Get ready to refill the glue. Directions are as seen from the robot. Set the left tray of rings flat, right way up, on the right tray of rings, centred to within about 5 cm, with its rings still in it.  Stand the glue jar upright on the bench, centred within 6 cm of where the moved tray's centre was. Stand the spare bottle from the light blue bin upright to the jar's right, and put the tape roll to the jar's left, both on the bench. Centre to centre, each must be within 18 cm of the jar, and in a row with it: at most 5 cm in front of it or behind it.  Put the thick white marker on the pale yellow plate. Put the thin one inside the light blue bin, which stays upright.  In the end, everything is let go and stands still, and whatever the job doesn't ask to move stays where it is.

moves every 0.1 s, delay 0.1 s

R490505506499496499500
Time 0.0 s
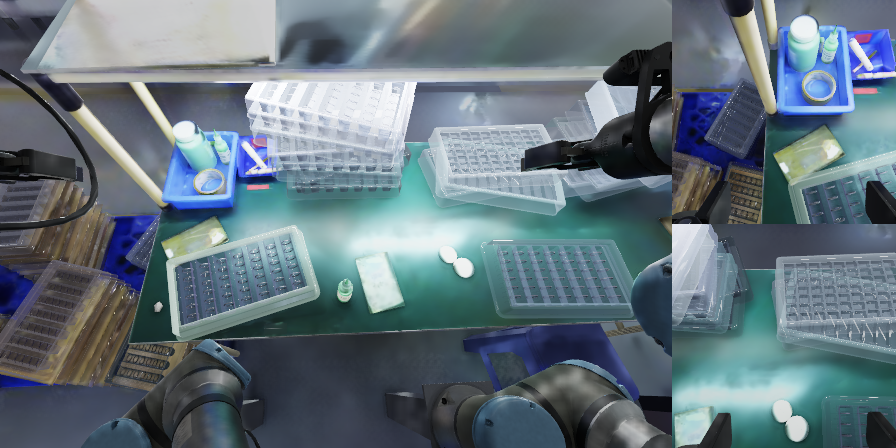C563 R585593324500587549600500502087 L396593318496588548600502505088

R461518522496486498500
R419538539493471495500
R377560545490458493500
R410544528493470495500
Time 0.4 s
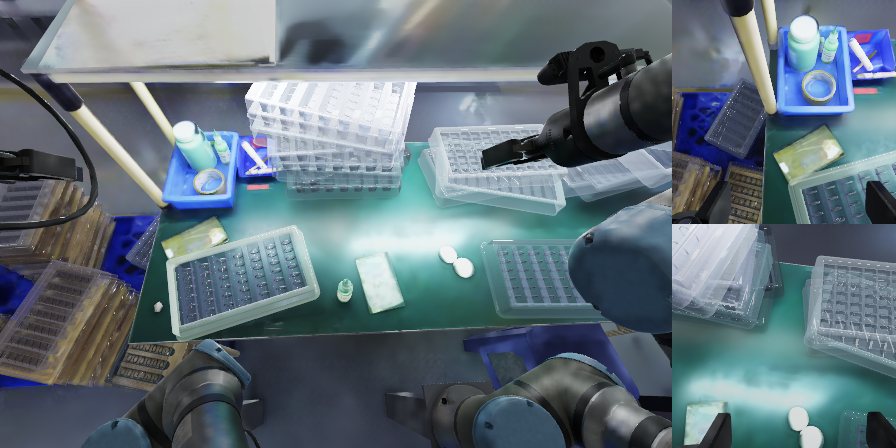C563 R567601334492590543597497524087 L396593318496588548600502505088

R396555516492466494500
R378569503492460493500
R390562501493464494500
R399564485494466495500
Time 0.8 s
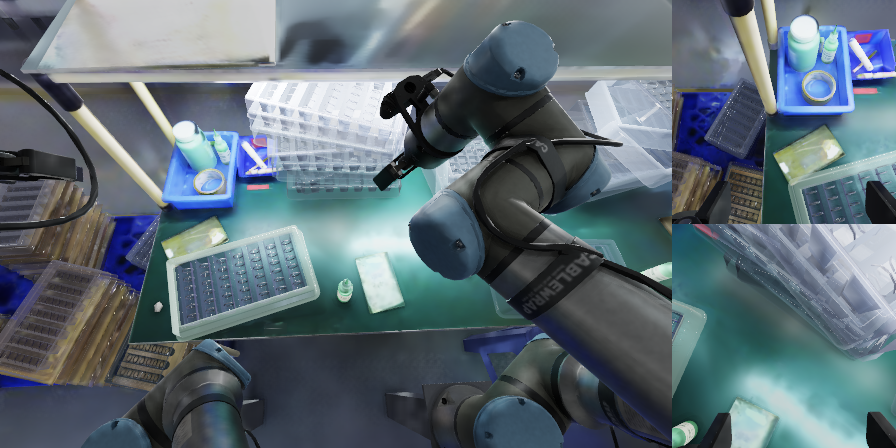C563 R525624340483595527574494567087 L396593318496588548600502505088

R403565472494466495500
R414559474494470495500
R440544474496478497500
R463529481497486498500
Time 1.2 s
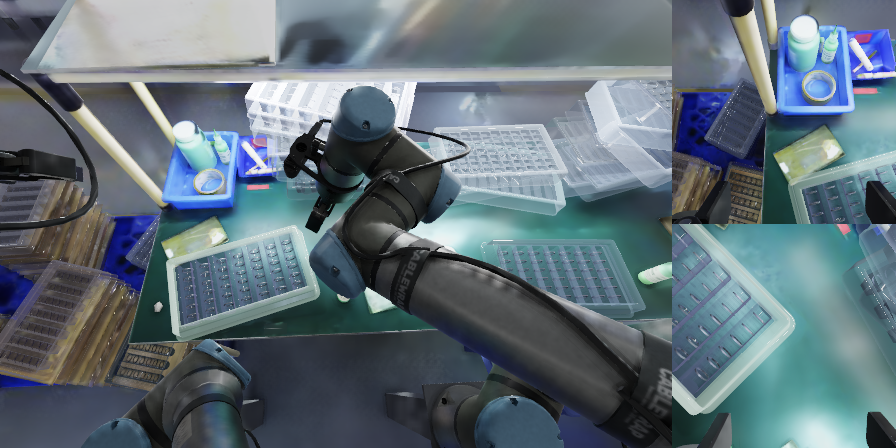C563 R494645333481597513543497590087 L396593318496588548600502505088

R469525483498488499500
R493506496
hold
hold
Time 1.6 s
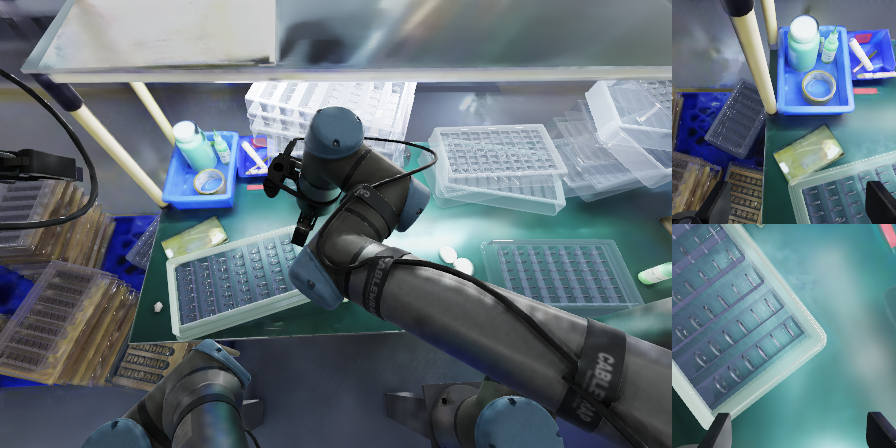C563 R486651329481598509534498594087 L396593318496588548600502505088

hold
R493502502500498499500
R474508505500491496500
R448520509500482493500
R425532510500473490500
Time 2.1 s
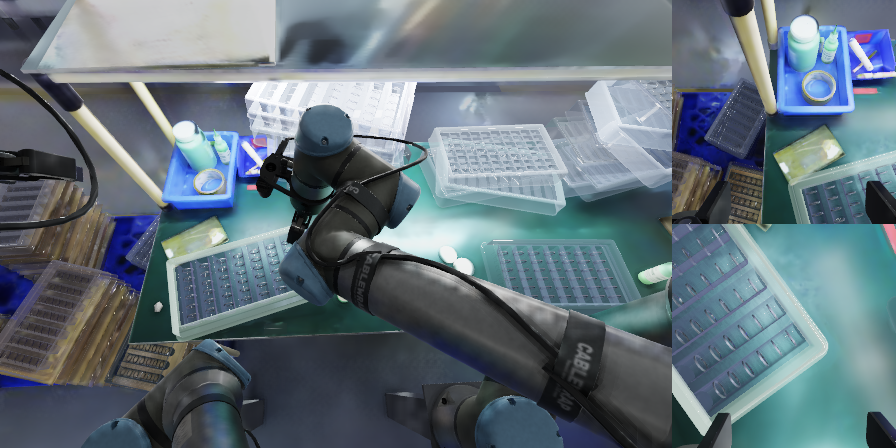C563 R477654331483598507524497597087 L396593318496588548600502505088

R413545507499469489500
R411554502499467489500
R419558496498470490500
R435553493498474491500
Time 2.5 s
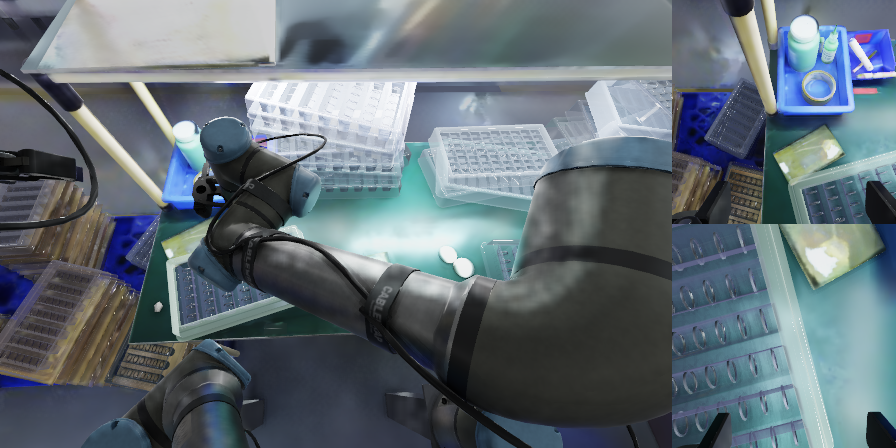C563 R446671333495600502484498599087 L396593318496588548600502505088

R458537494499483494500
R481519497500492497500
R495505499
hold
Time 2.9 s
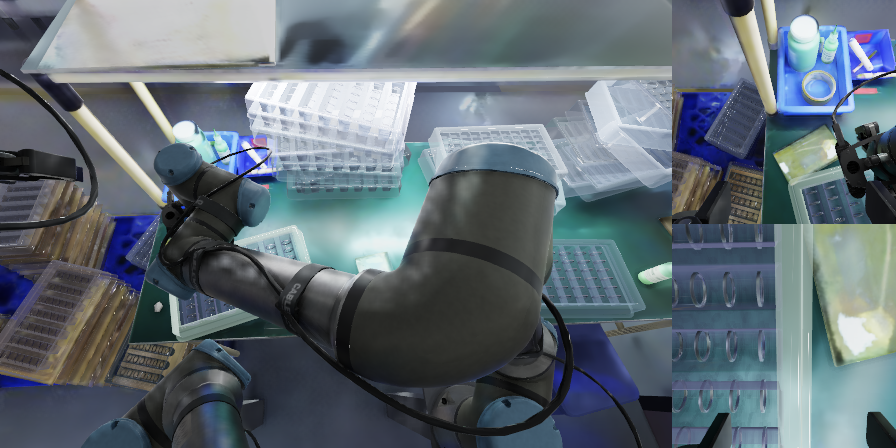C563 R436680331500600500470500595087 L396593318496588548600502505088

hold
hold
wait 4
R500502500500500500460
R501502500500500500460
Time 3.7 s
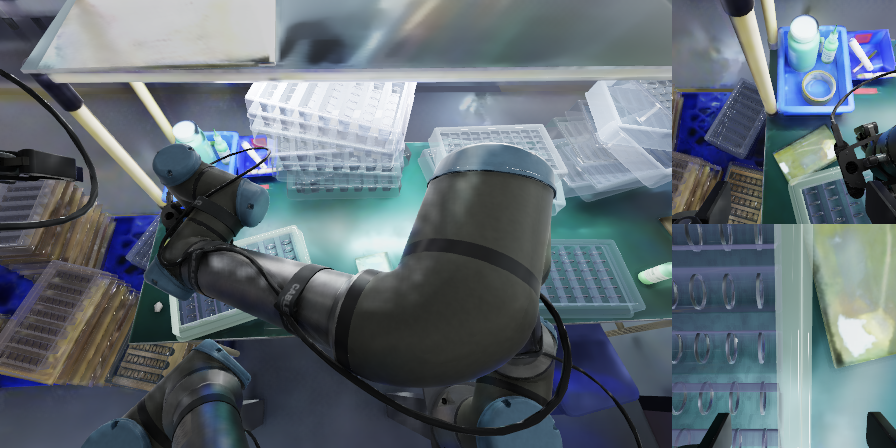C563 R436680331500600500470500595087 L396593318496588548600502505088

R500503500500500500460
R501503500500500500473
R500503500500500500489
R501503500
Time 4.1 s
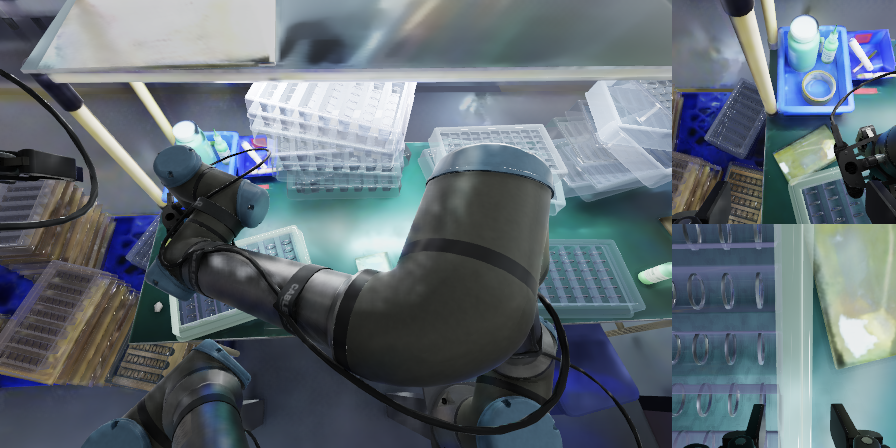C563 R436681331500600500470500595045 L396593318496588548600502505088

R501504500
R501504500
R500504500
R501503500
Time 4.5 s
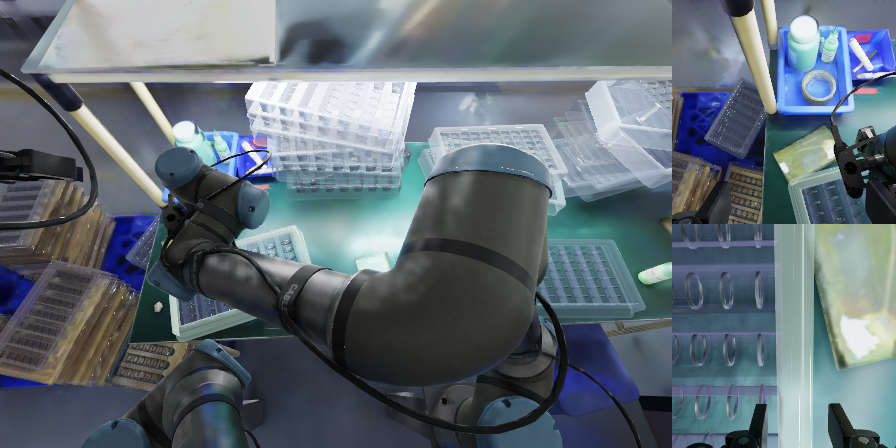C563 R436682331500600500470500595044 L396593318496588548600502505088

R501503500
R501502500
R500502500
R500503500
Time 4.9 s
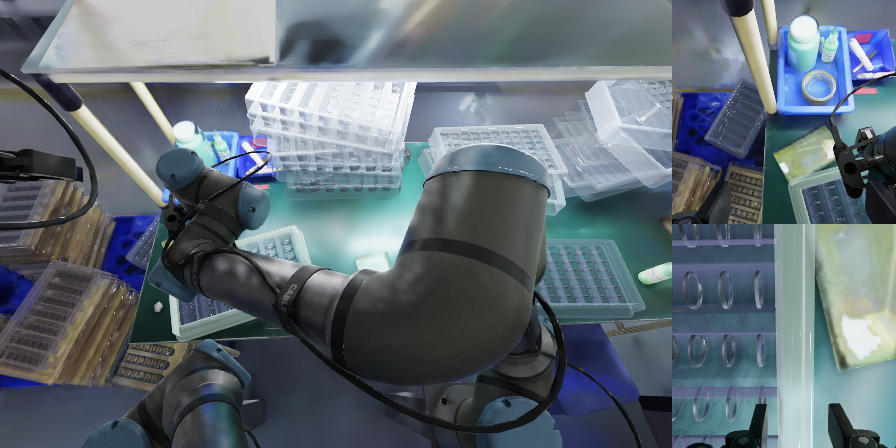C563 R436683331500600500470500595044 L396593318496588548600502505088

R500504500
R501504500
R500500500
hold
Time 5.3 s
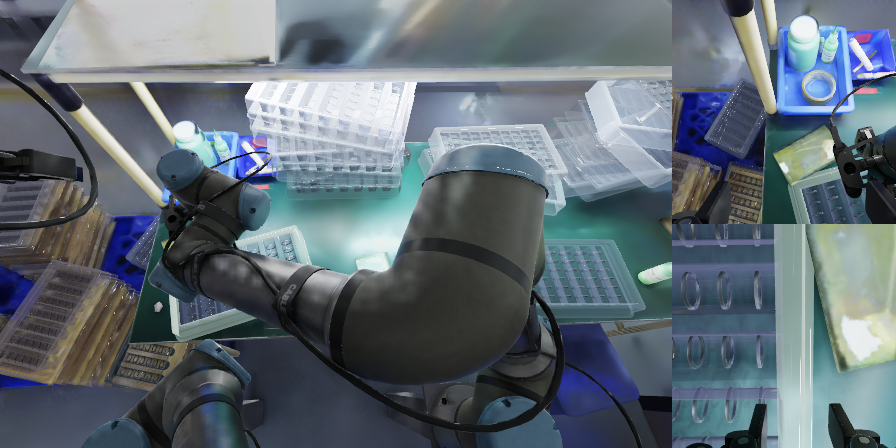C563 R436684331500600500470500595044 L396593318496588548600502505088

hold
hold
hold
R500500500500500500460
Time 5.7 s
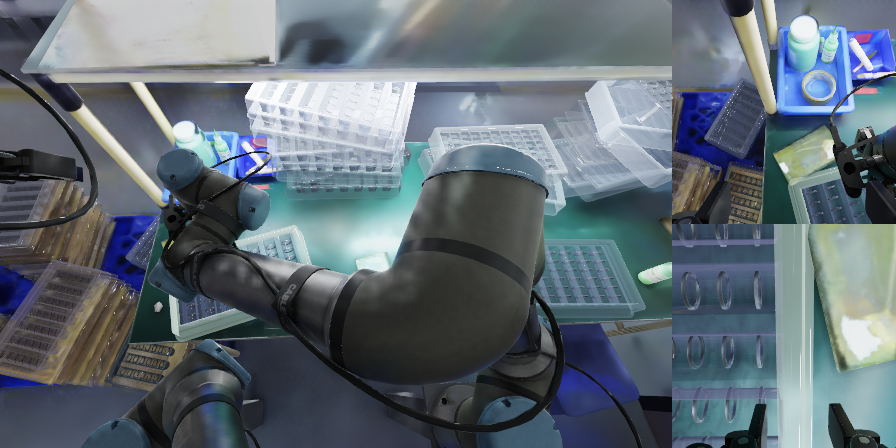C563 R436683331500600500470500595044 L396593318496588548600502505088

R500500500500500500460
R500500500500500500460
R503497499500500500472
R503497498500500500483
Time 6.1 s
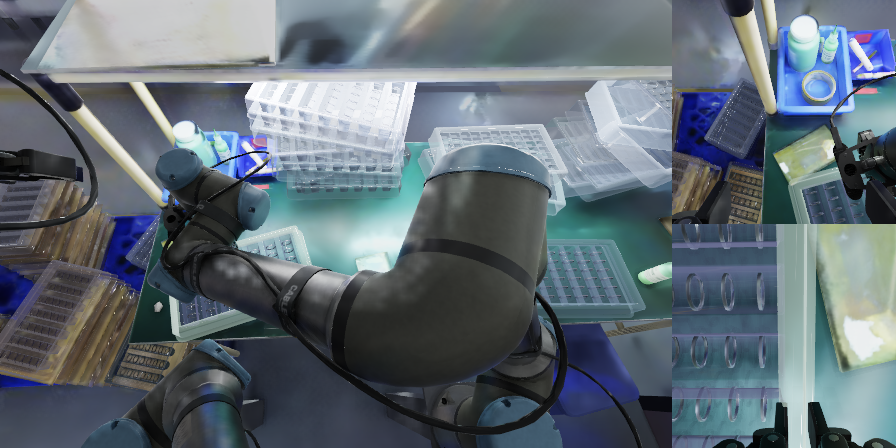C563 R436683331500600500470500595017 L396593318496588548600502505088

R503497499500500500483
R502497499500500500483
R500498500
R500498500
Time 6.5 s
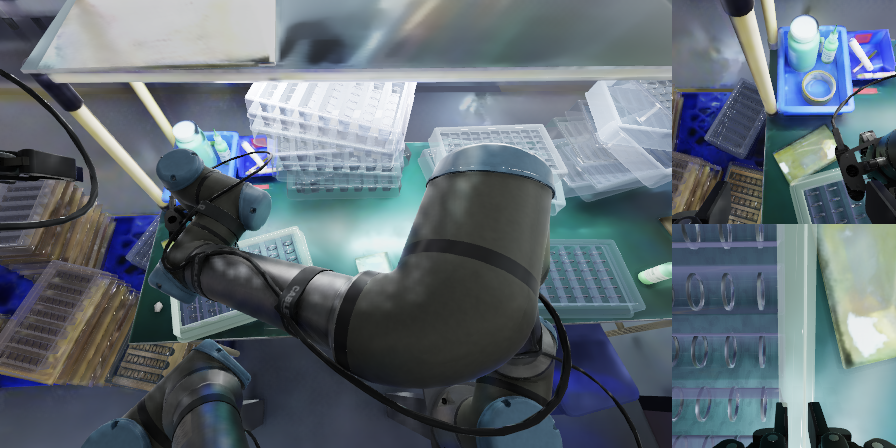C563 R437683330500600500470500595017 L396593318496588548600502505088

R500498500
hold
R500488500
R501479500
R508462500500502500490
R515453500501503500490
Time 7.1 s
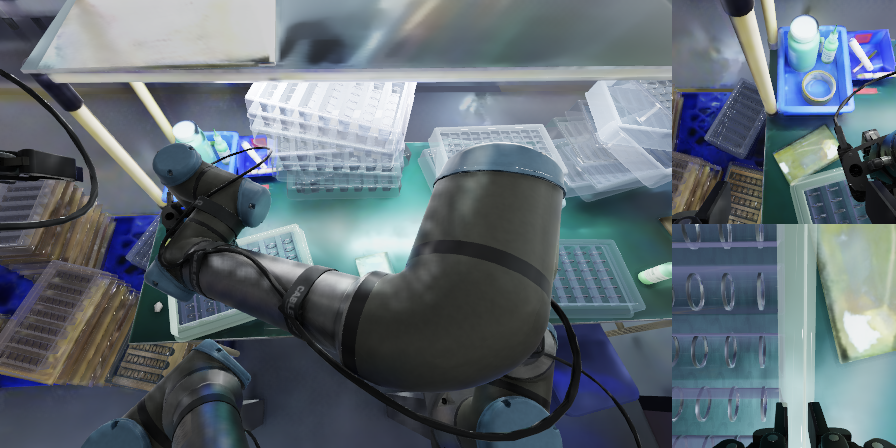C563 R437678330500600500470500595017 L396593318496588548600502505088

R522445501501505500490
R523445502500505500490
R523447503500505500490
R522448503500505501490
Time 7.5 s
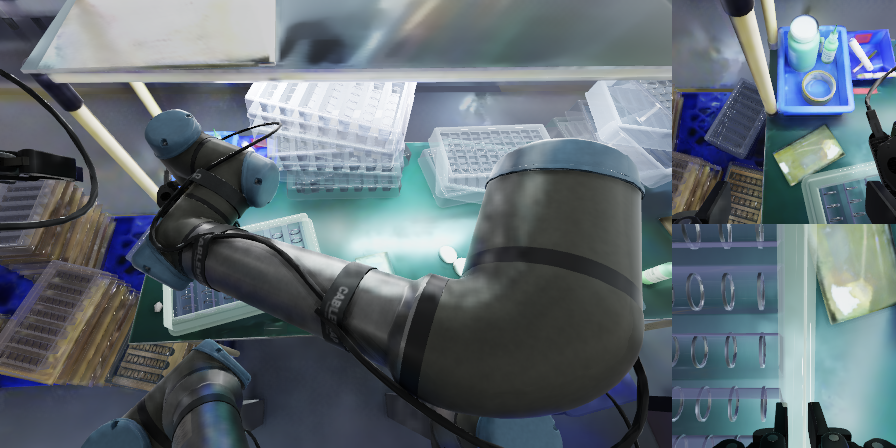C563 R444659330501600500475500597017 L396593318496588548600502505088

R518459502500504501490
R514469502500503500490
R506486501
R502493501
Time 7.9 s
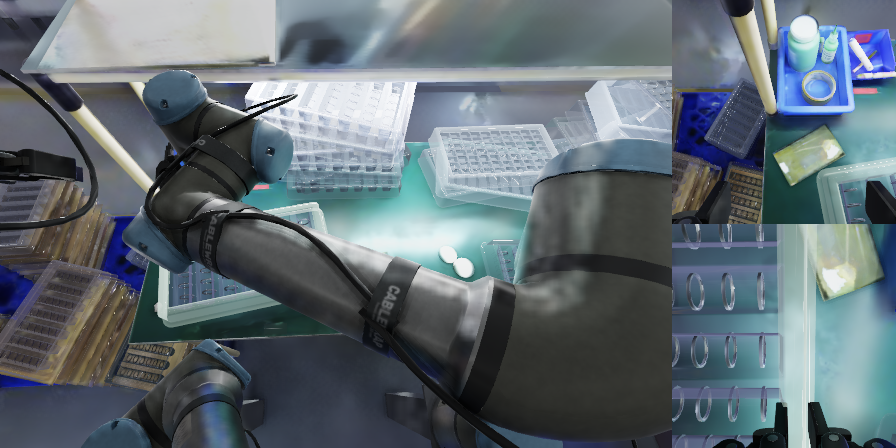C563 R451644330500600500480500598017 L396593318496588548600502505088

hold
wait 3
R514498506
R550492519500502500490
R600486533500503500490
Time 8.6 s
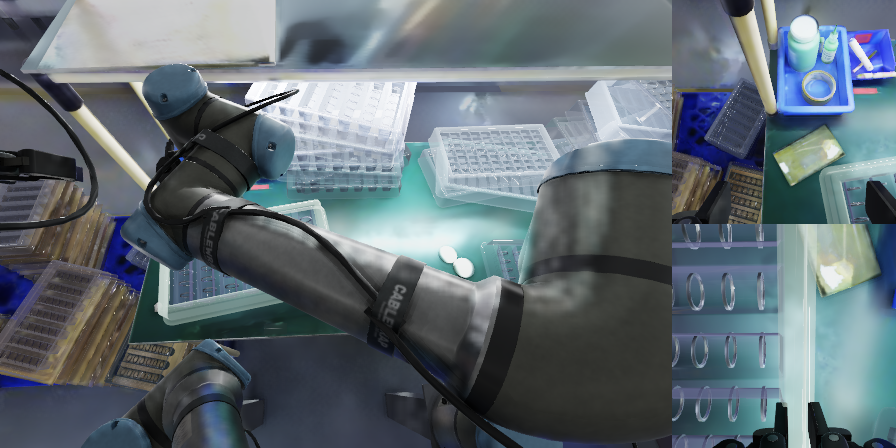C563 R454644332500600500480500598017 L396593318496588548600502505088

R646482536500505500490
R605488522
R618491509500503500490
R634496495500503501490
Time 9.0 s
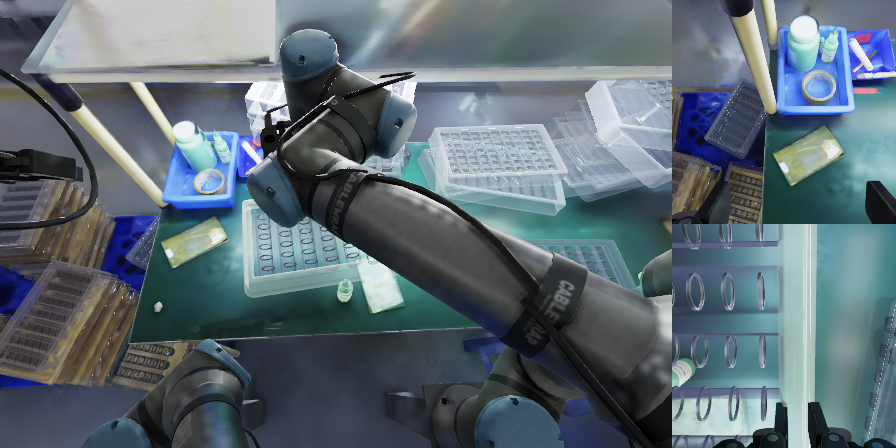C563 R495639341500600500485500599017 L396593318496588548600502505088

R621498494500503500490
R607502482500504501490
R601507472500503500490
R619511461500504500490
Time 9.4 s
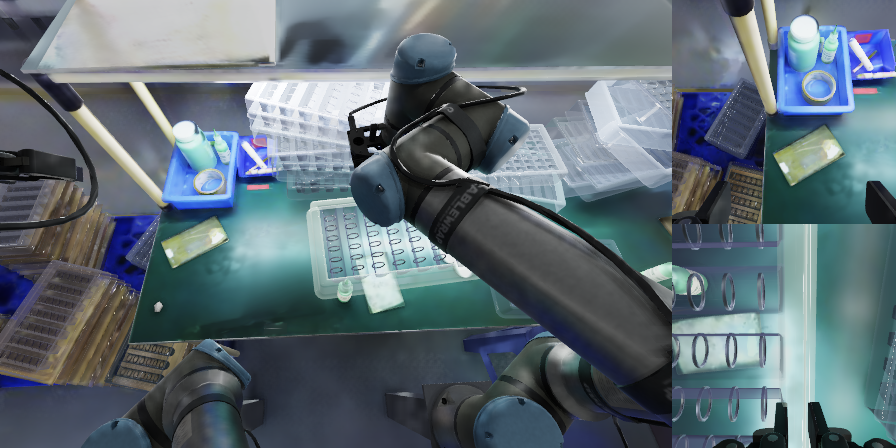C563 R544639335500600500490500599017 L396593318496588548600502505088

R571509470
R531505485
R507501496
hold
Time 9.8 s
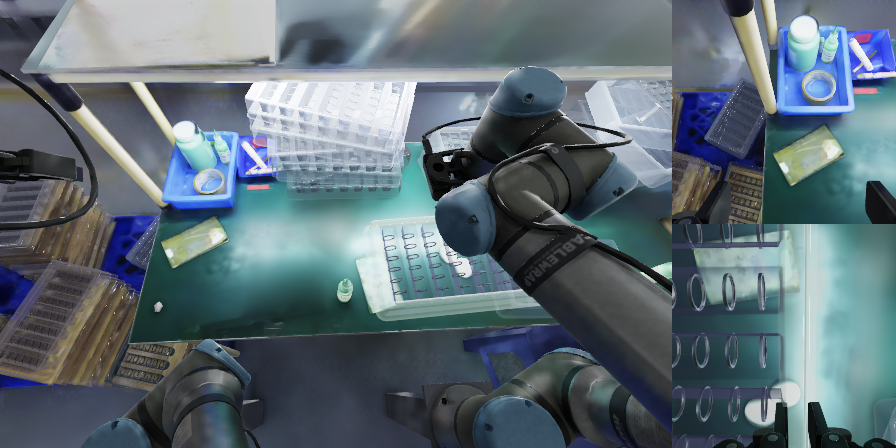C563 R562641327500600500491500600017 L396593318496588548600502505088

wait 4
R505502503
R517506510500501500490
R537512520500502500490
R558519528500503500490
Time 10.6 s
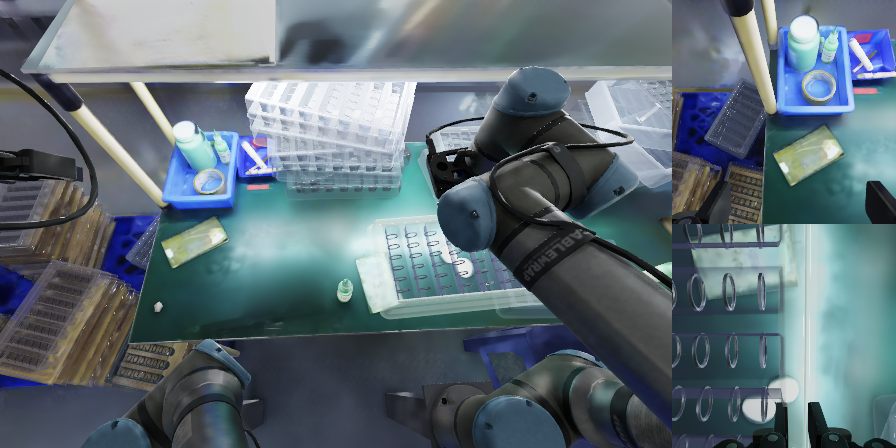C563 R567643330500600500492500600017 L396593318496588548600502505088

R577524531
R593530528500503500490
R606533520500503500490
R614536509500504500490
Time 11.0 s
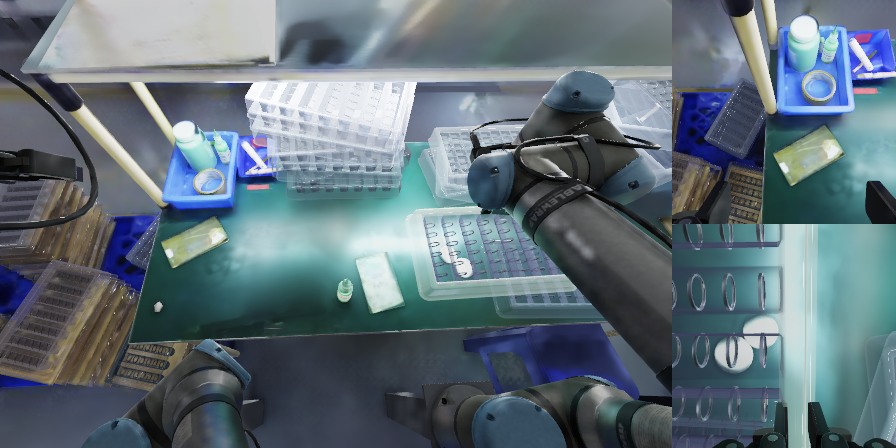C563 R599653340500600500496500600017 L396593318496588548600502505088

R613536498500503500490
R606535488500503500490
R592531481
R572525480500502500490
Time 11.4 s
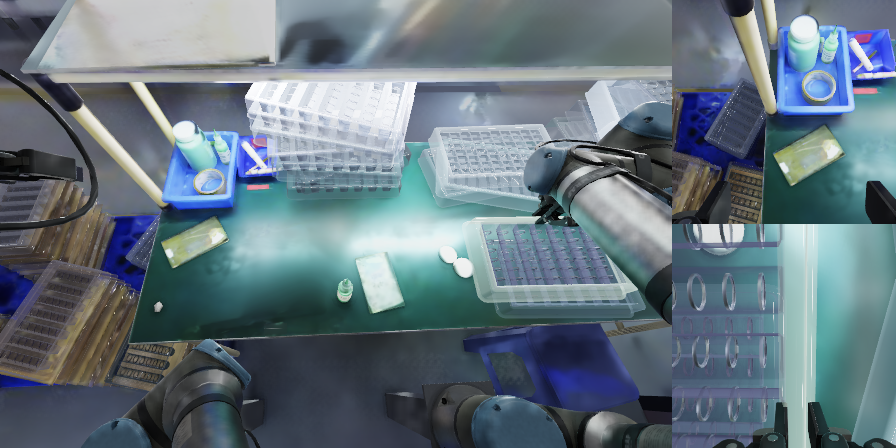C563 R634664337500600500499500600017 L396593318496588548600502505088

R545516485
R520507493
R505502499
hold
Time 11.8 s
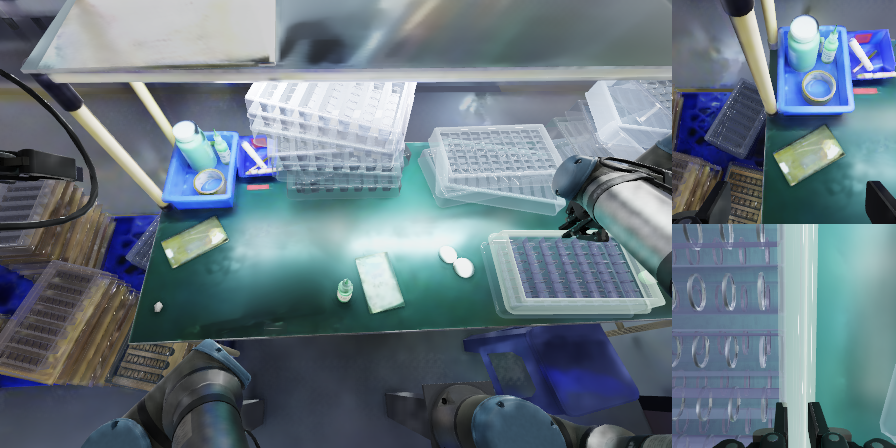C563 R649669332500600500500500600017 L396593318496588548600502505088

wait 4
R500502500
R500503500
R500503500
R500504499
R500504499
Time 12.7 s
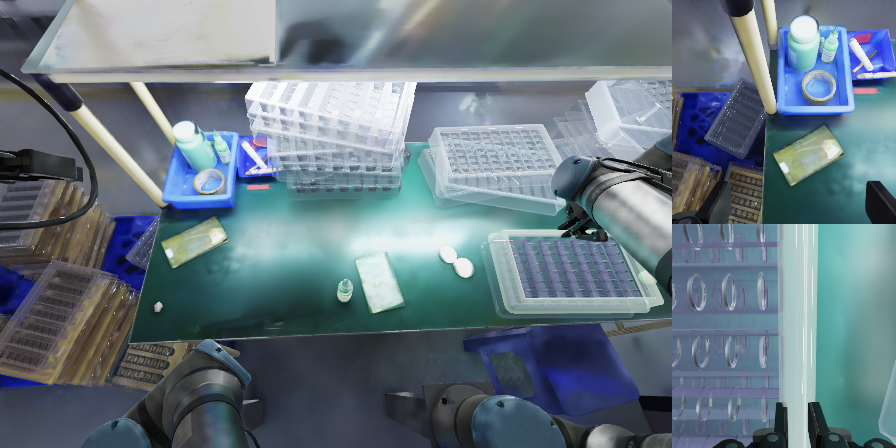C563 R649670332500600501500499600017 L396593318496588548600502505088

R500504499
R500503499
R499503499
R499504499
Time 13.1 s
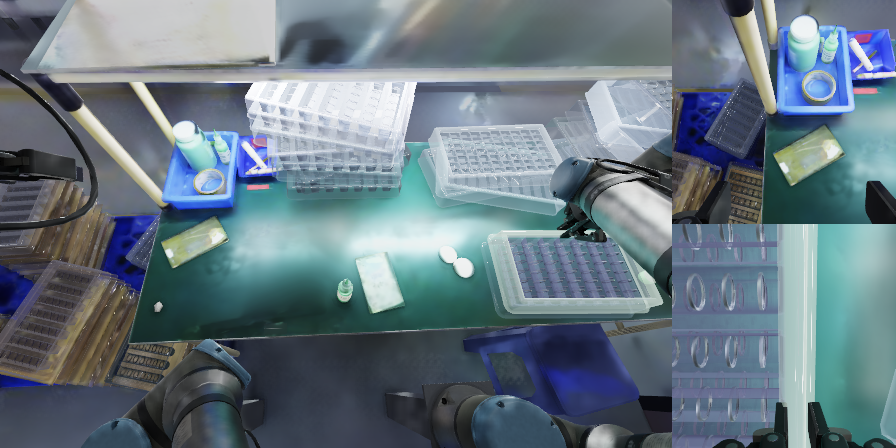C563 R649671332500600501500499600017 L396593318496588548600502505088

R500500500
R500500500
hold
hold
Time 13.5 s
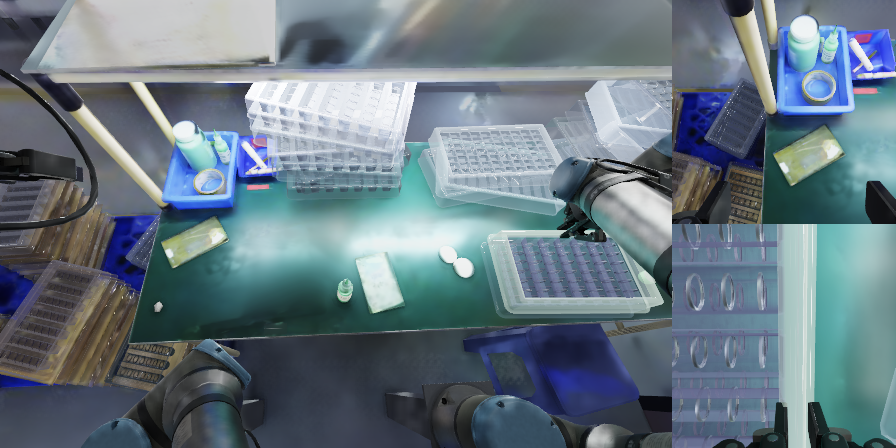C563 R649671333500600500501500600017 L396593318496588548600502505088

hold
hold
R500500500500500500529
R500500500500500500529
R500489499500500500529
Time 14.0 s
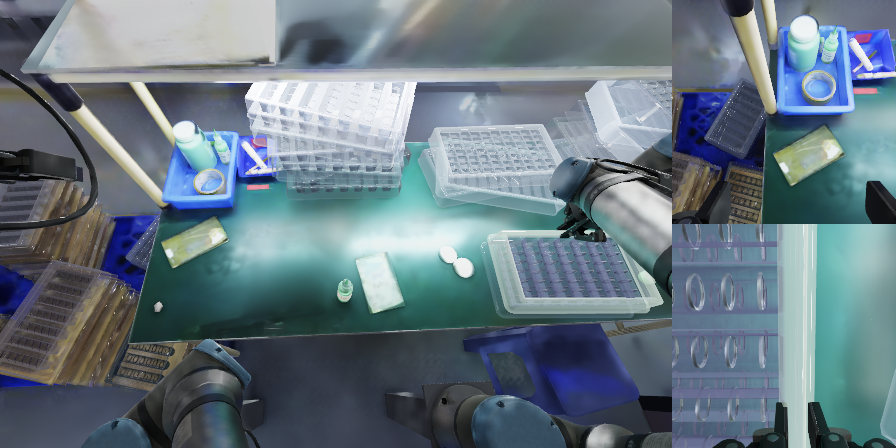C563 R649671333500600500501500600021 L396593318496588548600502505088

R500479498500500500520
R503461491501500500507
R506452483
R509445475
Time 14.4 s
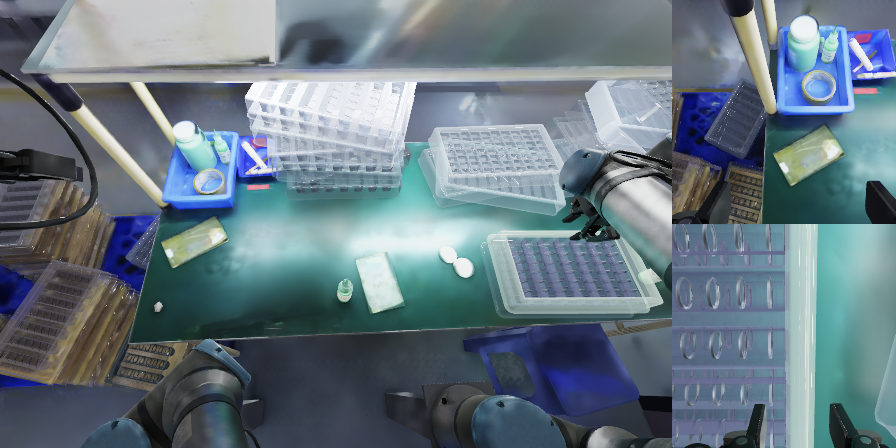C563 R650660329500600501500499600045 L396593318496588548600502505088

R510445472
R510447471
R509449472
R507460478
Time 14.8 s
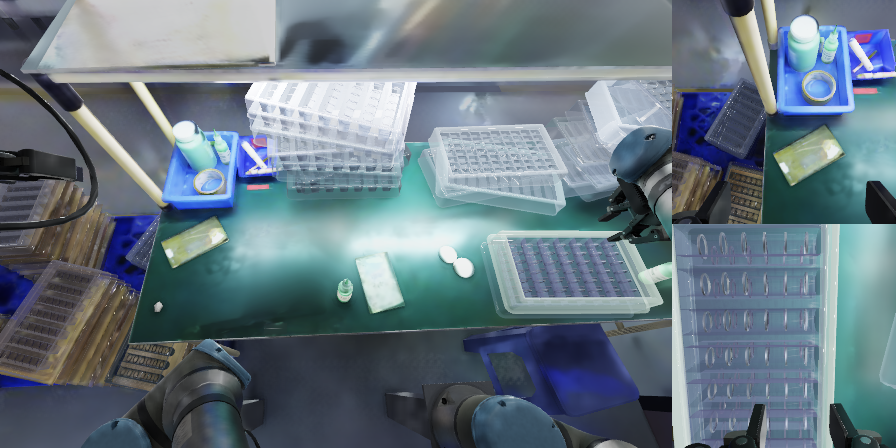C563 R653641319500600501500499600045 L396593318496588548600502505088

R506469483
R503484492
R501492496
hold
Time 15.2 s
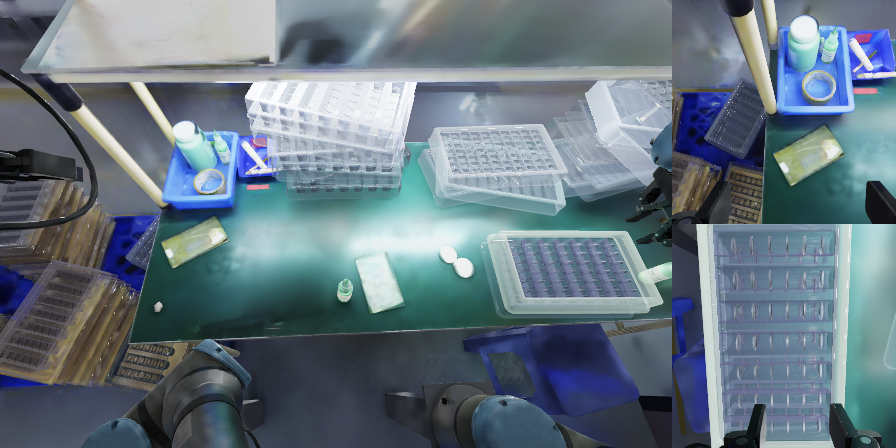C563 R655634315500600501500499600045 L396593318496588548600502505088

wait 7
L499501501
L496505505499501502500
L491512511499501504500
L487520517498502506500
L485525522499502507500
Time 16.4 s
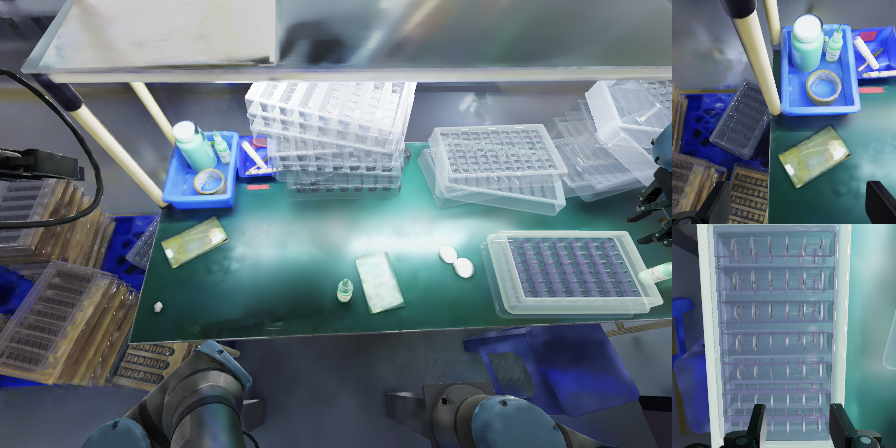C563 R655634315500600501500499600045 L394595320494588547600505504088

L484530527498502509500
L485535531499502510500
L488538534499502511500
L493541535500503512500
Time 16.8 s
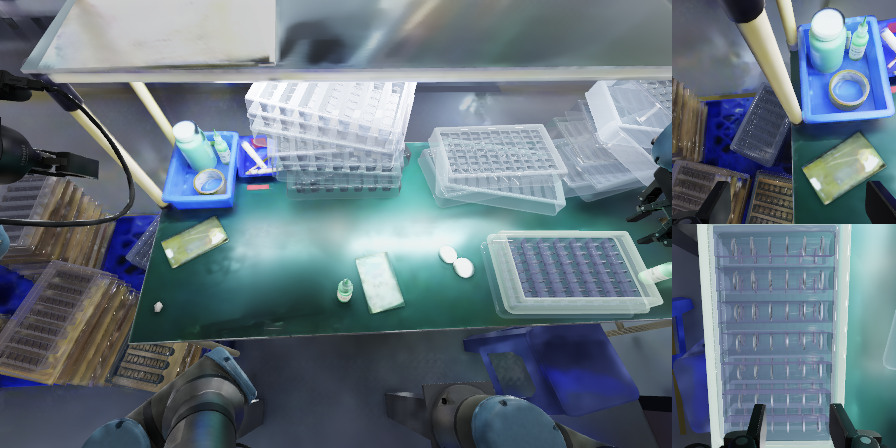C563 R655634315500600501500499600045 L389606330485587546599516502088

L498542536500502513500
L503543534501502513500
L508542532503502513500
L513540527504502513500
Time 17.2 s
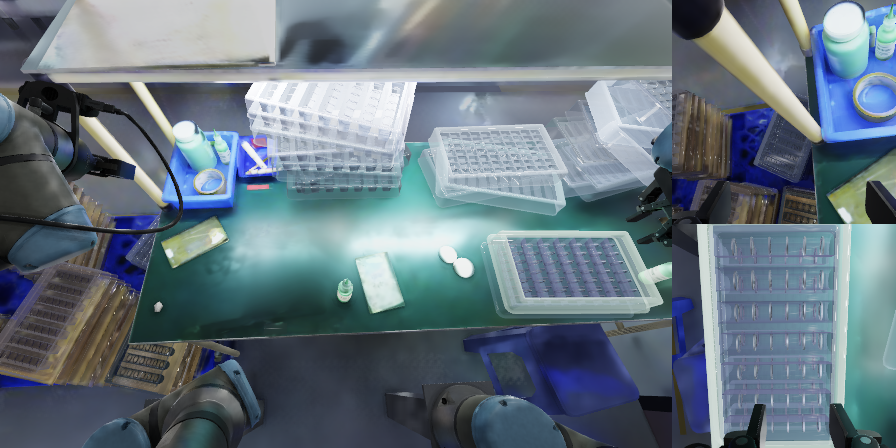C563 R655634315500600501500499600045 L389621343472583548595532499088

L518538523505501512500
L521535518505501511500
L523532513506501510500
L523527508505501509500
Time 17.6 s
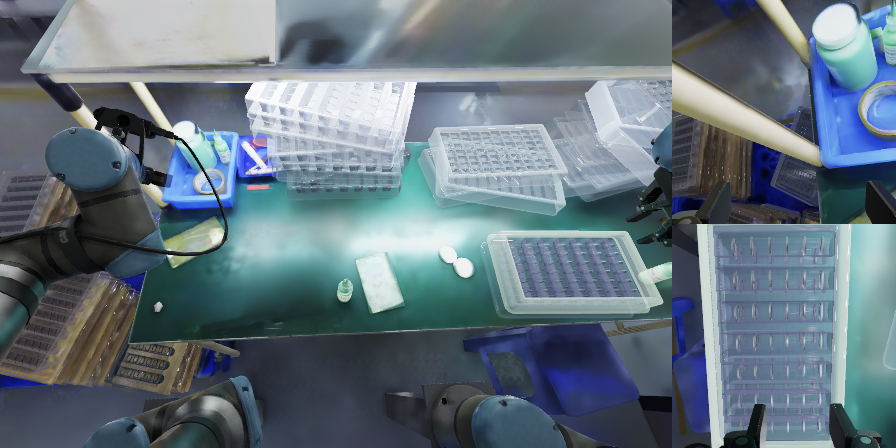C563 R655634315500600501500499600045 L395634351461575554589546500088

L522523504505500507500
L520518501505500506500
L517515498505500505500
L513511498504500504500
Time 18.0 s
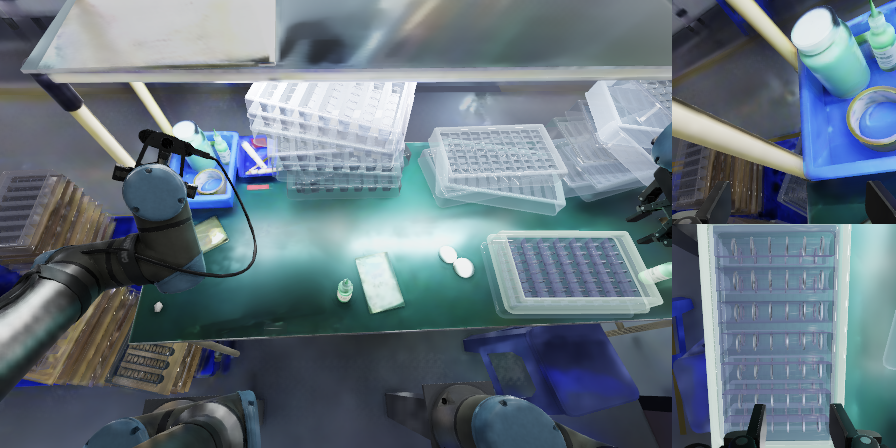C563 R655634315500600501501499600045 L403642353455567559584554503088

L507507498
L503503499
hold
hold
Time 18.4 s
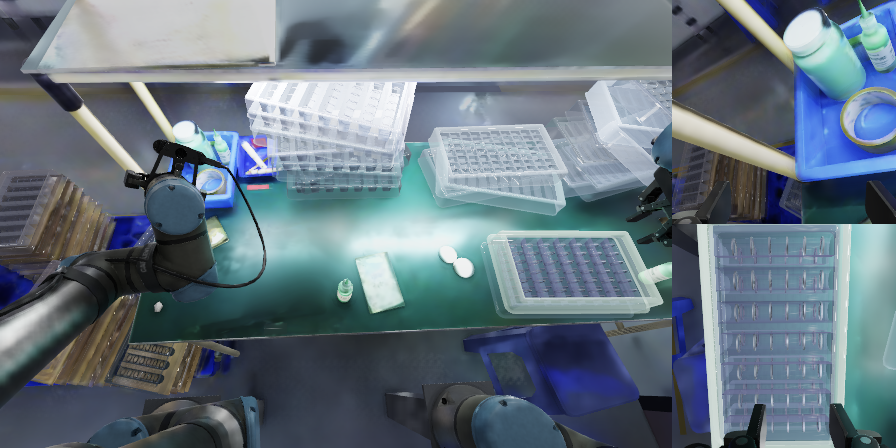C563 R655634315500600501501499600045 L405644352453564561583556505088

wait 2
L500501509502500498500
L499502533508500492500
L497504566515499484500
L493508591521499477500
L489512602523500474500
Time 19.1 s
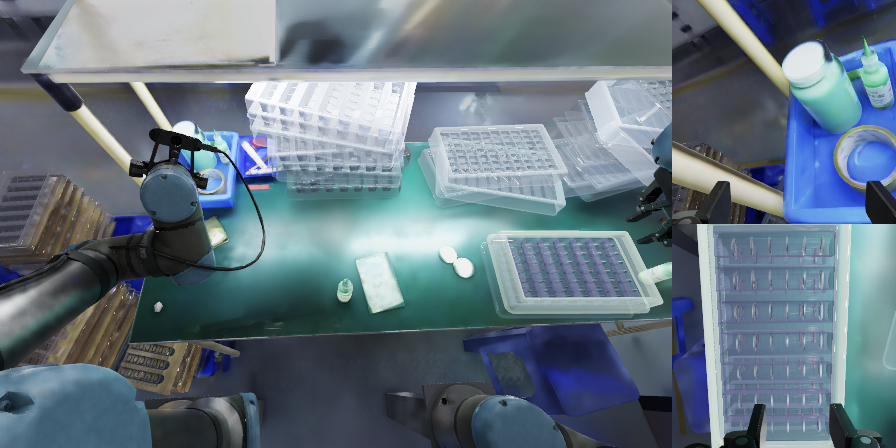C563 R655634315500600501501499600045 L405645367461562568589544511088

L484516600524502474500
L482518587522502476500
L483518566517503480500
L489514540511502487500
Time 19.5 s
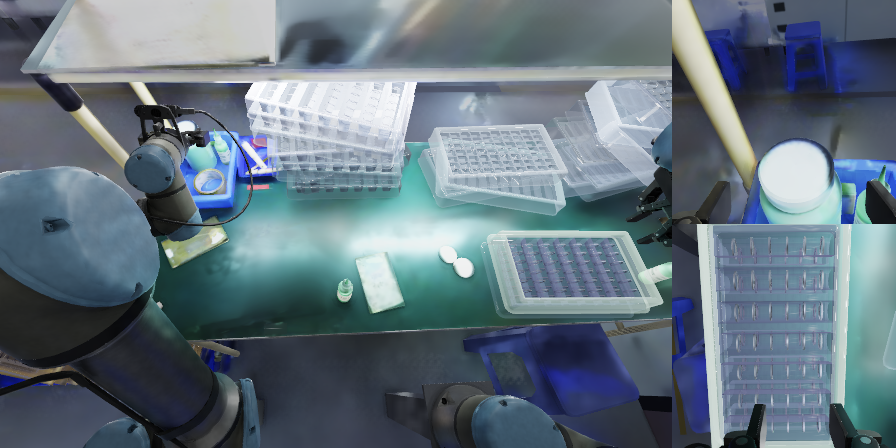C563 R655634315500600501501499600045 L401650401481550585598509517088

L494507518505501494500
L498502504
hold
hold
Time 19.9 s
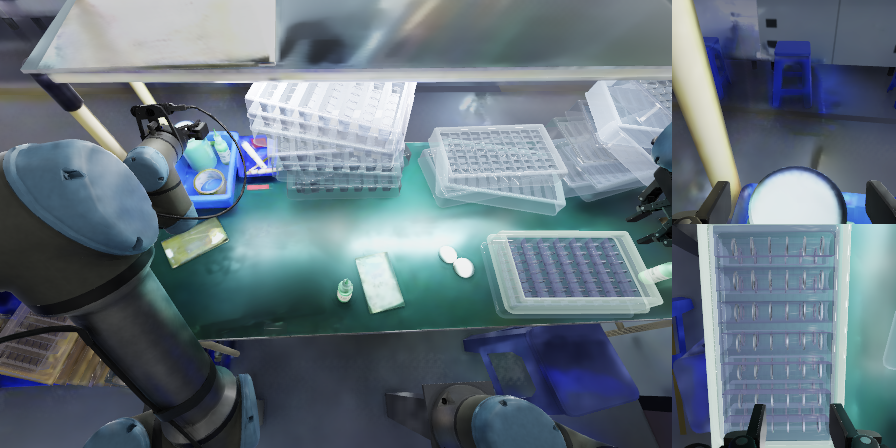C563 R655634315500600501501499600045 L399653408486545588599500516088

hold
L499503501
L499505502
L499507503
L499507503
L499507502
L499506502
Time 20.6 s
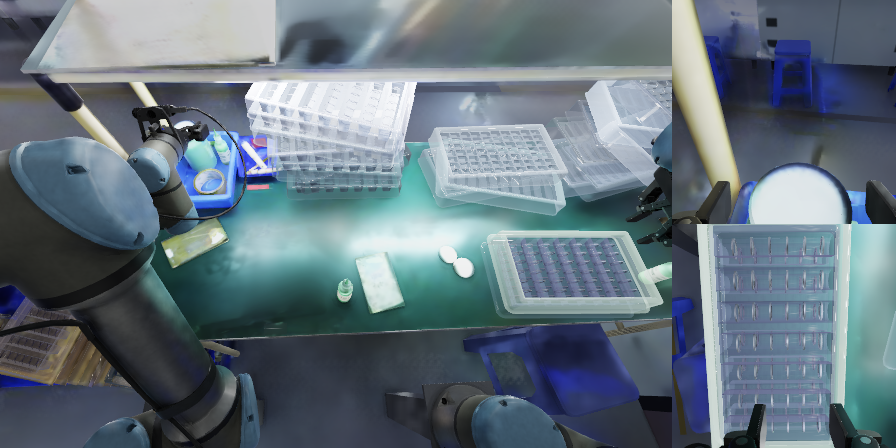C563 R655634315500600501501499600045 L399655409486545588599500516088

L500505502
L500504501
L500504501
L500504501
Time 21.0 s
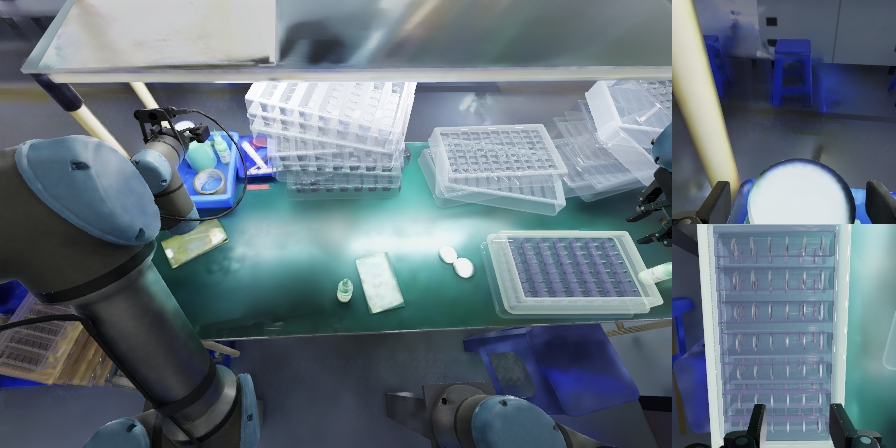C563 R655634315500600501501499600045 L398657409486545588599500516088

L500505501
L500504501
L500503502
L499503502
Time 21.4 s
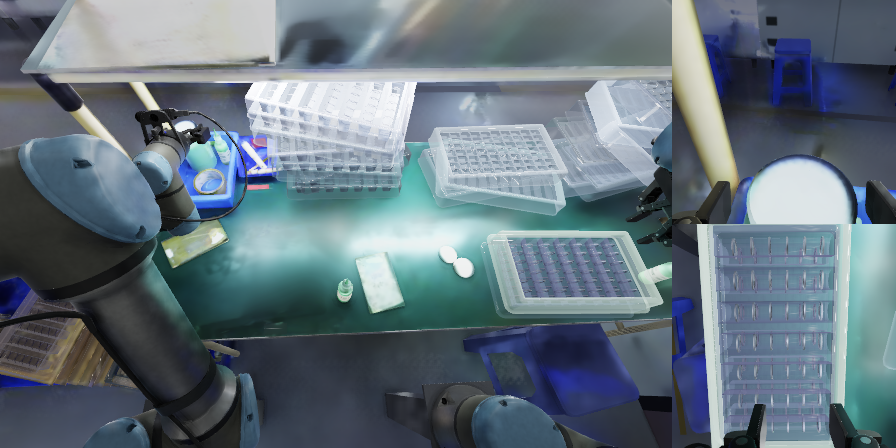C563 R655634315500600501501499600045 L398658409486545588599500516088

L499503502
L500504501
L500503501
L500503501
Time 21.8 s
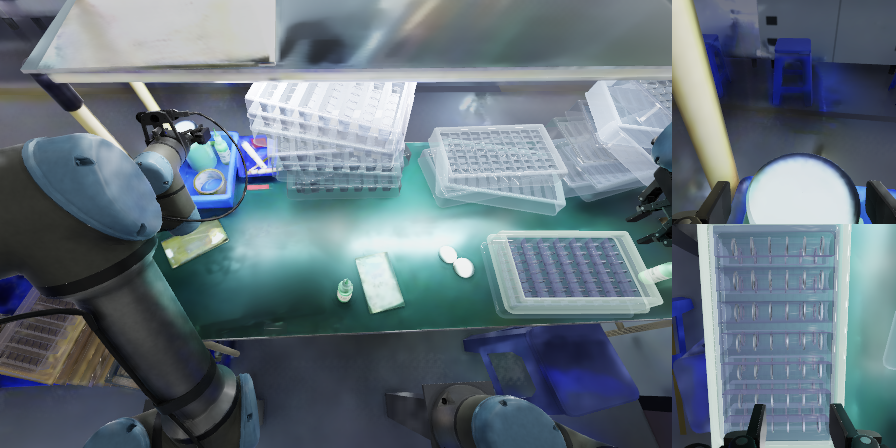C563 R655634315500600501501499600045 L398659410486545588599500516088

L500503501
L500504501
L500504501
L500503501
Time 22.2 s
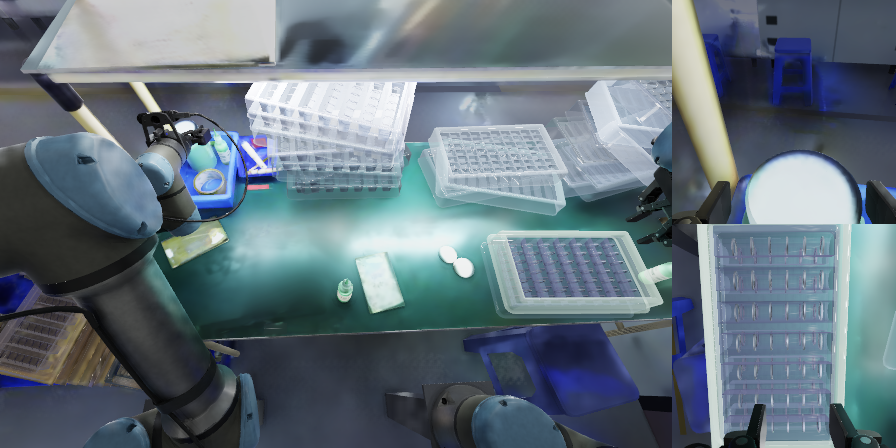C563 R655634315500600501501499600045 L398660410486545588599500516088

hold
hold
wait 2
L500500500500500500460
L500500500500500500460
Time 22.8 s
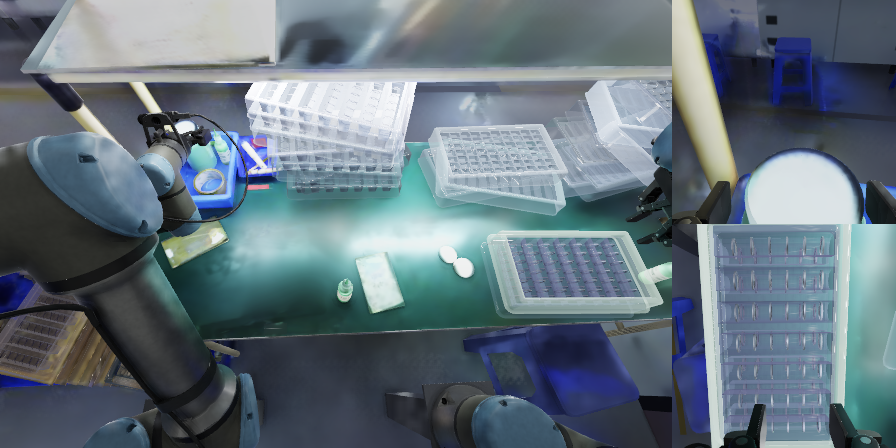C563 R655634315500600501501499600045 L398660410486545588599500516087

L500500500500500500460
L500500500500500500460
L500500500500500500460
L500500500500500500460
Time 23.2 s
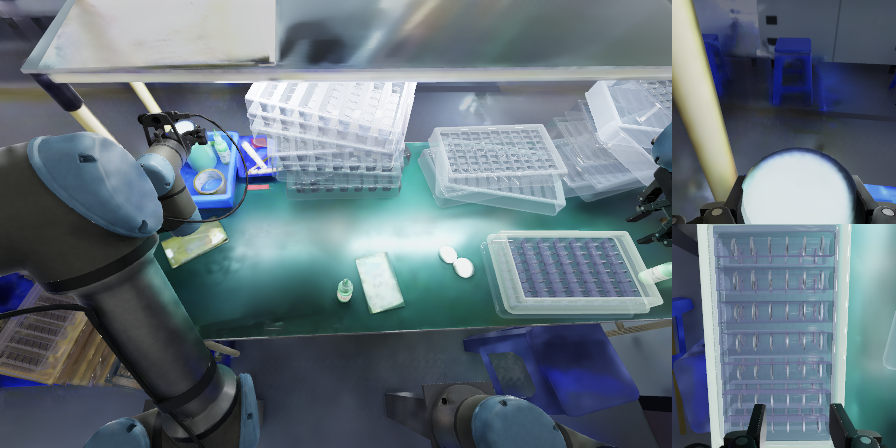C563 R655634315500600501501499600045 L398660410486545588599500516065

L500500500500500500460
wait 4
L501493497501500501490
L501486493503500502490
L502471487506499503490
L503462484508499503490
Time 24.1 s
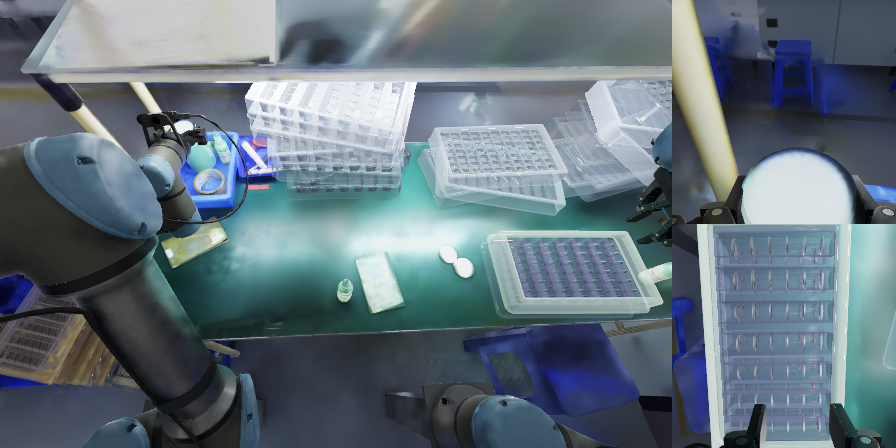C563 R655634315500600501501499600045 L399658409485543589599501516065

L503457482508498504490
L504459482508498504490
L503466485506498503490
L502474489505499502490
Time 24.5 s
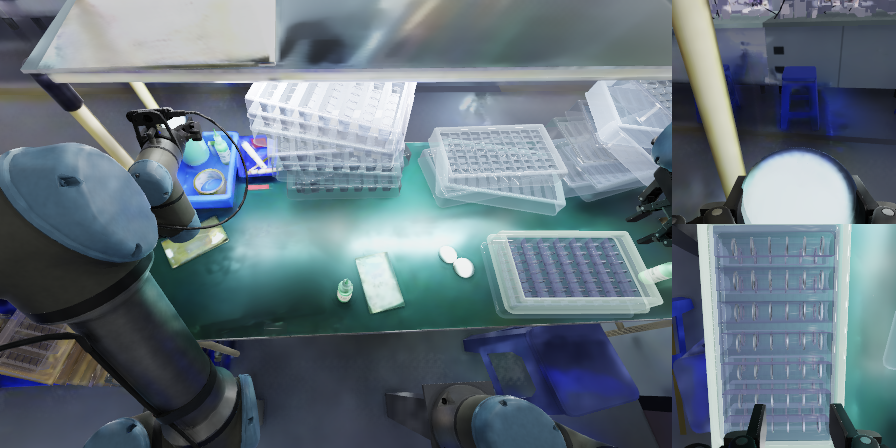C563 R655634315500600501501499600045 L399644402482534592598503519065

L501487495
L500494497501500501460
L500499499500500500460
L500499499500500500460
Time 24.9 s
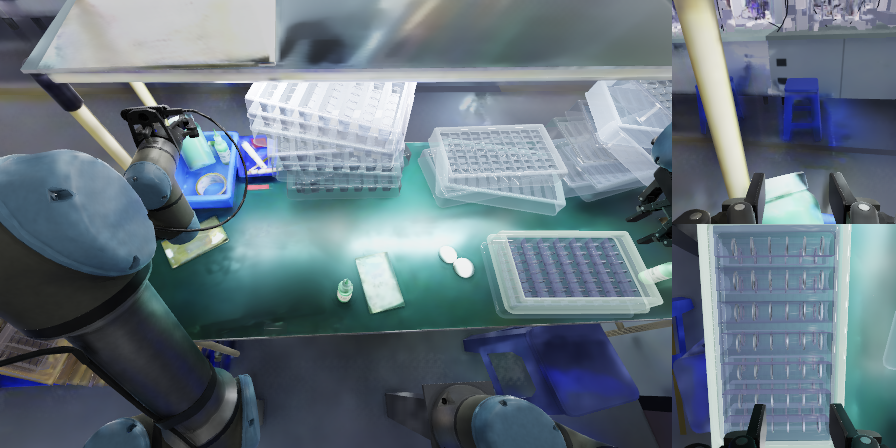C563 R655634315500600501501499600045 L400640401481531593598504519040

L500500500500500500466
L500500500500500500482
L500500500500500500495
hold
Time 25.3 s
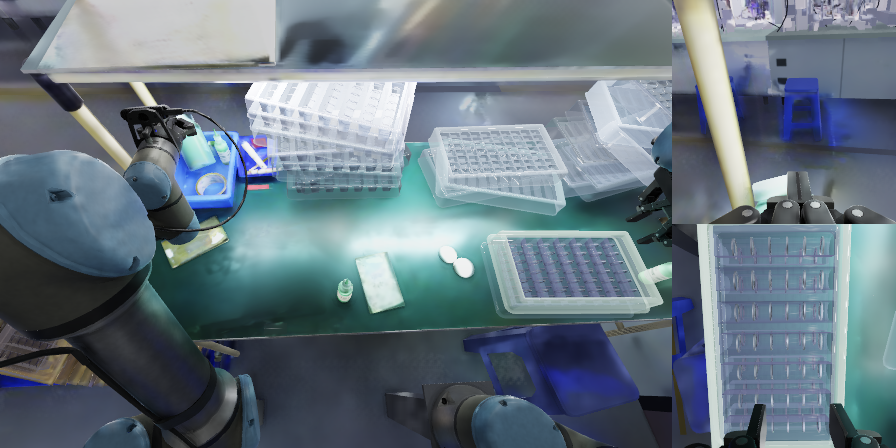C563 R655634315500600501501499600045 L400639400481531593598504519001

hold
L499504504498497499540
L498507508497494499540
L498510512496491499540
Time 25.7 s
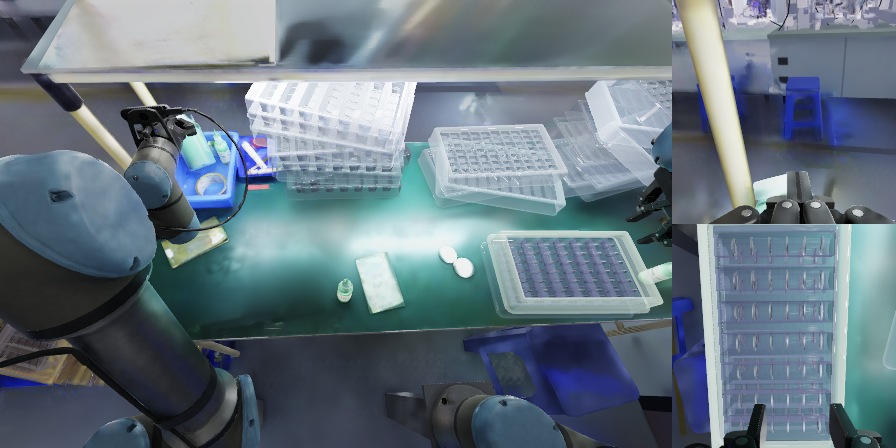C563 R655634315500600501501499600045 L399640402478533592597503522014

L498512512496491499540
L498512512495491498540
L498511510496493498540
L498510510496492498530
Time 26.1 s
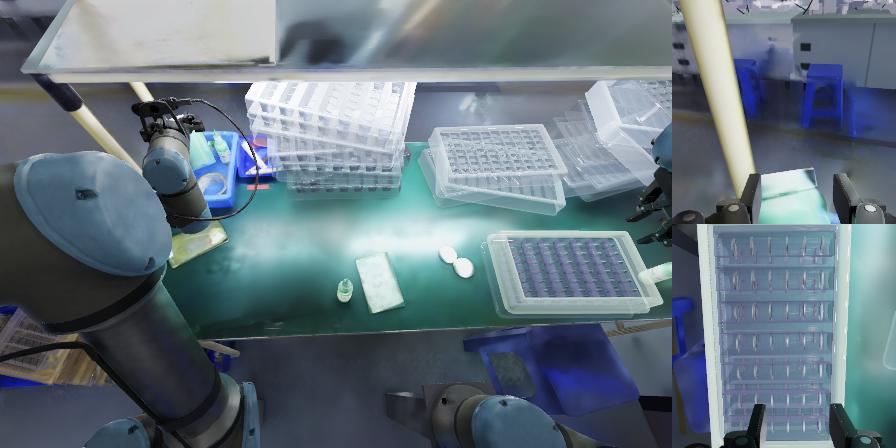C563 R655634315500600501501499600045 L399644405469538588595503532057

L498511510496492499518
L498512512495490498505
L497512511495491499500
L498511511496492498500
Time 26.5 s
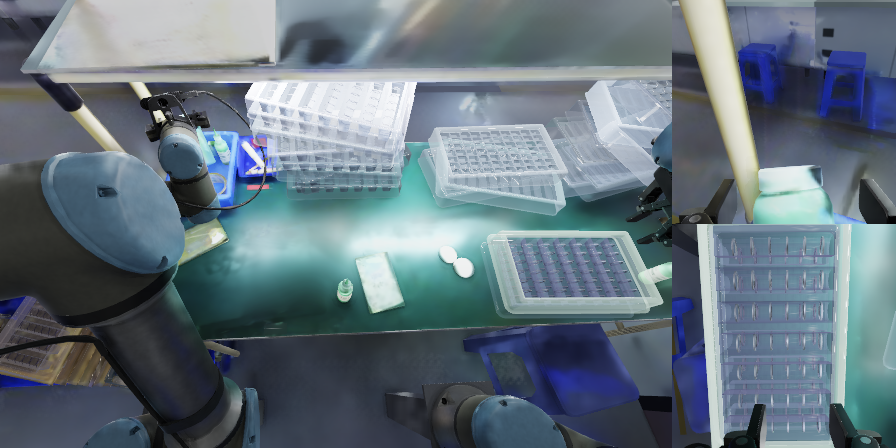C563 R655634315500600501501499600045 L398648409461543582591504542081

L498510510496493499500
L498509510496493498500
L498509509496493499500
L499508507497494499500
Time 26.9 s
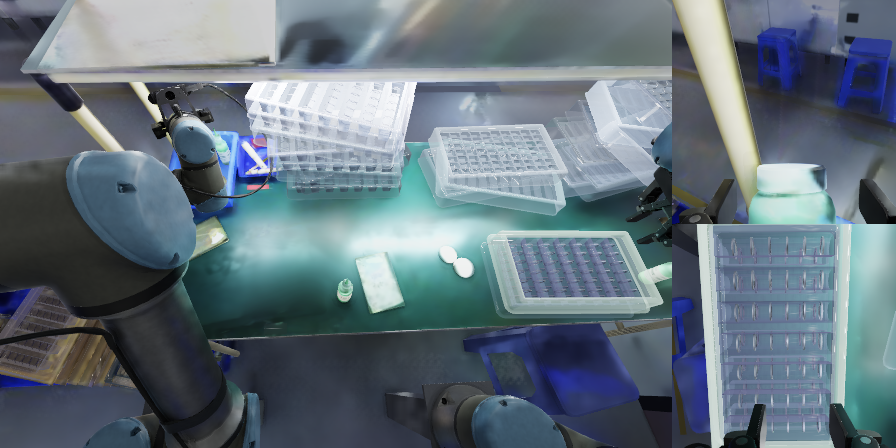C563 R655634315500600501501499600045 L397651413454548574586504551081

L500507505498496500500
L499505505498496499500
L499506505498496499500
L499506506498496499500
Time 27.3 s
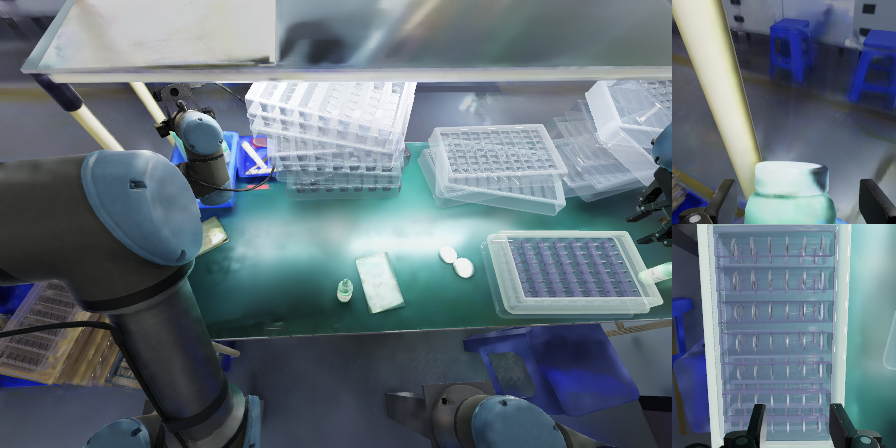C563 R655634315500600501501499600045 L396653414450550571584505555081

L500506505498497500500
L499505505498497500500
L500504504498497499500
L500504504498497499500
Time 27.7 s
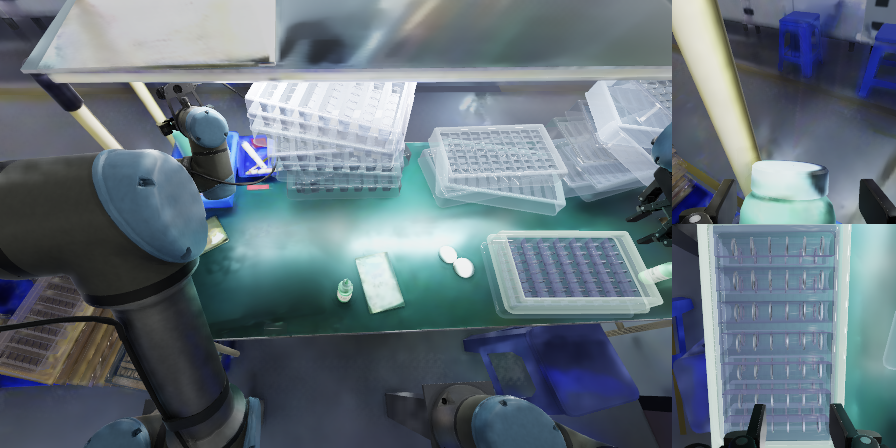C563 R655634315500600501501499600045 L396655416448552567581506558081

L500504503
L500504503499498500500
L500504503
L500503503499498500500
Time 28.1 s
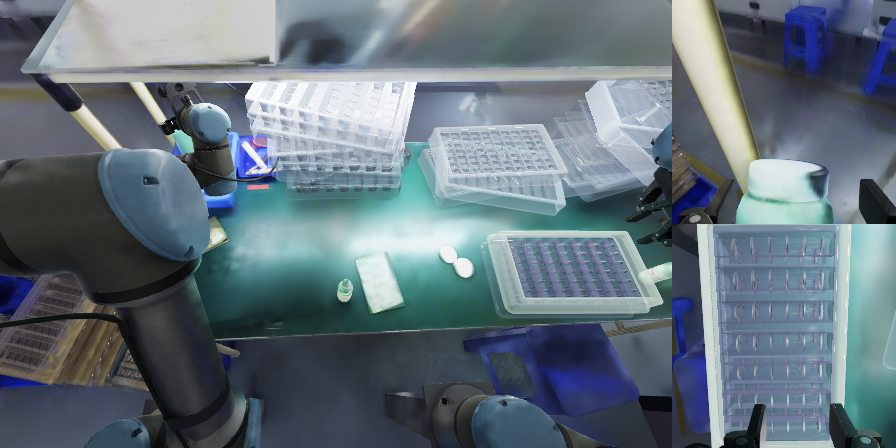C563 R655634315500600501501499600045 L396656417446553565580506560081

L500502502
L500502501499498500500
L500502502
L500503502499498499500
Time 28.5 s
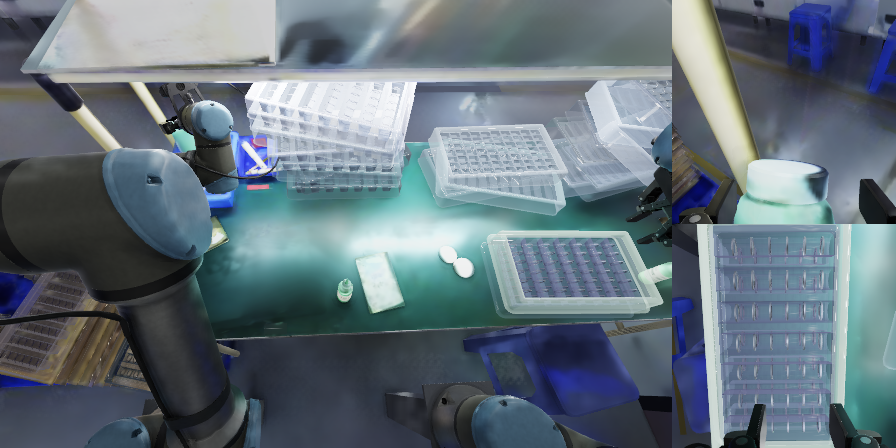C563 R655634315500600501501499600045 L396656418445554564578507562081

L500503503
L500503502499498499500
L500503502
L500503502499498500500
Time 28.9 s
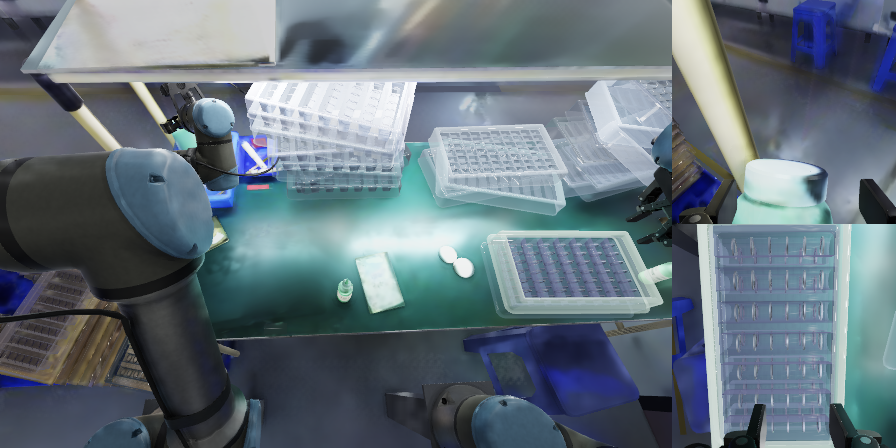C563 R655634315500600501501499600045 L396657419444555562577507563081

L500503503
L500502503499498500500
L500502502
hold
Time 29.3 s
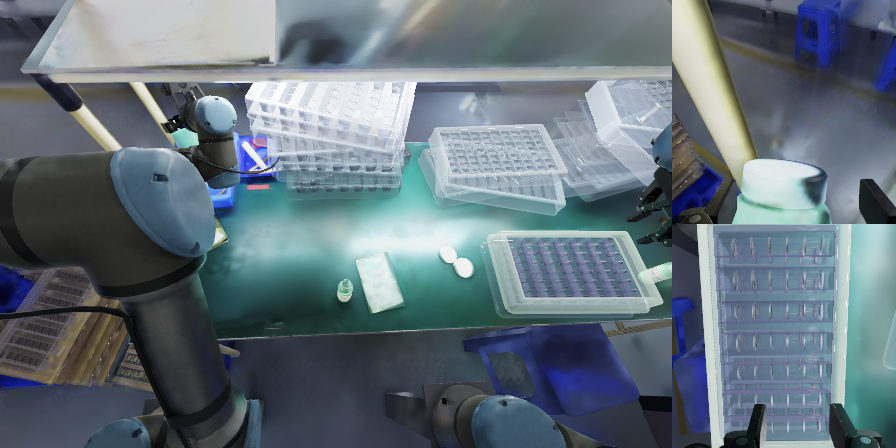C563 R655634315500600501501499600045 L395657419443556560576507565081

hold
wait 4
L498503500497498500500
L496505500494497500500
L494507501490495500500
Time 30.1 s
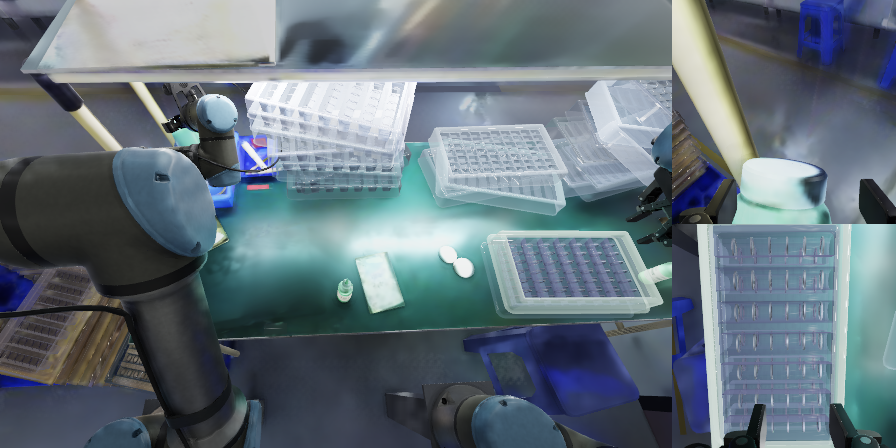C563 R655634315500600501501499600045 L395658420442557558575509566081

L493508501489495501500
L494507502489495501500
L496505501493497501500
L496504501494497500500
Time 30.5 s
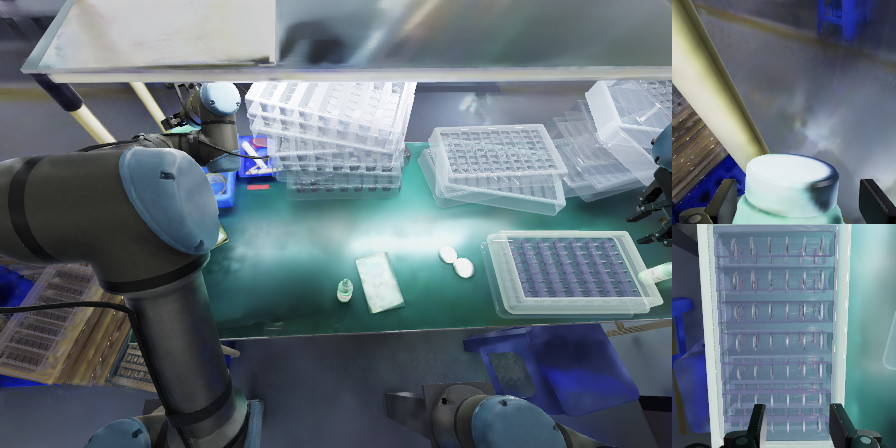C563 R655634315500600501501499600045 L393661420438563547571518568081

L496506500494497500500
L495506501492496500500
L496505500493496500500
L496504501494497500500
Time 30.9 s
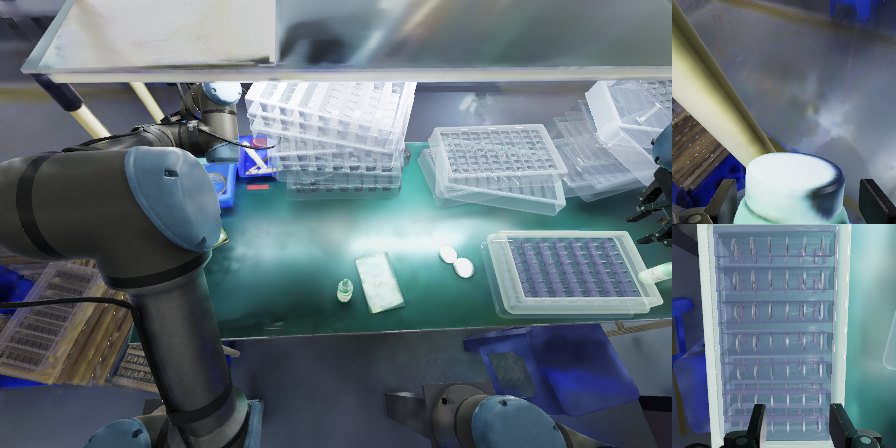C563 R655634315500600501501499600045 L392663420436567539568524569081

L497503500496498500500
L497503500496498500500
L497503500496497500500
L497503500496497501500
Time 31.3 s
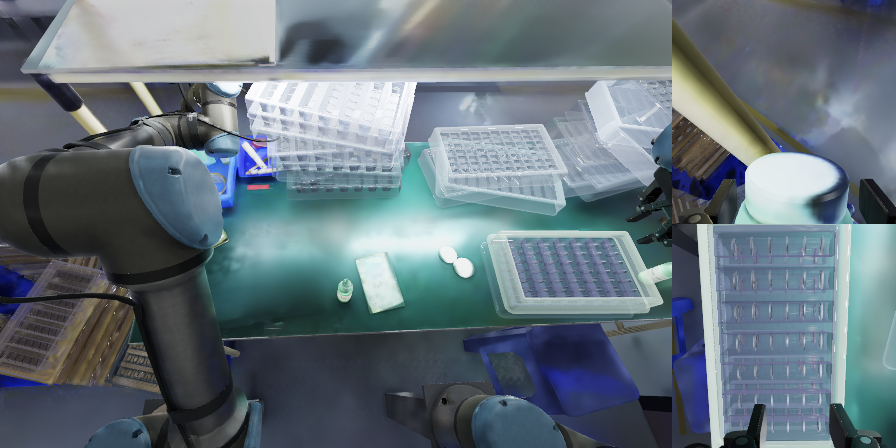C563 R655634315500600501501499600045 L391664420435569533566528570081

L497503500496498501500
L498503500496499500500
L498502501496499500500
L497502500497498500500
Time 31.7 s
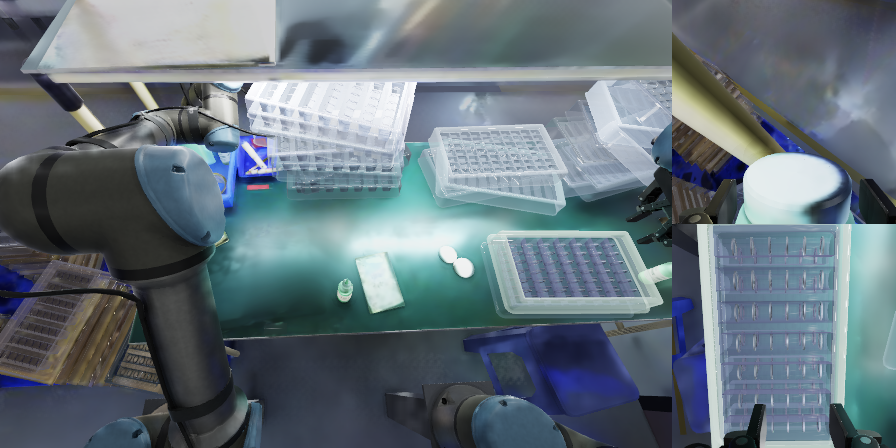C563 R655634315500600501501499600045 L390665421434570528564532570081

L497502500497498500500
L497503500497498500500
L498502500
L497502500498499500500
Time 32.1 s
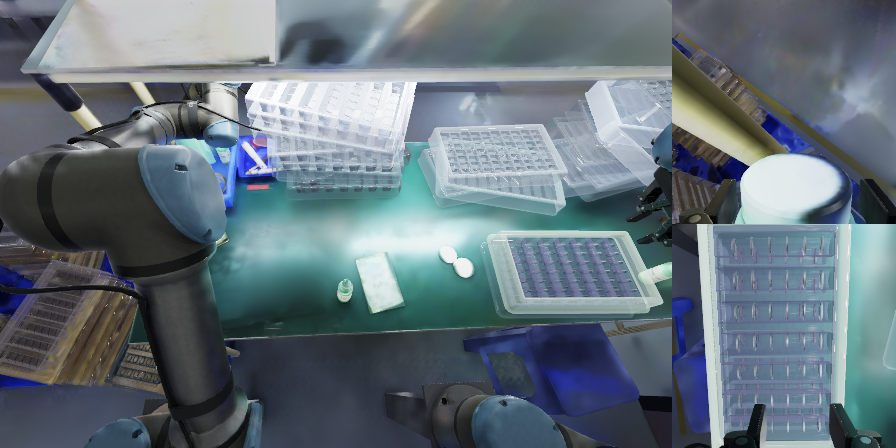C563 R655634315500600501501499600045 L389666421434571524563535570081

L498502500498499500500
L497502500497498500500
L497502500497498500500
L497502500497498500500
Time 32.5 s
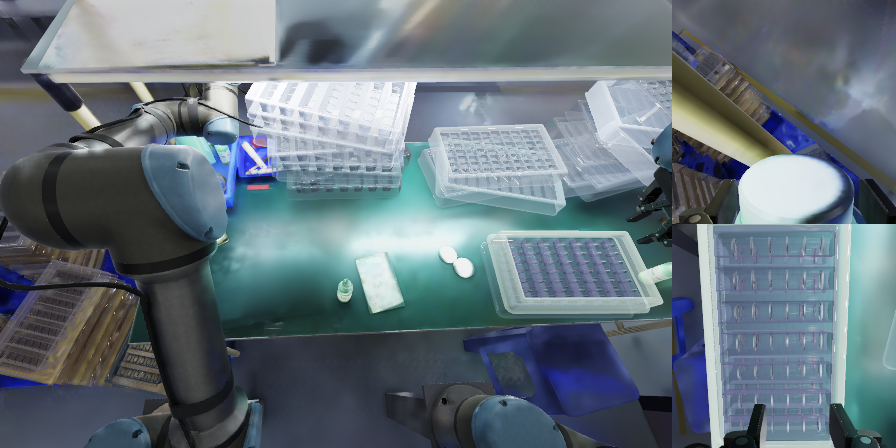C563 R655634315500600501501499600045 L389666421433571521561537570081

L498502500
L498501500
hold
hold
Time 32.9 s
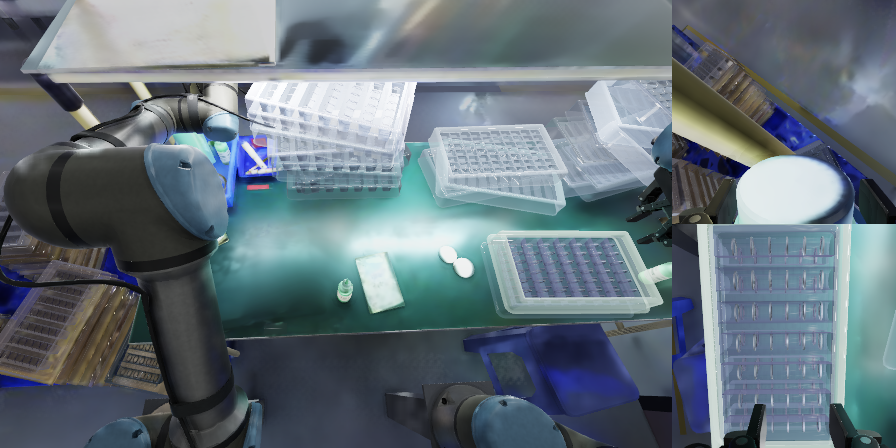C563 R655634315500600501501499600045 L388667421433572519561539570081

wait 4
L500500500500500500460
L500500500500500500460
L500500500500500500460
L500500500500500500460
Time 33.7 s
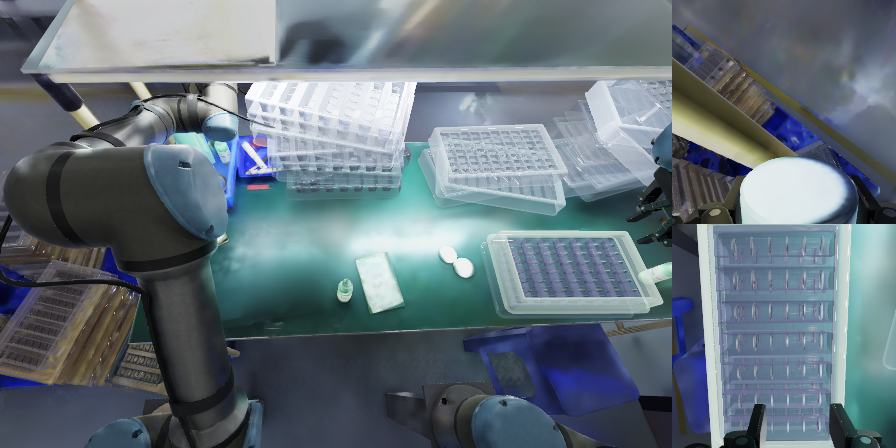C563 R655634315500600501501499600045 L388667421433572519560539570066

L500500500500500500460
L500500500500500500460
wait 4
L501498498503502500490
L502496497506503501490
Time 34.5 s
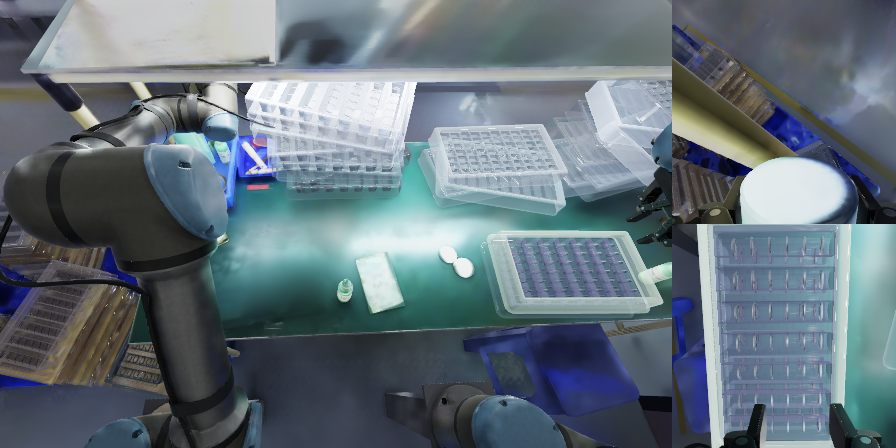C563 R655634315500600501501499600045 L388667421433572519560539570066

L503494494509504501490
L504493494510504501490
L505492494510505501490
L504491494511505501490
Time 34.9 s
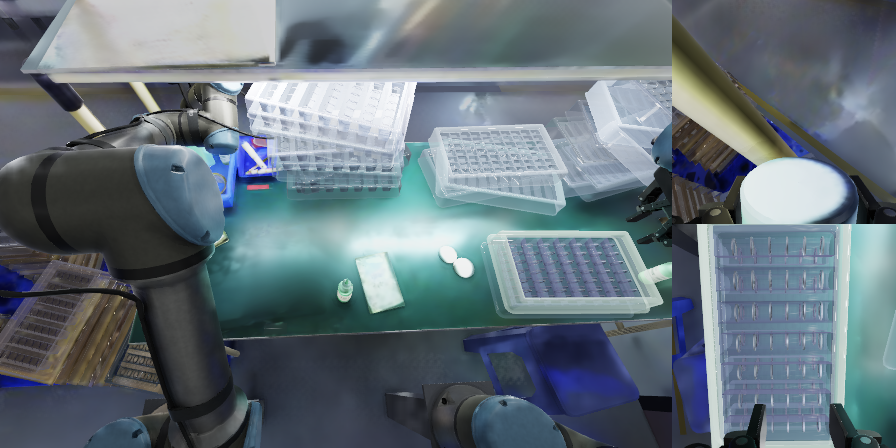C563 R655634315500600501501499600045 L389665419433568529563532571066

L504491494511505501490
L503491494511505501490
L503491495510506501490
L503491495511506501490
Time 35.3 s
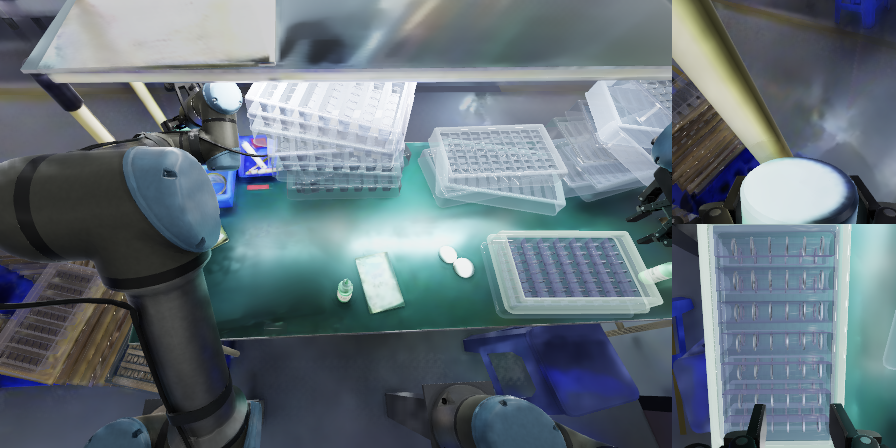C563 R655634315500600501501499600045 L390663417435563542568523570066

L504491495511507500490
L504492495511508500490
L503492495510508500490
L503492494511508501490
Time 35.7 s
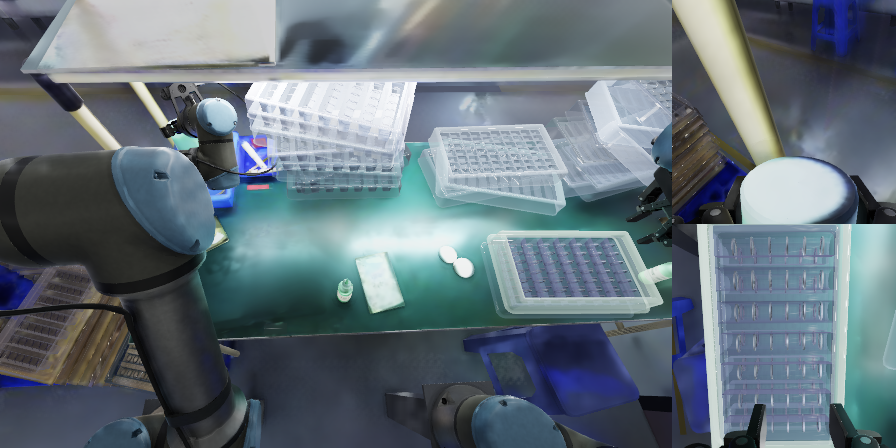C563 R655634315500600501501499600045 L392661415439556556574514566066

L503491494511508502490
L504491493512508502490
L505492492511508503490
L505494491511508503490
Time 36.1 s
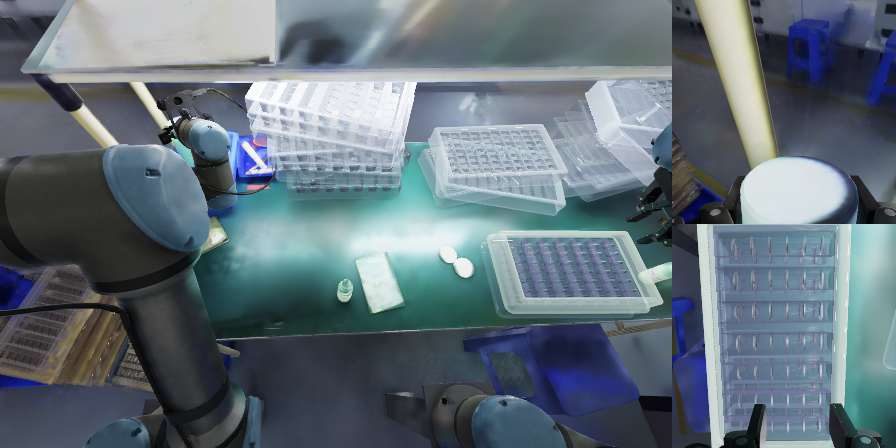C563 R655634315500600501501499600045 L393658413445547569580506559066

L505495491511508503490
L505494492512508503490
L505492492511509503490
L504489492511509504490
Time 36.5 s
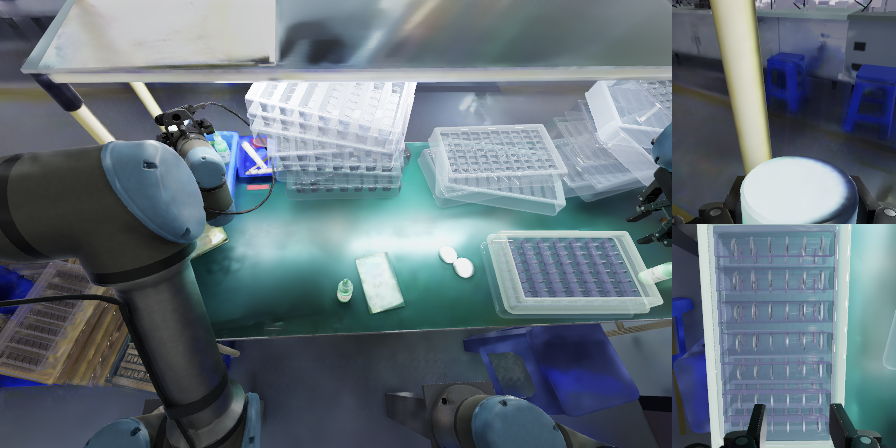C563 R655634315500600501501499600045 L395656410451534580586501551066

L505482490510510503490
L506477489509510503490
L508466484505510501490
L509456480503509501490
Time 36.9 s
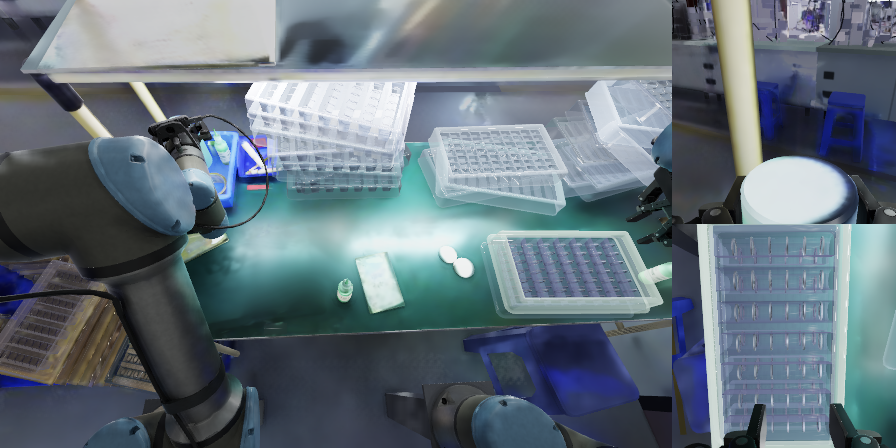C563 R655634315500600501501499600045 L397649406462522590592499539066

L509459481501507500490
L507468485501505500490
L503483493
L501491496
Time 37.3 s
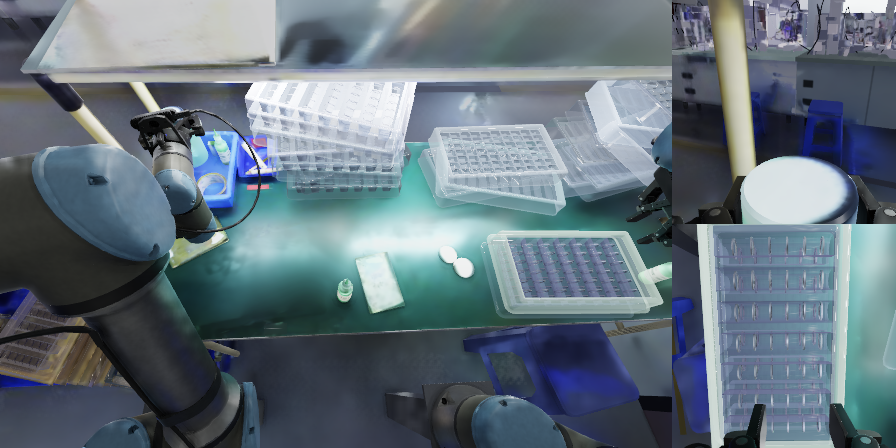C563 R655634315500600501501499600045 L399638401469521592595498533066

L500498500
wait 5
L505499495
L519501482501498501490
L536503463501496501490
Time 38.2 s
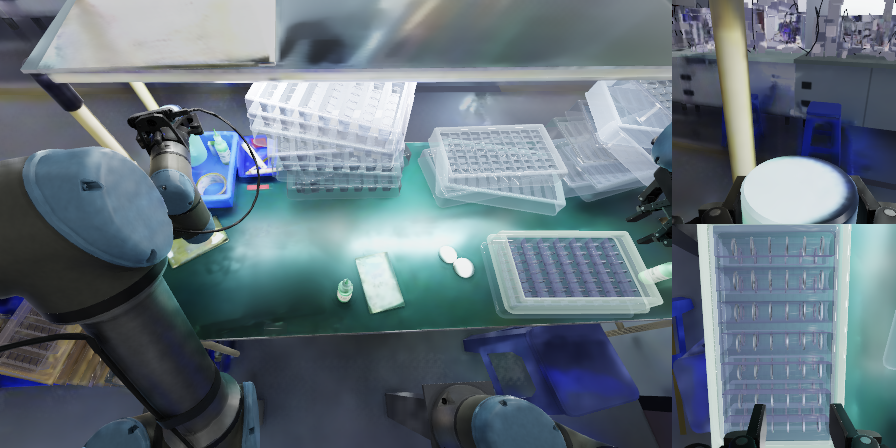C563 R655634315500600501501499600045 L400637399469521593595498533066

L548504445501493501490
L550503430501492501490
L546501423502492502490
L538499423502493502490
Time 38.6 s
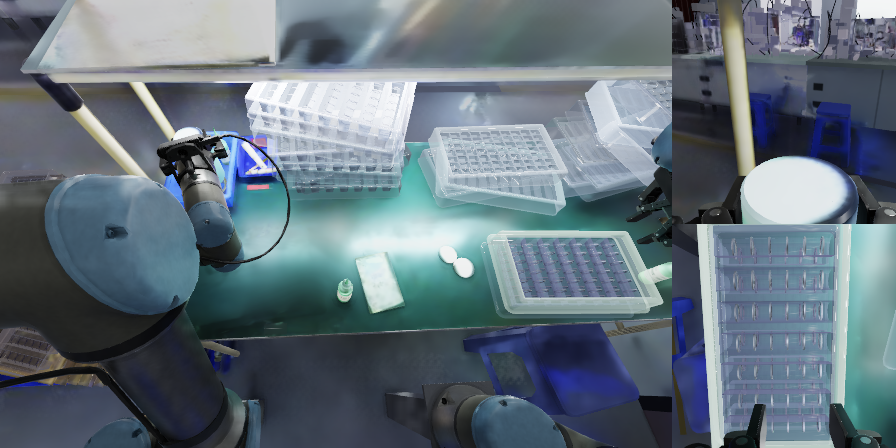C563 R655634315500600501501499600045 L416638379461519590592499540066

L527498434502494502490
L516499455501496501490
L506500480
L501500495
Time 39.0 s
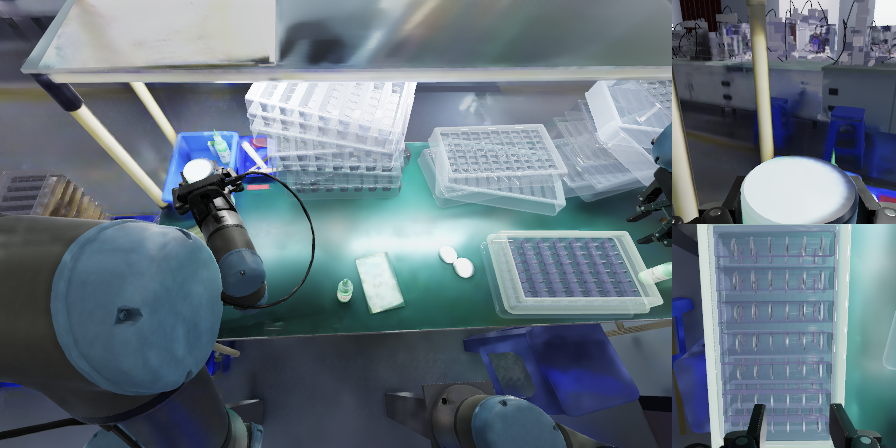C563 R655634315500600501501499600045 L425637358454516587589500546066

hold
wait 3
L503505497500499499490
L510515489498497497490
L520528476497495496490
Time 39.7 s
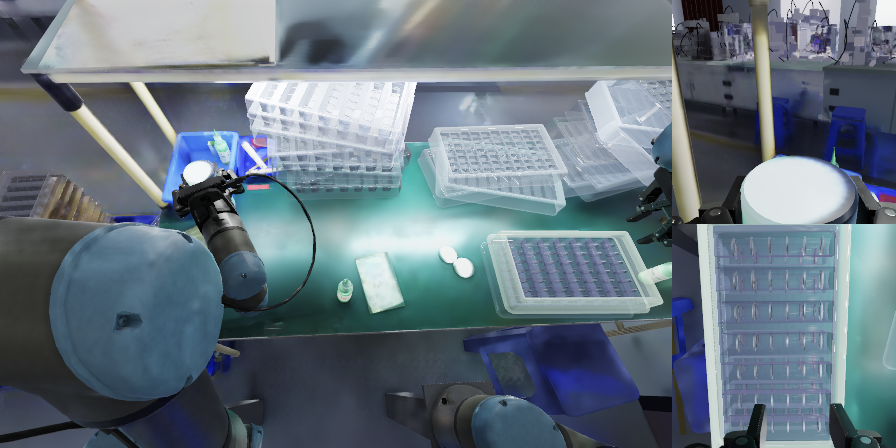C563 R655634315500600501501499600045 L426638356454516587588500547066

L528537462496493496490
L531540452496491497490
L530536445497491499490
L526529443499491501490
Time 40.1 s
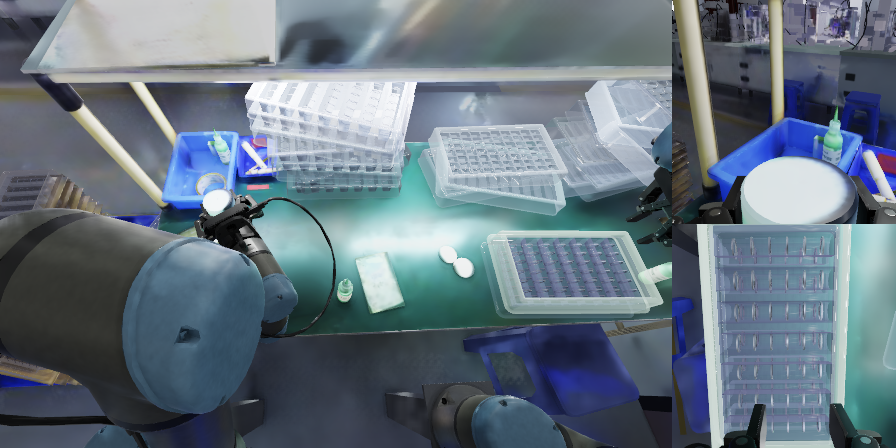C563 R655634315500600501501499600045 L435650342447522582583498555066

L521521446501493503490
L516512456502494504490
L510507471502497503490
L504503487
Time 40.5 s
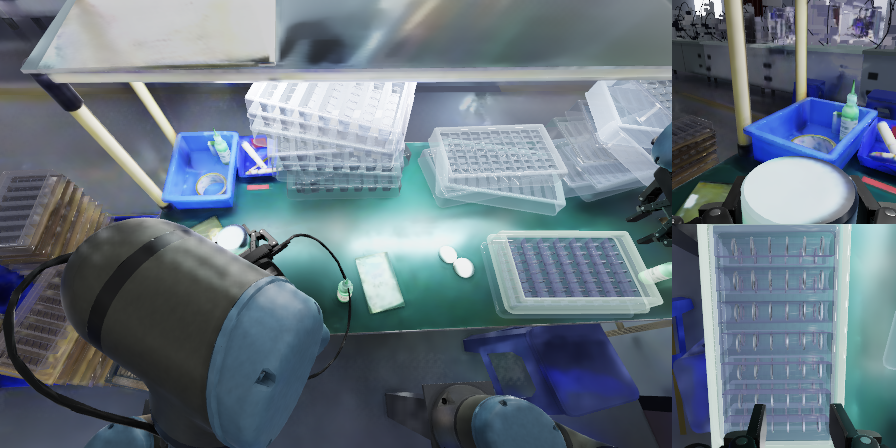C563 R655634315500600501501499600045 L442657324439519577578499562066

L501502496
L500500500
hold
hold
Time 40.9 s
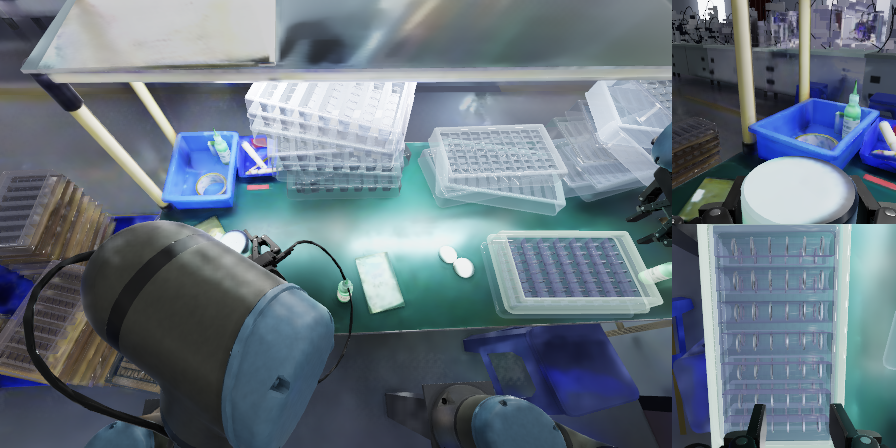C563 R655634315500600501501499600045 L442657322439518577578499563066

hold
L500502500
L500503500
L500503500
L500503500
L500503500
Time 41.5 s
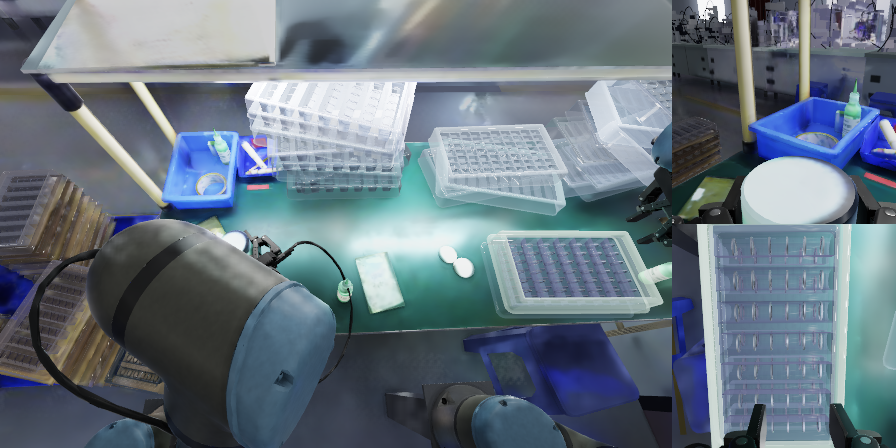C563 R655634315500600501501499600045 L442658322439518577578499563066

L500502500
L500502500
L500502500
L500503500
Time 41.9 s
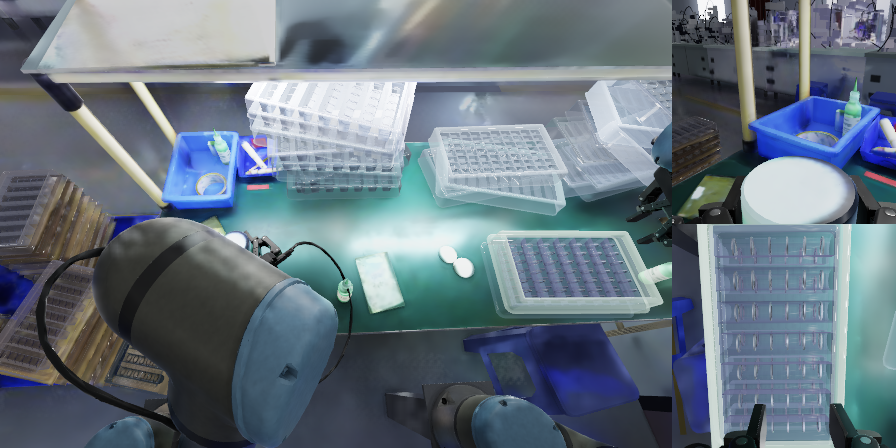C563 R655634315500600501501499600045 L442659322439518577578499563066

L500503500
L500503500
L500503500
L500500500
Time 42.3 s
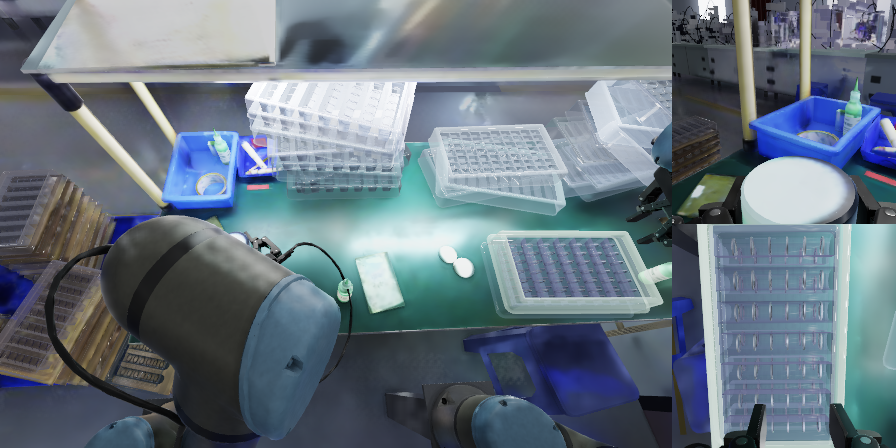C563 R655634315500600501501499600045 L442659322438518577578499563066

hold
L500499500
hold
hold
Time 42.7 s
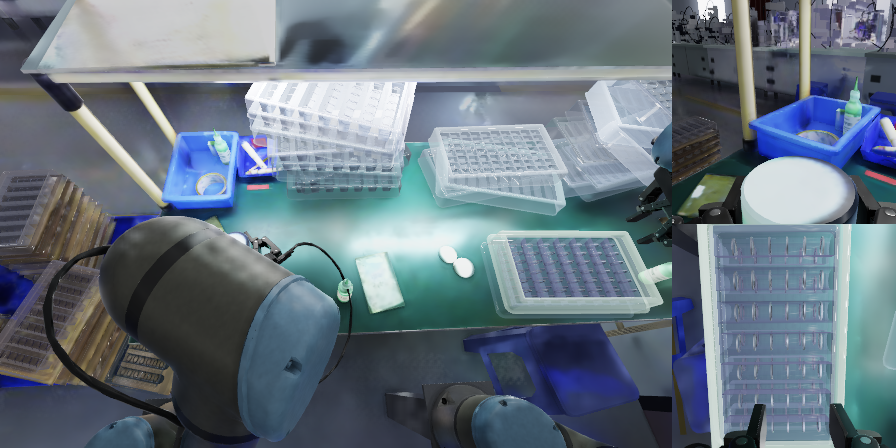C563 R655634315500600501501499600045 L442659322439518577578499563066

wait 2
L500500500501500500522
L500500500501500500522
L500489500500500500522
L499479500499501500516
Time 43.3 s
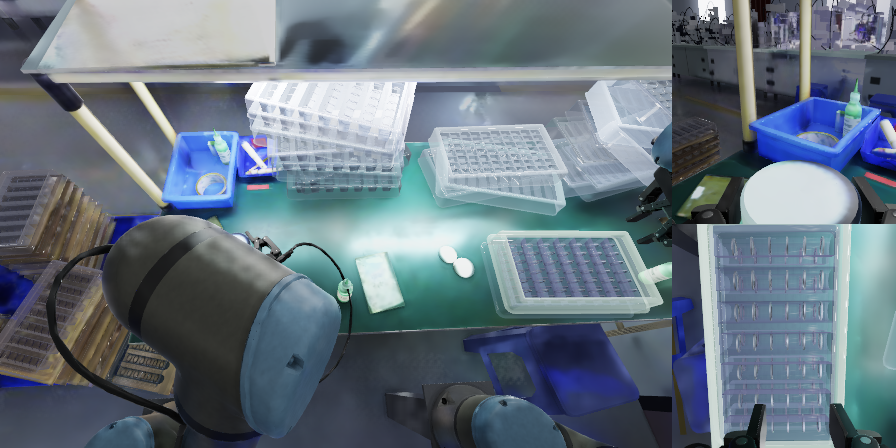C563 R655634315500600501501499600045 L442659322438518577578499563085

L491468501496507500500
L484467503493513500500
L479466504491516501500
L479468504491516501500
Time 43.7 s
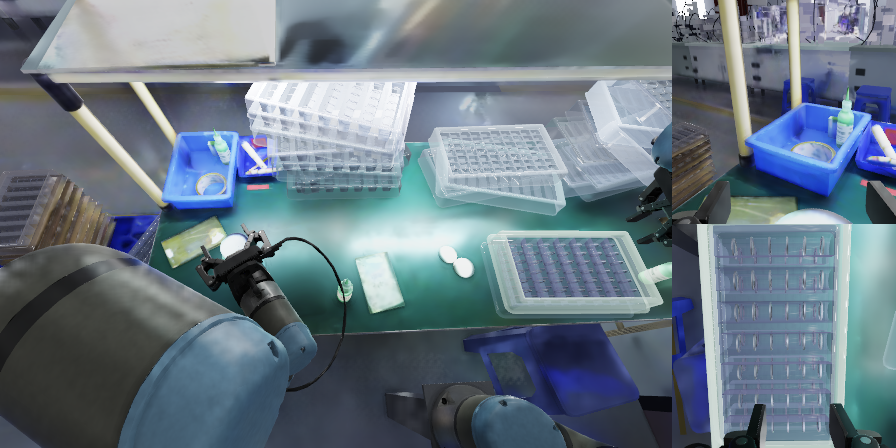C563 R655634315500600501501499600045 L438647323449524582585504552088

L483475503493513501500
L487480502495510500500
L495491502497505500500
L497496501
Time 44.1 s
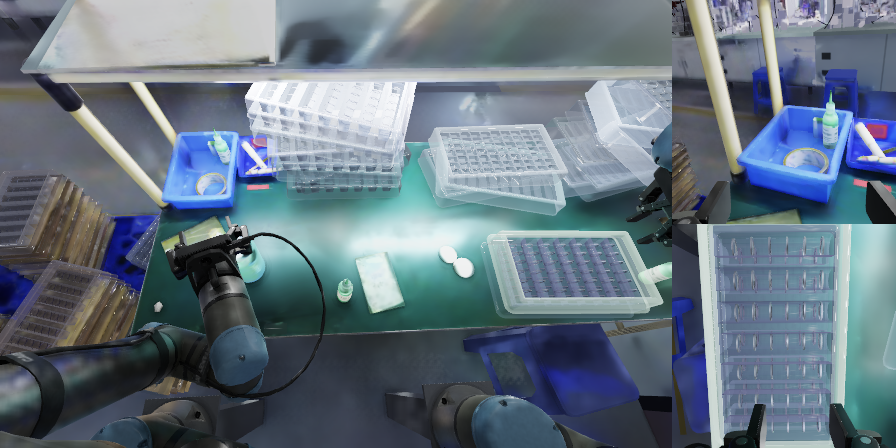C563 R655634315500600501501499600045 L432639324460530587591508540088

hold
hold
hold
L501501508499501500500
L504508529496503500500
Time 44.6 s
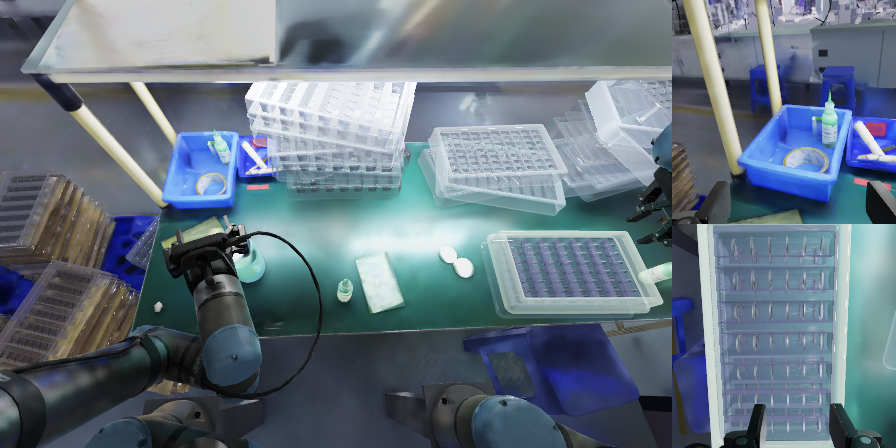C563 R655634315500600501501499600045 L432639324460530586592508539088

L506517559491506500500
L505527587486508500500
L498532604483510498500
L489537612482512496500
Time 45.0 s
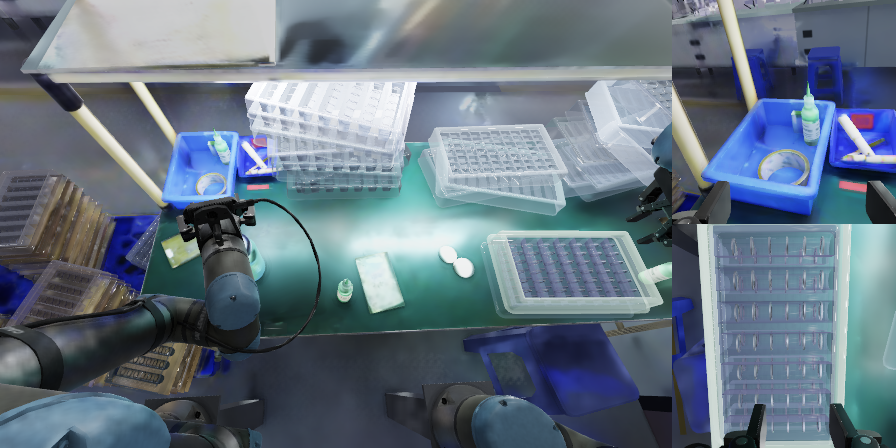C563 R655634315500600501501499600045 L434646347467541585594512531088

L478537612482513493500
L469535604484512491500
L463530591486511490500
L462524573489509490500
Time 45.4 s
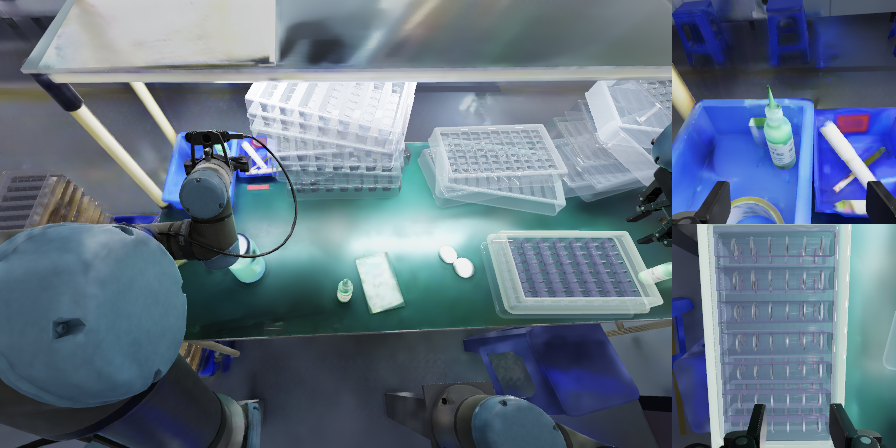C563 R655634315500600501501499600045 L427658386484561578599509514088

L467517554492508491500
L477510532496505494500
L489505514498502497500
L497502503
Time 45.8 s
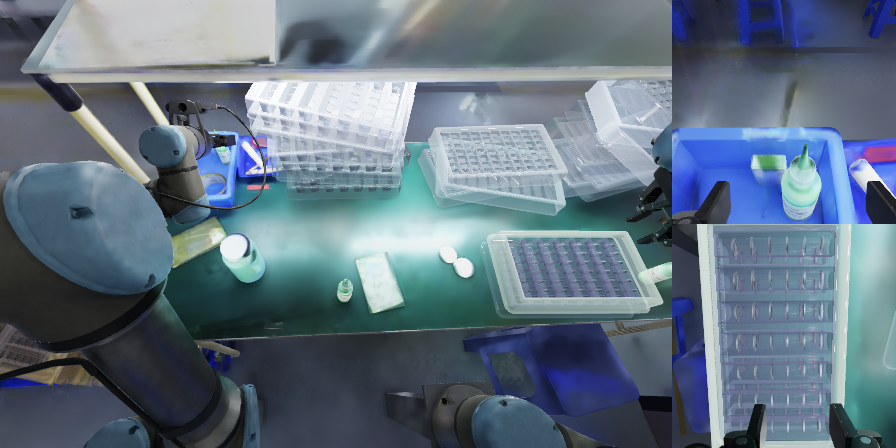C563 R655634315500600501501499600045 L416664405497569573600500504088

hold
hold
hold
L501502502500500500460
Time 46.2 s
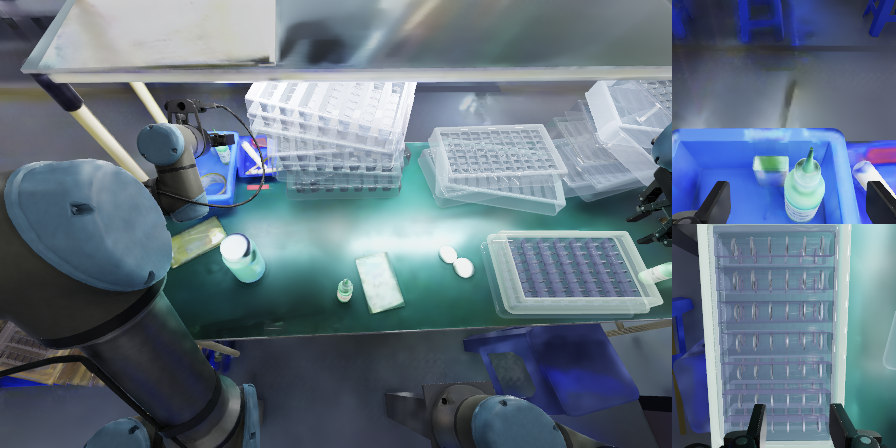C563 R655634315500600501501499600045 L416664405497569572600500505088

L502503504500500500460
L502504505500500500460
L502504505500500500471
L502504504500500500486
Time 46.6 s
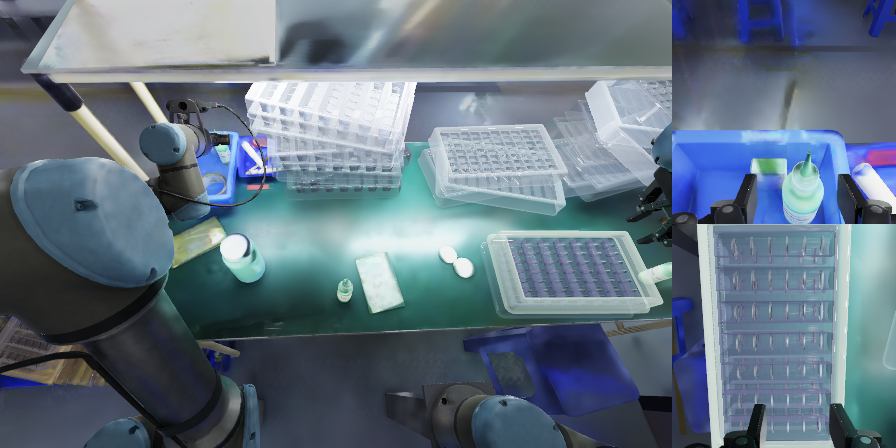C563 R655634315500600501501499600045 L417665406497569572600500505047

L502504504500500500495
L501503504
L501502503
L501502503
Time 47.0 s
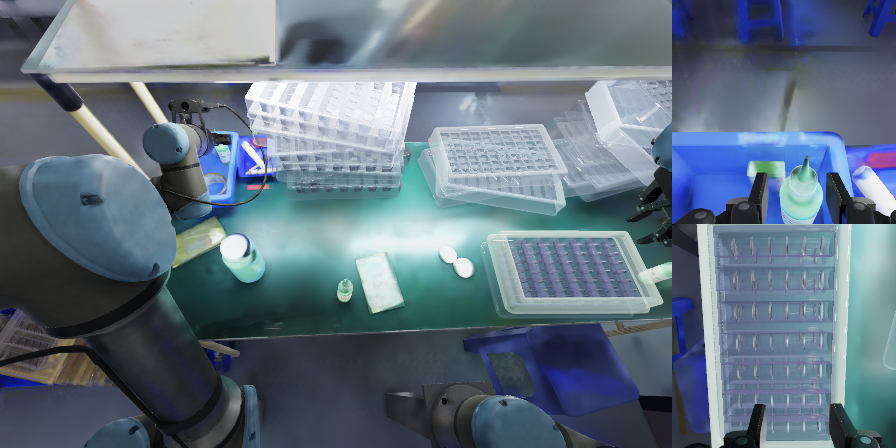C563 R655634315500600501501499600045 L417666407497569572600500505042

L501503502
L501503503
L501502502
L501502502
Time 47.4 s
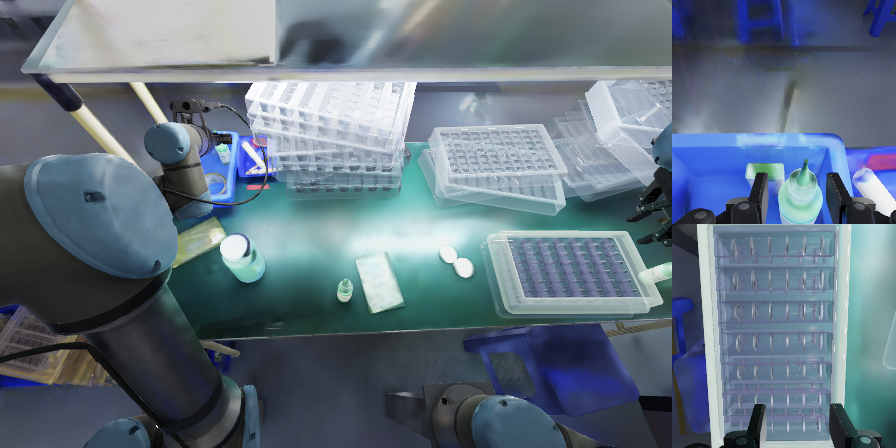C563 R655634315500600501501499600045 L417667408497569572600500505042

L501502502
L501503503
L501502503
L501503503
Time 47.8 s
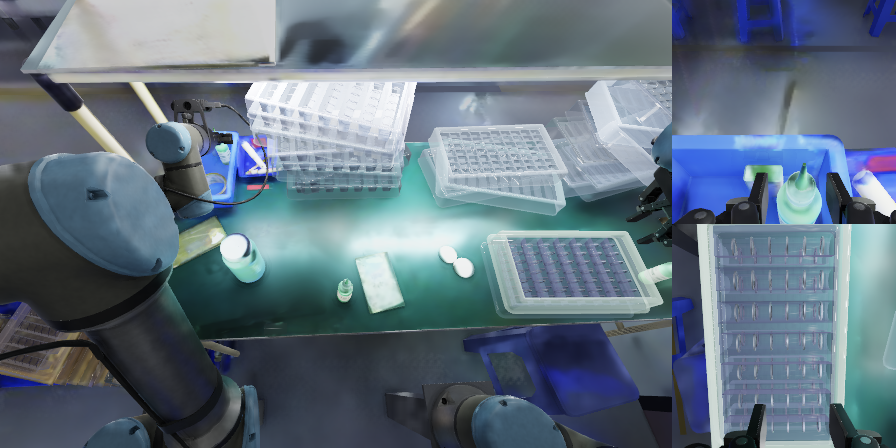C563 R655634315500600501501499600045 L417667409497569572600500505042

L502502502
L502503502
L501502502
L500501502
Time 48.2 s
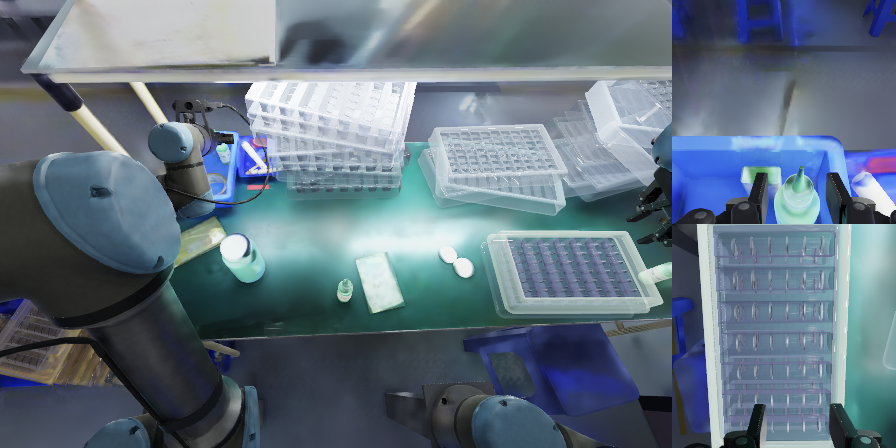C563 R655634315500600501501499600045 L418668410497569572600500505042

hold
hold
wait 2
L501501500500500500460
L501501500500500500460
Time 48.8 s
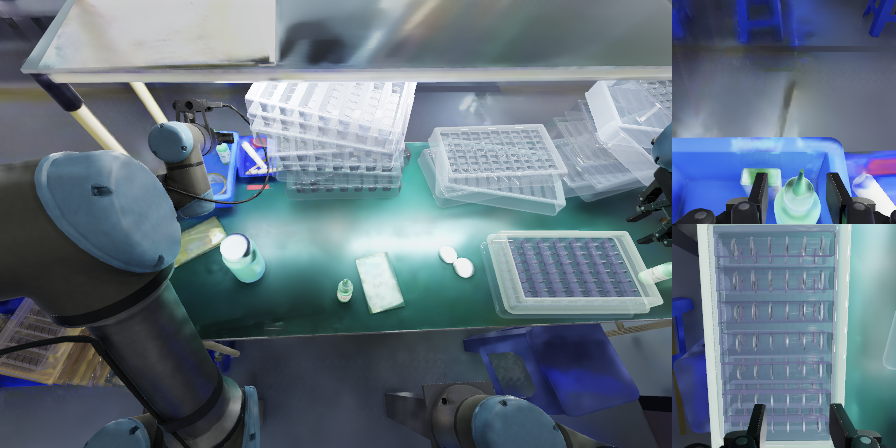C563 R655634315500600501501499600045 L418668410497569572600500505042

L500501500500500500460
L500500500500500500475
L500500500500500500481
L500500500500500500481
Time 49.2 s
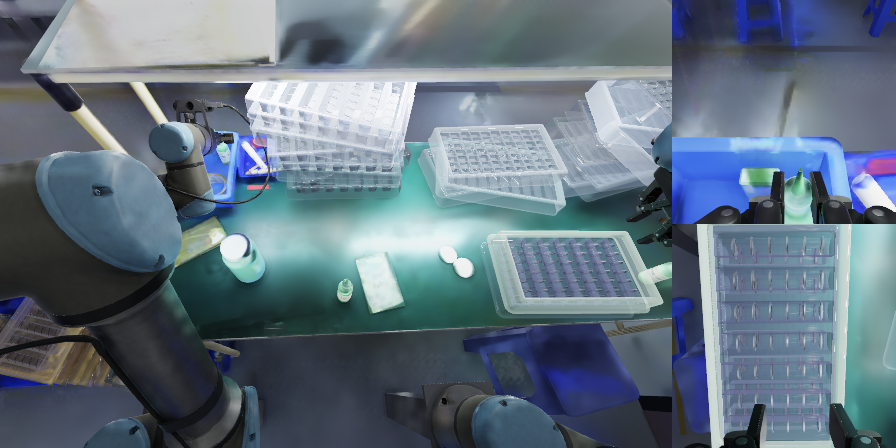C563 R655634315500600501501499600045 L418668410497569572600500505019

L500500500500500500481
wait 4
L501494494502499501490
L501487488503498502490
L503475477506497503490
L504467471507496504490
L505462465508496505490
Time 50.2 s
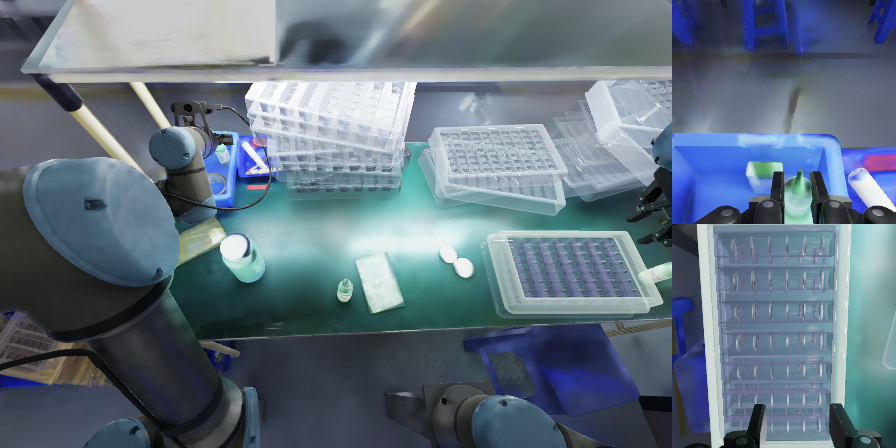C563 R655634315500600501501499600045 L419661403492565576600503508019

L505460464509495505490
L505461465509495505490
L505463466508495505490
L504471474506496504490
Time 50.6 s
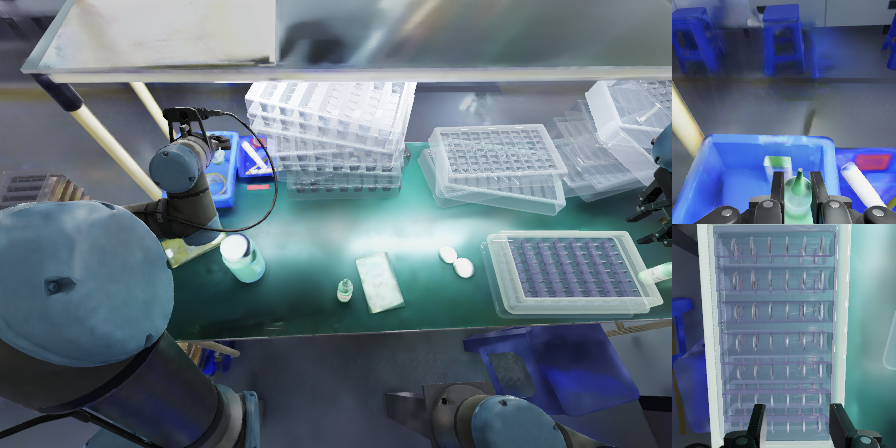C563 R655634315500600501501499600045 L420650392485557581599507514019

L503478481505498503490
L501489491503499501490
L501494496
hold
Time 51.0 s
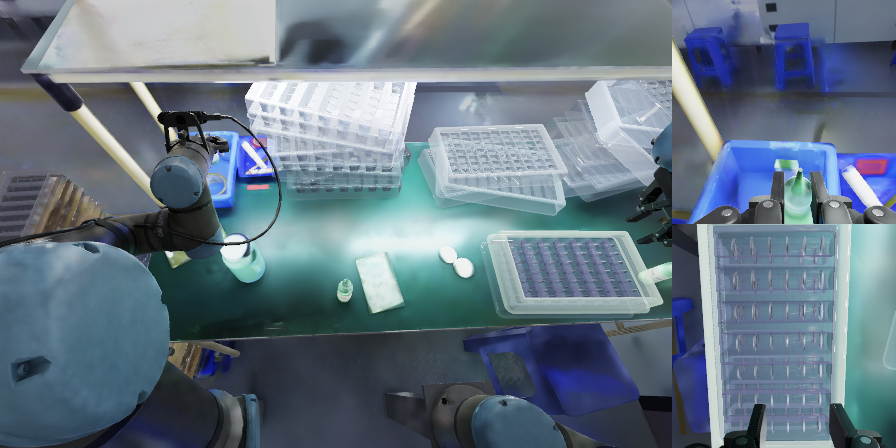C563 R655634315500600501501499600045 L421643386481552583598509517019

hold
hold
hold
L519504490499503499490
L565519462495510497490
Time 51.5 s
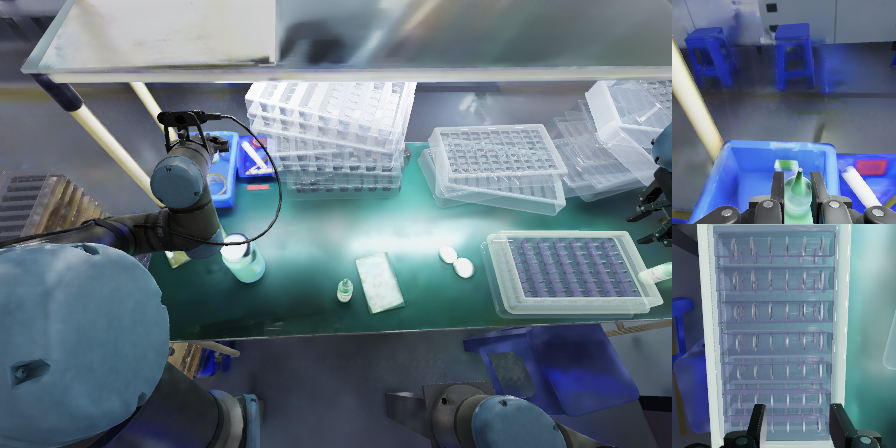C563 R655634315500600501501499600045 L422643385481552583598509517019

L618538419491520495490
L592530433493516496490
L596534410492519496490
L593538390490521497490
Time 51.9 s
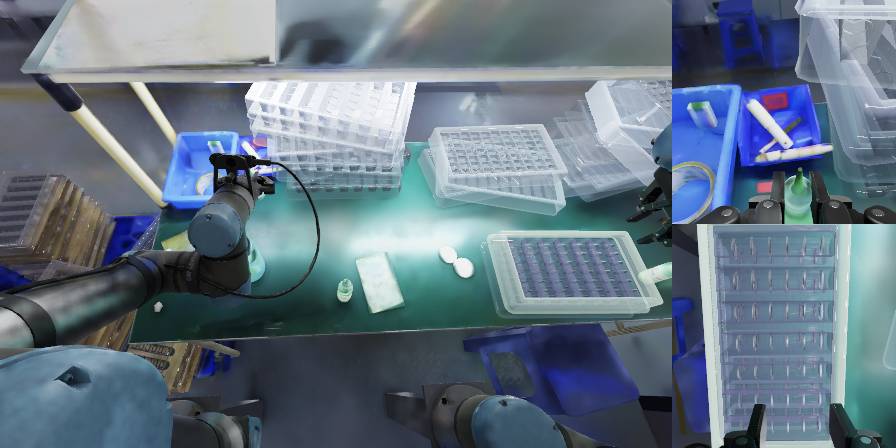C563 R655634315500600501501499600045 L452653363499559581600505498019

L582535400491519497490
L554527416493515498490
L532518441495510499490
L527516449495509499490
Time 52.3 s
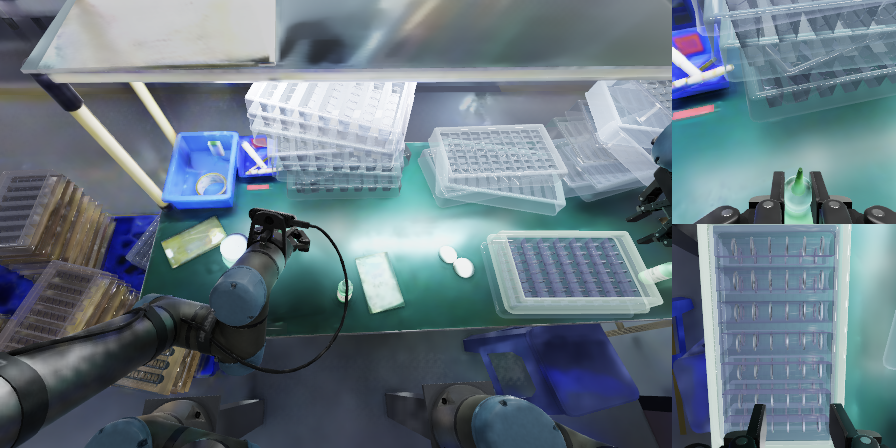C563 R655634315500600501501499600045 L478664329517567572597501476019

L505503487
hold
hold
hold
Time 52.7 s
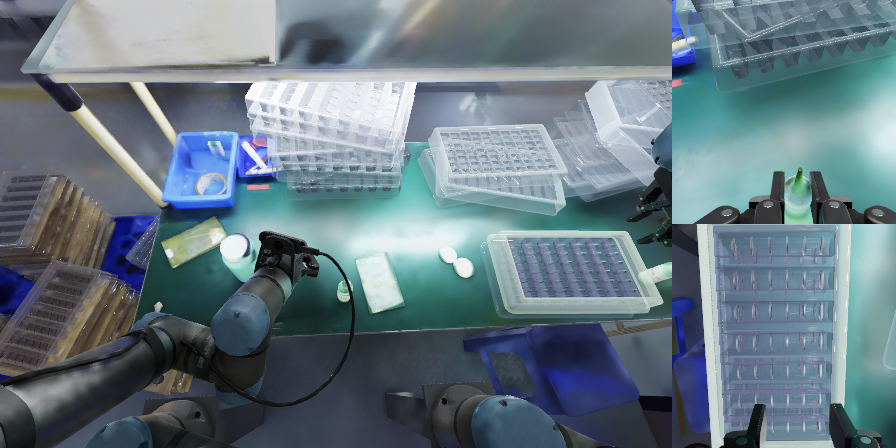C563 R655634315500600501501499600045 L482666321521569569596500471019

hold
L500502500
L500503500
L500503500
L500503500
L500502500
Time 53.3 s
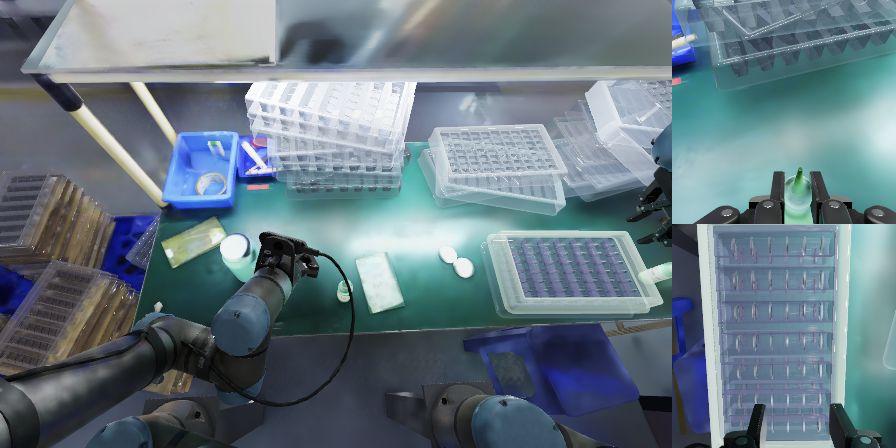C563 R655634315500600501501499600045 L482667321521569569596499471019

L500502500
L500502500
L500503500
L500503500
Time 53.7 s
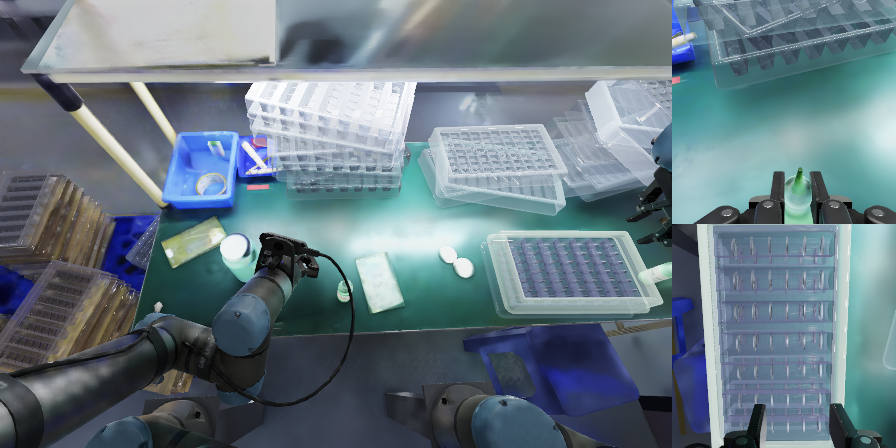C563 R655634315500600501501499600045 L482668321521569569596499471019

L500503500
hold
hold
L500500500
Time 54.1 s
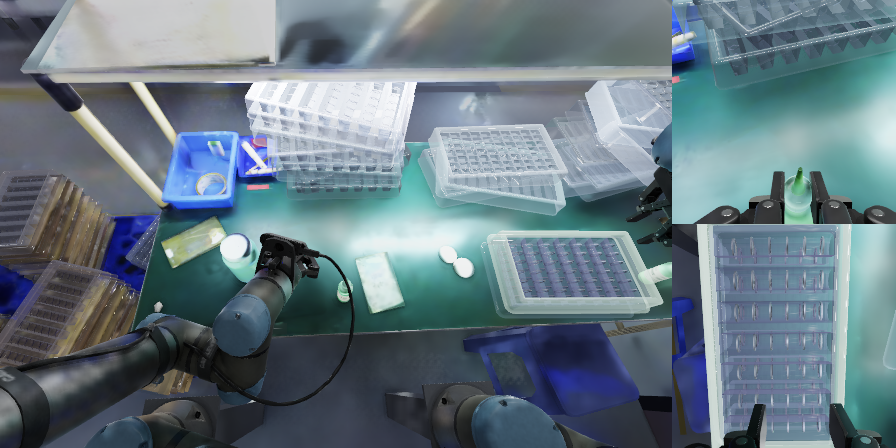C563 R655634315500600501501499600045 L482669321521569569596499471019

hold
L500499500
hold
hold
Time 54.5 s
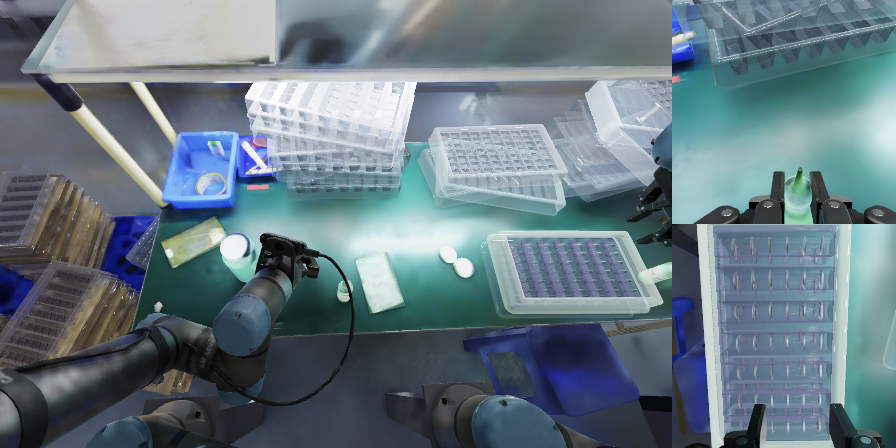C563 R655634315500600501501499600045 L482668321521569569596499471019

hold
hold
L500499500500500500523
L500499500500500500523
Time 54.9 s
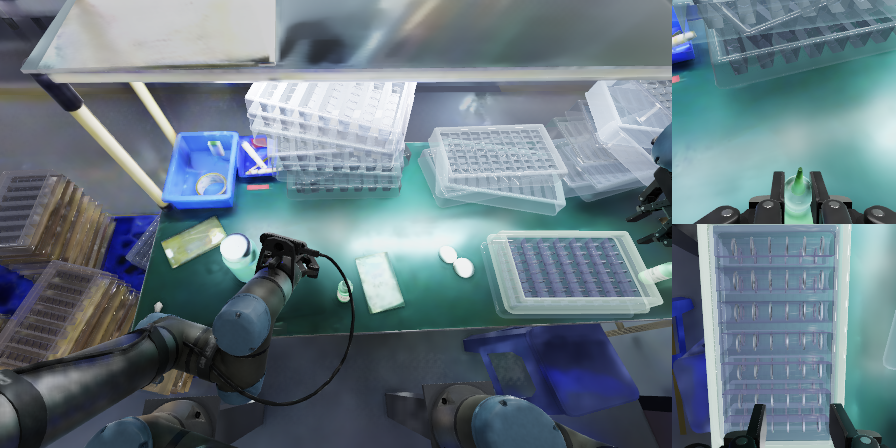C563 R655634315500600501501499600045 L482668321521569569596499471019

L500489500501500500523
L500479500501500500515
L499463497
L498455495
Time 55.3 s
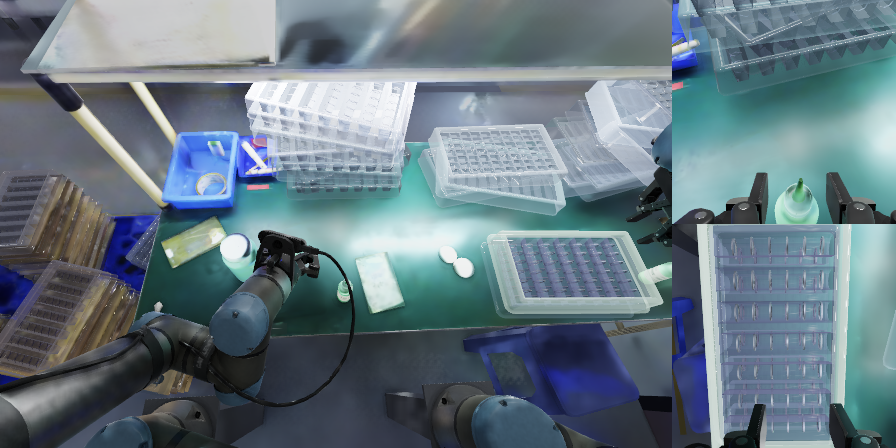C563 R655634315500600501501499600045 L482664321521569570596500471042

L498458494
L498468495
L499485497
L500493499
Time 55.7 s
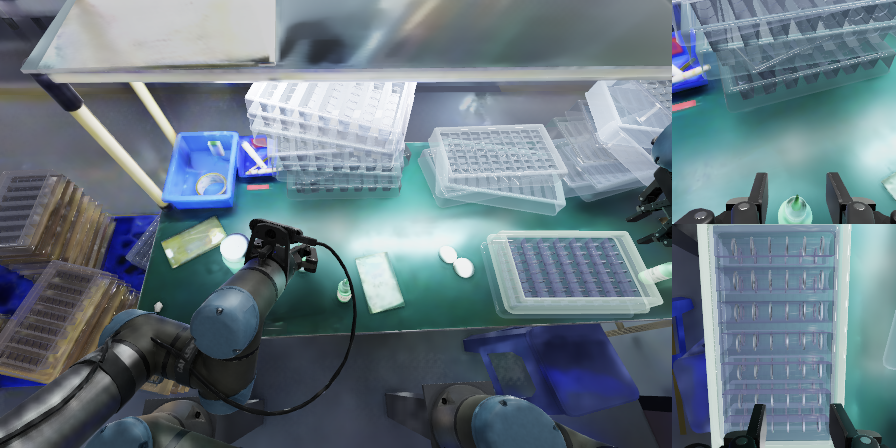C563 R655634315500600501501499600045 L481650319521568570596500471042

hold
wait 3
L493503511498498501500
L474509539493492502500
L443520576487484504500
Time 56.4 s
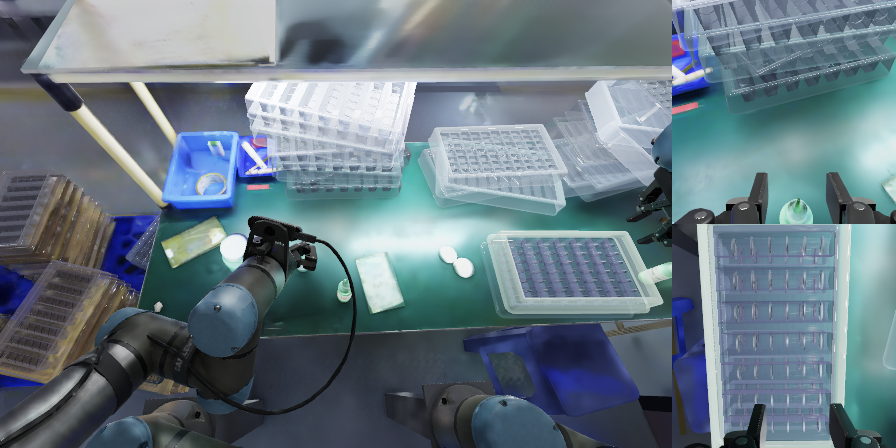C563 R655634315500600501501499600045 L479650321520570569596500473042

L409532603481477504500
L431525571487484503500
L413532569485482502500
L392542566483480501500
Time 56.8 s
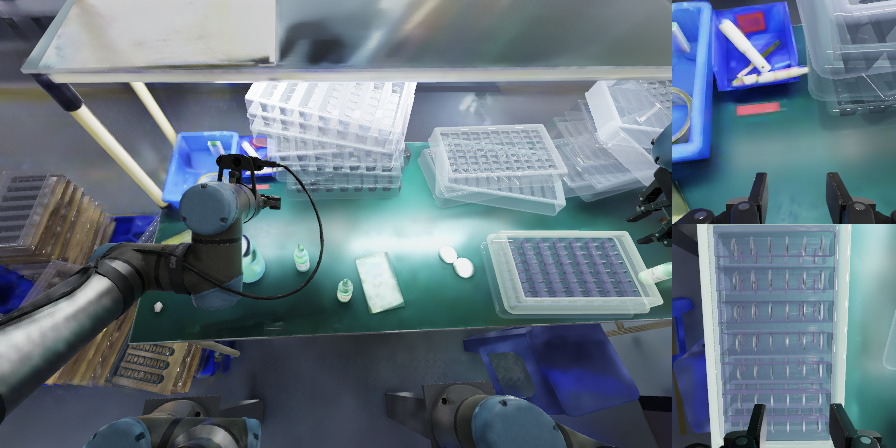C563 R655634315500600501501499600045 L455659351502582558600501495042

L402537560485482500500
L408537540487485499500
L415536528488486498500
L411536527488486498500
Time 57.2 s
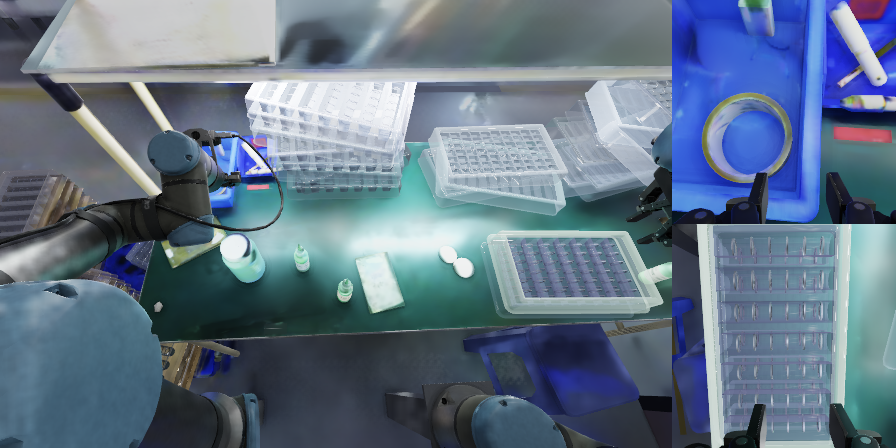C563 R655634315500600501501499600045 L420672371491591541599502516042

L459518509494493499500
L489504501
hold
hold
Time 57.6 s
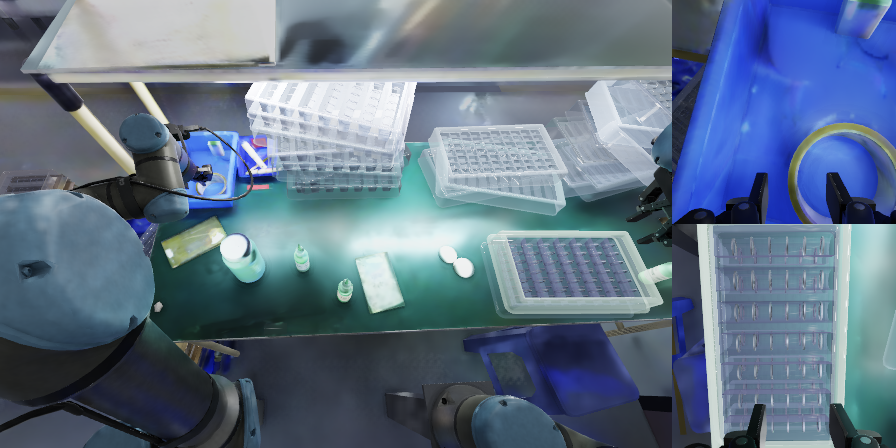C563 R655634315500600501501499600045 L404679376489594533597503525042

hold
L500504500500500500483
L500506500500500500483
L499508501500500500484
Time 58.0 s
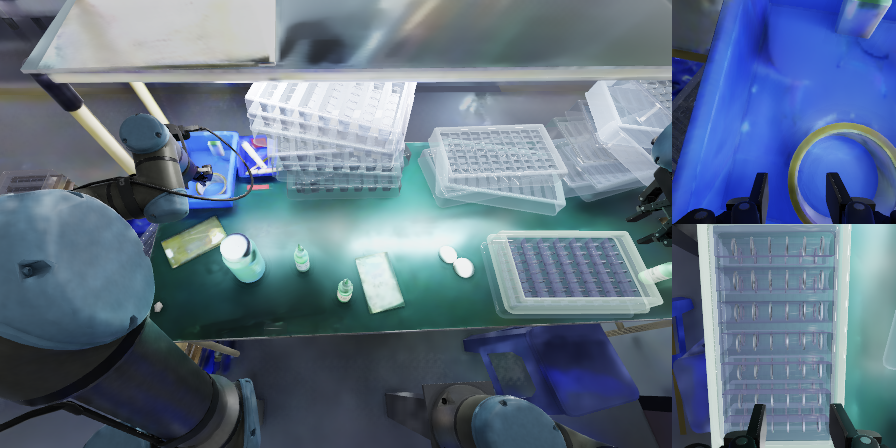C563 R655634315500600501501499600045 L404679376489594533597503525034

L499508500
L499507500
L499506500
L499506501
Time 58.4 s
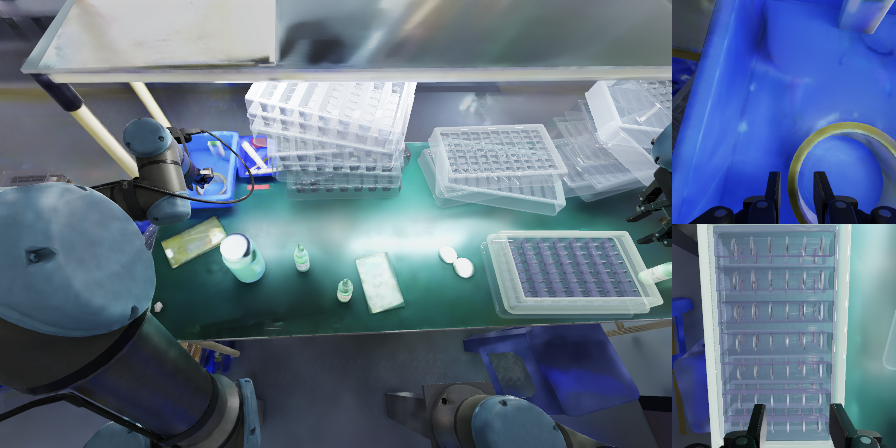C563 R655634315500600501501499600045 L404682376489594533597503525025

L499505500
L499504500
L499504500
L499504500
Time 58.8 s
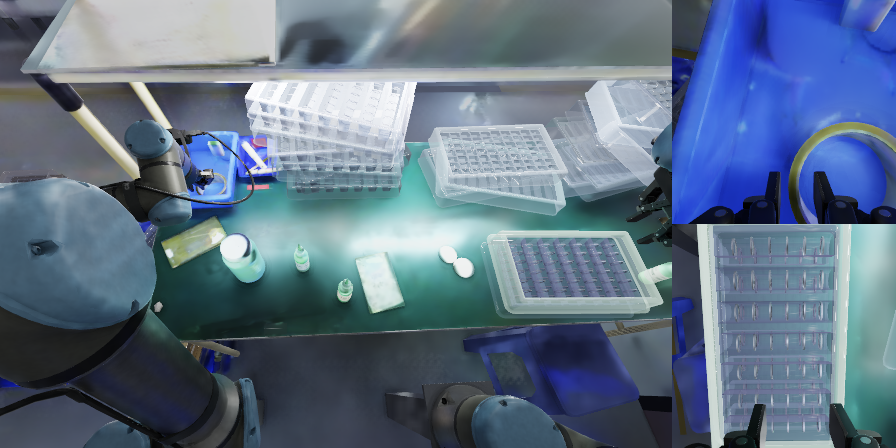C563 R655634315500600501501499600045 L404683376489594533597503525025

L499504500
L500504500
L500504500
L500504500
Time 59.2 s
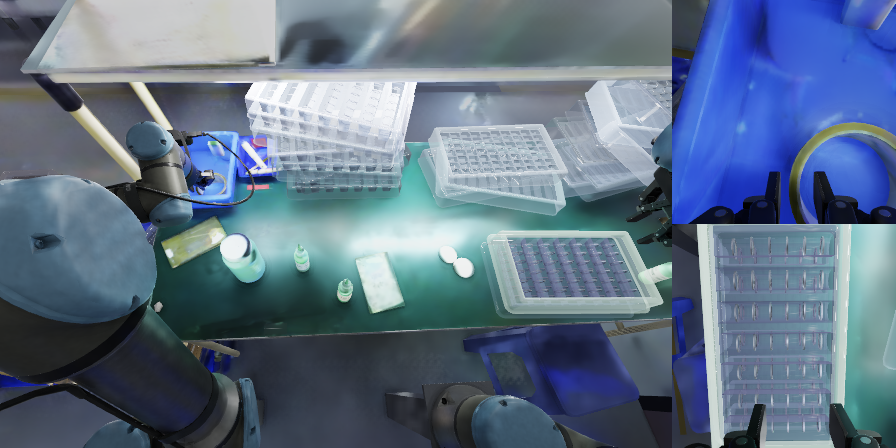C563 R655634315500600501501499600045 L404684376489594533597503525025

L500503500
L499504500
L499503500
L499504500
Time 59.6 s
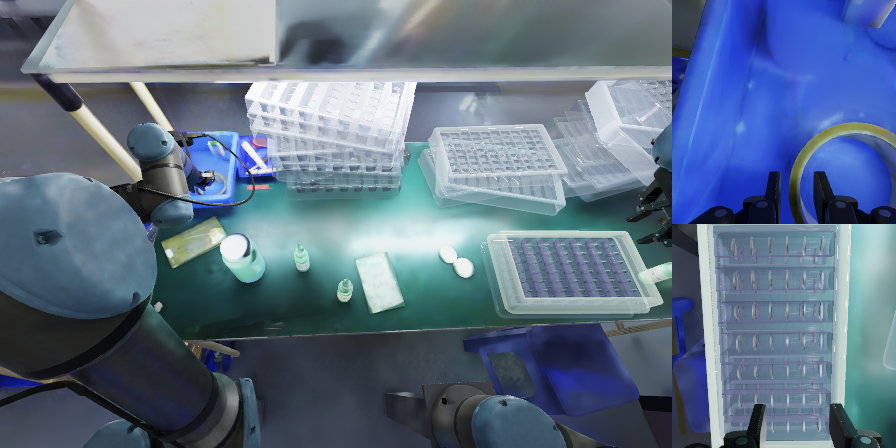C563 R655634315500600501501499600045 L403685376489594533597503525025

L500503500
L500504500
L500503500
L500502500
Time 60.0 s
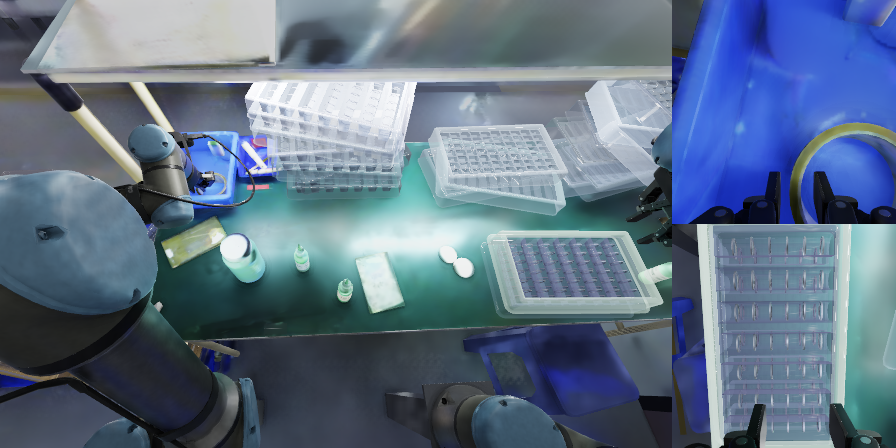C563 R655634315500600501501499600045 L403686376489594533597503525025

hold
hold
hold
L500501500500500500475
L500501500500500500475
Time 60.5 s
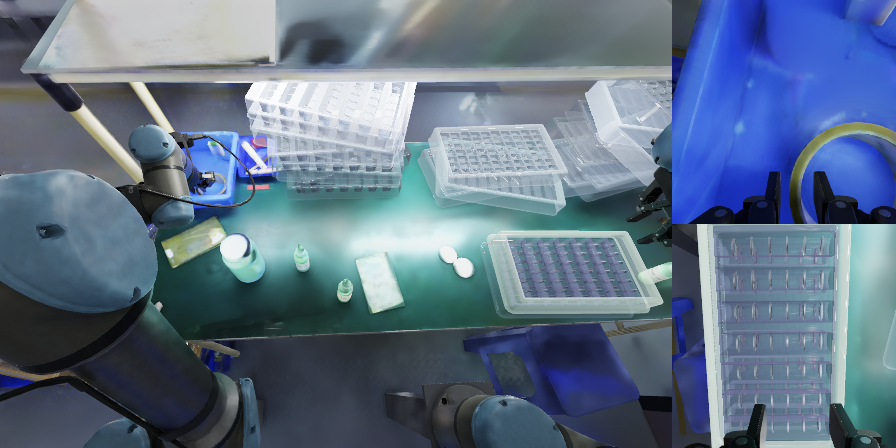C563 R655634315500600501501499600045 L403686376489594533597503525025

L500501500500500500476
L500500500500500500491
L500500500500500500491
L500500500500500500491
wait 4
L500489501504500500491
L501477502507500500491
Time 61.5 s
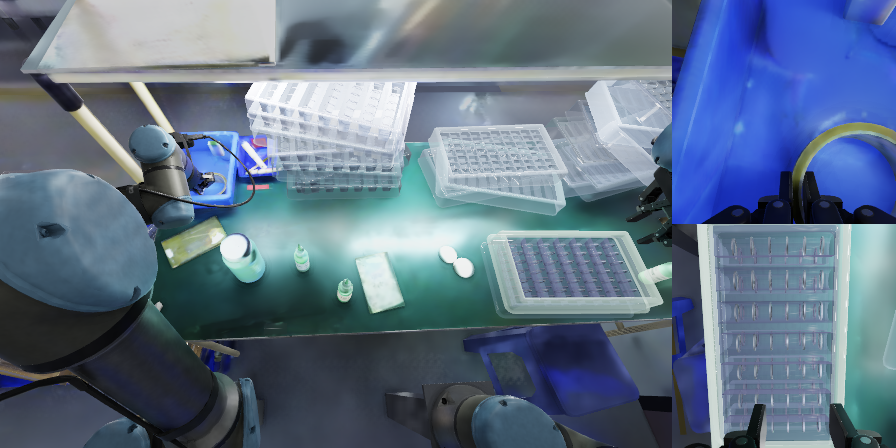C563 R655634315500600501501499600045 L403686376489594533597503525010

L501456504514500501491
L502444506517500502491
L502437506520500502491
L502438506519500502491
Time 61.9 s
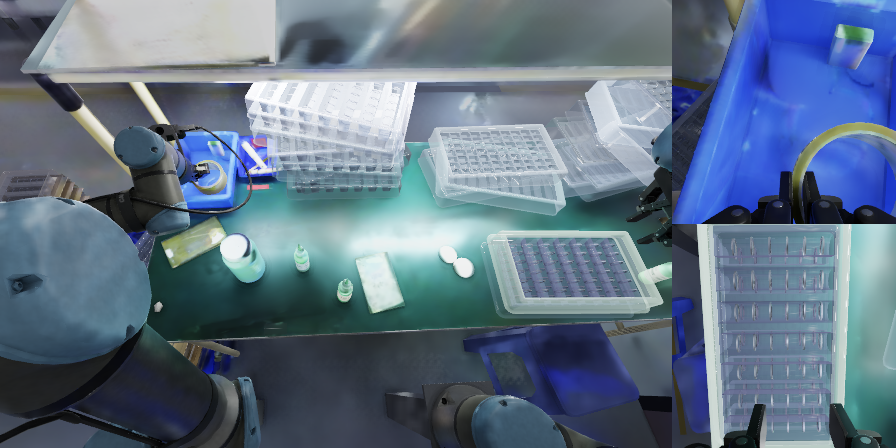C563 R655634315500600501501499600045 L404669378487585551597499525010

L501450504515500502491
L501462504511500502491
L500481502506500501491
L500491501503500500491
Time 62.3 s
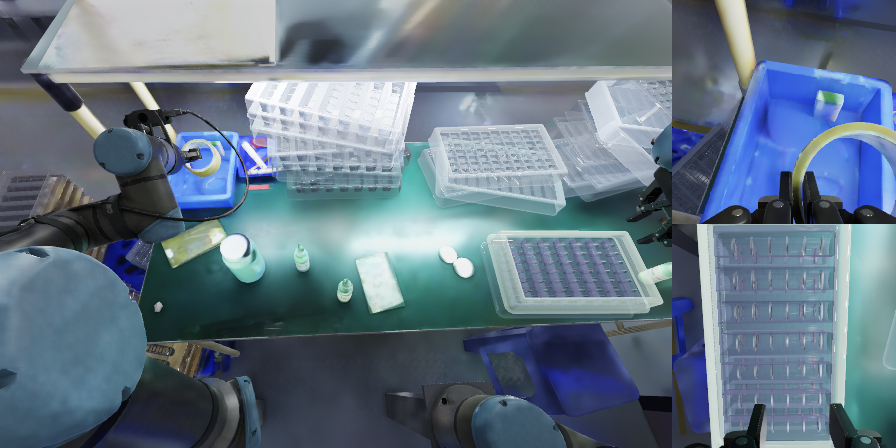C563 R655634315500600501501499600045 L405654379486576563597497525010

hold
L500498500
L500498500
L500498501
hold
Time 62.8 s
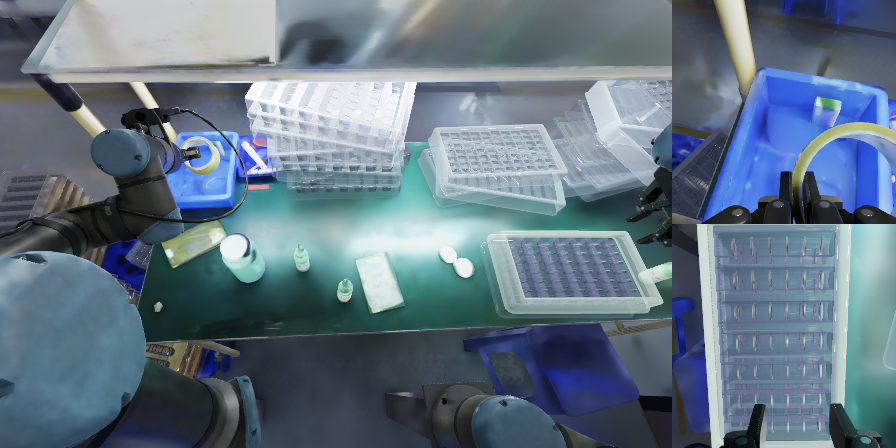C563 R655634315500600501501499600045 L405654379486576564597497525010

hold
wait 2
L497503491498500500491
L490514466494501501491
L484529431488503502491
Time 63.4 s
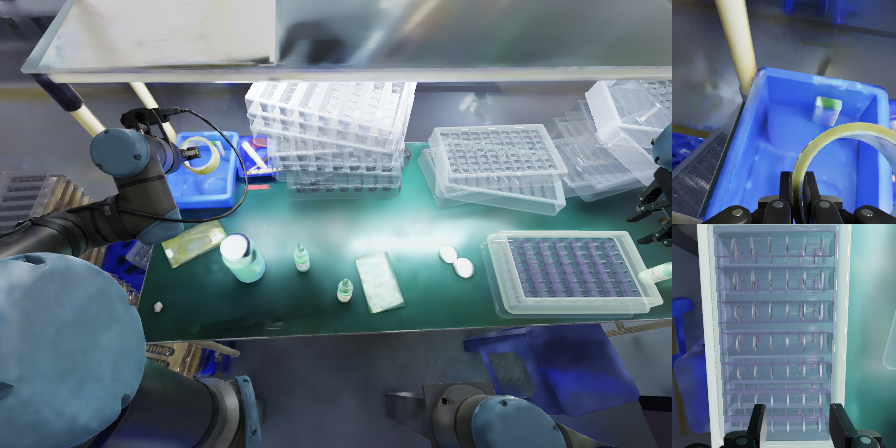C563 R655634315500600501501499600045 L403655376486577562597498525010

L484543400484505501491
L492551384482507500491
L504556380482507497491
L516554391484507496491
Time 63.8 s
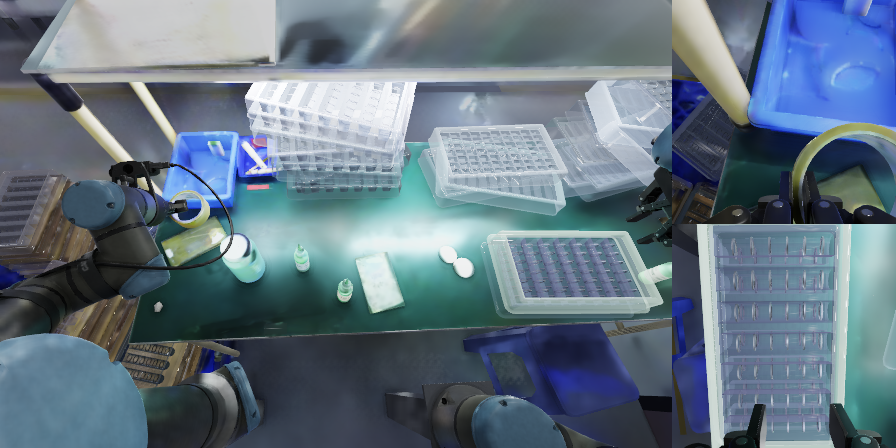C563 R655634315500600501501499600045 L399673337490589545599503517010

L521546412488506495491
L517531445493505497491
L509515475497502498491
L503504494
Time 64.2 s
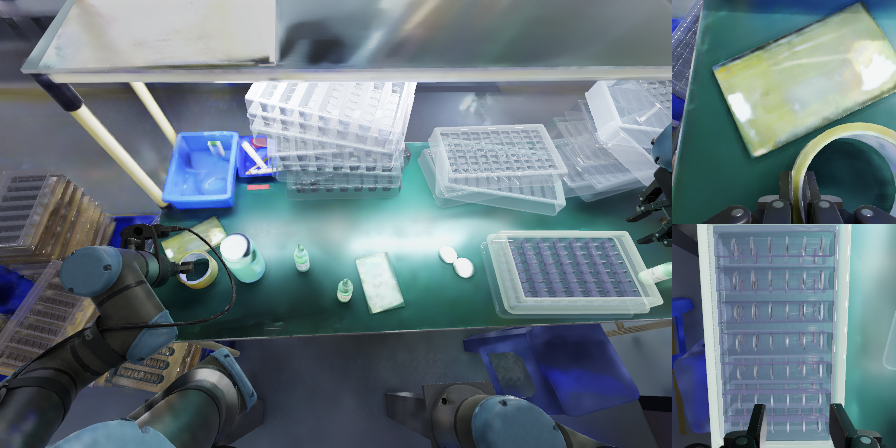C563 R655634315500600501501499600045 L405685314496594535599500511010

hold
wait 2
L500501500
L500502500
L500503500
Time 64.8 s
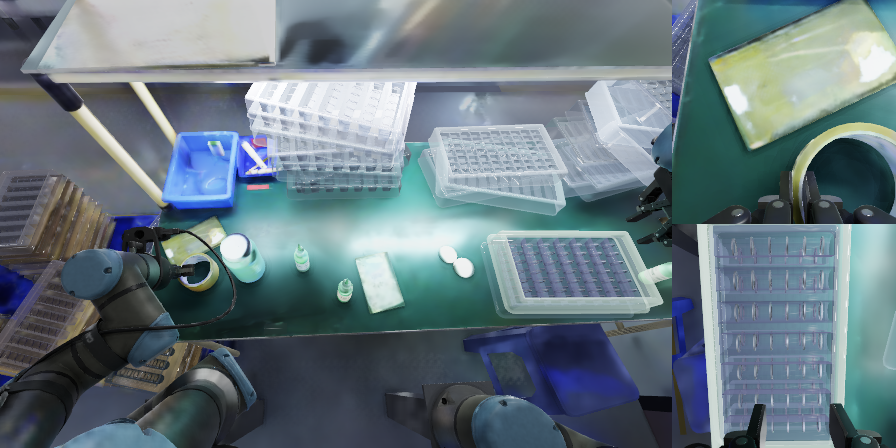C563 R655634315500600501501499600045 L405685313496594535599500511010

L500503500
L500503500
L500503500
L500504499
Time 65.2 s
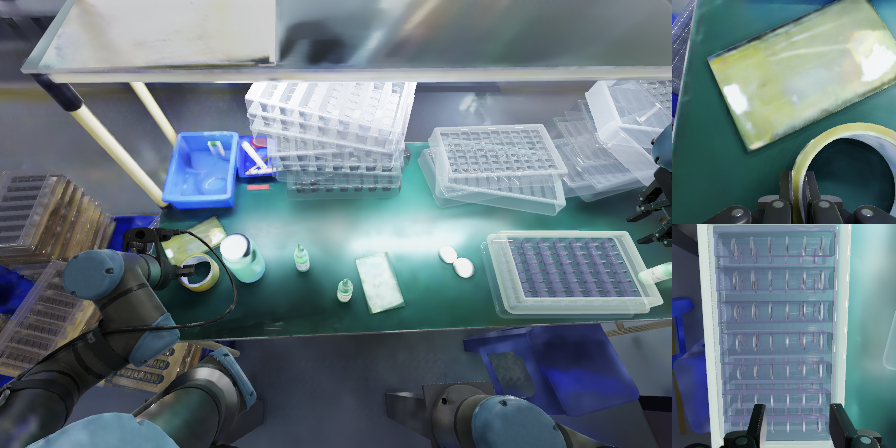C563 R655634315500600501501499600045 L405686313496594535599500511010

L500503499
L500502500
hold
L500500500
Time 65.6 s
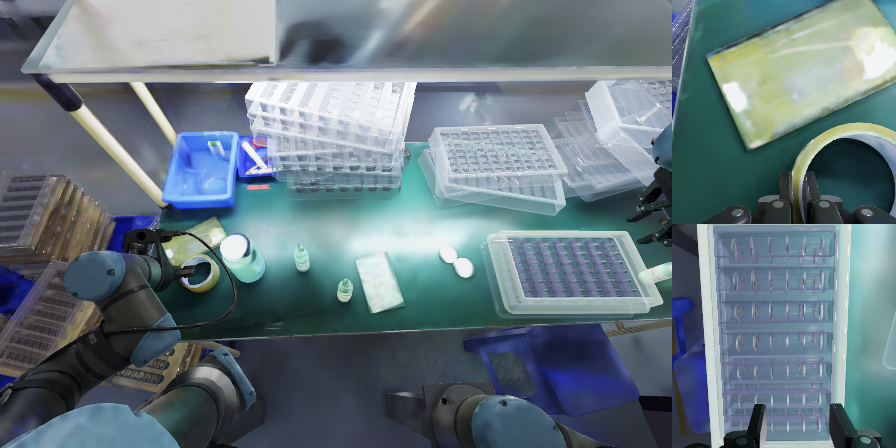C563 R655634315500600501501499600045 L405687313496594535599500511010

L500500500
hold
hold
hold
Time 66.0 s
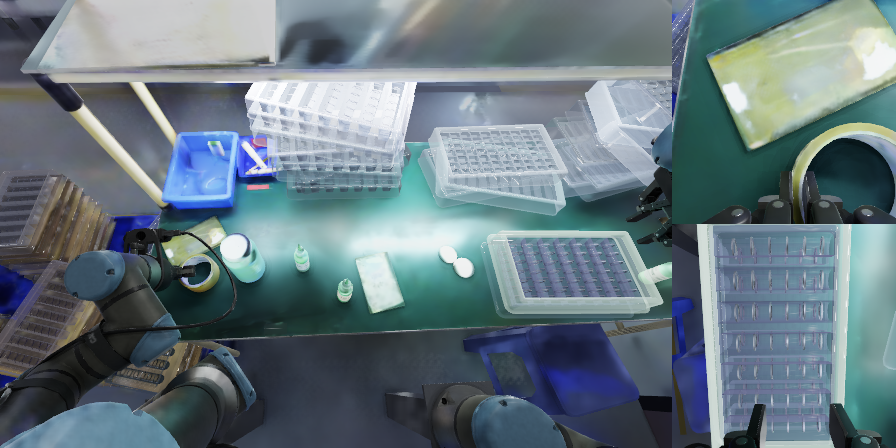C563 R655634315500600501501499600045 L405687313496594535599500511010

hold
L500500500500500500523
L500500500500500500523
L500490500500499500523
L500480500500499500513
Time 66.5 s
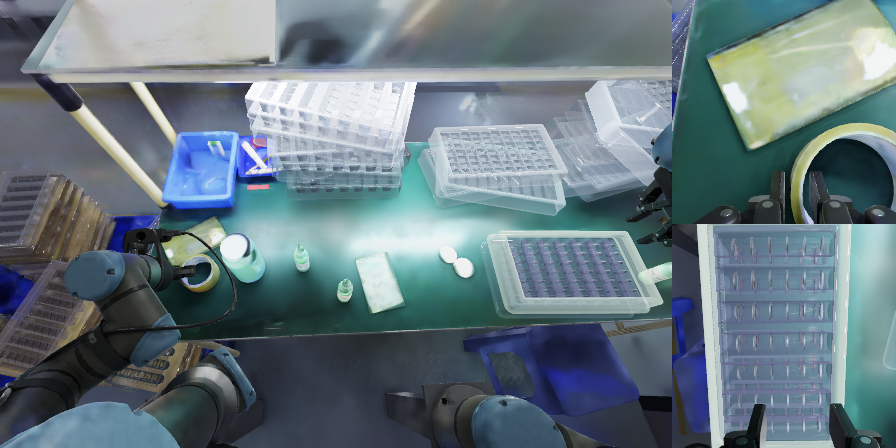C563 R655634315500600501501499600045 L405687313496594534599500511026

L503476499501492501500
L506482498502486501500
L508487497503481501500
L508489496503480501500
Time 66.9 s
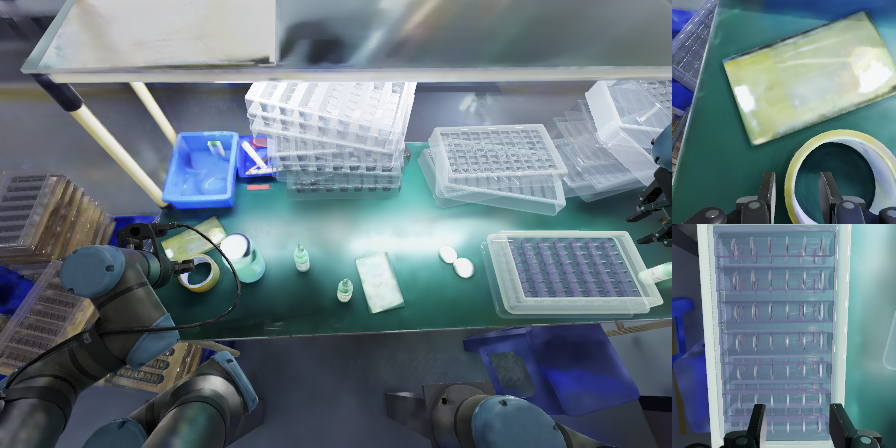C563 R655634315500600501501499600045 L406680312492593535597500523032

L508489496502480501500
L508489496502480501500
L507488497502480501500
L508489496503480501500
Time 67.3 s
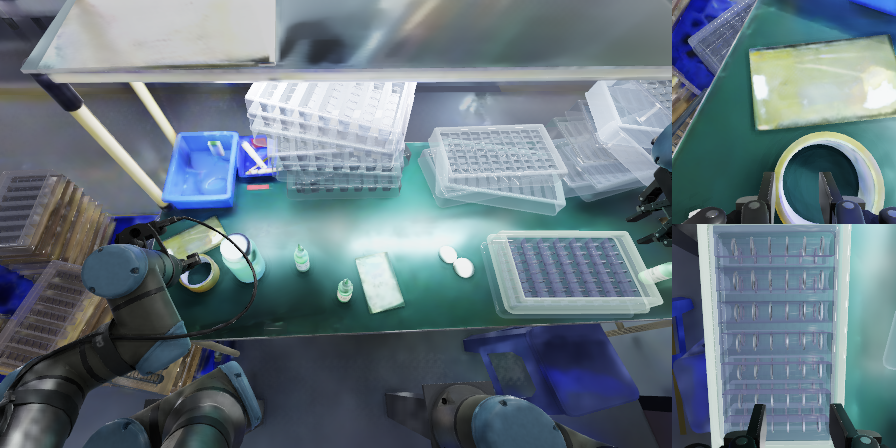C563 R655634315500600501501499600045 L409676311482592534589500546032

L508489497503481501500
L508490496503482501500
L506491498502486501500
L504493498501489501500
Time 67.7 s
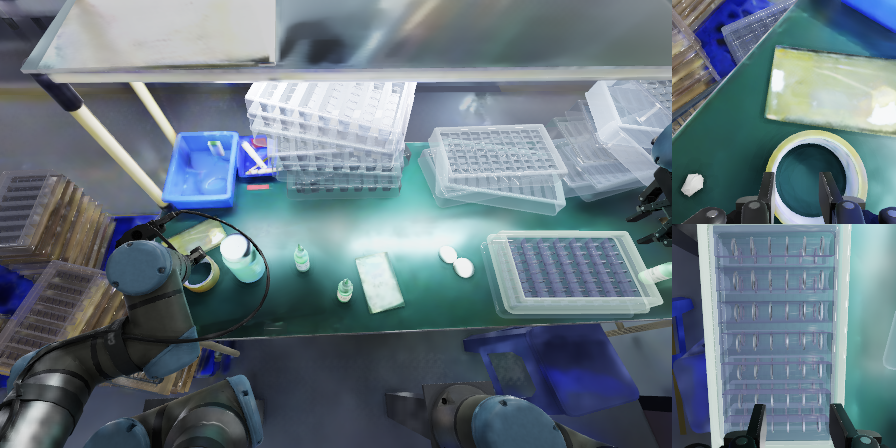C563 R655634315500600501501499600045 L412673310473591532575499566032

L501496499500495501500
hold
hold
hold
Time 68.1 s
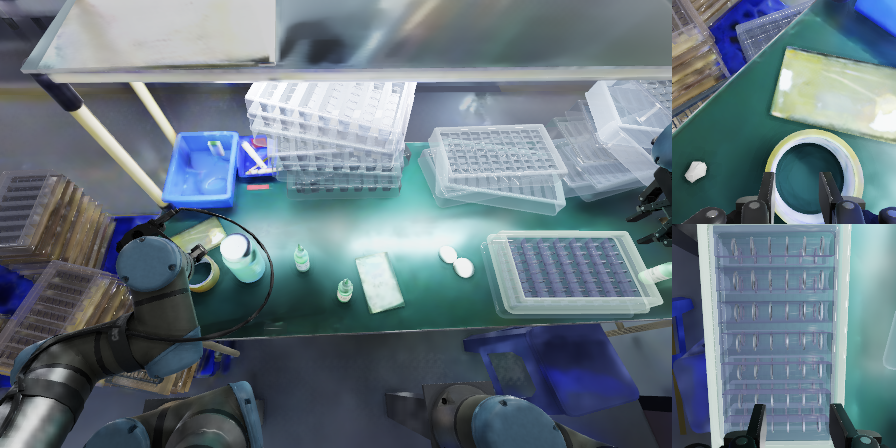C563 R655634315500600501501499600045 L412671309470590531571499571032

L501499504501499499500
L504497514503496496500
L509494530506493492500
L514493546509490488500
L519492560511487484500
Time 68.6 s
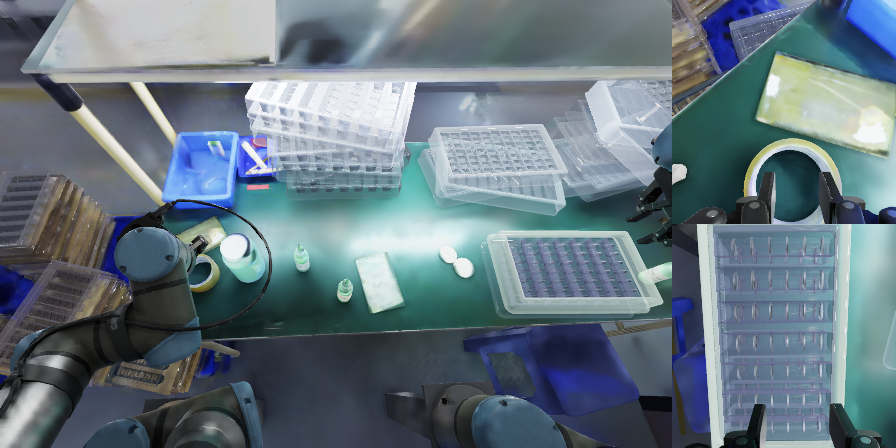C563 R655634315500600501501499600045 L414670316474591533566492575032

L523493570512484480500
L527495578511483477500
L531499581510482475500
L534502583509482474500
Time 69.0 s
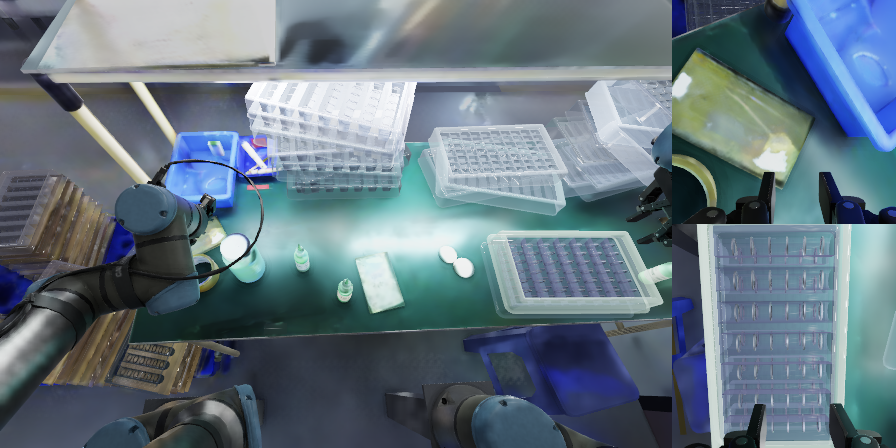C563 R655634315500600501501499600045 L425668345492590543541464584032

L536506580507482474500
L536509576505483474500
L535512568503485475500
L533513558502487478500
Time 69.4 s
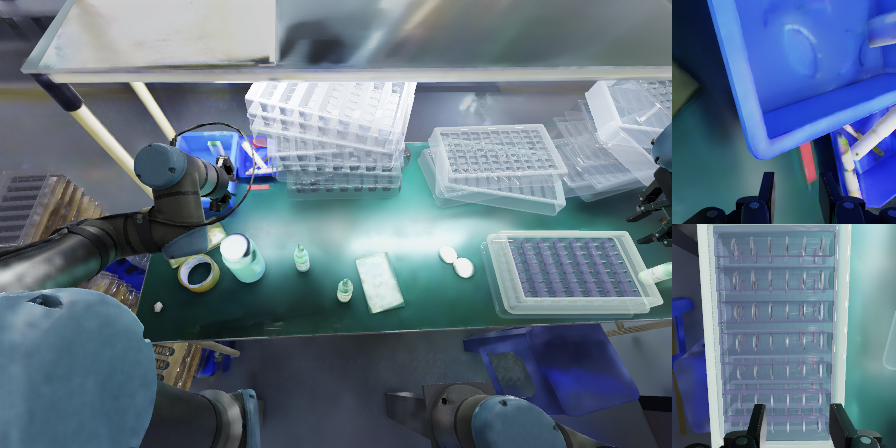C563 R655634315500600501501499600045 L436670369509587549511451586032

L529513547501490481500
L523511535500492486500
L514508521500495491500
L507503509500498496500
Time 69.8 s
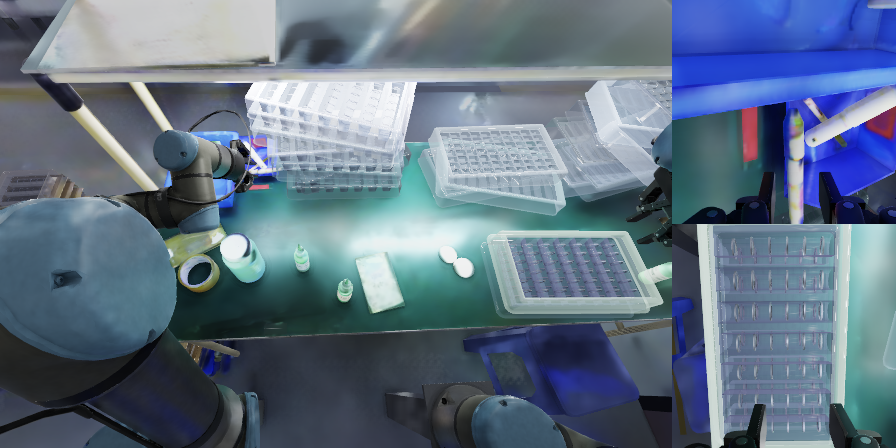C563 R655634315500600501501499600045 L446675386522583551489450586032

L502501502
hold
hold
hold
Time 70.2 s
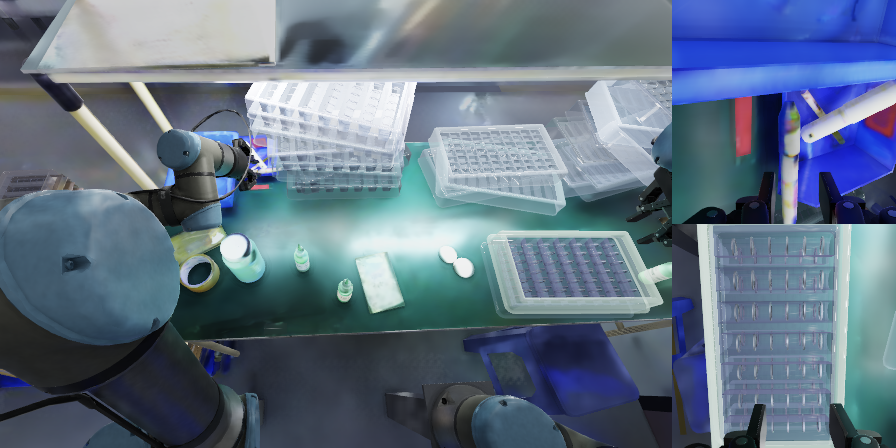C563 R655634315500600501501499600045 L447675387523583551487450586032

hold
L501503502
L502506504
L503509505
L504508504
L504508503
L503506503
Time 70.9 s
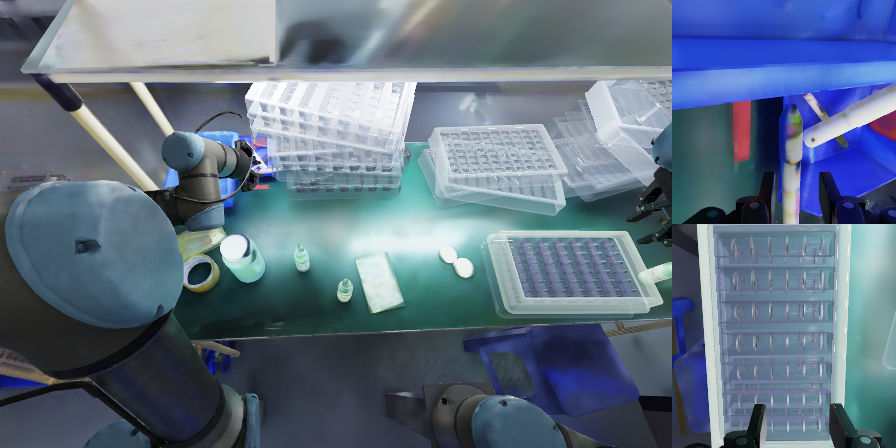C563 R655634315500600501501499600045 L448678388523583551487450586032

L503506503
L502504503
L502504502
L502504502
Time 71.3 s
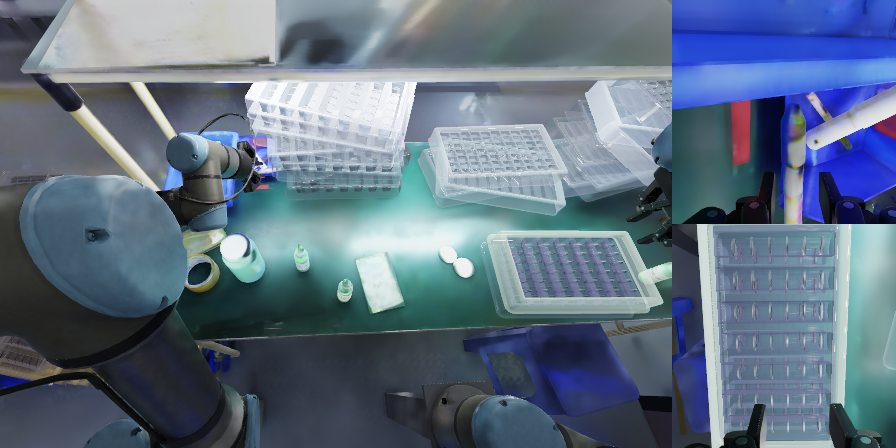C563 R655634315500600501501499600045 L449680389523583551487450586032

L502504502
L502504502
L502503502
L502503502
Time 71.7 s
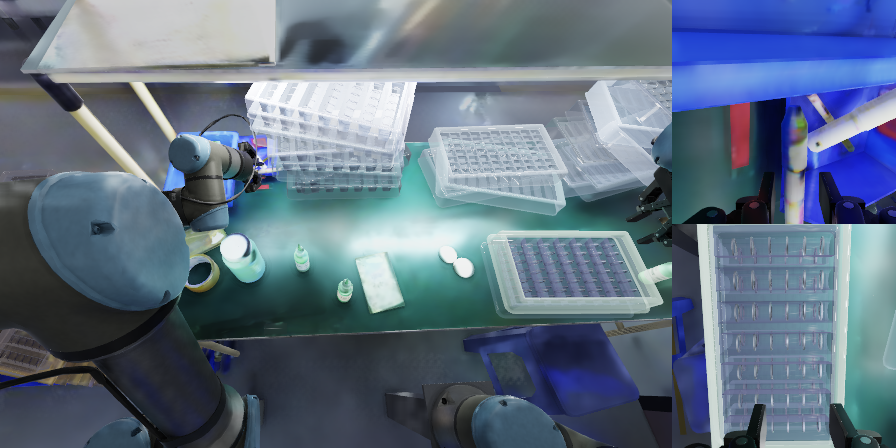C563 R655634315500600501501499600045 L449682390523583551487450586032

L502502502
L502502501
L502502501
L501503501
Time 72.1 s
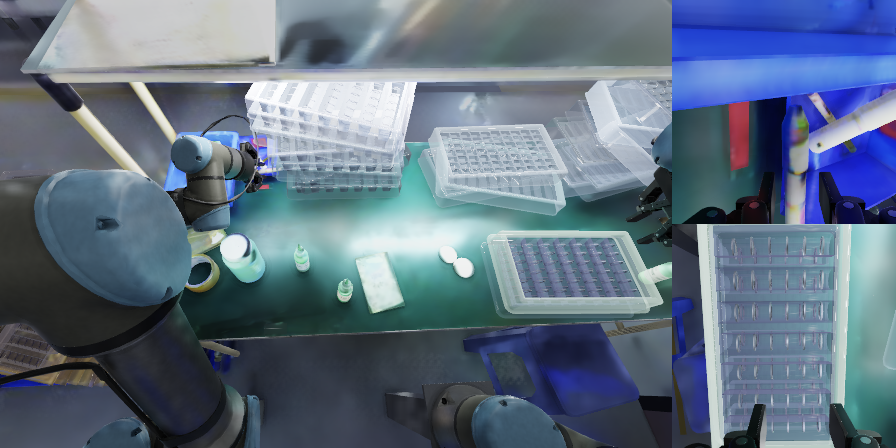C563 R655634315500600501501499600045 L450682390523583551487450586032

L501503502
L501502502
L502502501
L502502501
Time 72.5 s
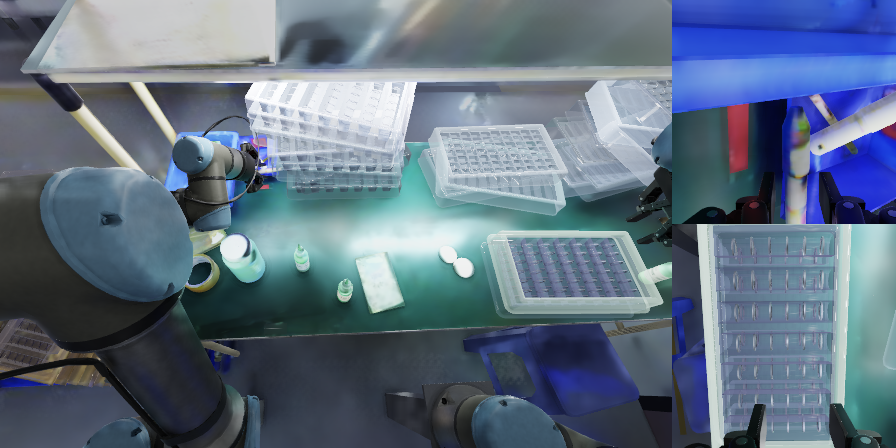C563 R655634315500600501501499600045 L450683391523583551487450586032

L502503501
L502503501
L501502501
hold
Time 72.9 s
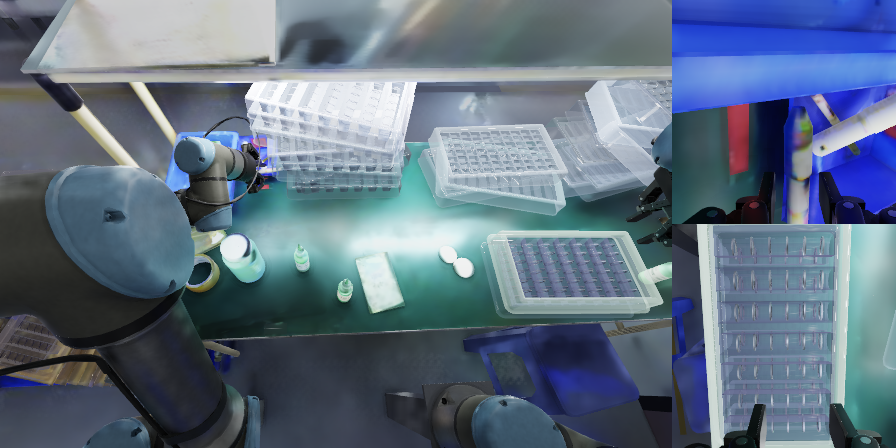C563 R655634315500600501501499600045 L450684391523583551487450586032

hold
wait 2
L501500500500499500468
L501500500500499500468
L501500500500500500469
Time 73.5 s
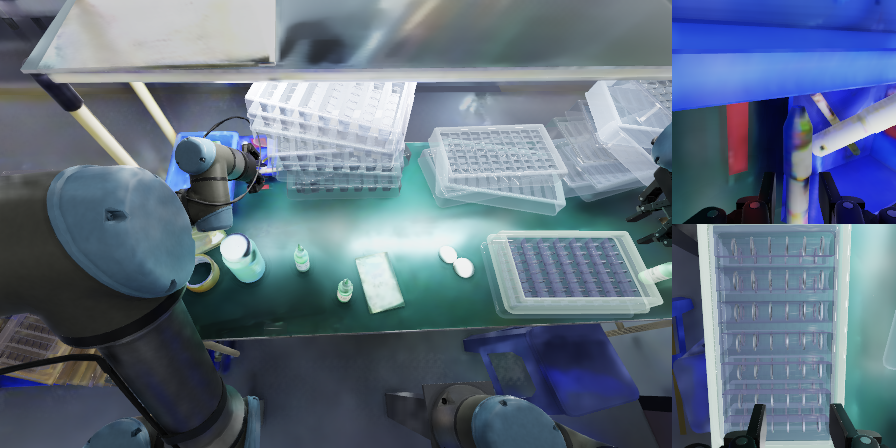C563 R655634315500600501501499600045 L451684391523582552486450586016

L500501500500500500485
L500501500500500500486
L499500500500500500486
L499500499500500500486
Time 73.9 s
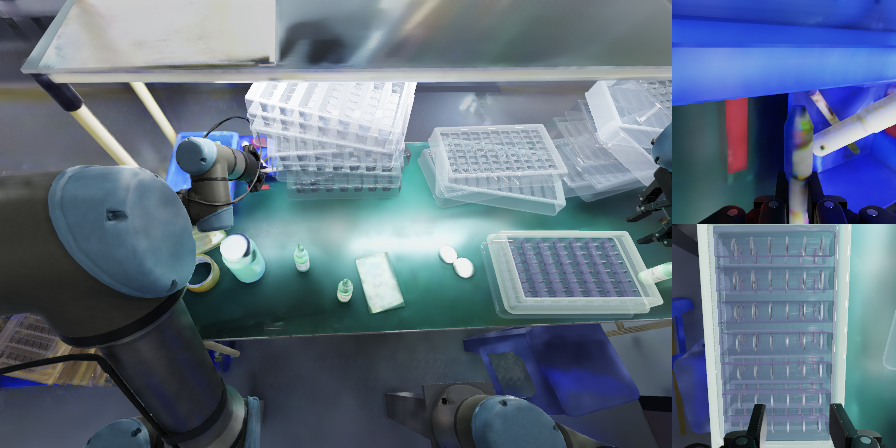C563 R655634315500600501501499600045 L451684391523582552487450585014

L500501499
hold
L500500500
L499500500
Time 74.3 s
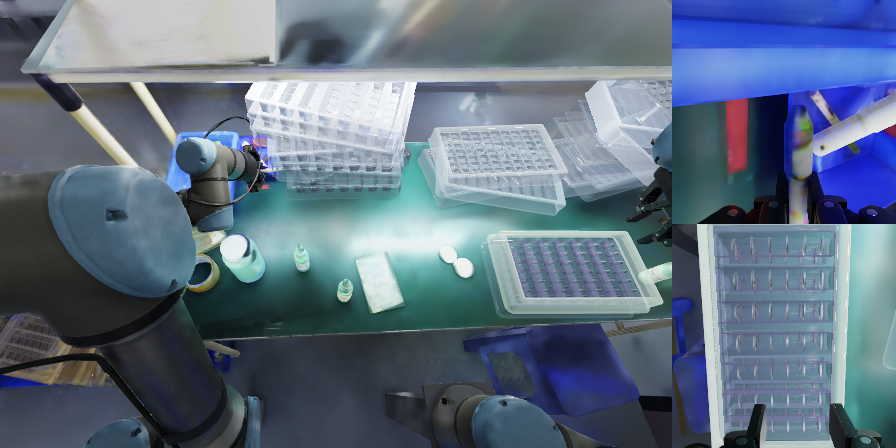C563 R655634315500600501501499600045 L451684391523582552487450585014

L497493494
L496486489501500501490
L491471481504500501490
L488463478506500501490
L477456484508497502490
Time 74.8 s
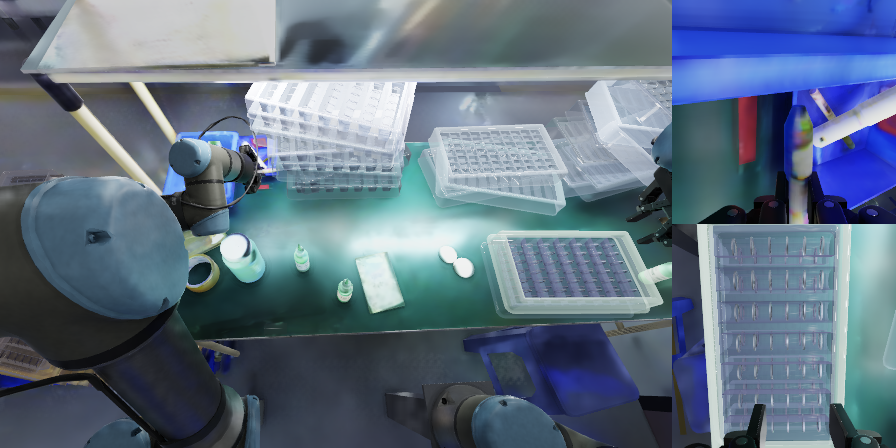C563 R655634315500600501501499600045 L448677385522581554487447584014

L469456495509495503490
L461456503510493504490
L460457505510493504490
L462460505509493504490
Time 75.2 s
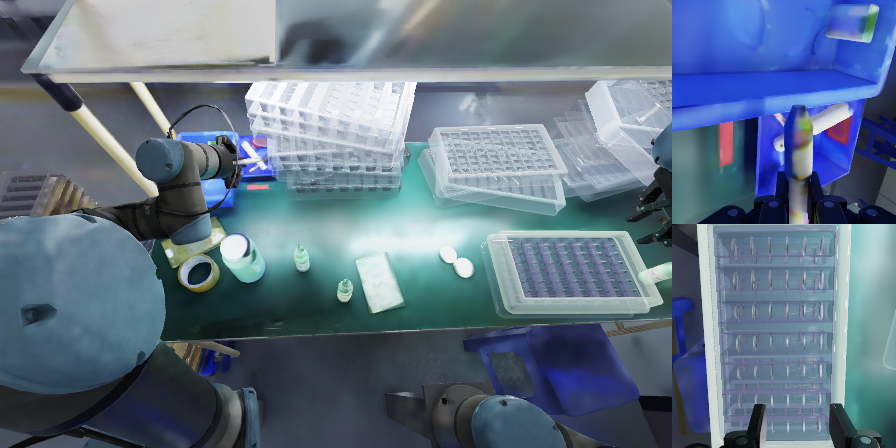C563 R655634315500600501501499600045 L437663385516576563484439577014

L464462505509493504490
L472470503507495503490
L479476503506496502490
L490488501503498501490
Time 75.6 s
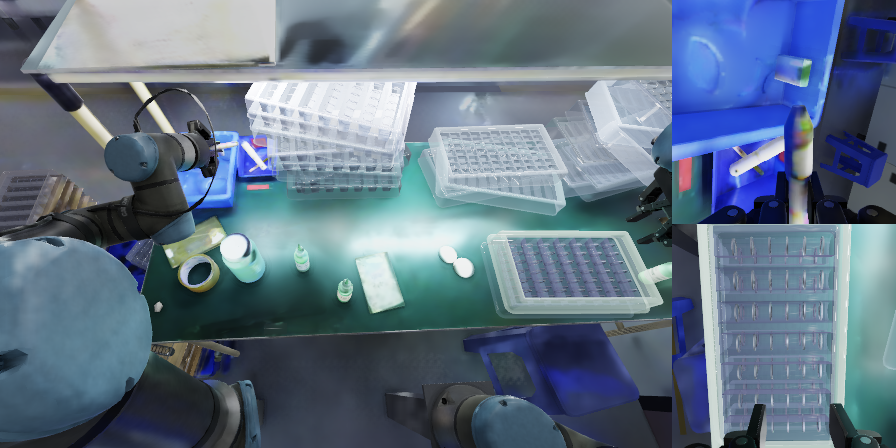C563 R655634315500600501501499600045 L425651386508570571481431570014

L496493501
hold
L500498501
L500498501
L500498501
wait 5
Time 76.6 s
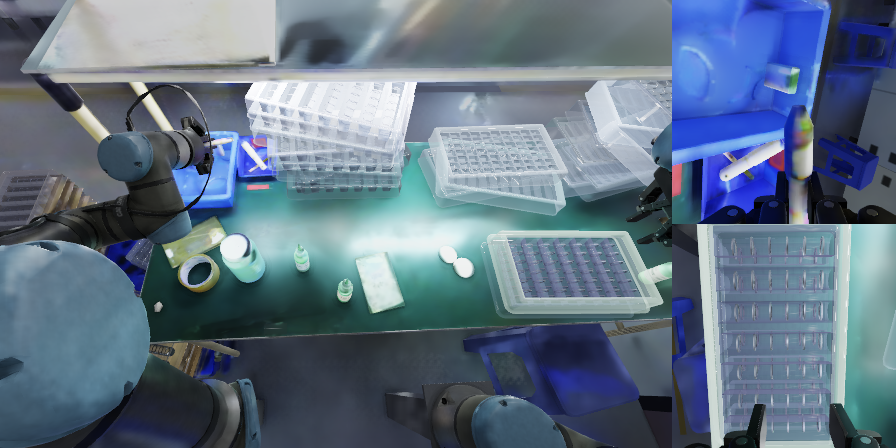C563 R655634315500600501501499600045 L424649387506568573481429568014

L494511506496497499490
L476540521487490496490
L457577535476480494490
L446602538469474494490
L450602529470475496490
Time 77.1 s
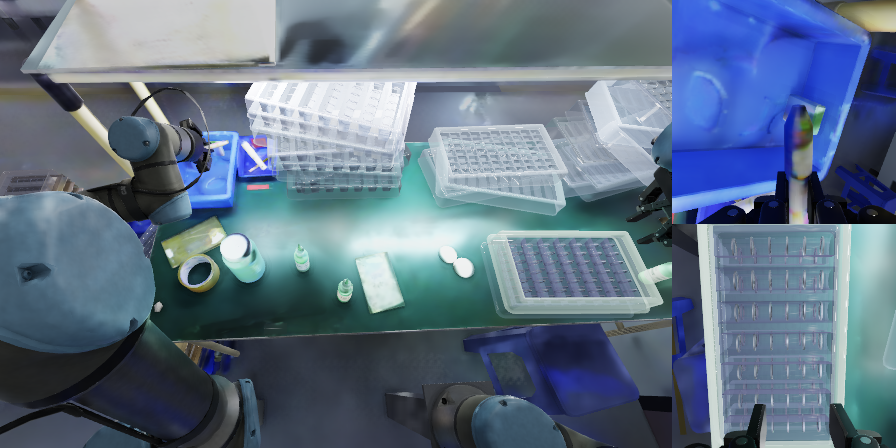C563 R655634315500600501501499600045 L411671397497584555462448577014

L465576516478483498490
L484539505490492499490
L496512500497498500490
L500502499
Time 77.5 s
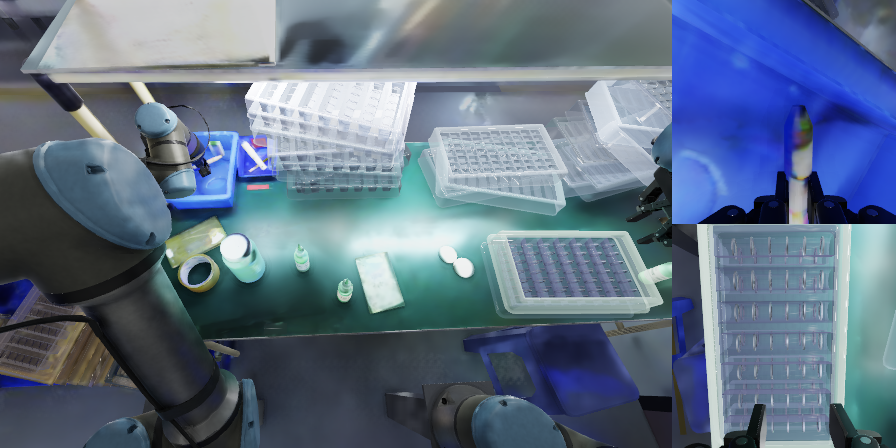C563 R655634315500600501501499600045 L403689401492592538450463579014

hold
L500502499
L500502499
L500502499
hold
L500502499
L500503500
L500503500
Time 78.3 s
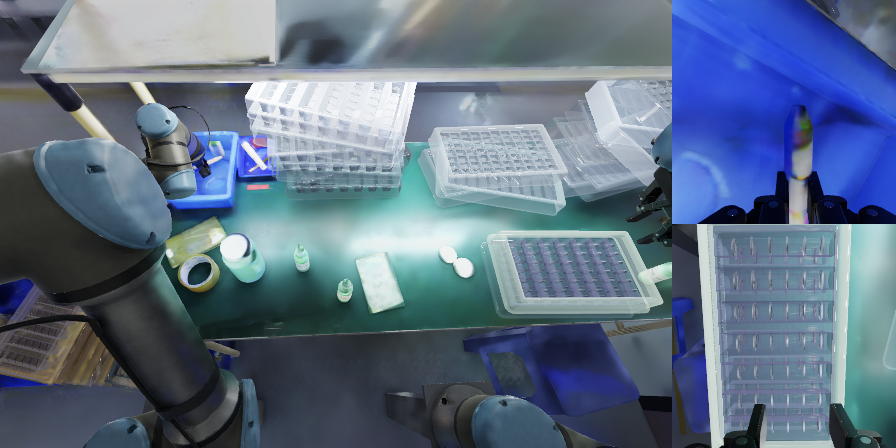C563 R655634315500600501501499600045 L403690401492592537450464579014

L500503500
hold
L500502500
L500502500
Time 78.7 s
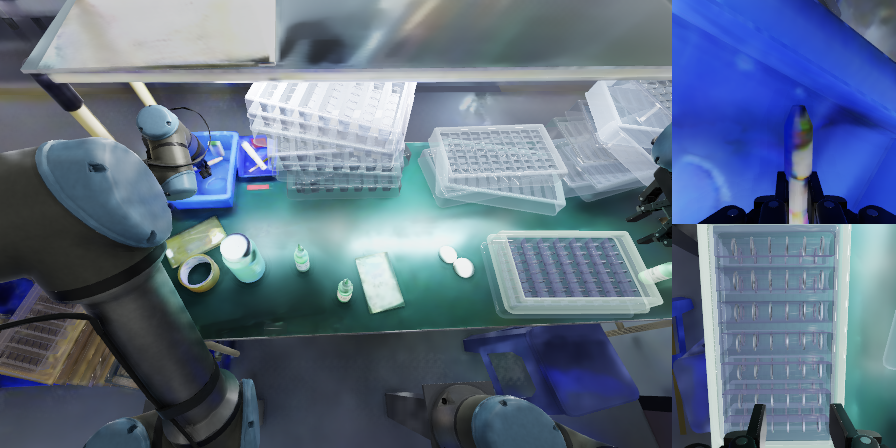C563 R655634315500600501501499600045 L403691401492593537450464579014

L500503500
L500503500
L500502501
L500500500
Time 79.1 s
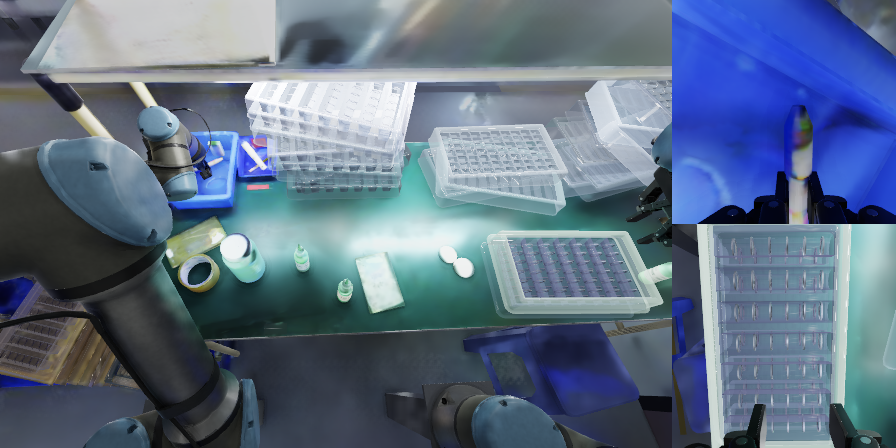C563 R655634315500600501501499600045 L403692401492592537450464579014

hold
L500499500
L500498500
L500497500
L500496501
L500496501
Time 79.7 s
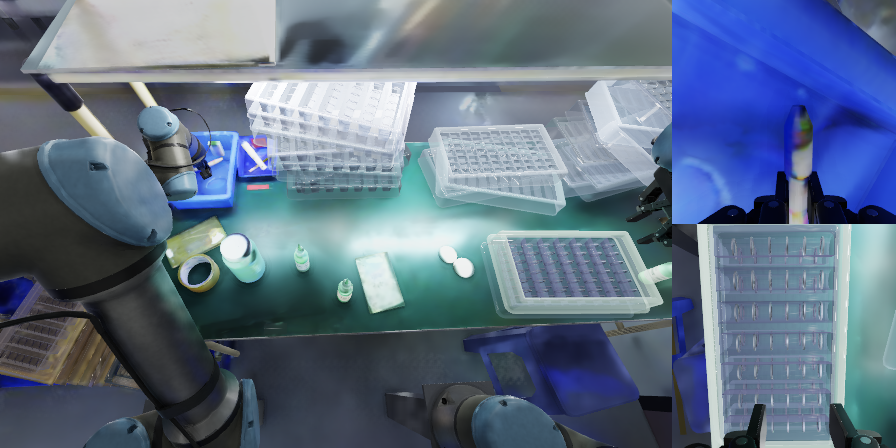C563 R655634315500600501501499600045 L403692401492593537450464579014

L500496502
L500497501
L500498501
L500498501
L500498501501500500518
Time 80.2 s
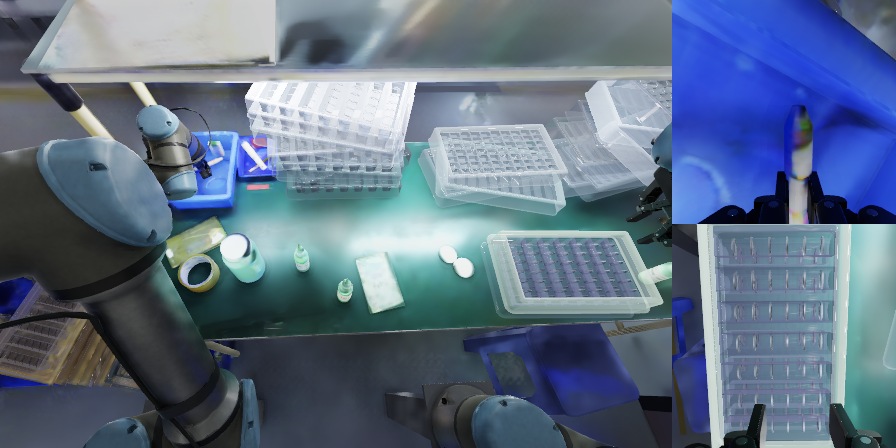C563 R655634315500600501501499600045 L403691401492593537450464579014

L500498501501500500518
L501488500501501500518
L501479499500501500510
L509472498504507499500
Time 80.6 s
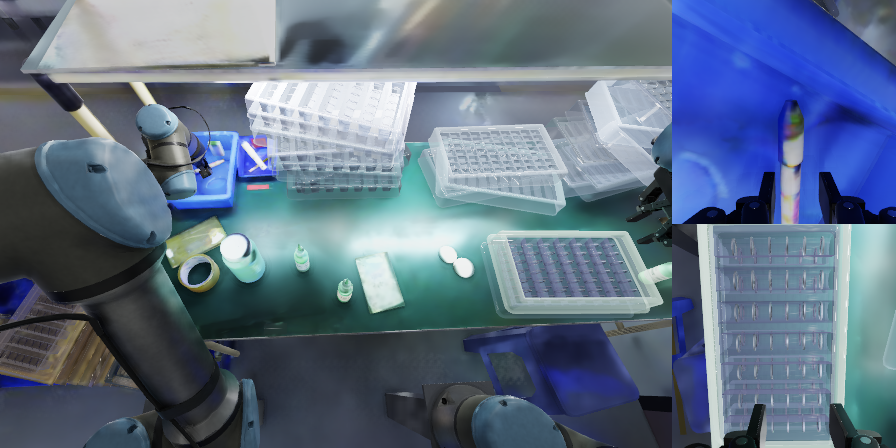C563 R655634315500600501501499600045 L403689401492592538450463579032

L516473498508512498500
L522475497511516497500
L522476497511516496500
L522476496511516496500
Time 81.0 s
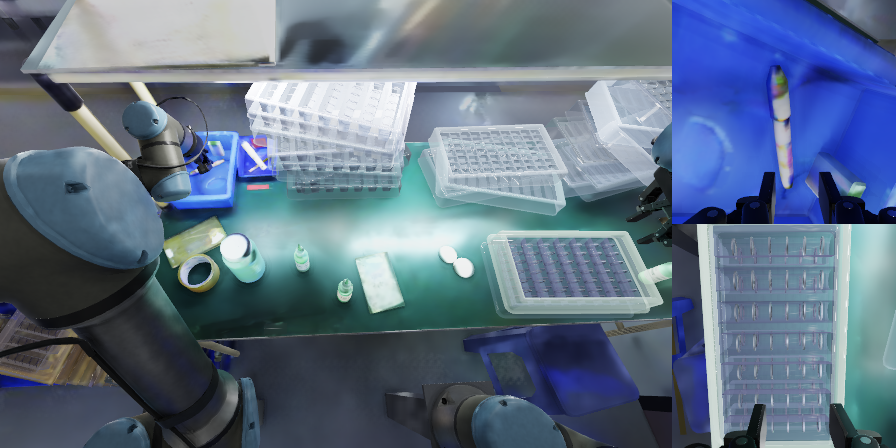C563 R655634315500600501501499600045 L409679400501588547461457582032

L523476496511517497500
L523475496511517497500
L523475496511517497500
L522475496511517496500
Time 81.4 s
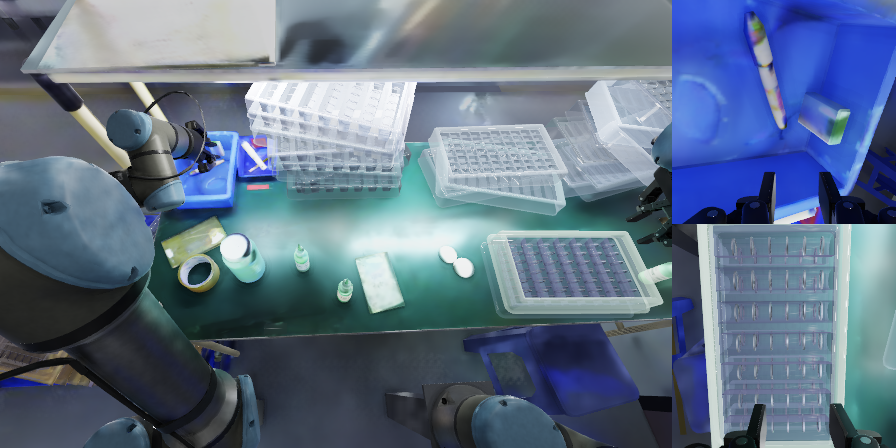C563 R655634315500600501501499600045 L417670399516581557477447582032

L523476496511517497500
L522477496511516497500
L521477496510515497500
L516482497508512498500
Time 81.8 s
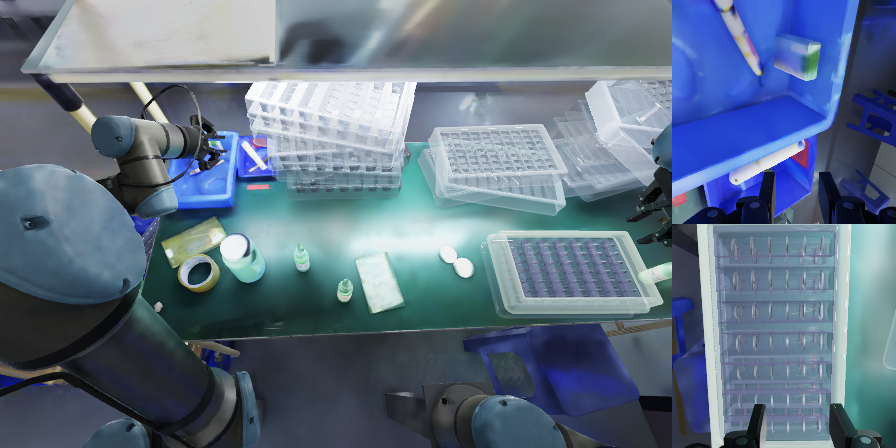C563 R655634315500600501501499600045 L426661398532572562491437577032

L512487498506509498500
L505495498503504499500
L501498499
hold
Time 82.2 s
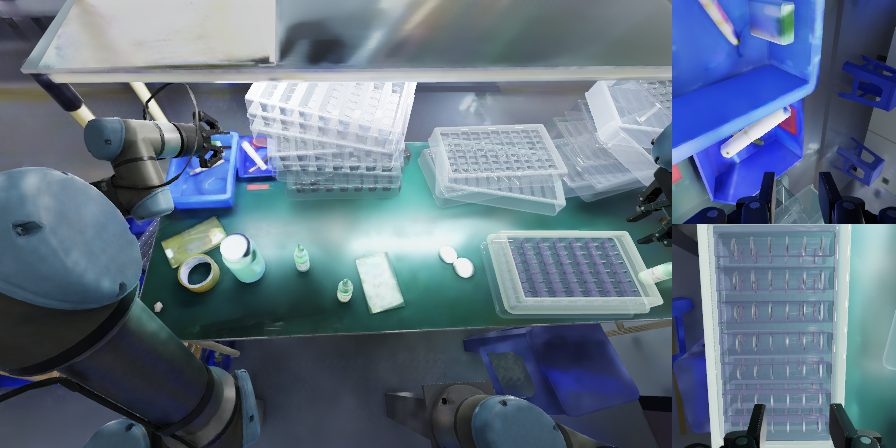C563 R655634315500600501501499600045 L430657397540566563497432573032

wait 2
L501503501500501502500
L504510505500505508500
L510520509500511517500
L515530512500517524500
L519535512499521528500
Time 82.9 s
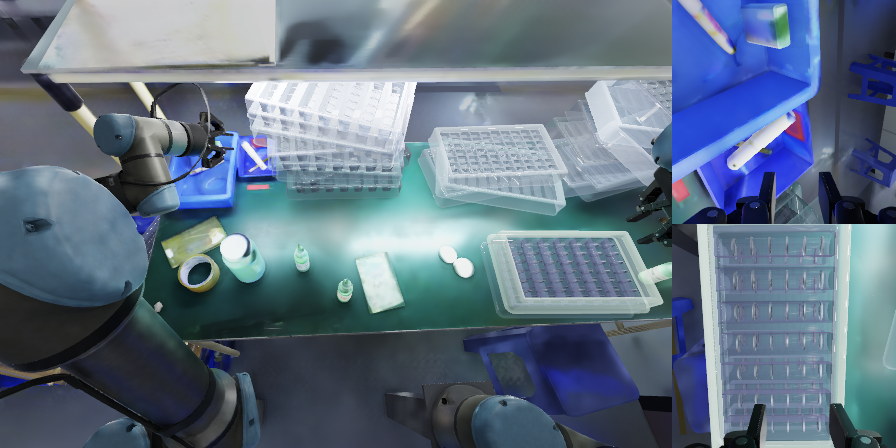C563 R655634315500600501501499600045 L432661399536571561512432573032

L521536512499523530500
L522534511498524530500
L520529509498523527500
L516523507498519522500
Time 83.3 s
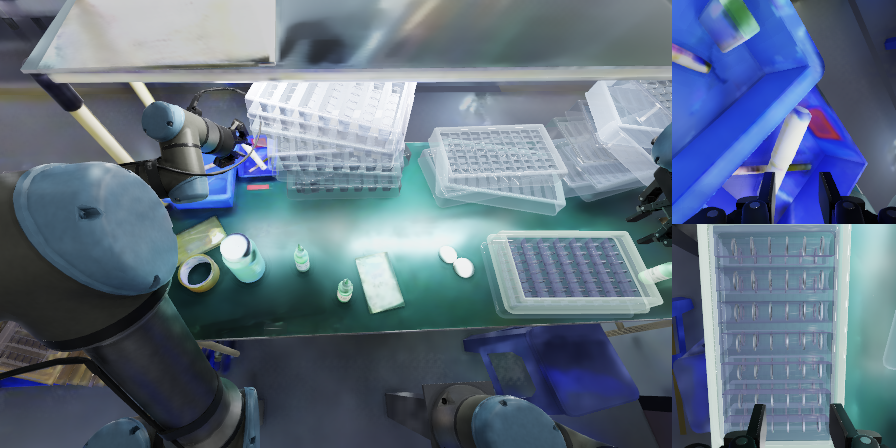C563 R655634315500600501501499600045 L439673403523583552555445563032

L511515504499513514500
L506508501499506506500
L502503500
hold
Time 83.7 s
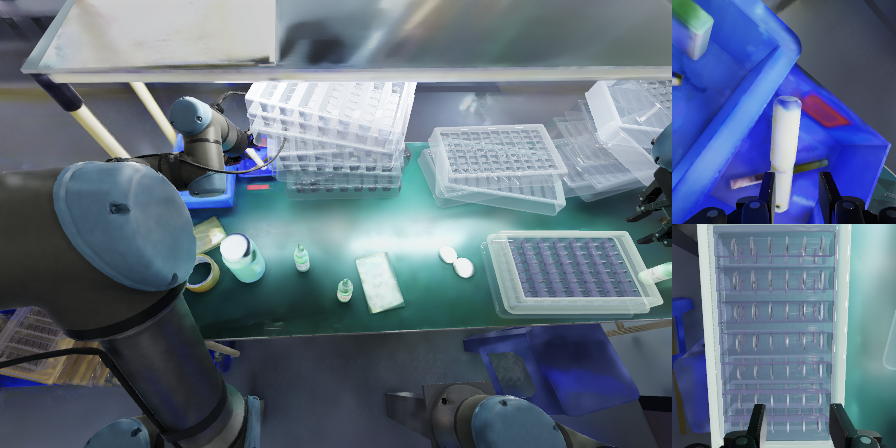C563 R655634315500600501501499600045 L442678404516586548572456554032

hold
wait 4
L501503500497500501500
L501506500494501502500
L500509501492501503500
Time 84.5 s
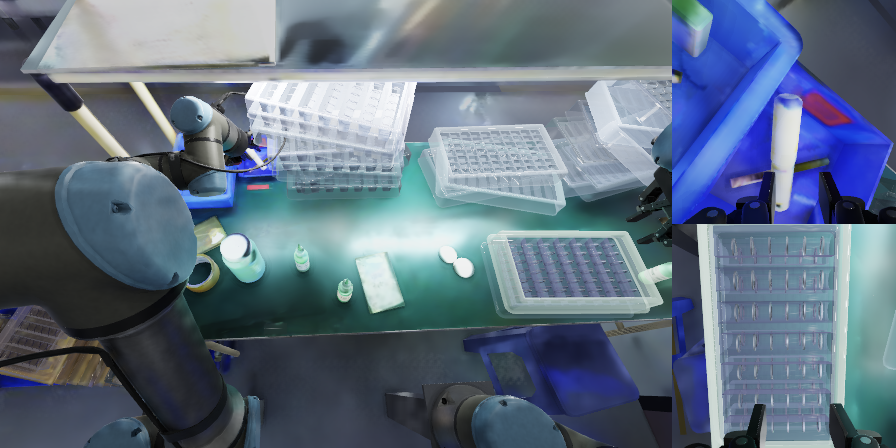C563 R655634315500600501501499600045 L443679404516587546572458555032

L500509501493501503500
L500508501494500503500
L501507500494500503500
L500506500494500502500
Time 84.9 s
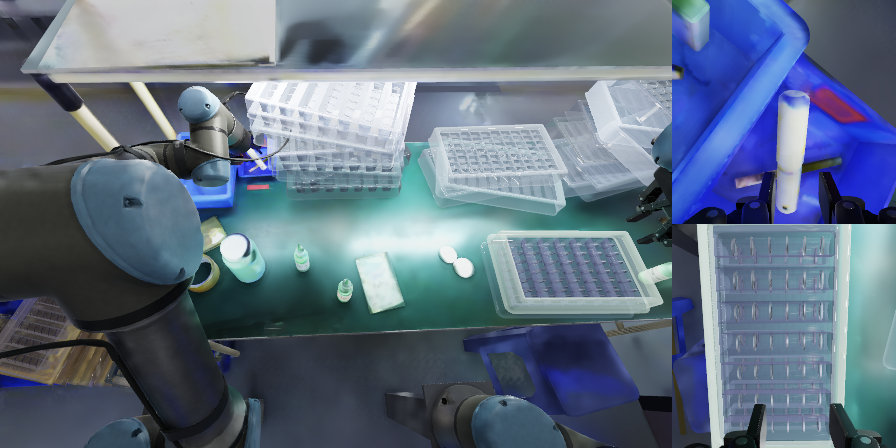C563 R655634315500600501501499600045 L443682404513592537574466558032

L500504500496500501500
L499504501497500501500
L500504500497500502500
L500505501496500502500
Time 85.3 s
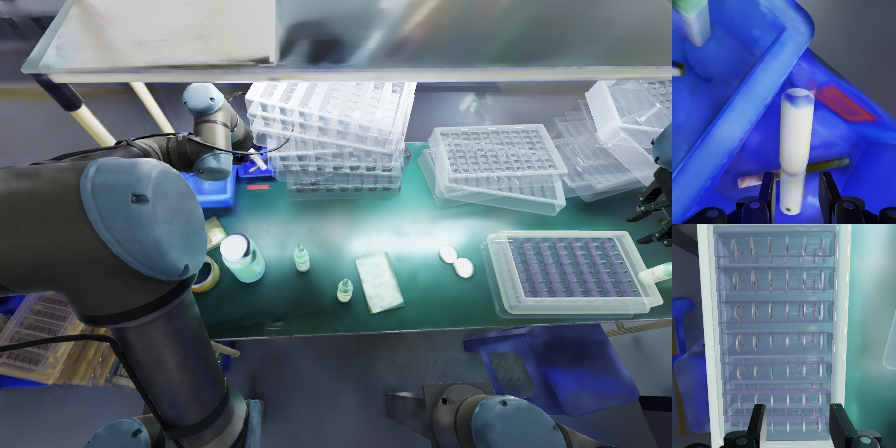C563 R655634315500600501501499600045 L443684404511594532575471560032

L500504500497500501500
L500504501497500501500
L500503500
L500503500497500502500
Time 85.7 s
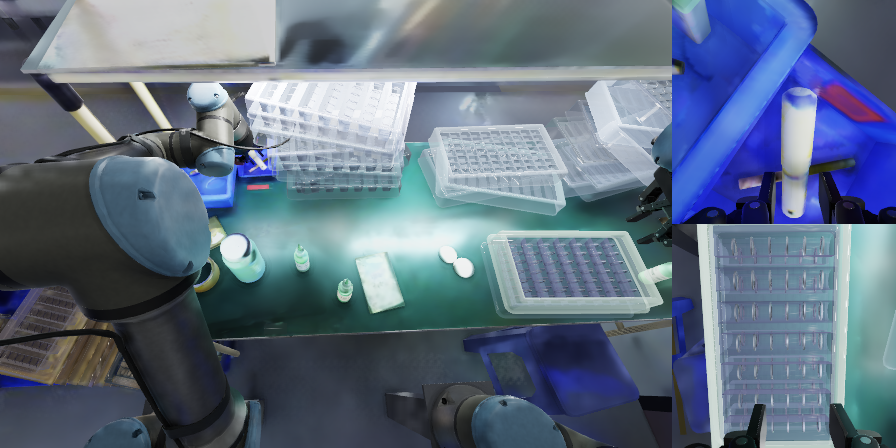C563 R655634315500600501501499600045 L443685404510595529575474561032

L500503500
L500503500497500501500
L499503500498500501500
L499503500497501501500
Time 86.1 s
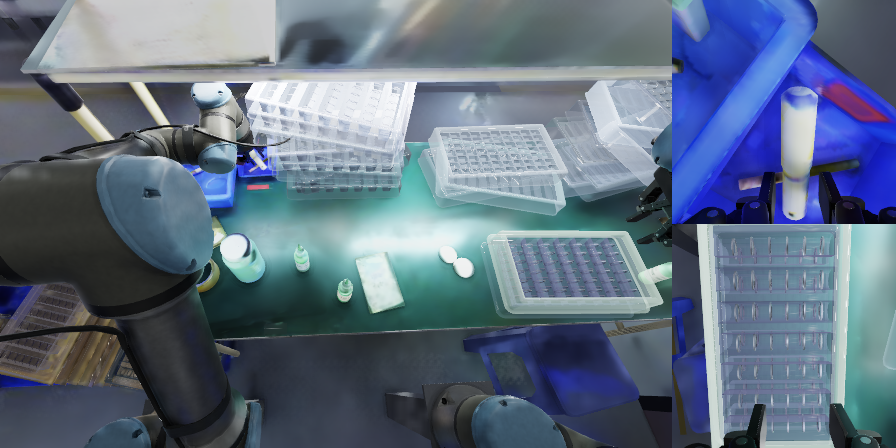C563 R655634315500600501501499600045 L443686404509596526575477561032

L500503500
L500503500497500501500
L500503500
L500503501497500501500
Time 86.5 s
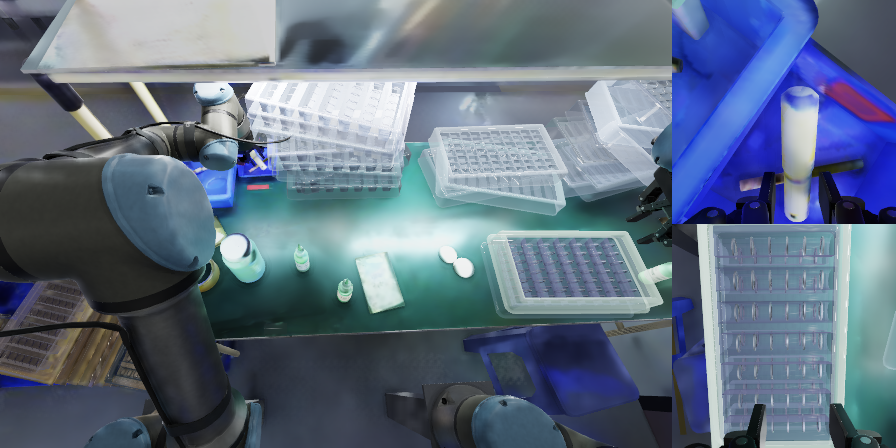C563 R655634315500600501501499600045 L443687404508597523576479562032

L500502500
hold
hold
hold
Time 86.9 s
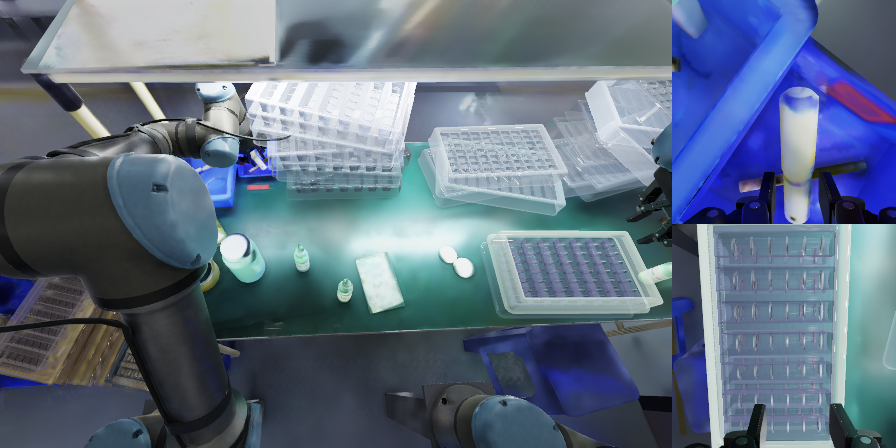C563 R655634315500600501501499600045 L443688405507598521576481562032

hold
L499500500500500501468
L500500500500500501468
L500500500500500500469
L500500501500500500484
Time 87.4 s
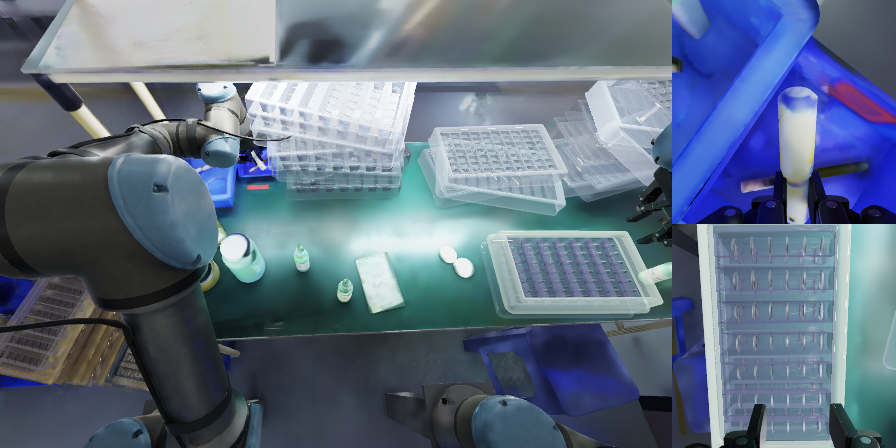C563 R655634315500600501501499600045 L443688404506598521576482562016

L500500501500500500485
L499500500500500500485
hold
hold
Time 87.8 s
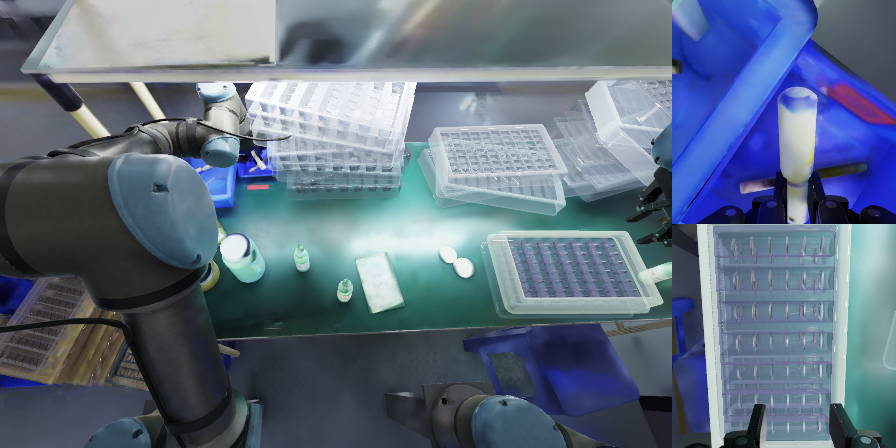C563 R655634315500600501501499600045 L443688405507598521576481562016

hold
hold
L500498501503499499490
L500496502507499498490
L500492503513499497490
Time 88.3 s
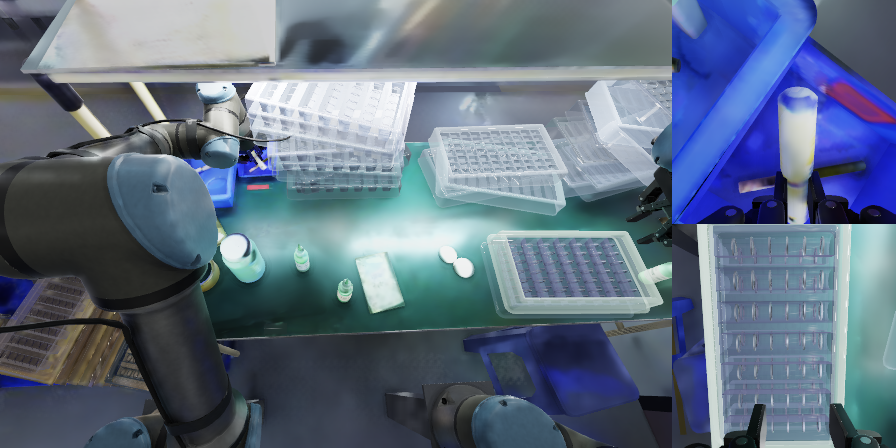C563 R655634315500600501501499600045 L443687405508597523576480562016

L499488504517499496490
L500486504519498496490
L500486505520498495490
L500486505520498495490
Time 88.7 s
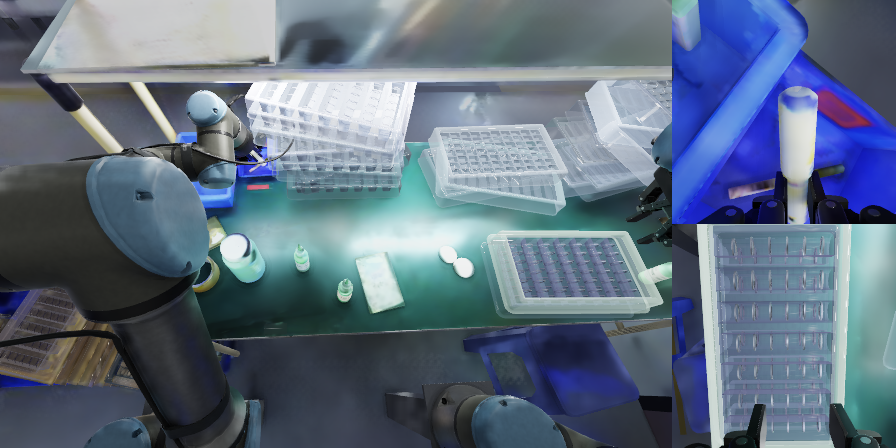C563 R655634315500600501501499600045 L444684406512590542574463557016

L499485505520499495490
L499481500518497494490
L498478495516495493490
L495471481507491489490
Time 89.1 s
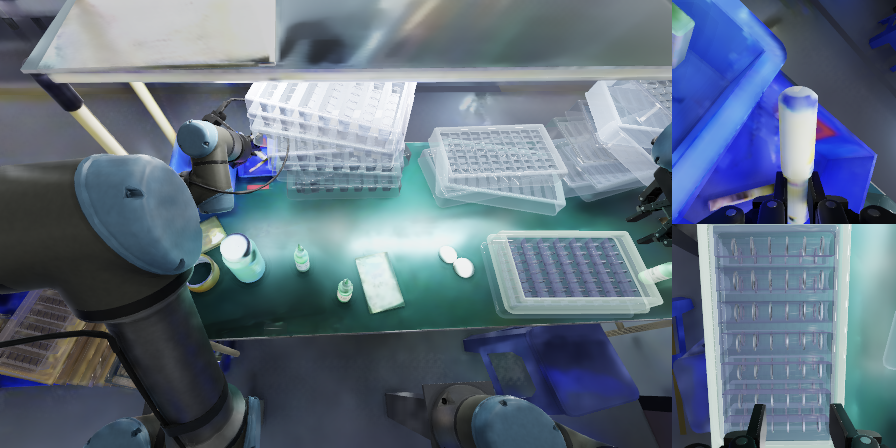C563 R655634315500600501501499600045 L444678407517576563569445548015

L492465472499489487490
L490460464494488484490
L491461464494488485490
L491461464494487484490
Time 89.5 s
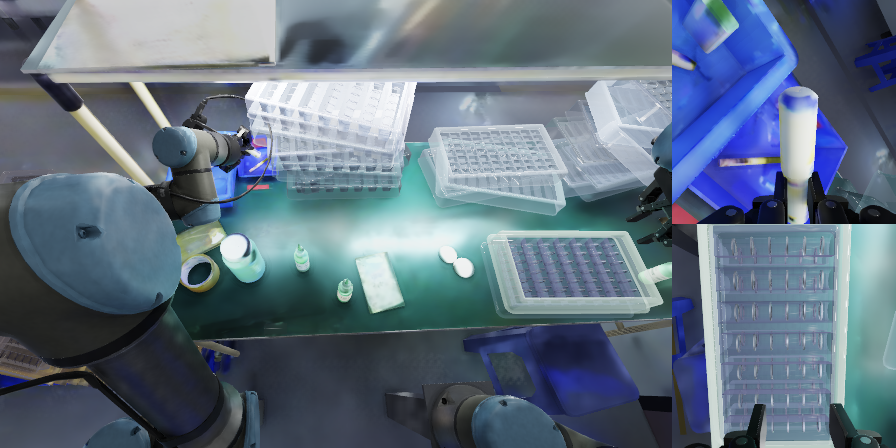C563 R655634315500600501501499600045 L441667397520573565552436556015

L492461464493487485490
L491461464493487484490
L491461464494488485490
L491462465494488485490
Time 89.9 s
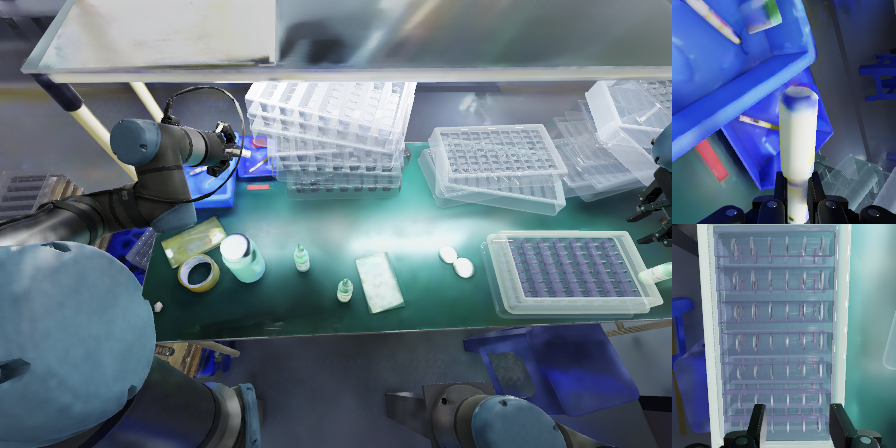C563 R655634315500600501501499600045 L438653384525575562529433569015

L492464466494489486490
L494471474495491489490
L495479481497493492490
L497489490499496496490
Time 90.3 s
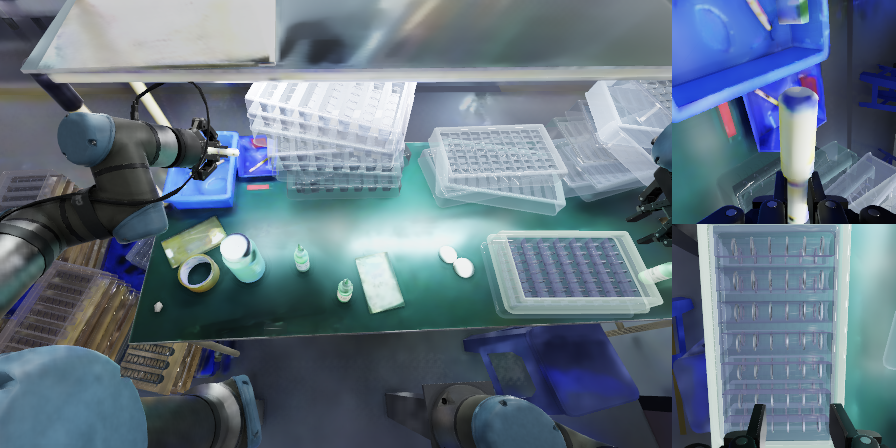C563 R655634315500600501501499600045 L435641373529575560509436576015

L498495495
hold
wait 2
L479535488489492496490
L440609449465473488490
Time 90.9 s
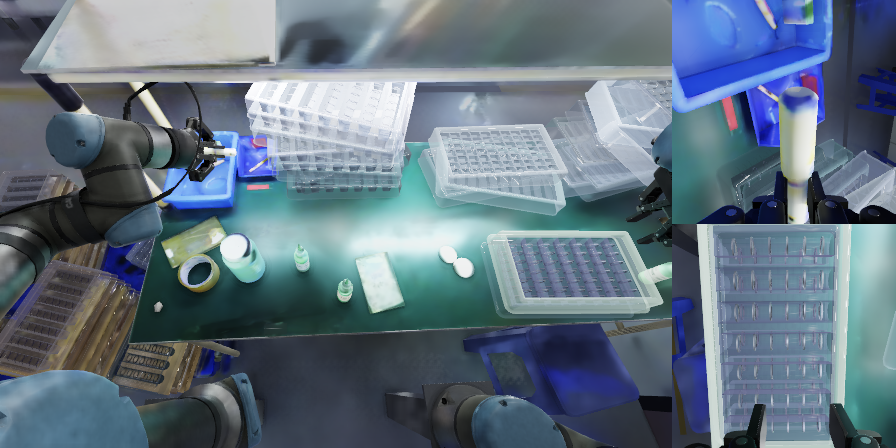C563 R655634315500600501501499600045 L434641370529575559503437578015

L445603451467475489490
L445621418457468485490
L467590423465475487490
L473574434471479489490
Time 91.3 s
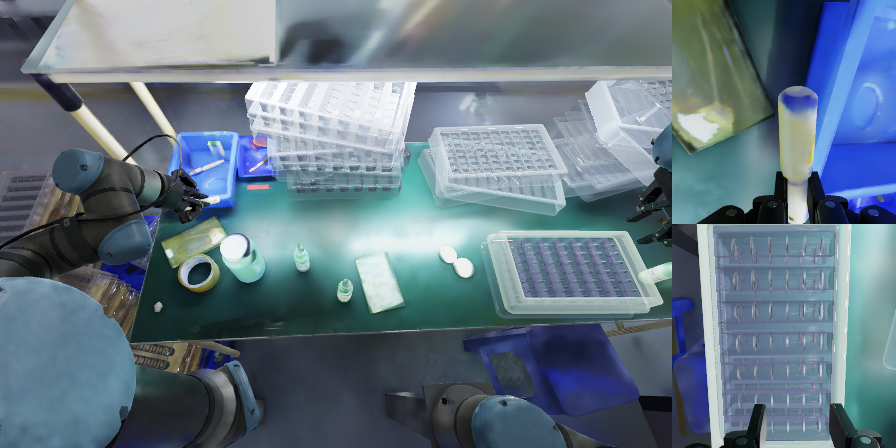C563 R655634315500600501501499600045 L415677350526591531469477592015

L494518481492495498490
hold
hold
hold
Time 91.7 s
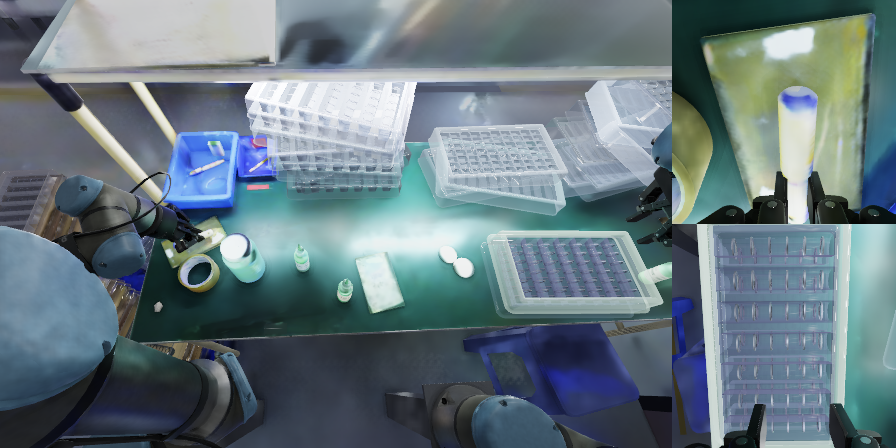C563 R655634315500600501501499600045 L411689339528594519458494590015

hold
L501501500
L501502500
L500503500
L500504500
L500504499
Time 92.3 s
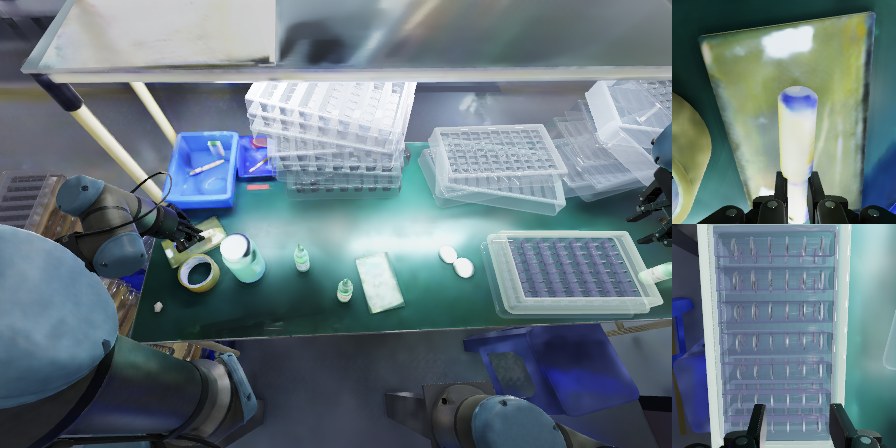C563 R655634315500600501501499600045 L411689340528594519458494590015

L500503499
L500503499
L500503499
L500504499
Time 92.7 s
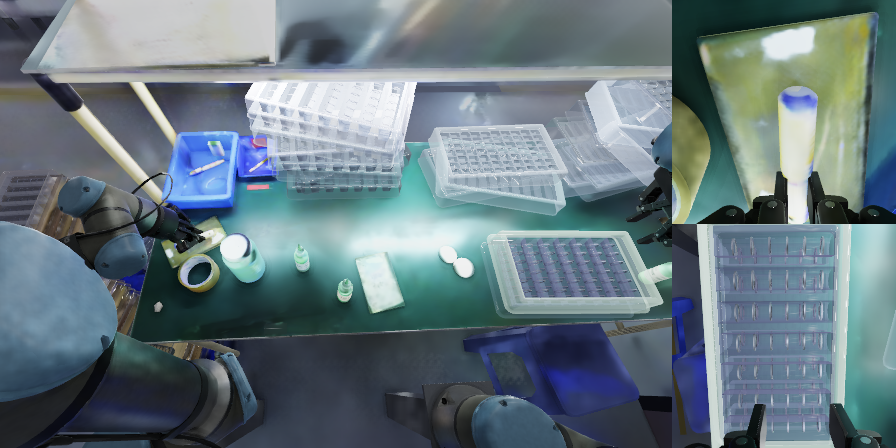C563 R655634315500600501501499600045 L411690340528594519458494590015

L500503499
L500503500
hold
hold
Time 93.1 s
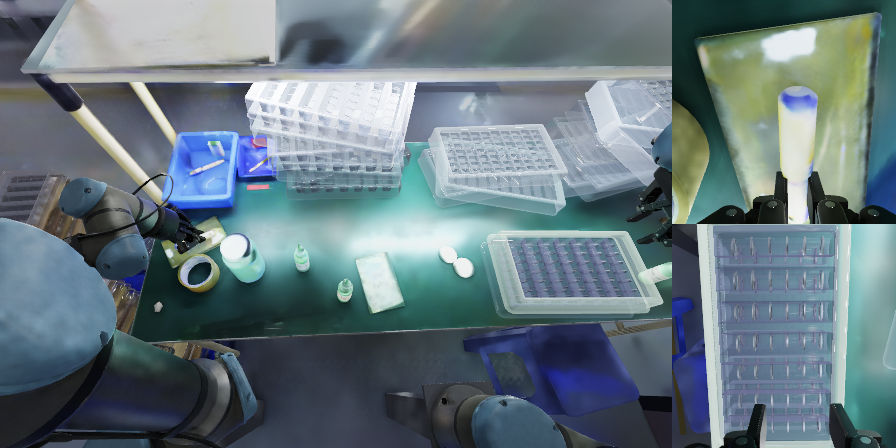C563 R655634315500600501501499600045 L411691340528594519458494590015

L500500500
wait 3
L500500500500500500528
L500500500500500500528
L500490500500500500528
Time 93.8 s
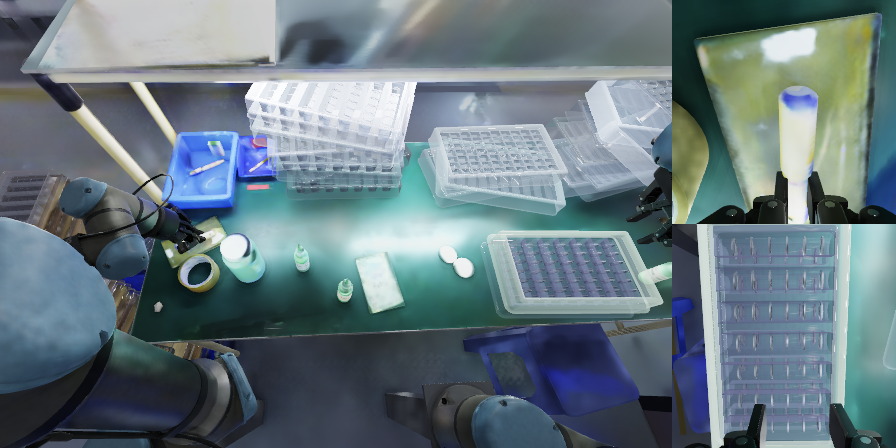C563 R655634315500600501501499600045 L411691339528594519458494590025

L500481499500500500518
L500465493502500500505
L500457487504500500500
L500450481505500500500
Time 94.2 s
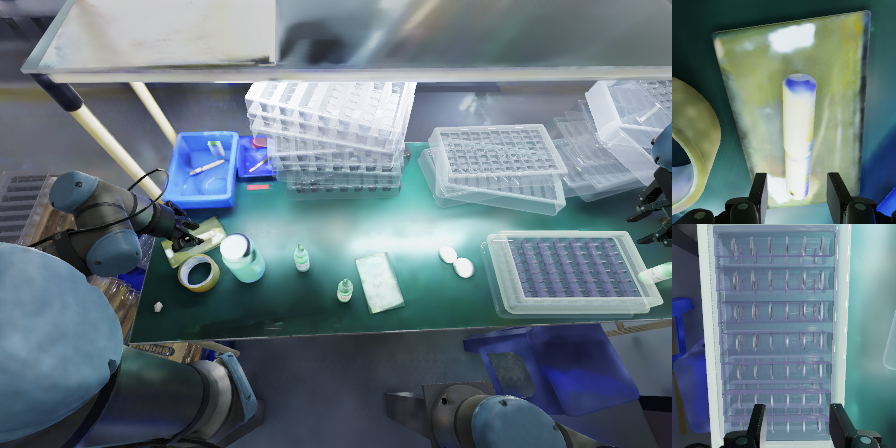C563 R655634315500600501501499600045 L411683338528594520458494590043

L501449478505500501500
L501449477506500501500
L501448477506500500500
L501451478506500500500
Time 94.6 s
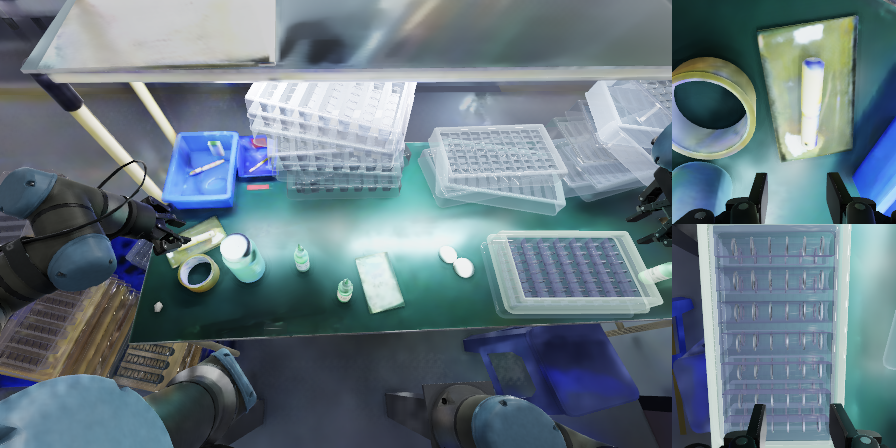C563 R655634315500600501501499600045 L411663329528592527458487590042

L500453480505500500500
L500463485504500501500
L499472489503500500500
L500486494
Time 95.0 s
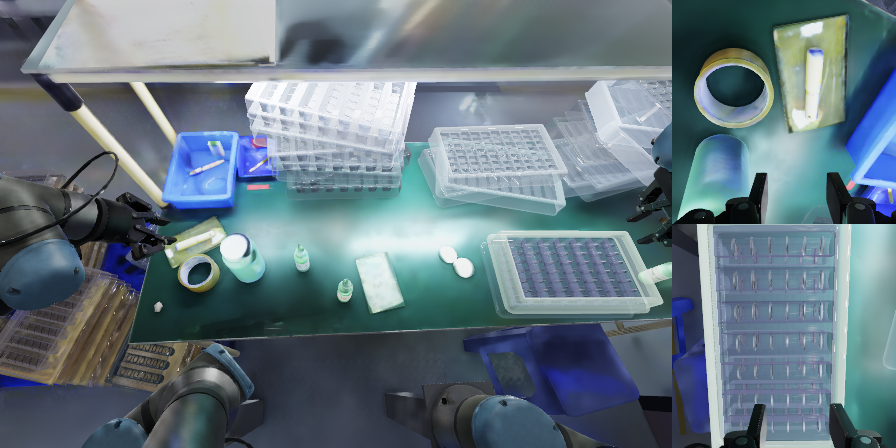C563 R655634315500600501501499600045 L411650323528591531458483589042

L499494498
hold
hold
hold
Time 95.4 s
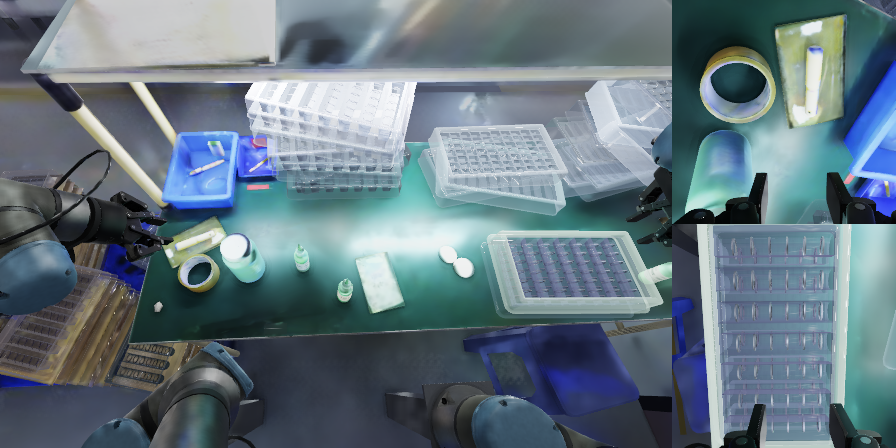C563 R655634315500600501501499600045 L411647322528591532458482589042

hold
hold
hold
hold
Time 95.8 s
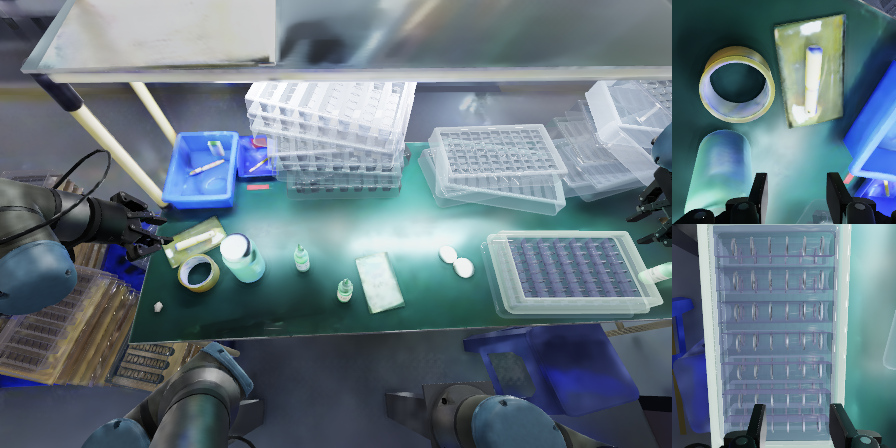C563 R655634315500600501501499600045 L411647322528591532458482589042

hold
hold
hold
hold
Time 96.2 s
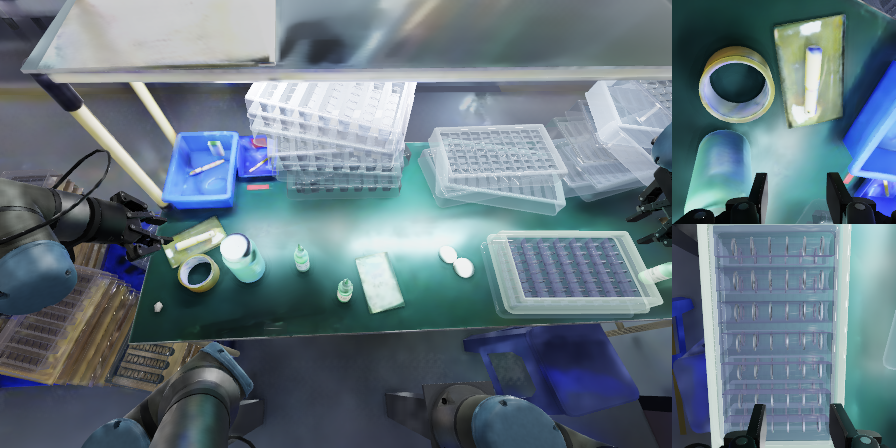C563 R655634315500600501501499600045 L411647322528591532458482589042

hold
hold
hold
hold
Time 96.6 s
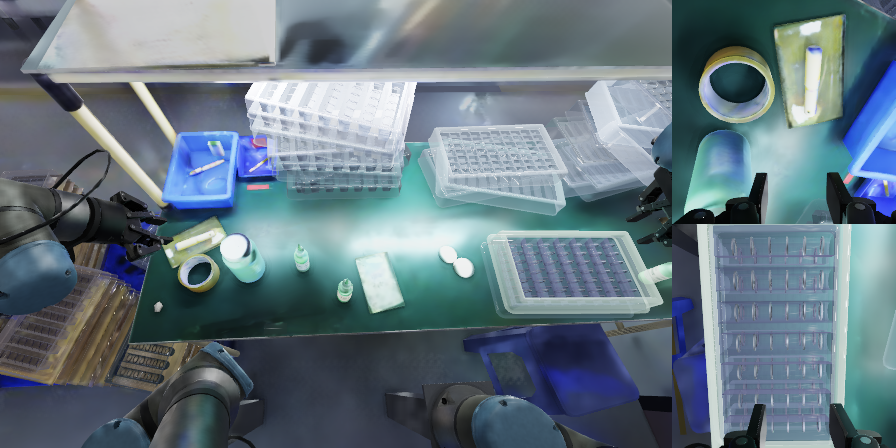C563 R655634315500600501501499600045 L411647322528591532458482589042

done
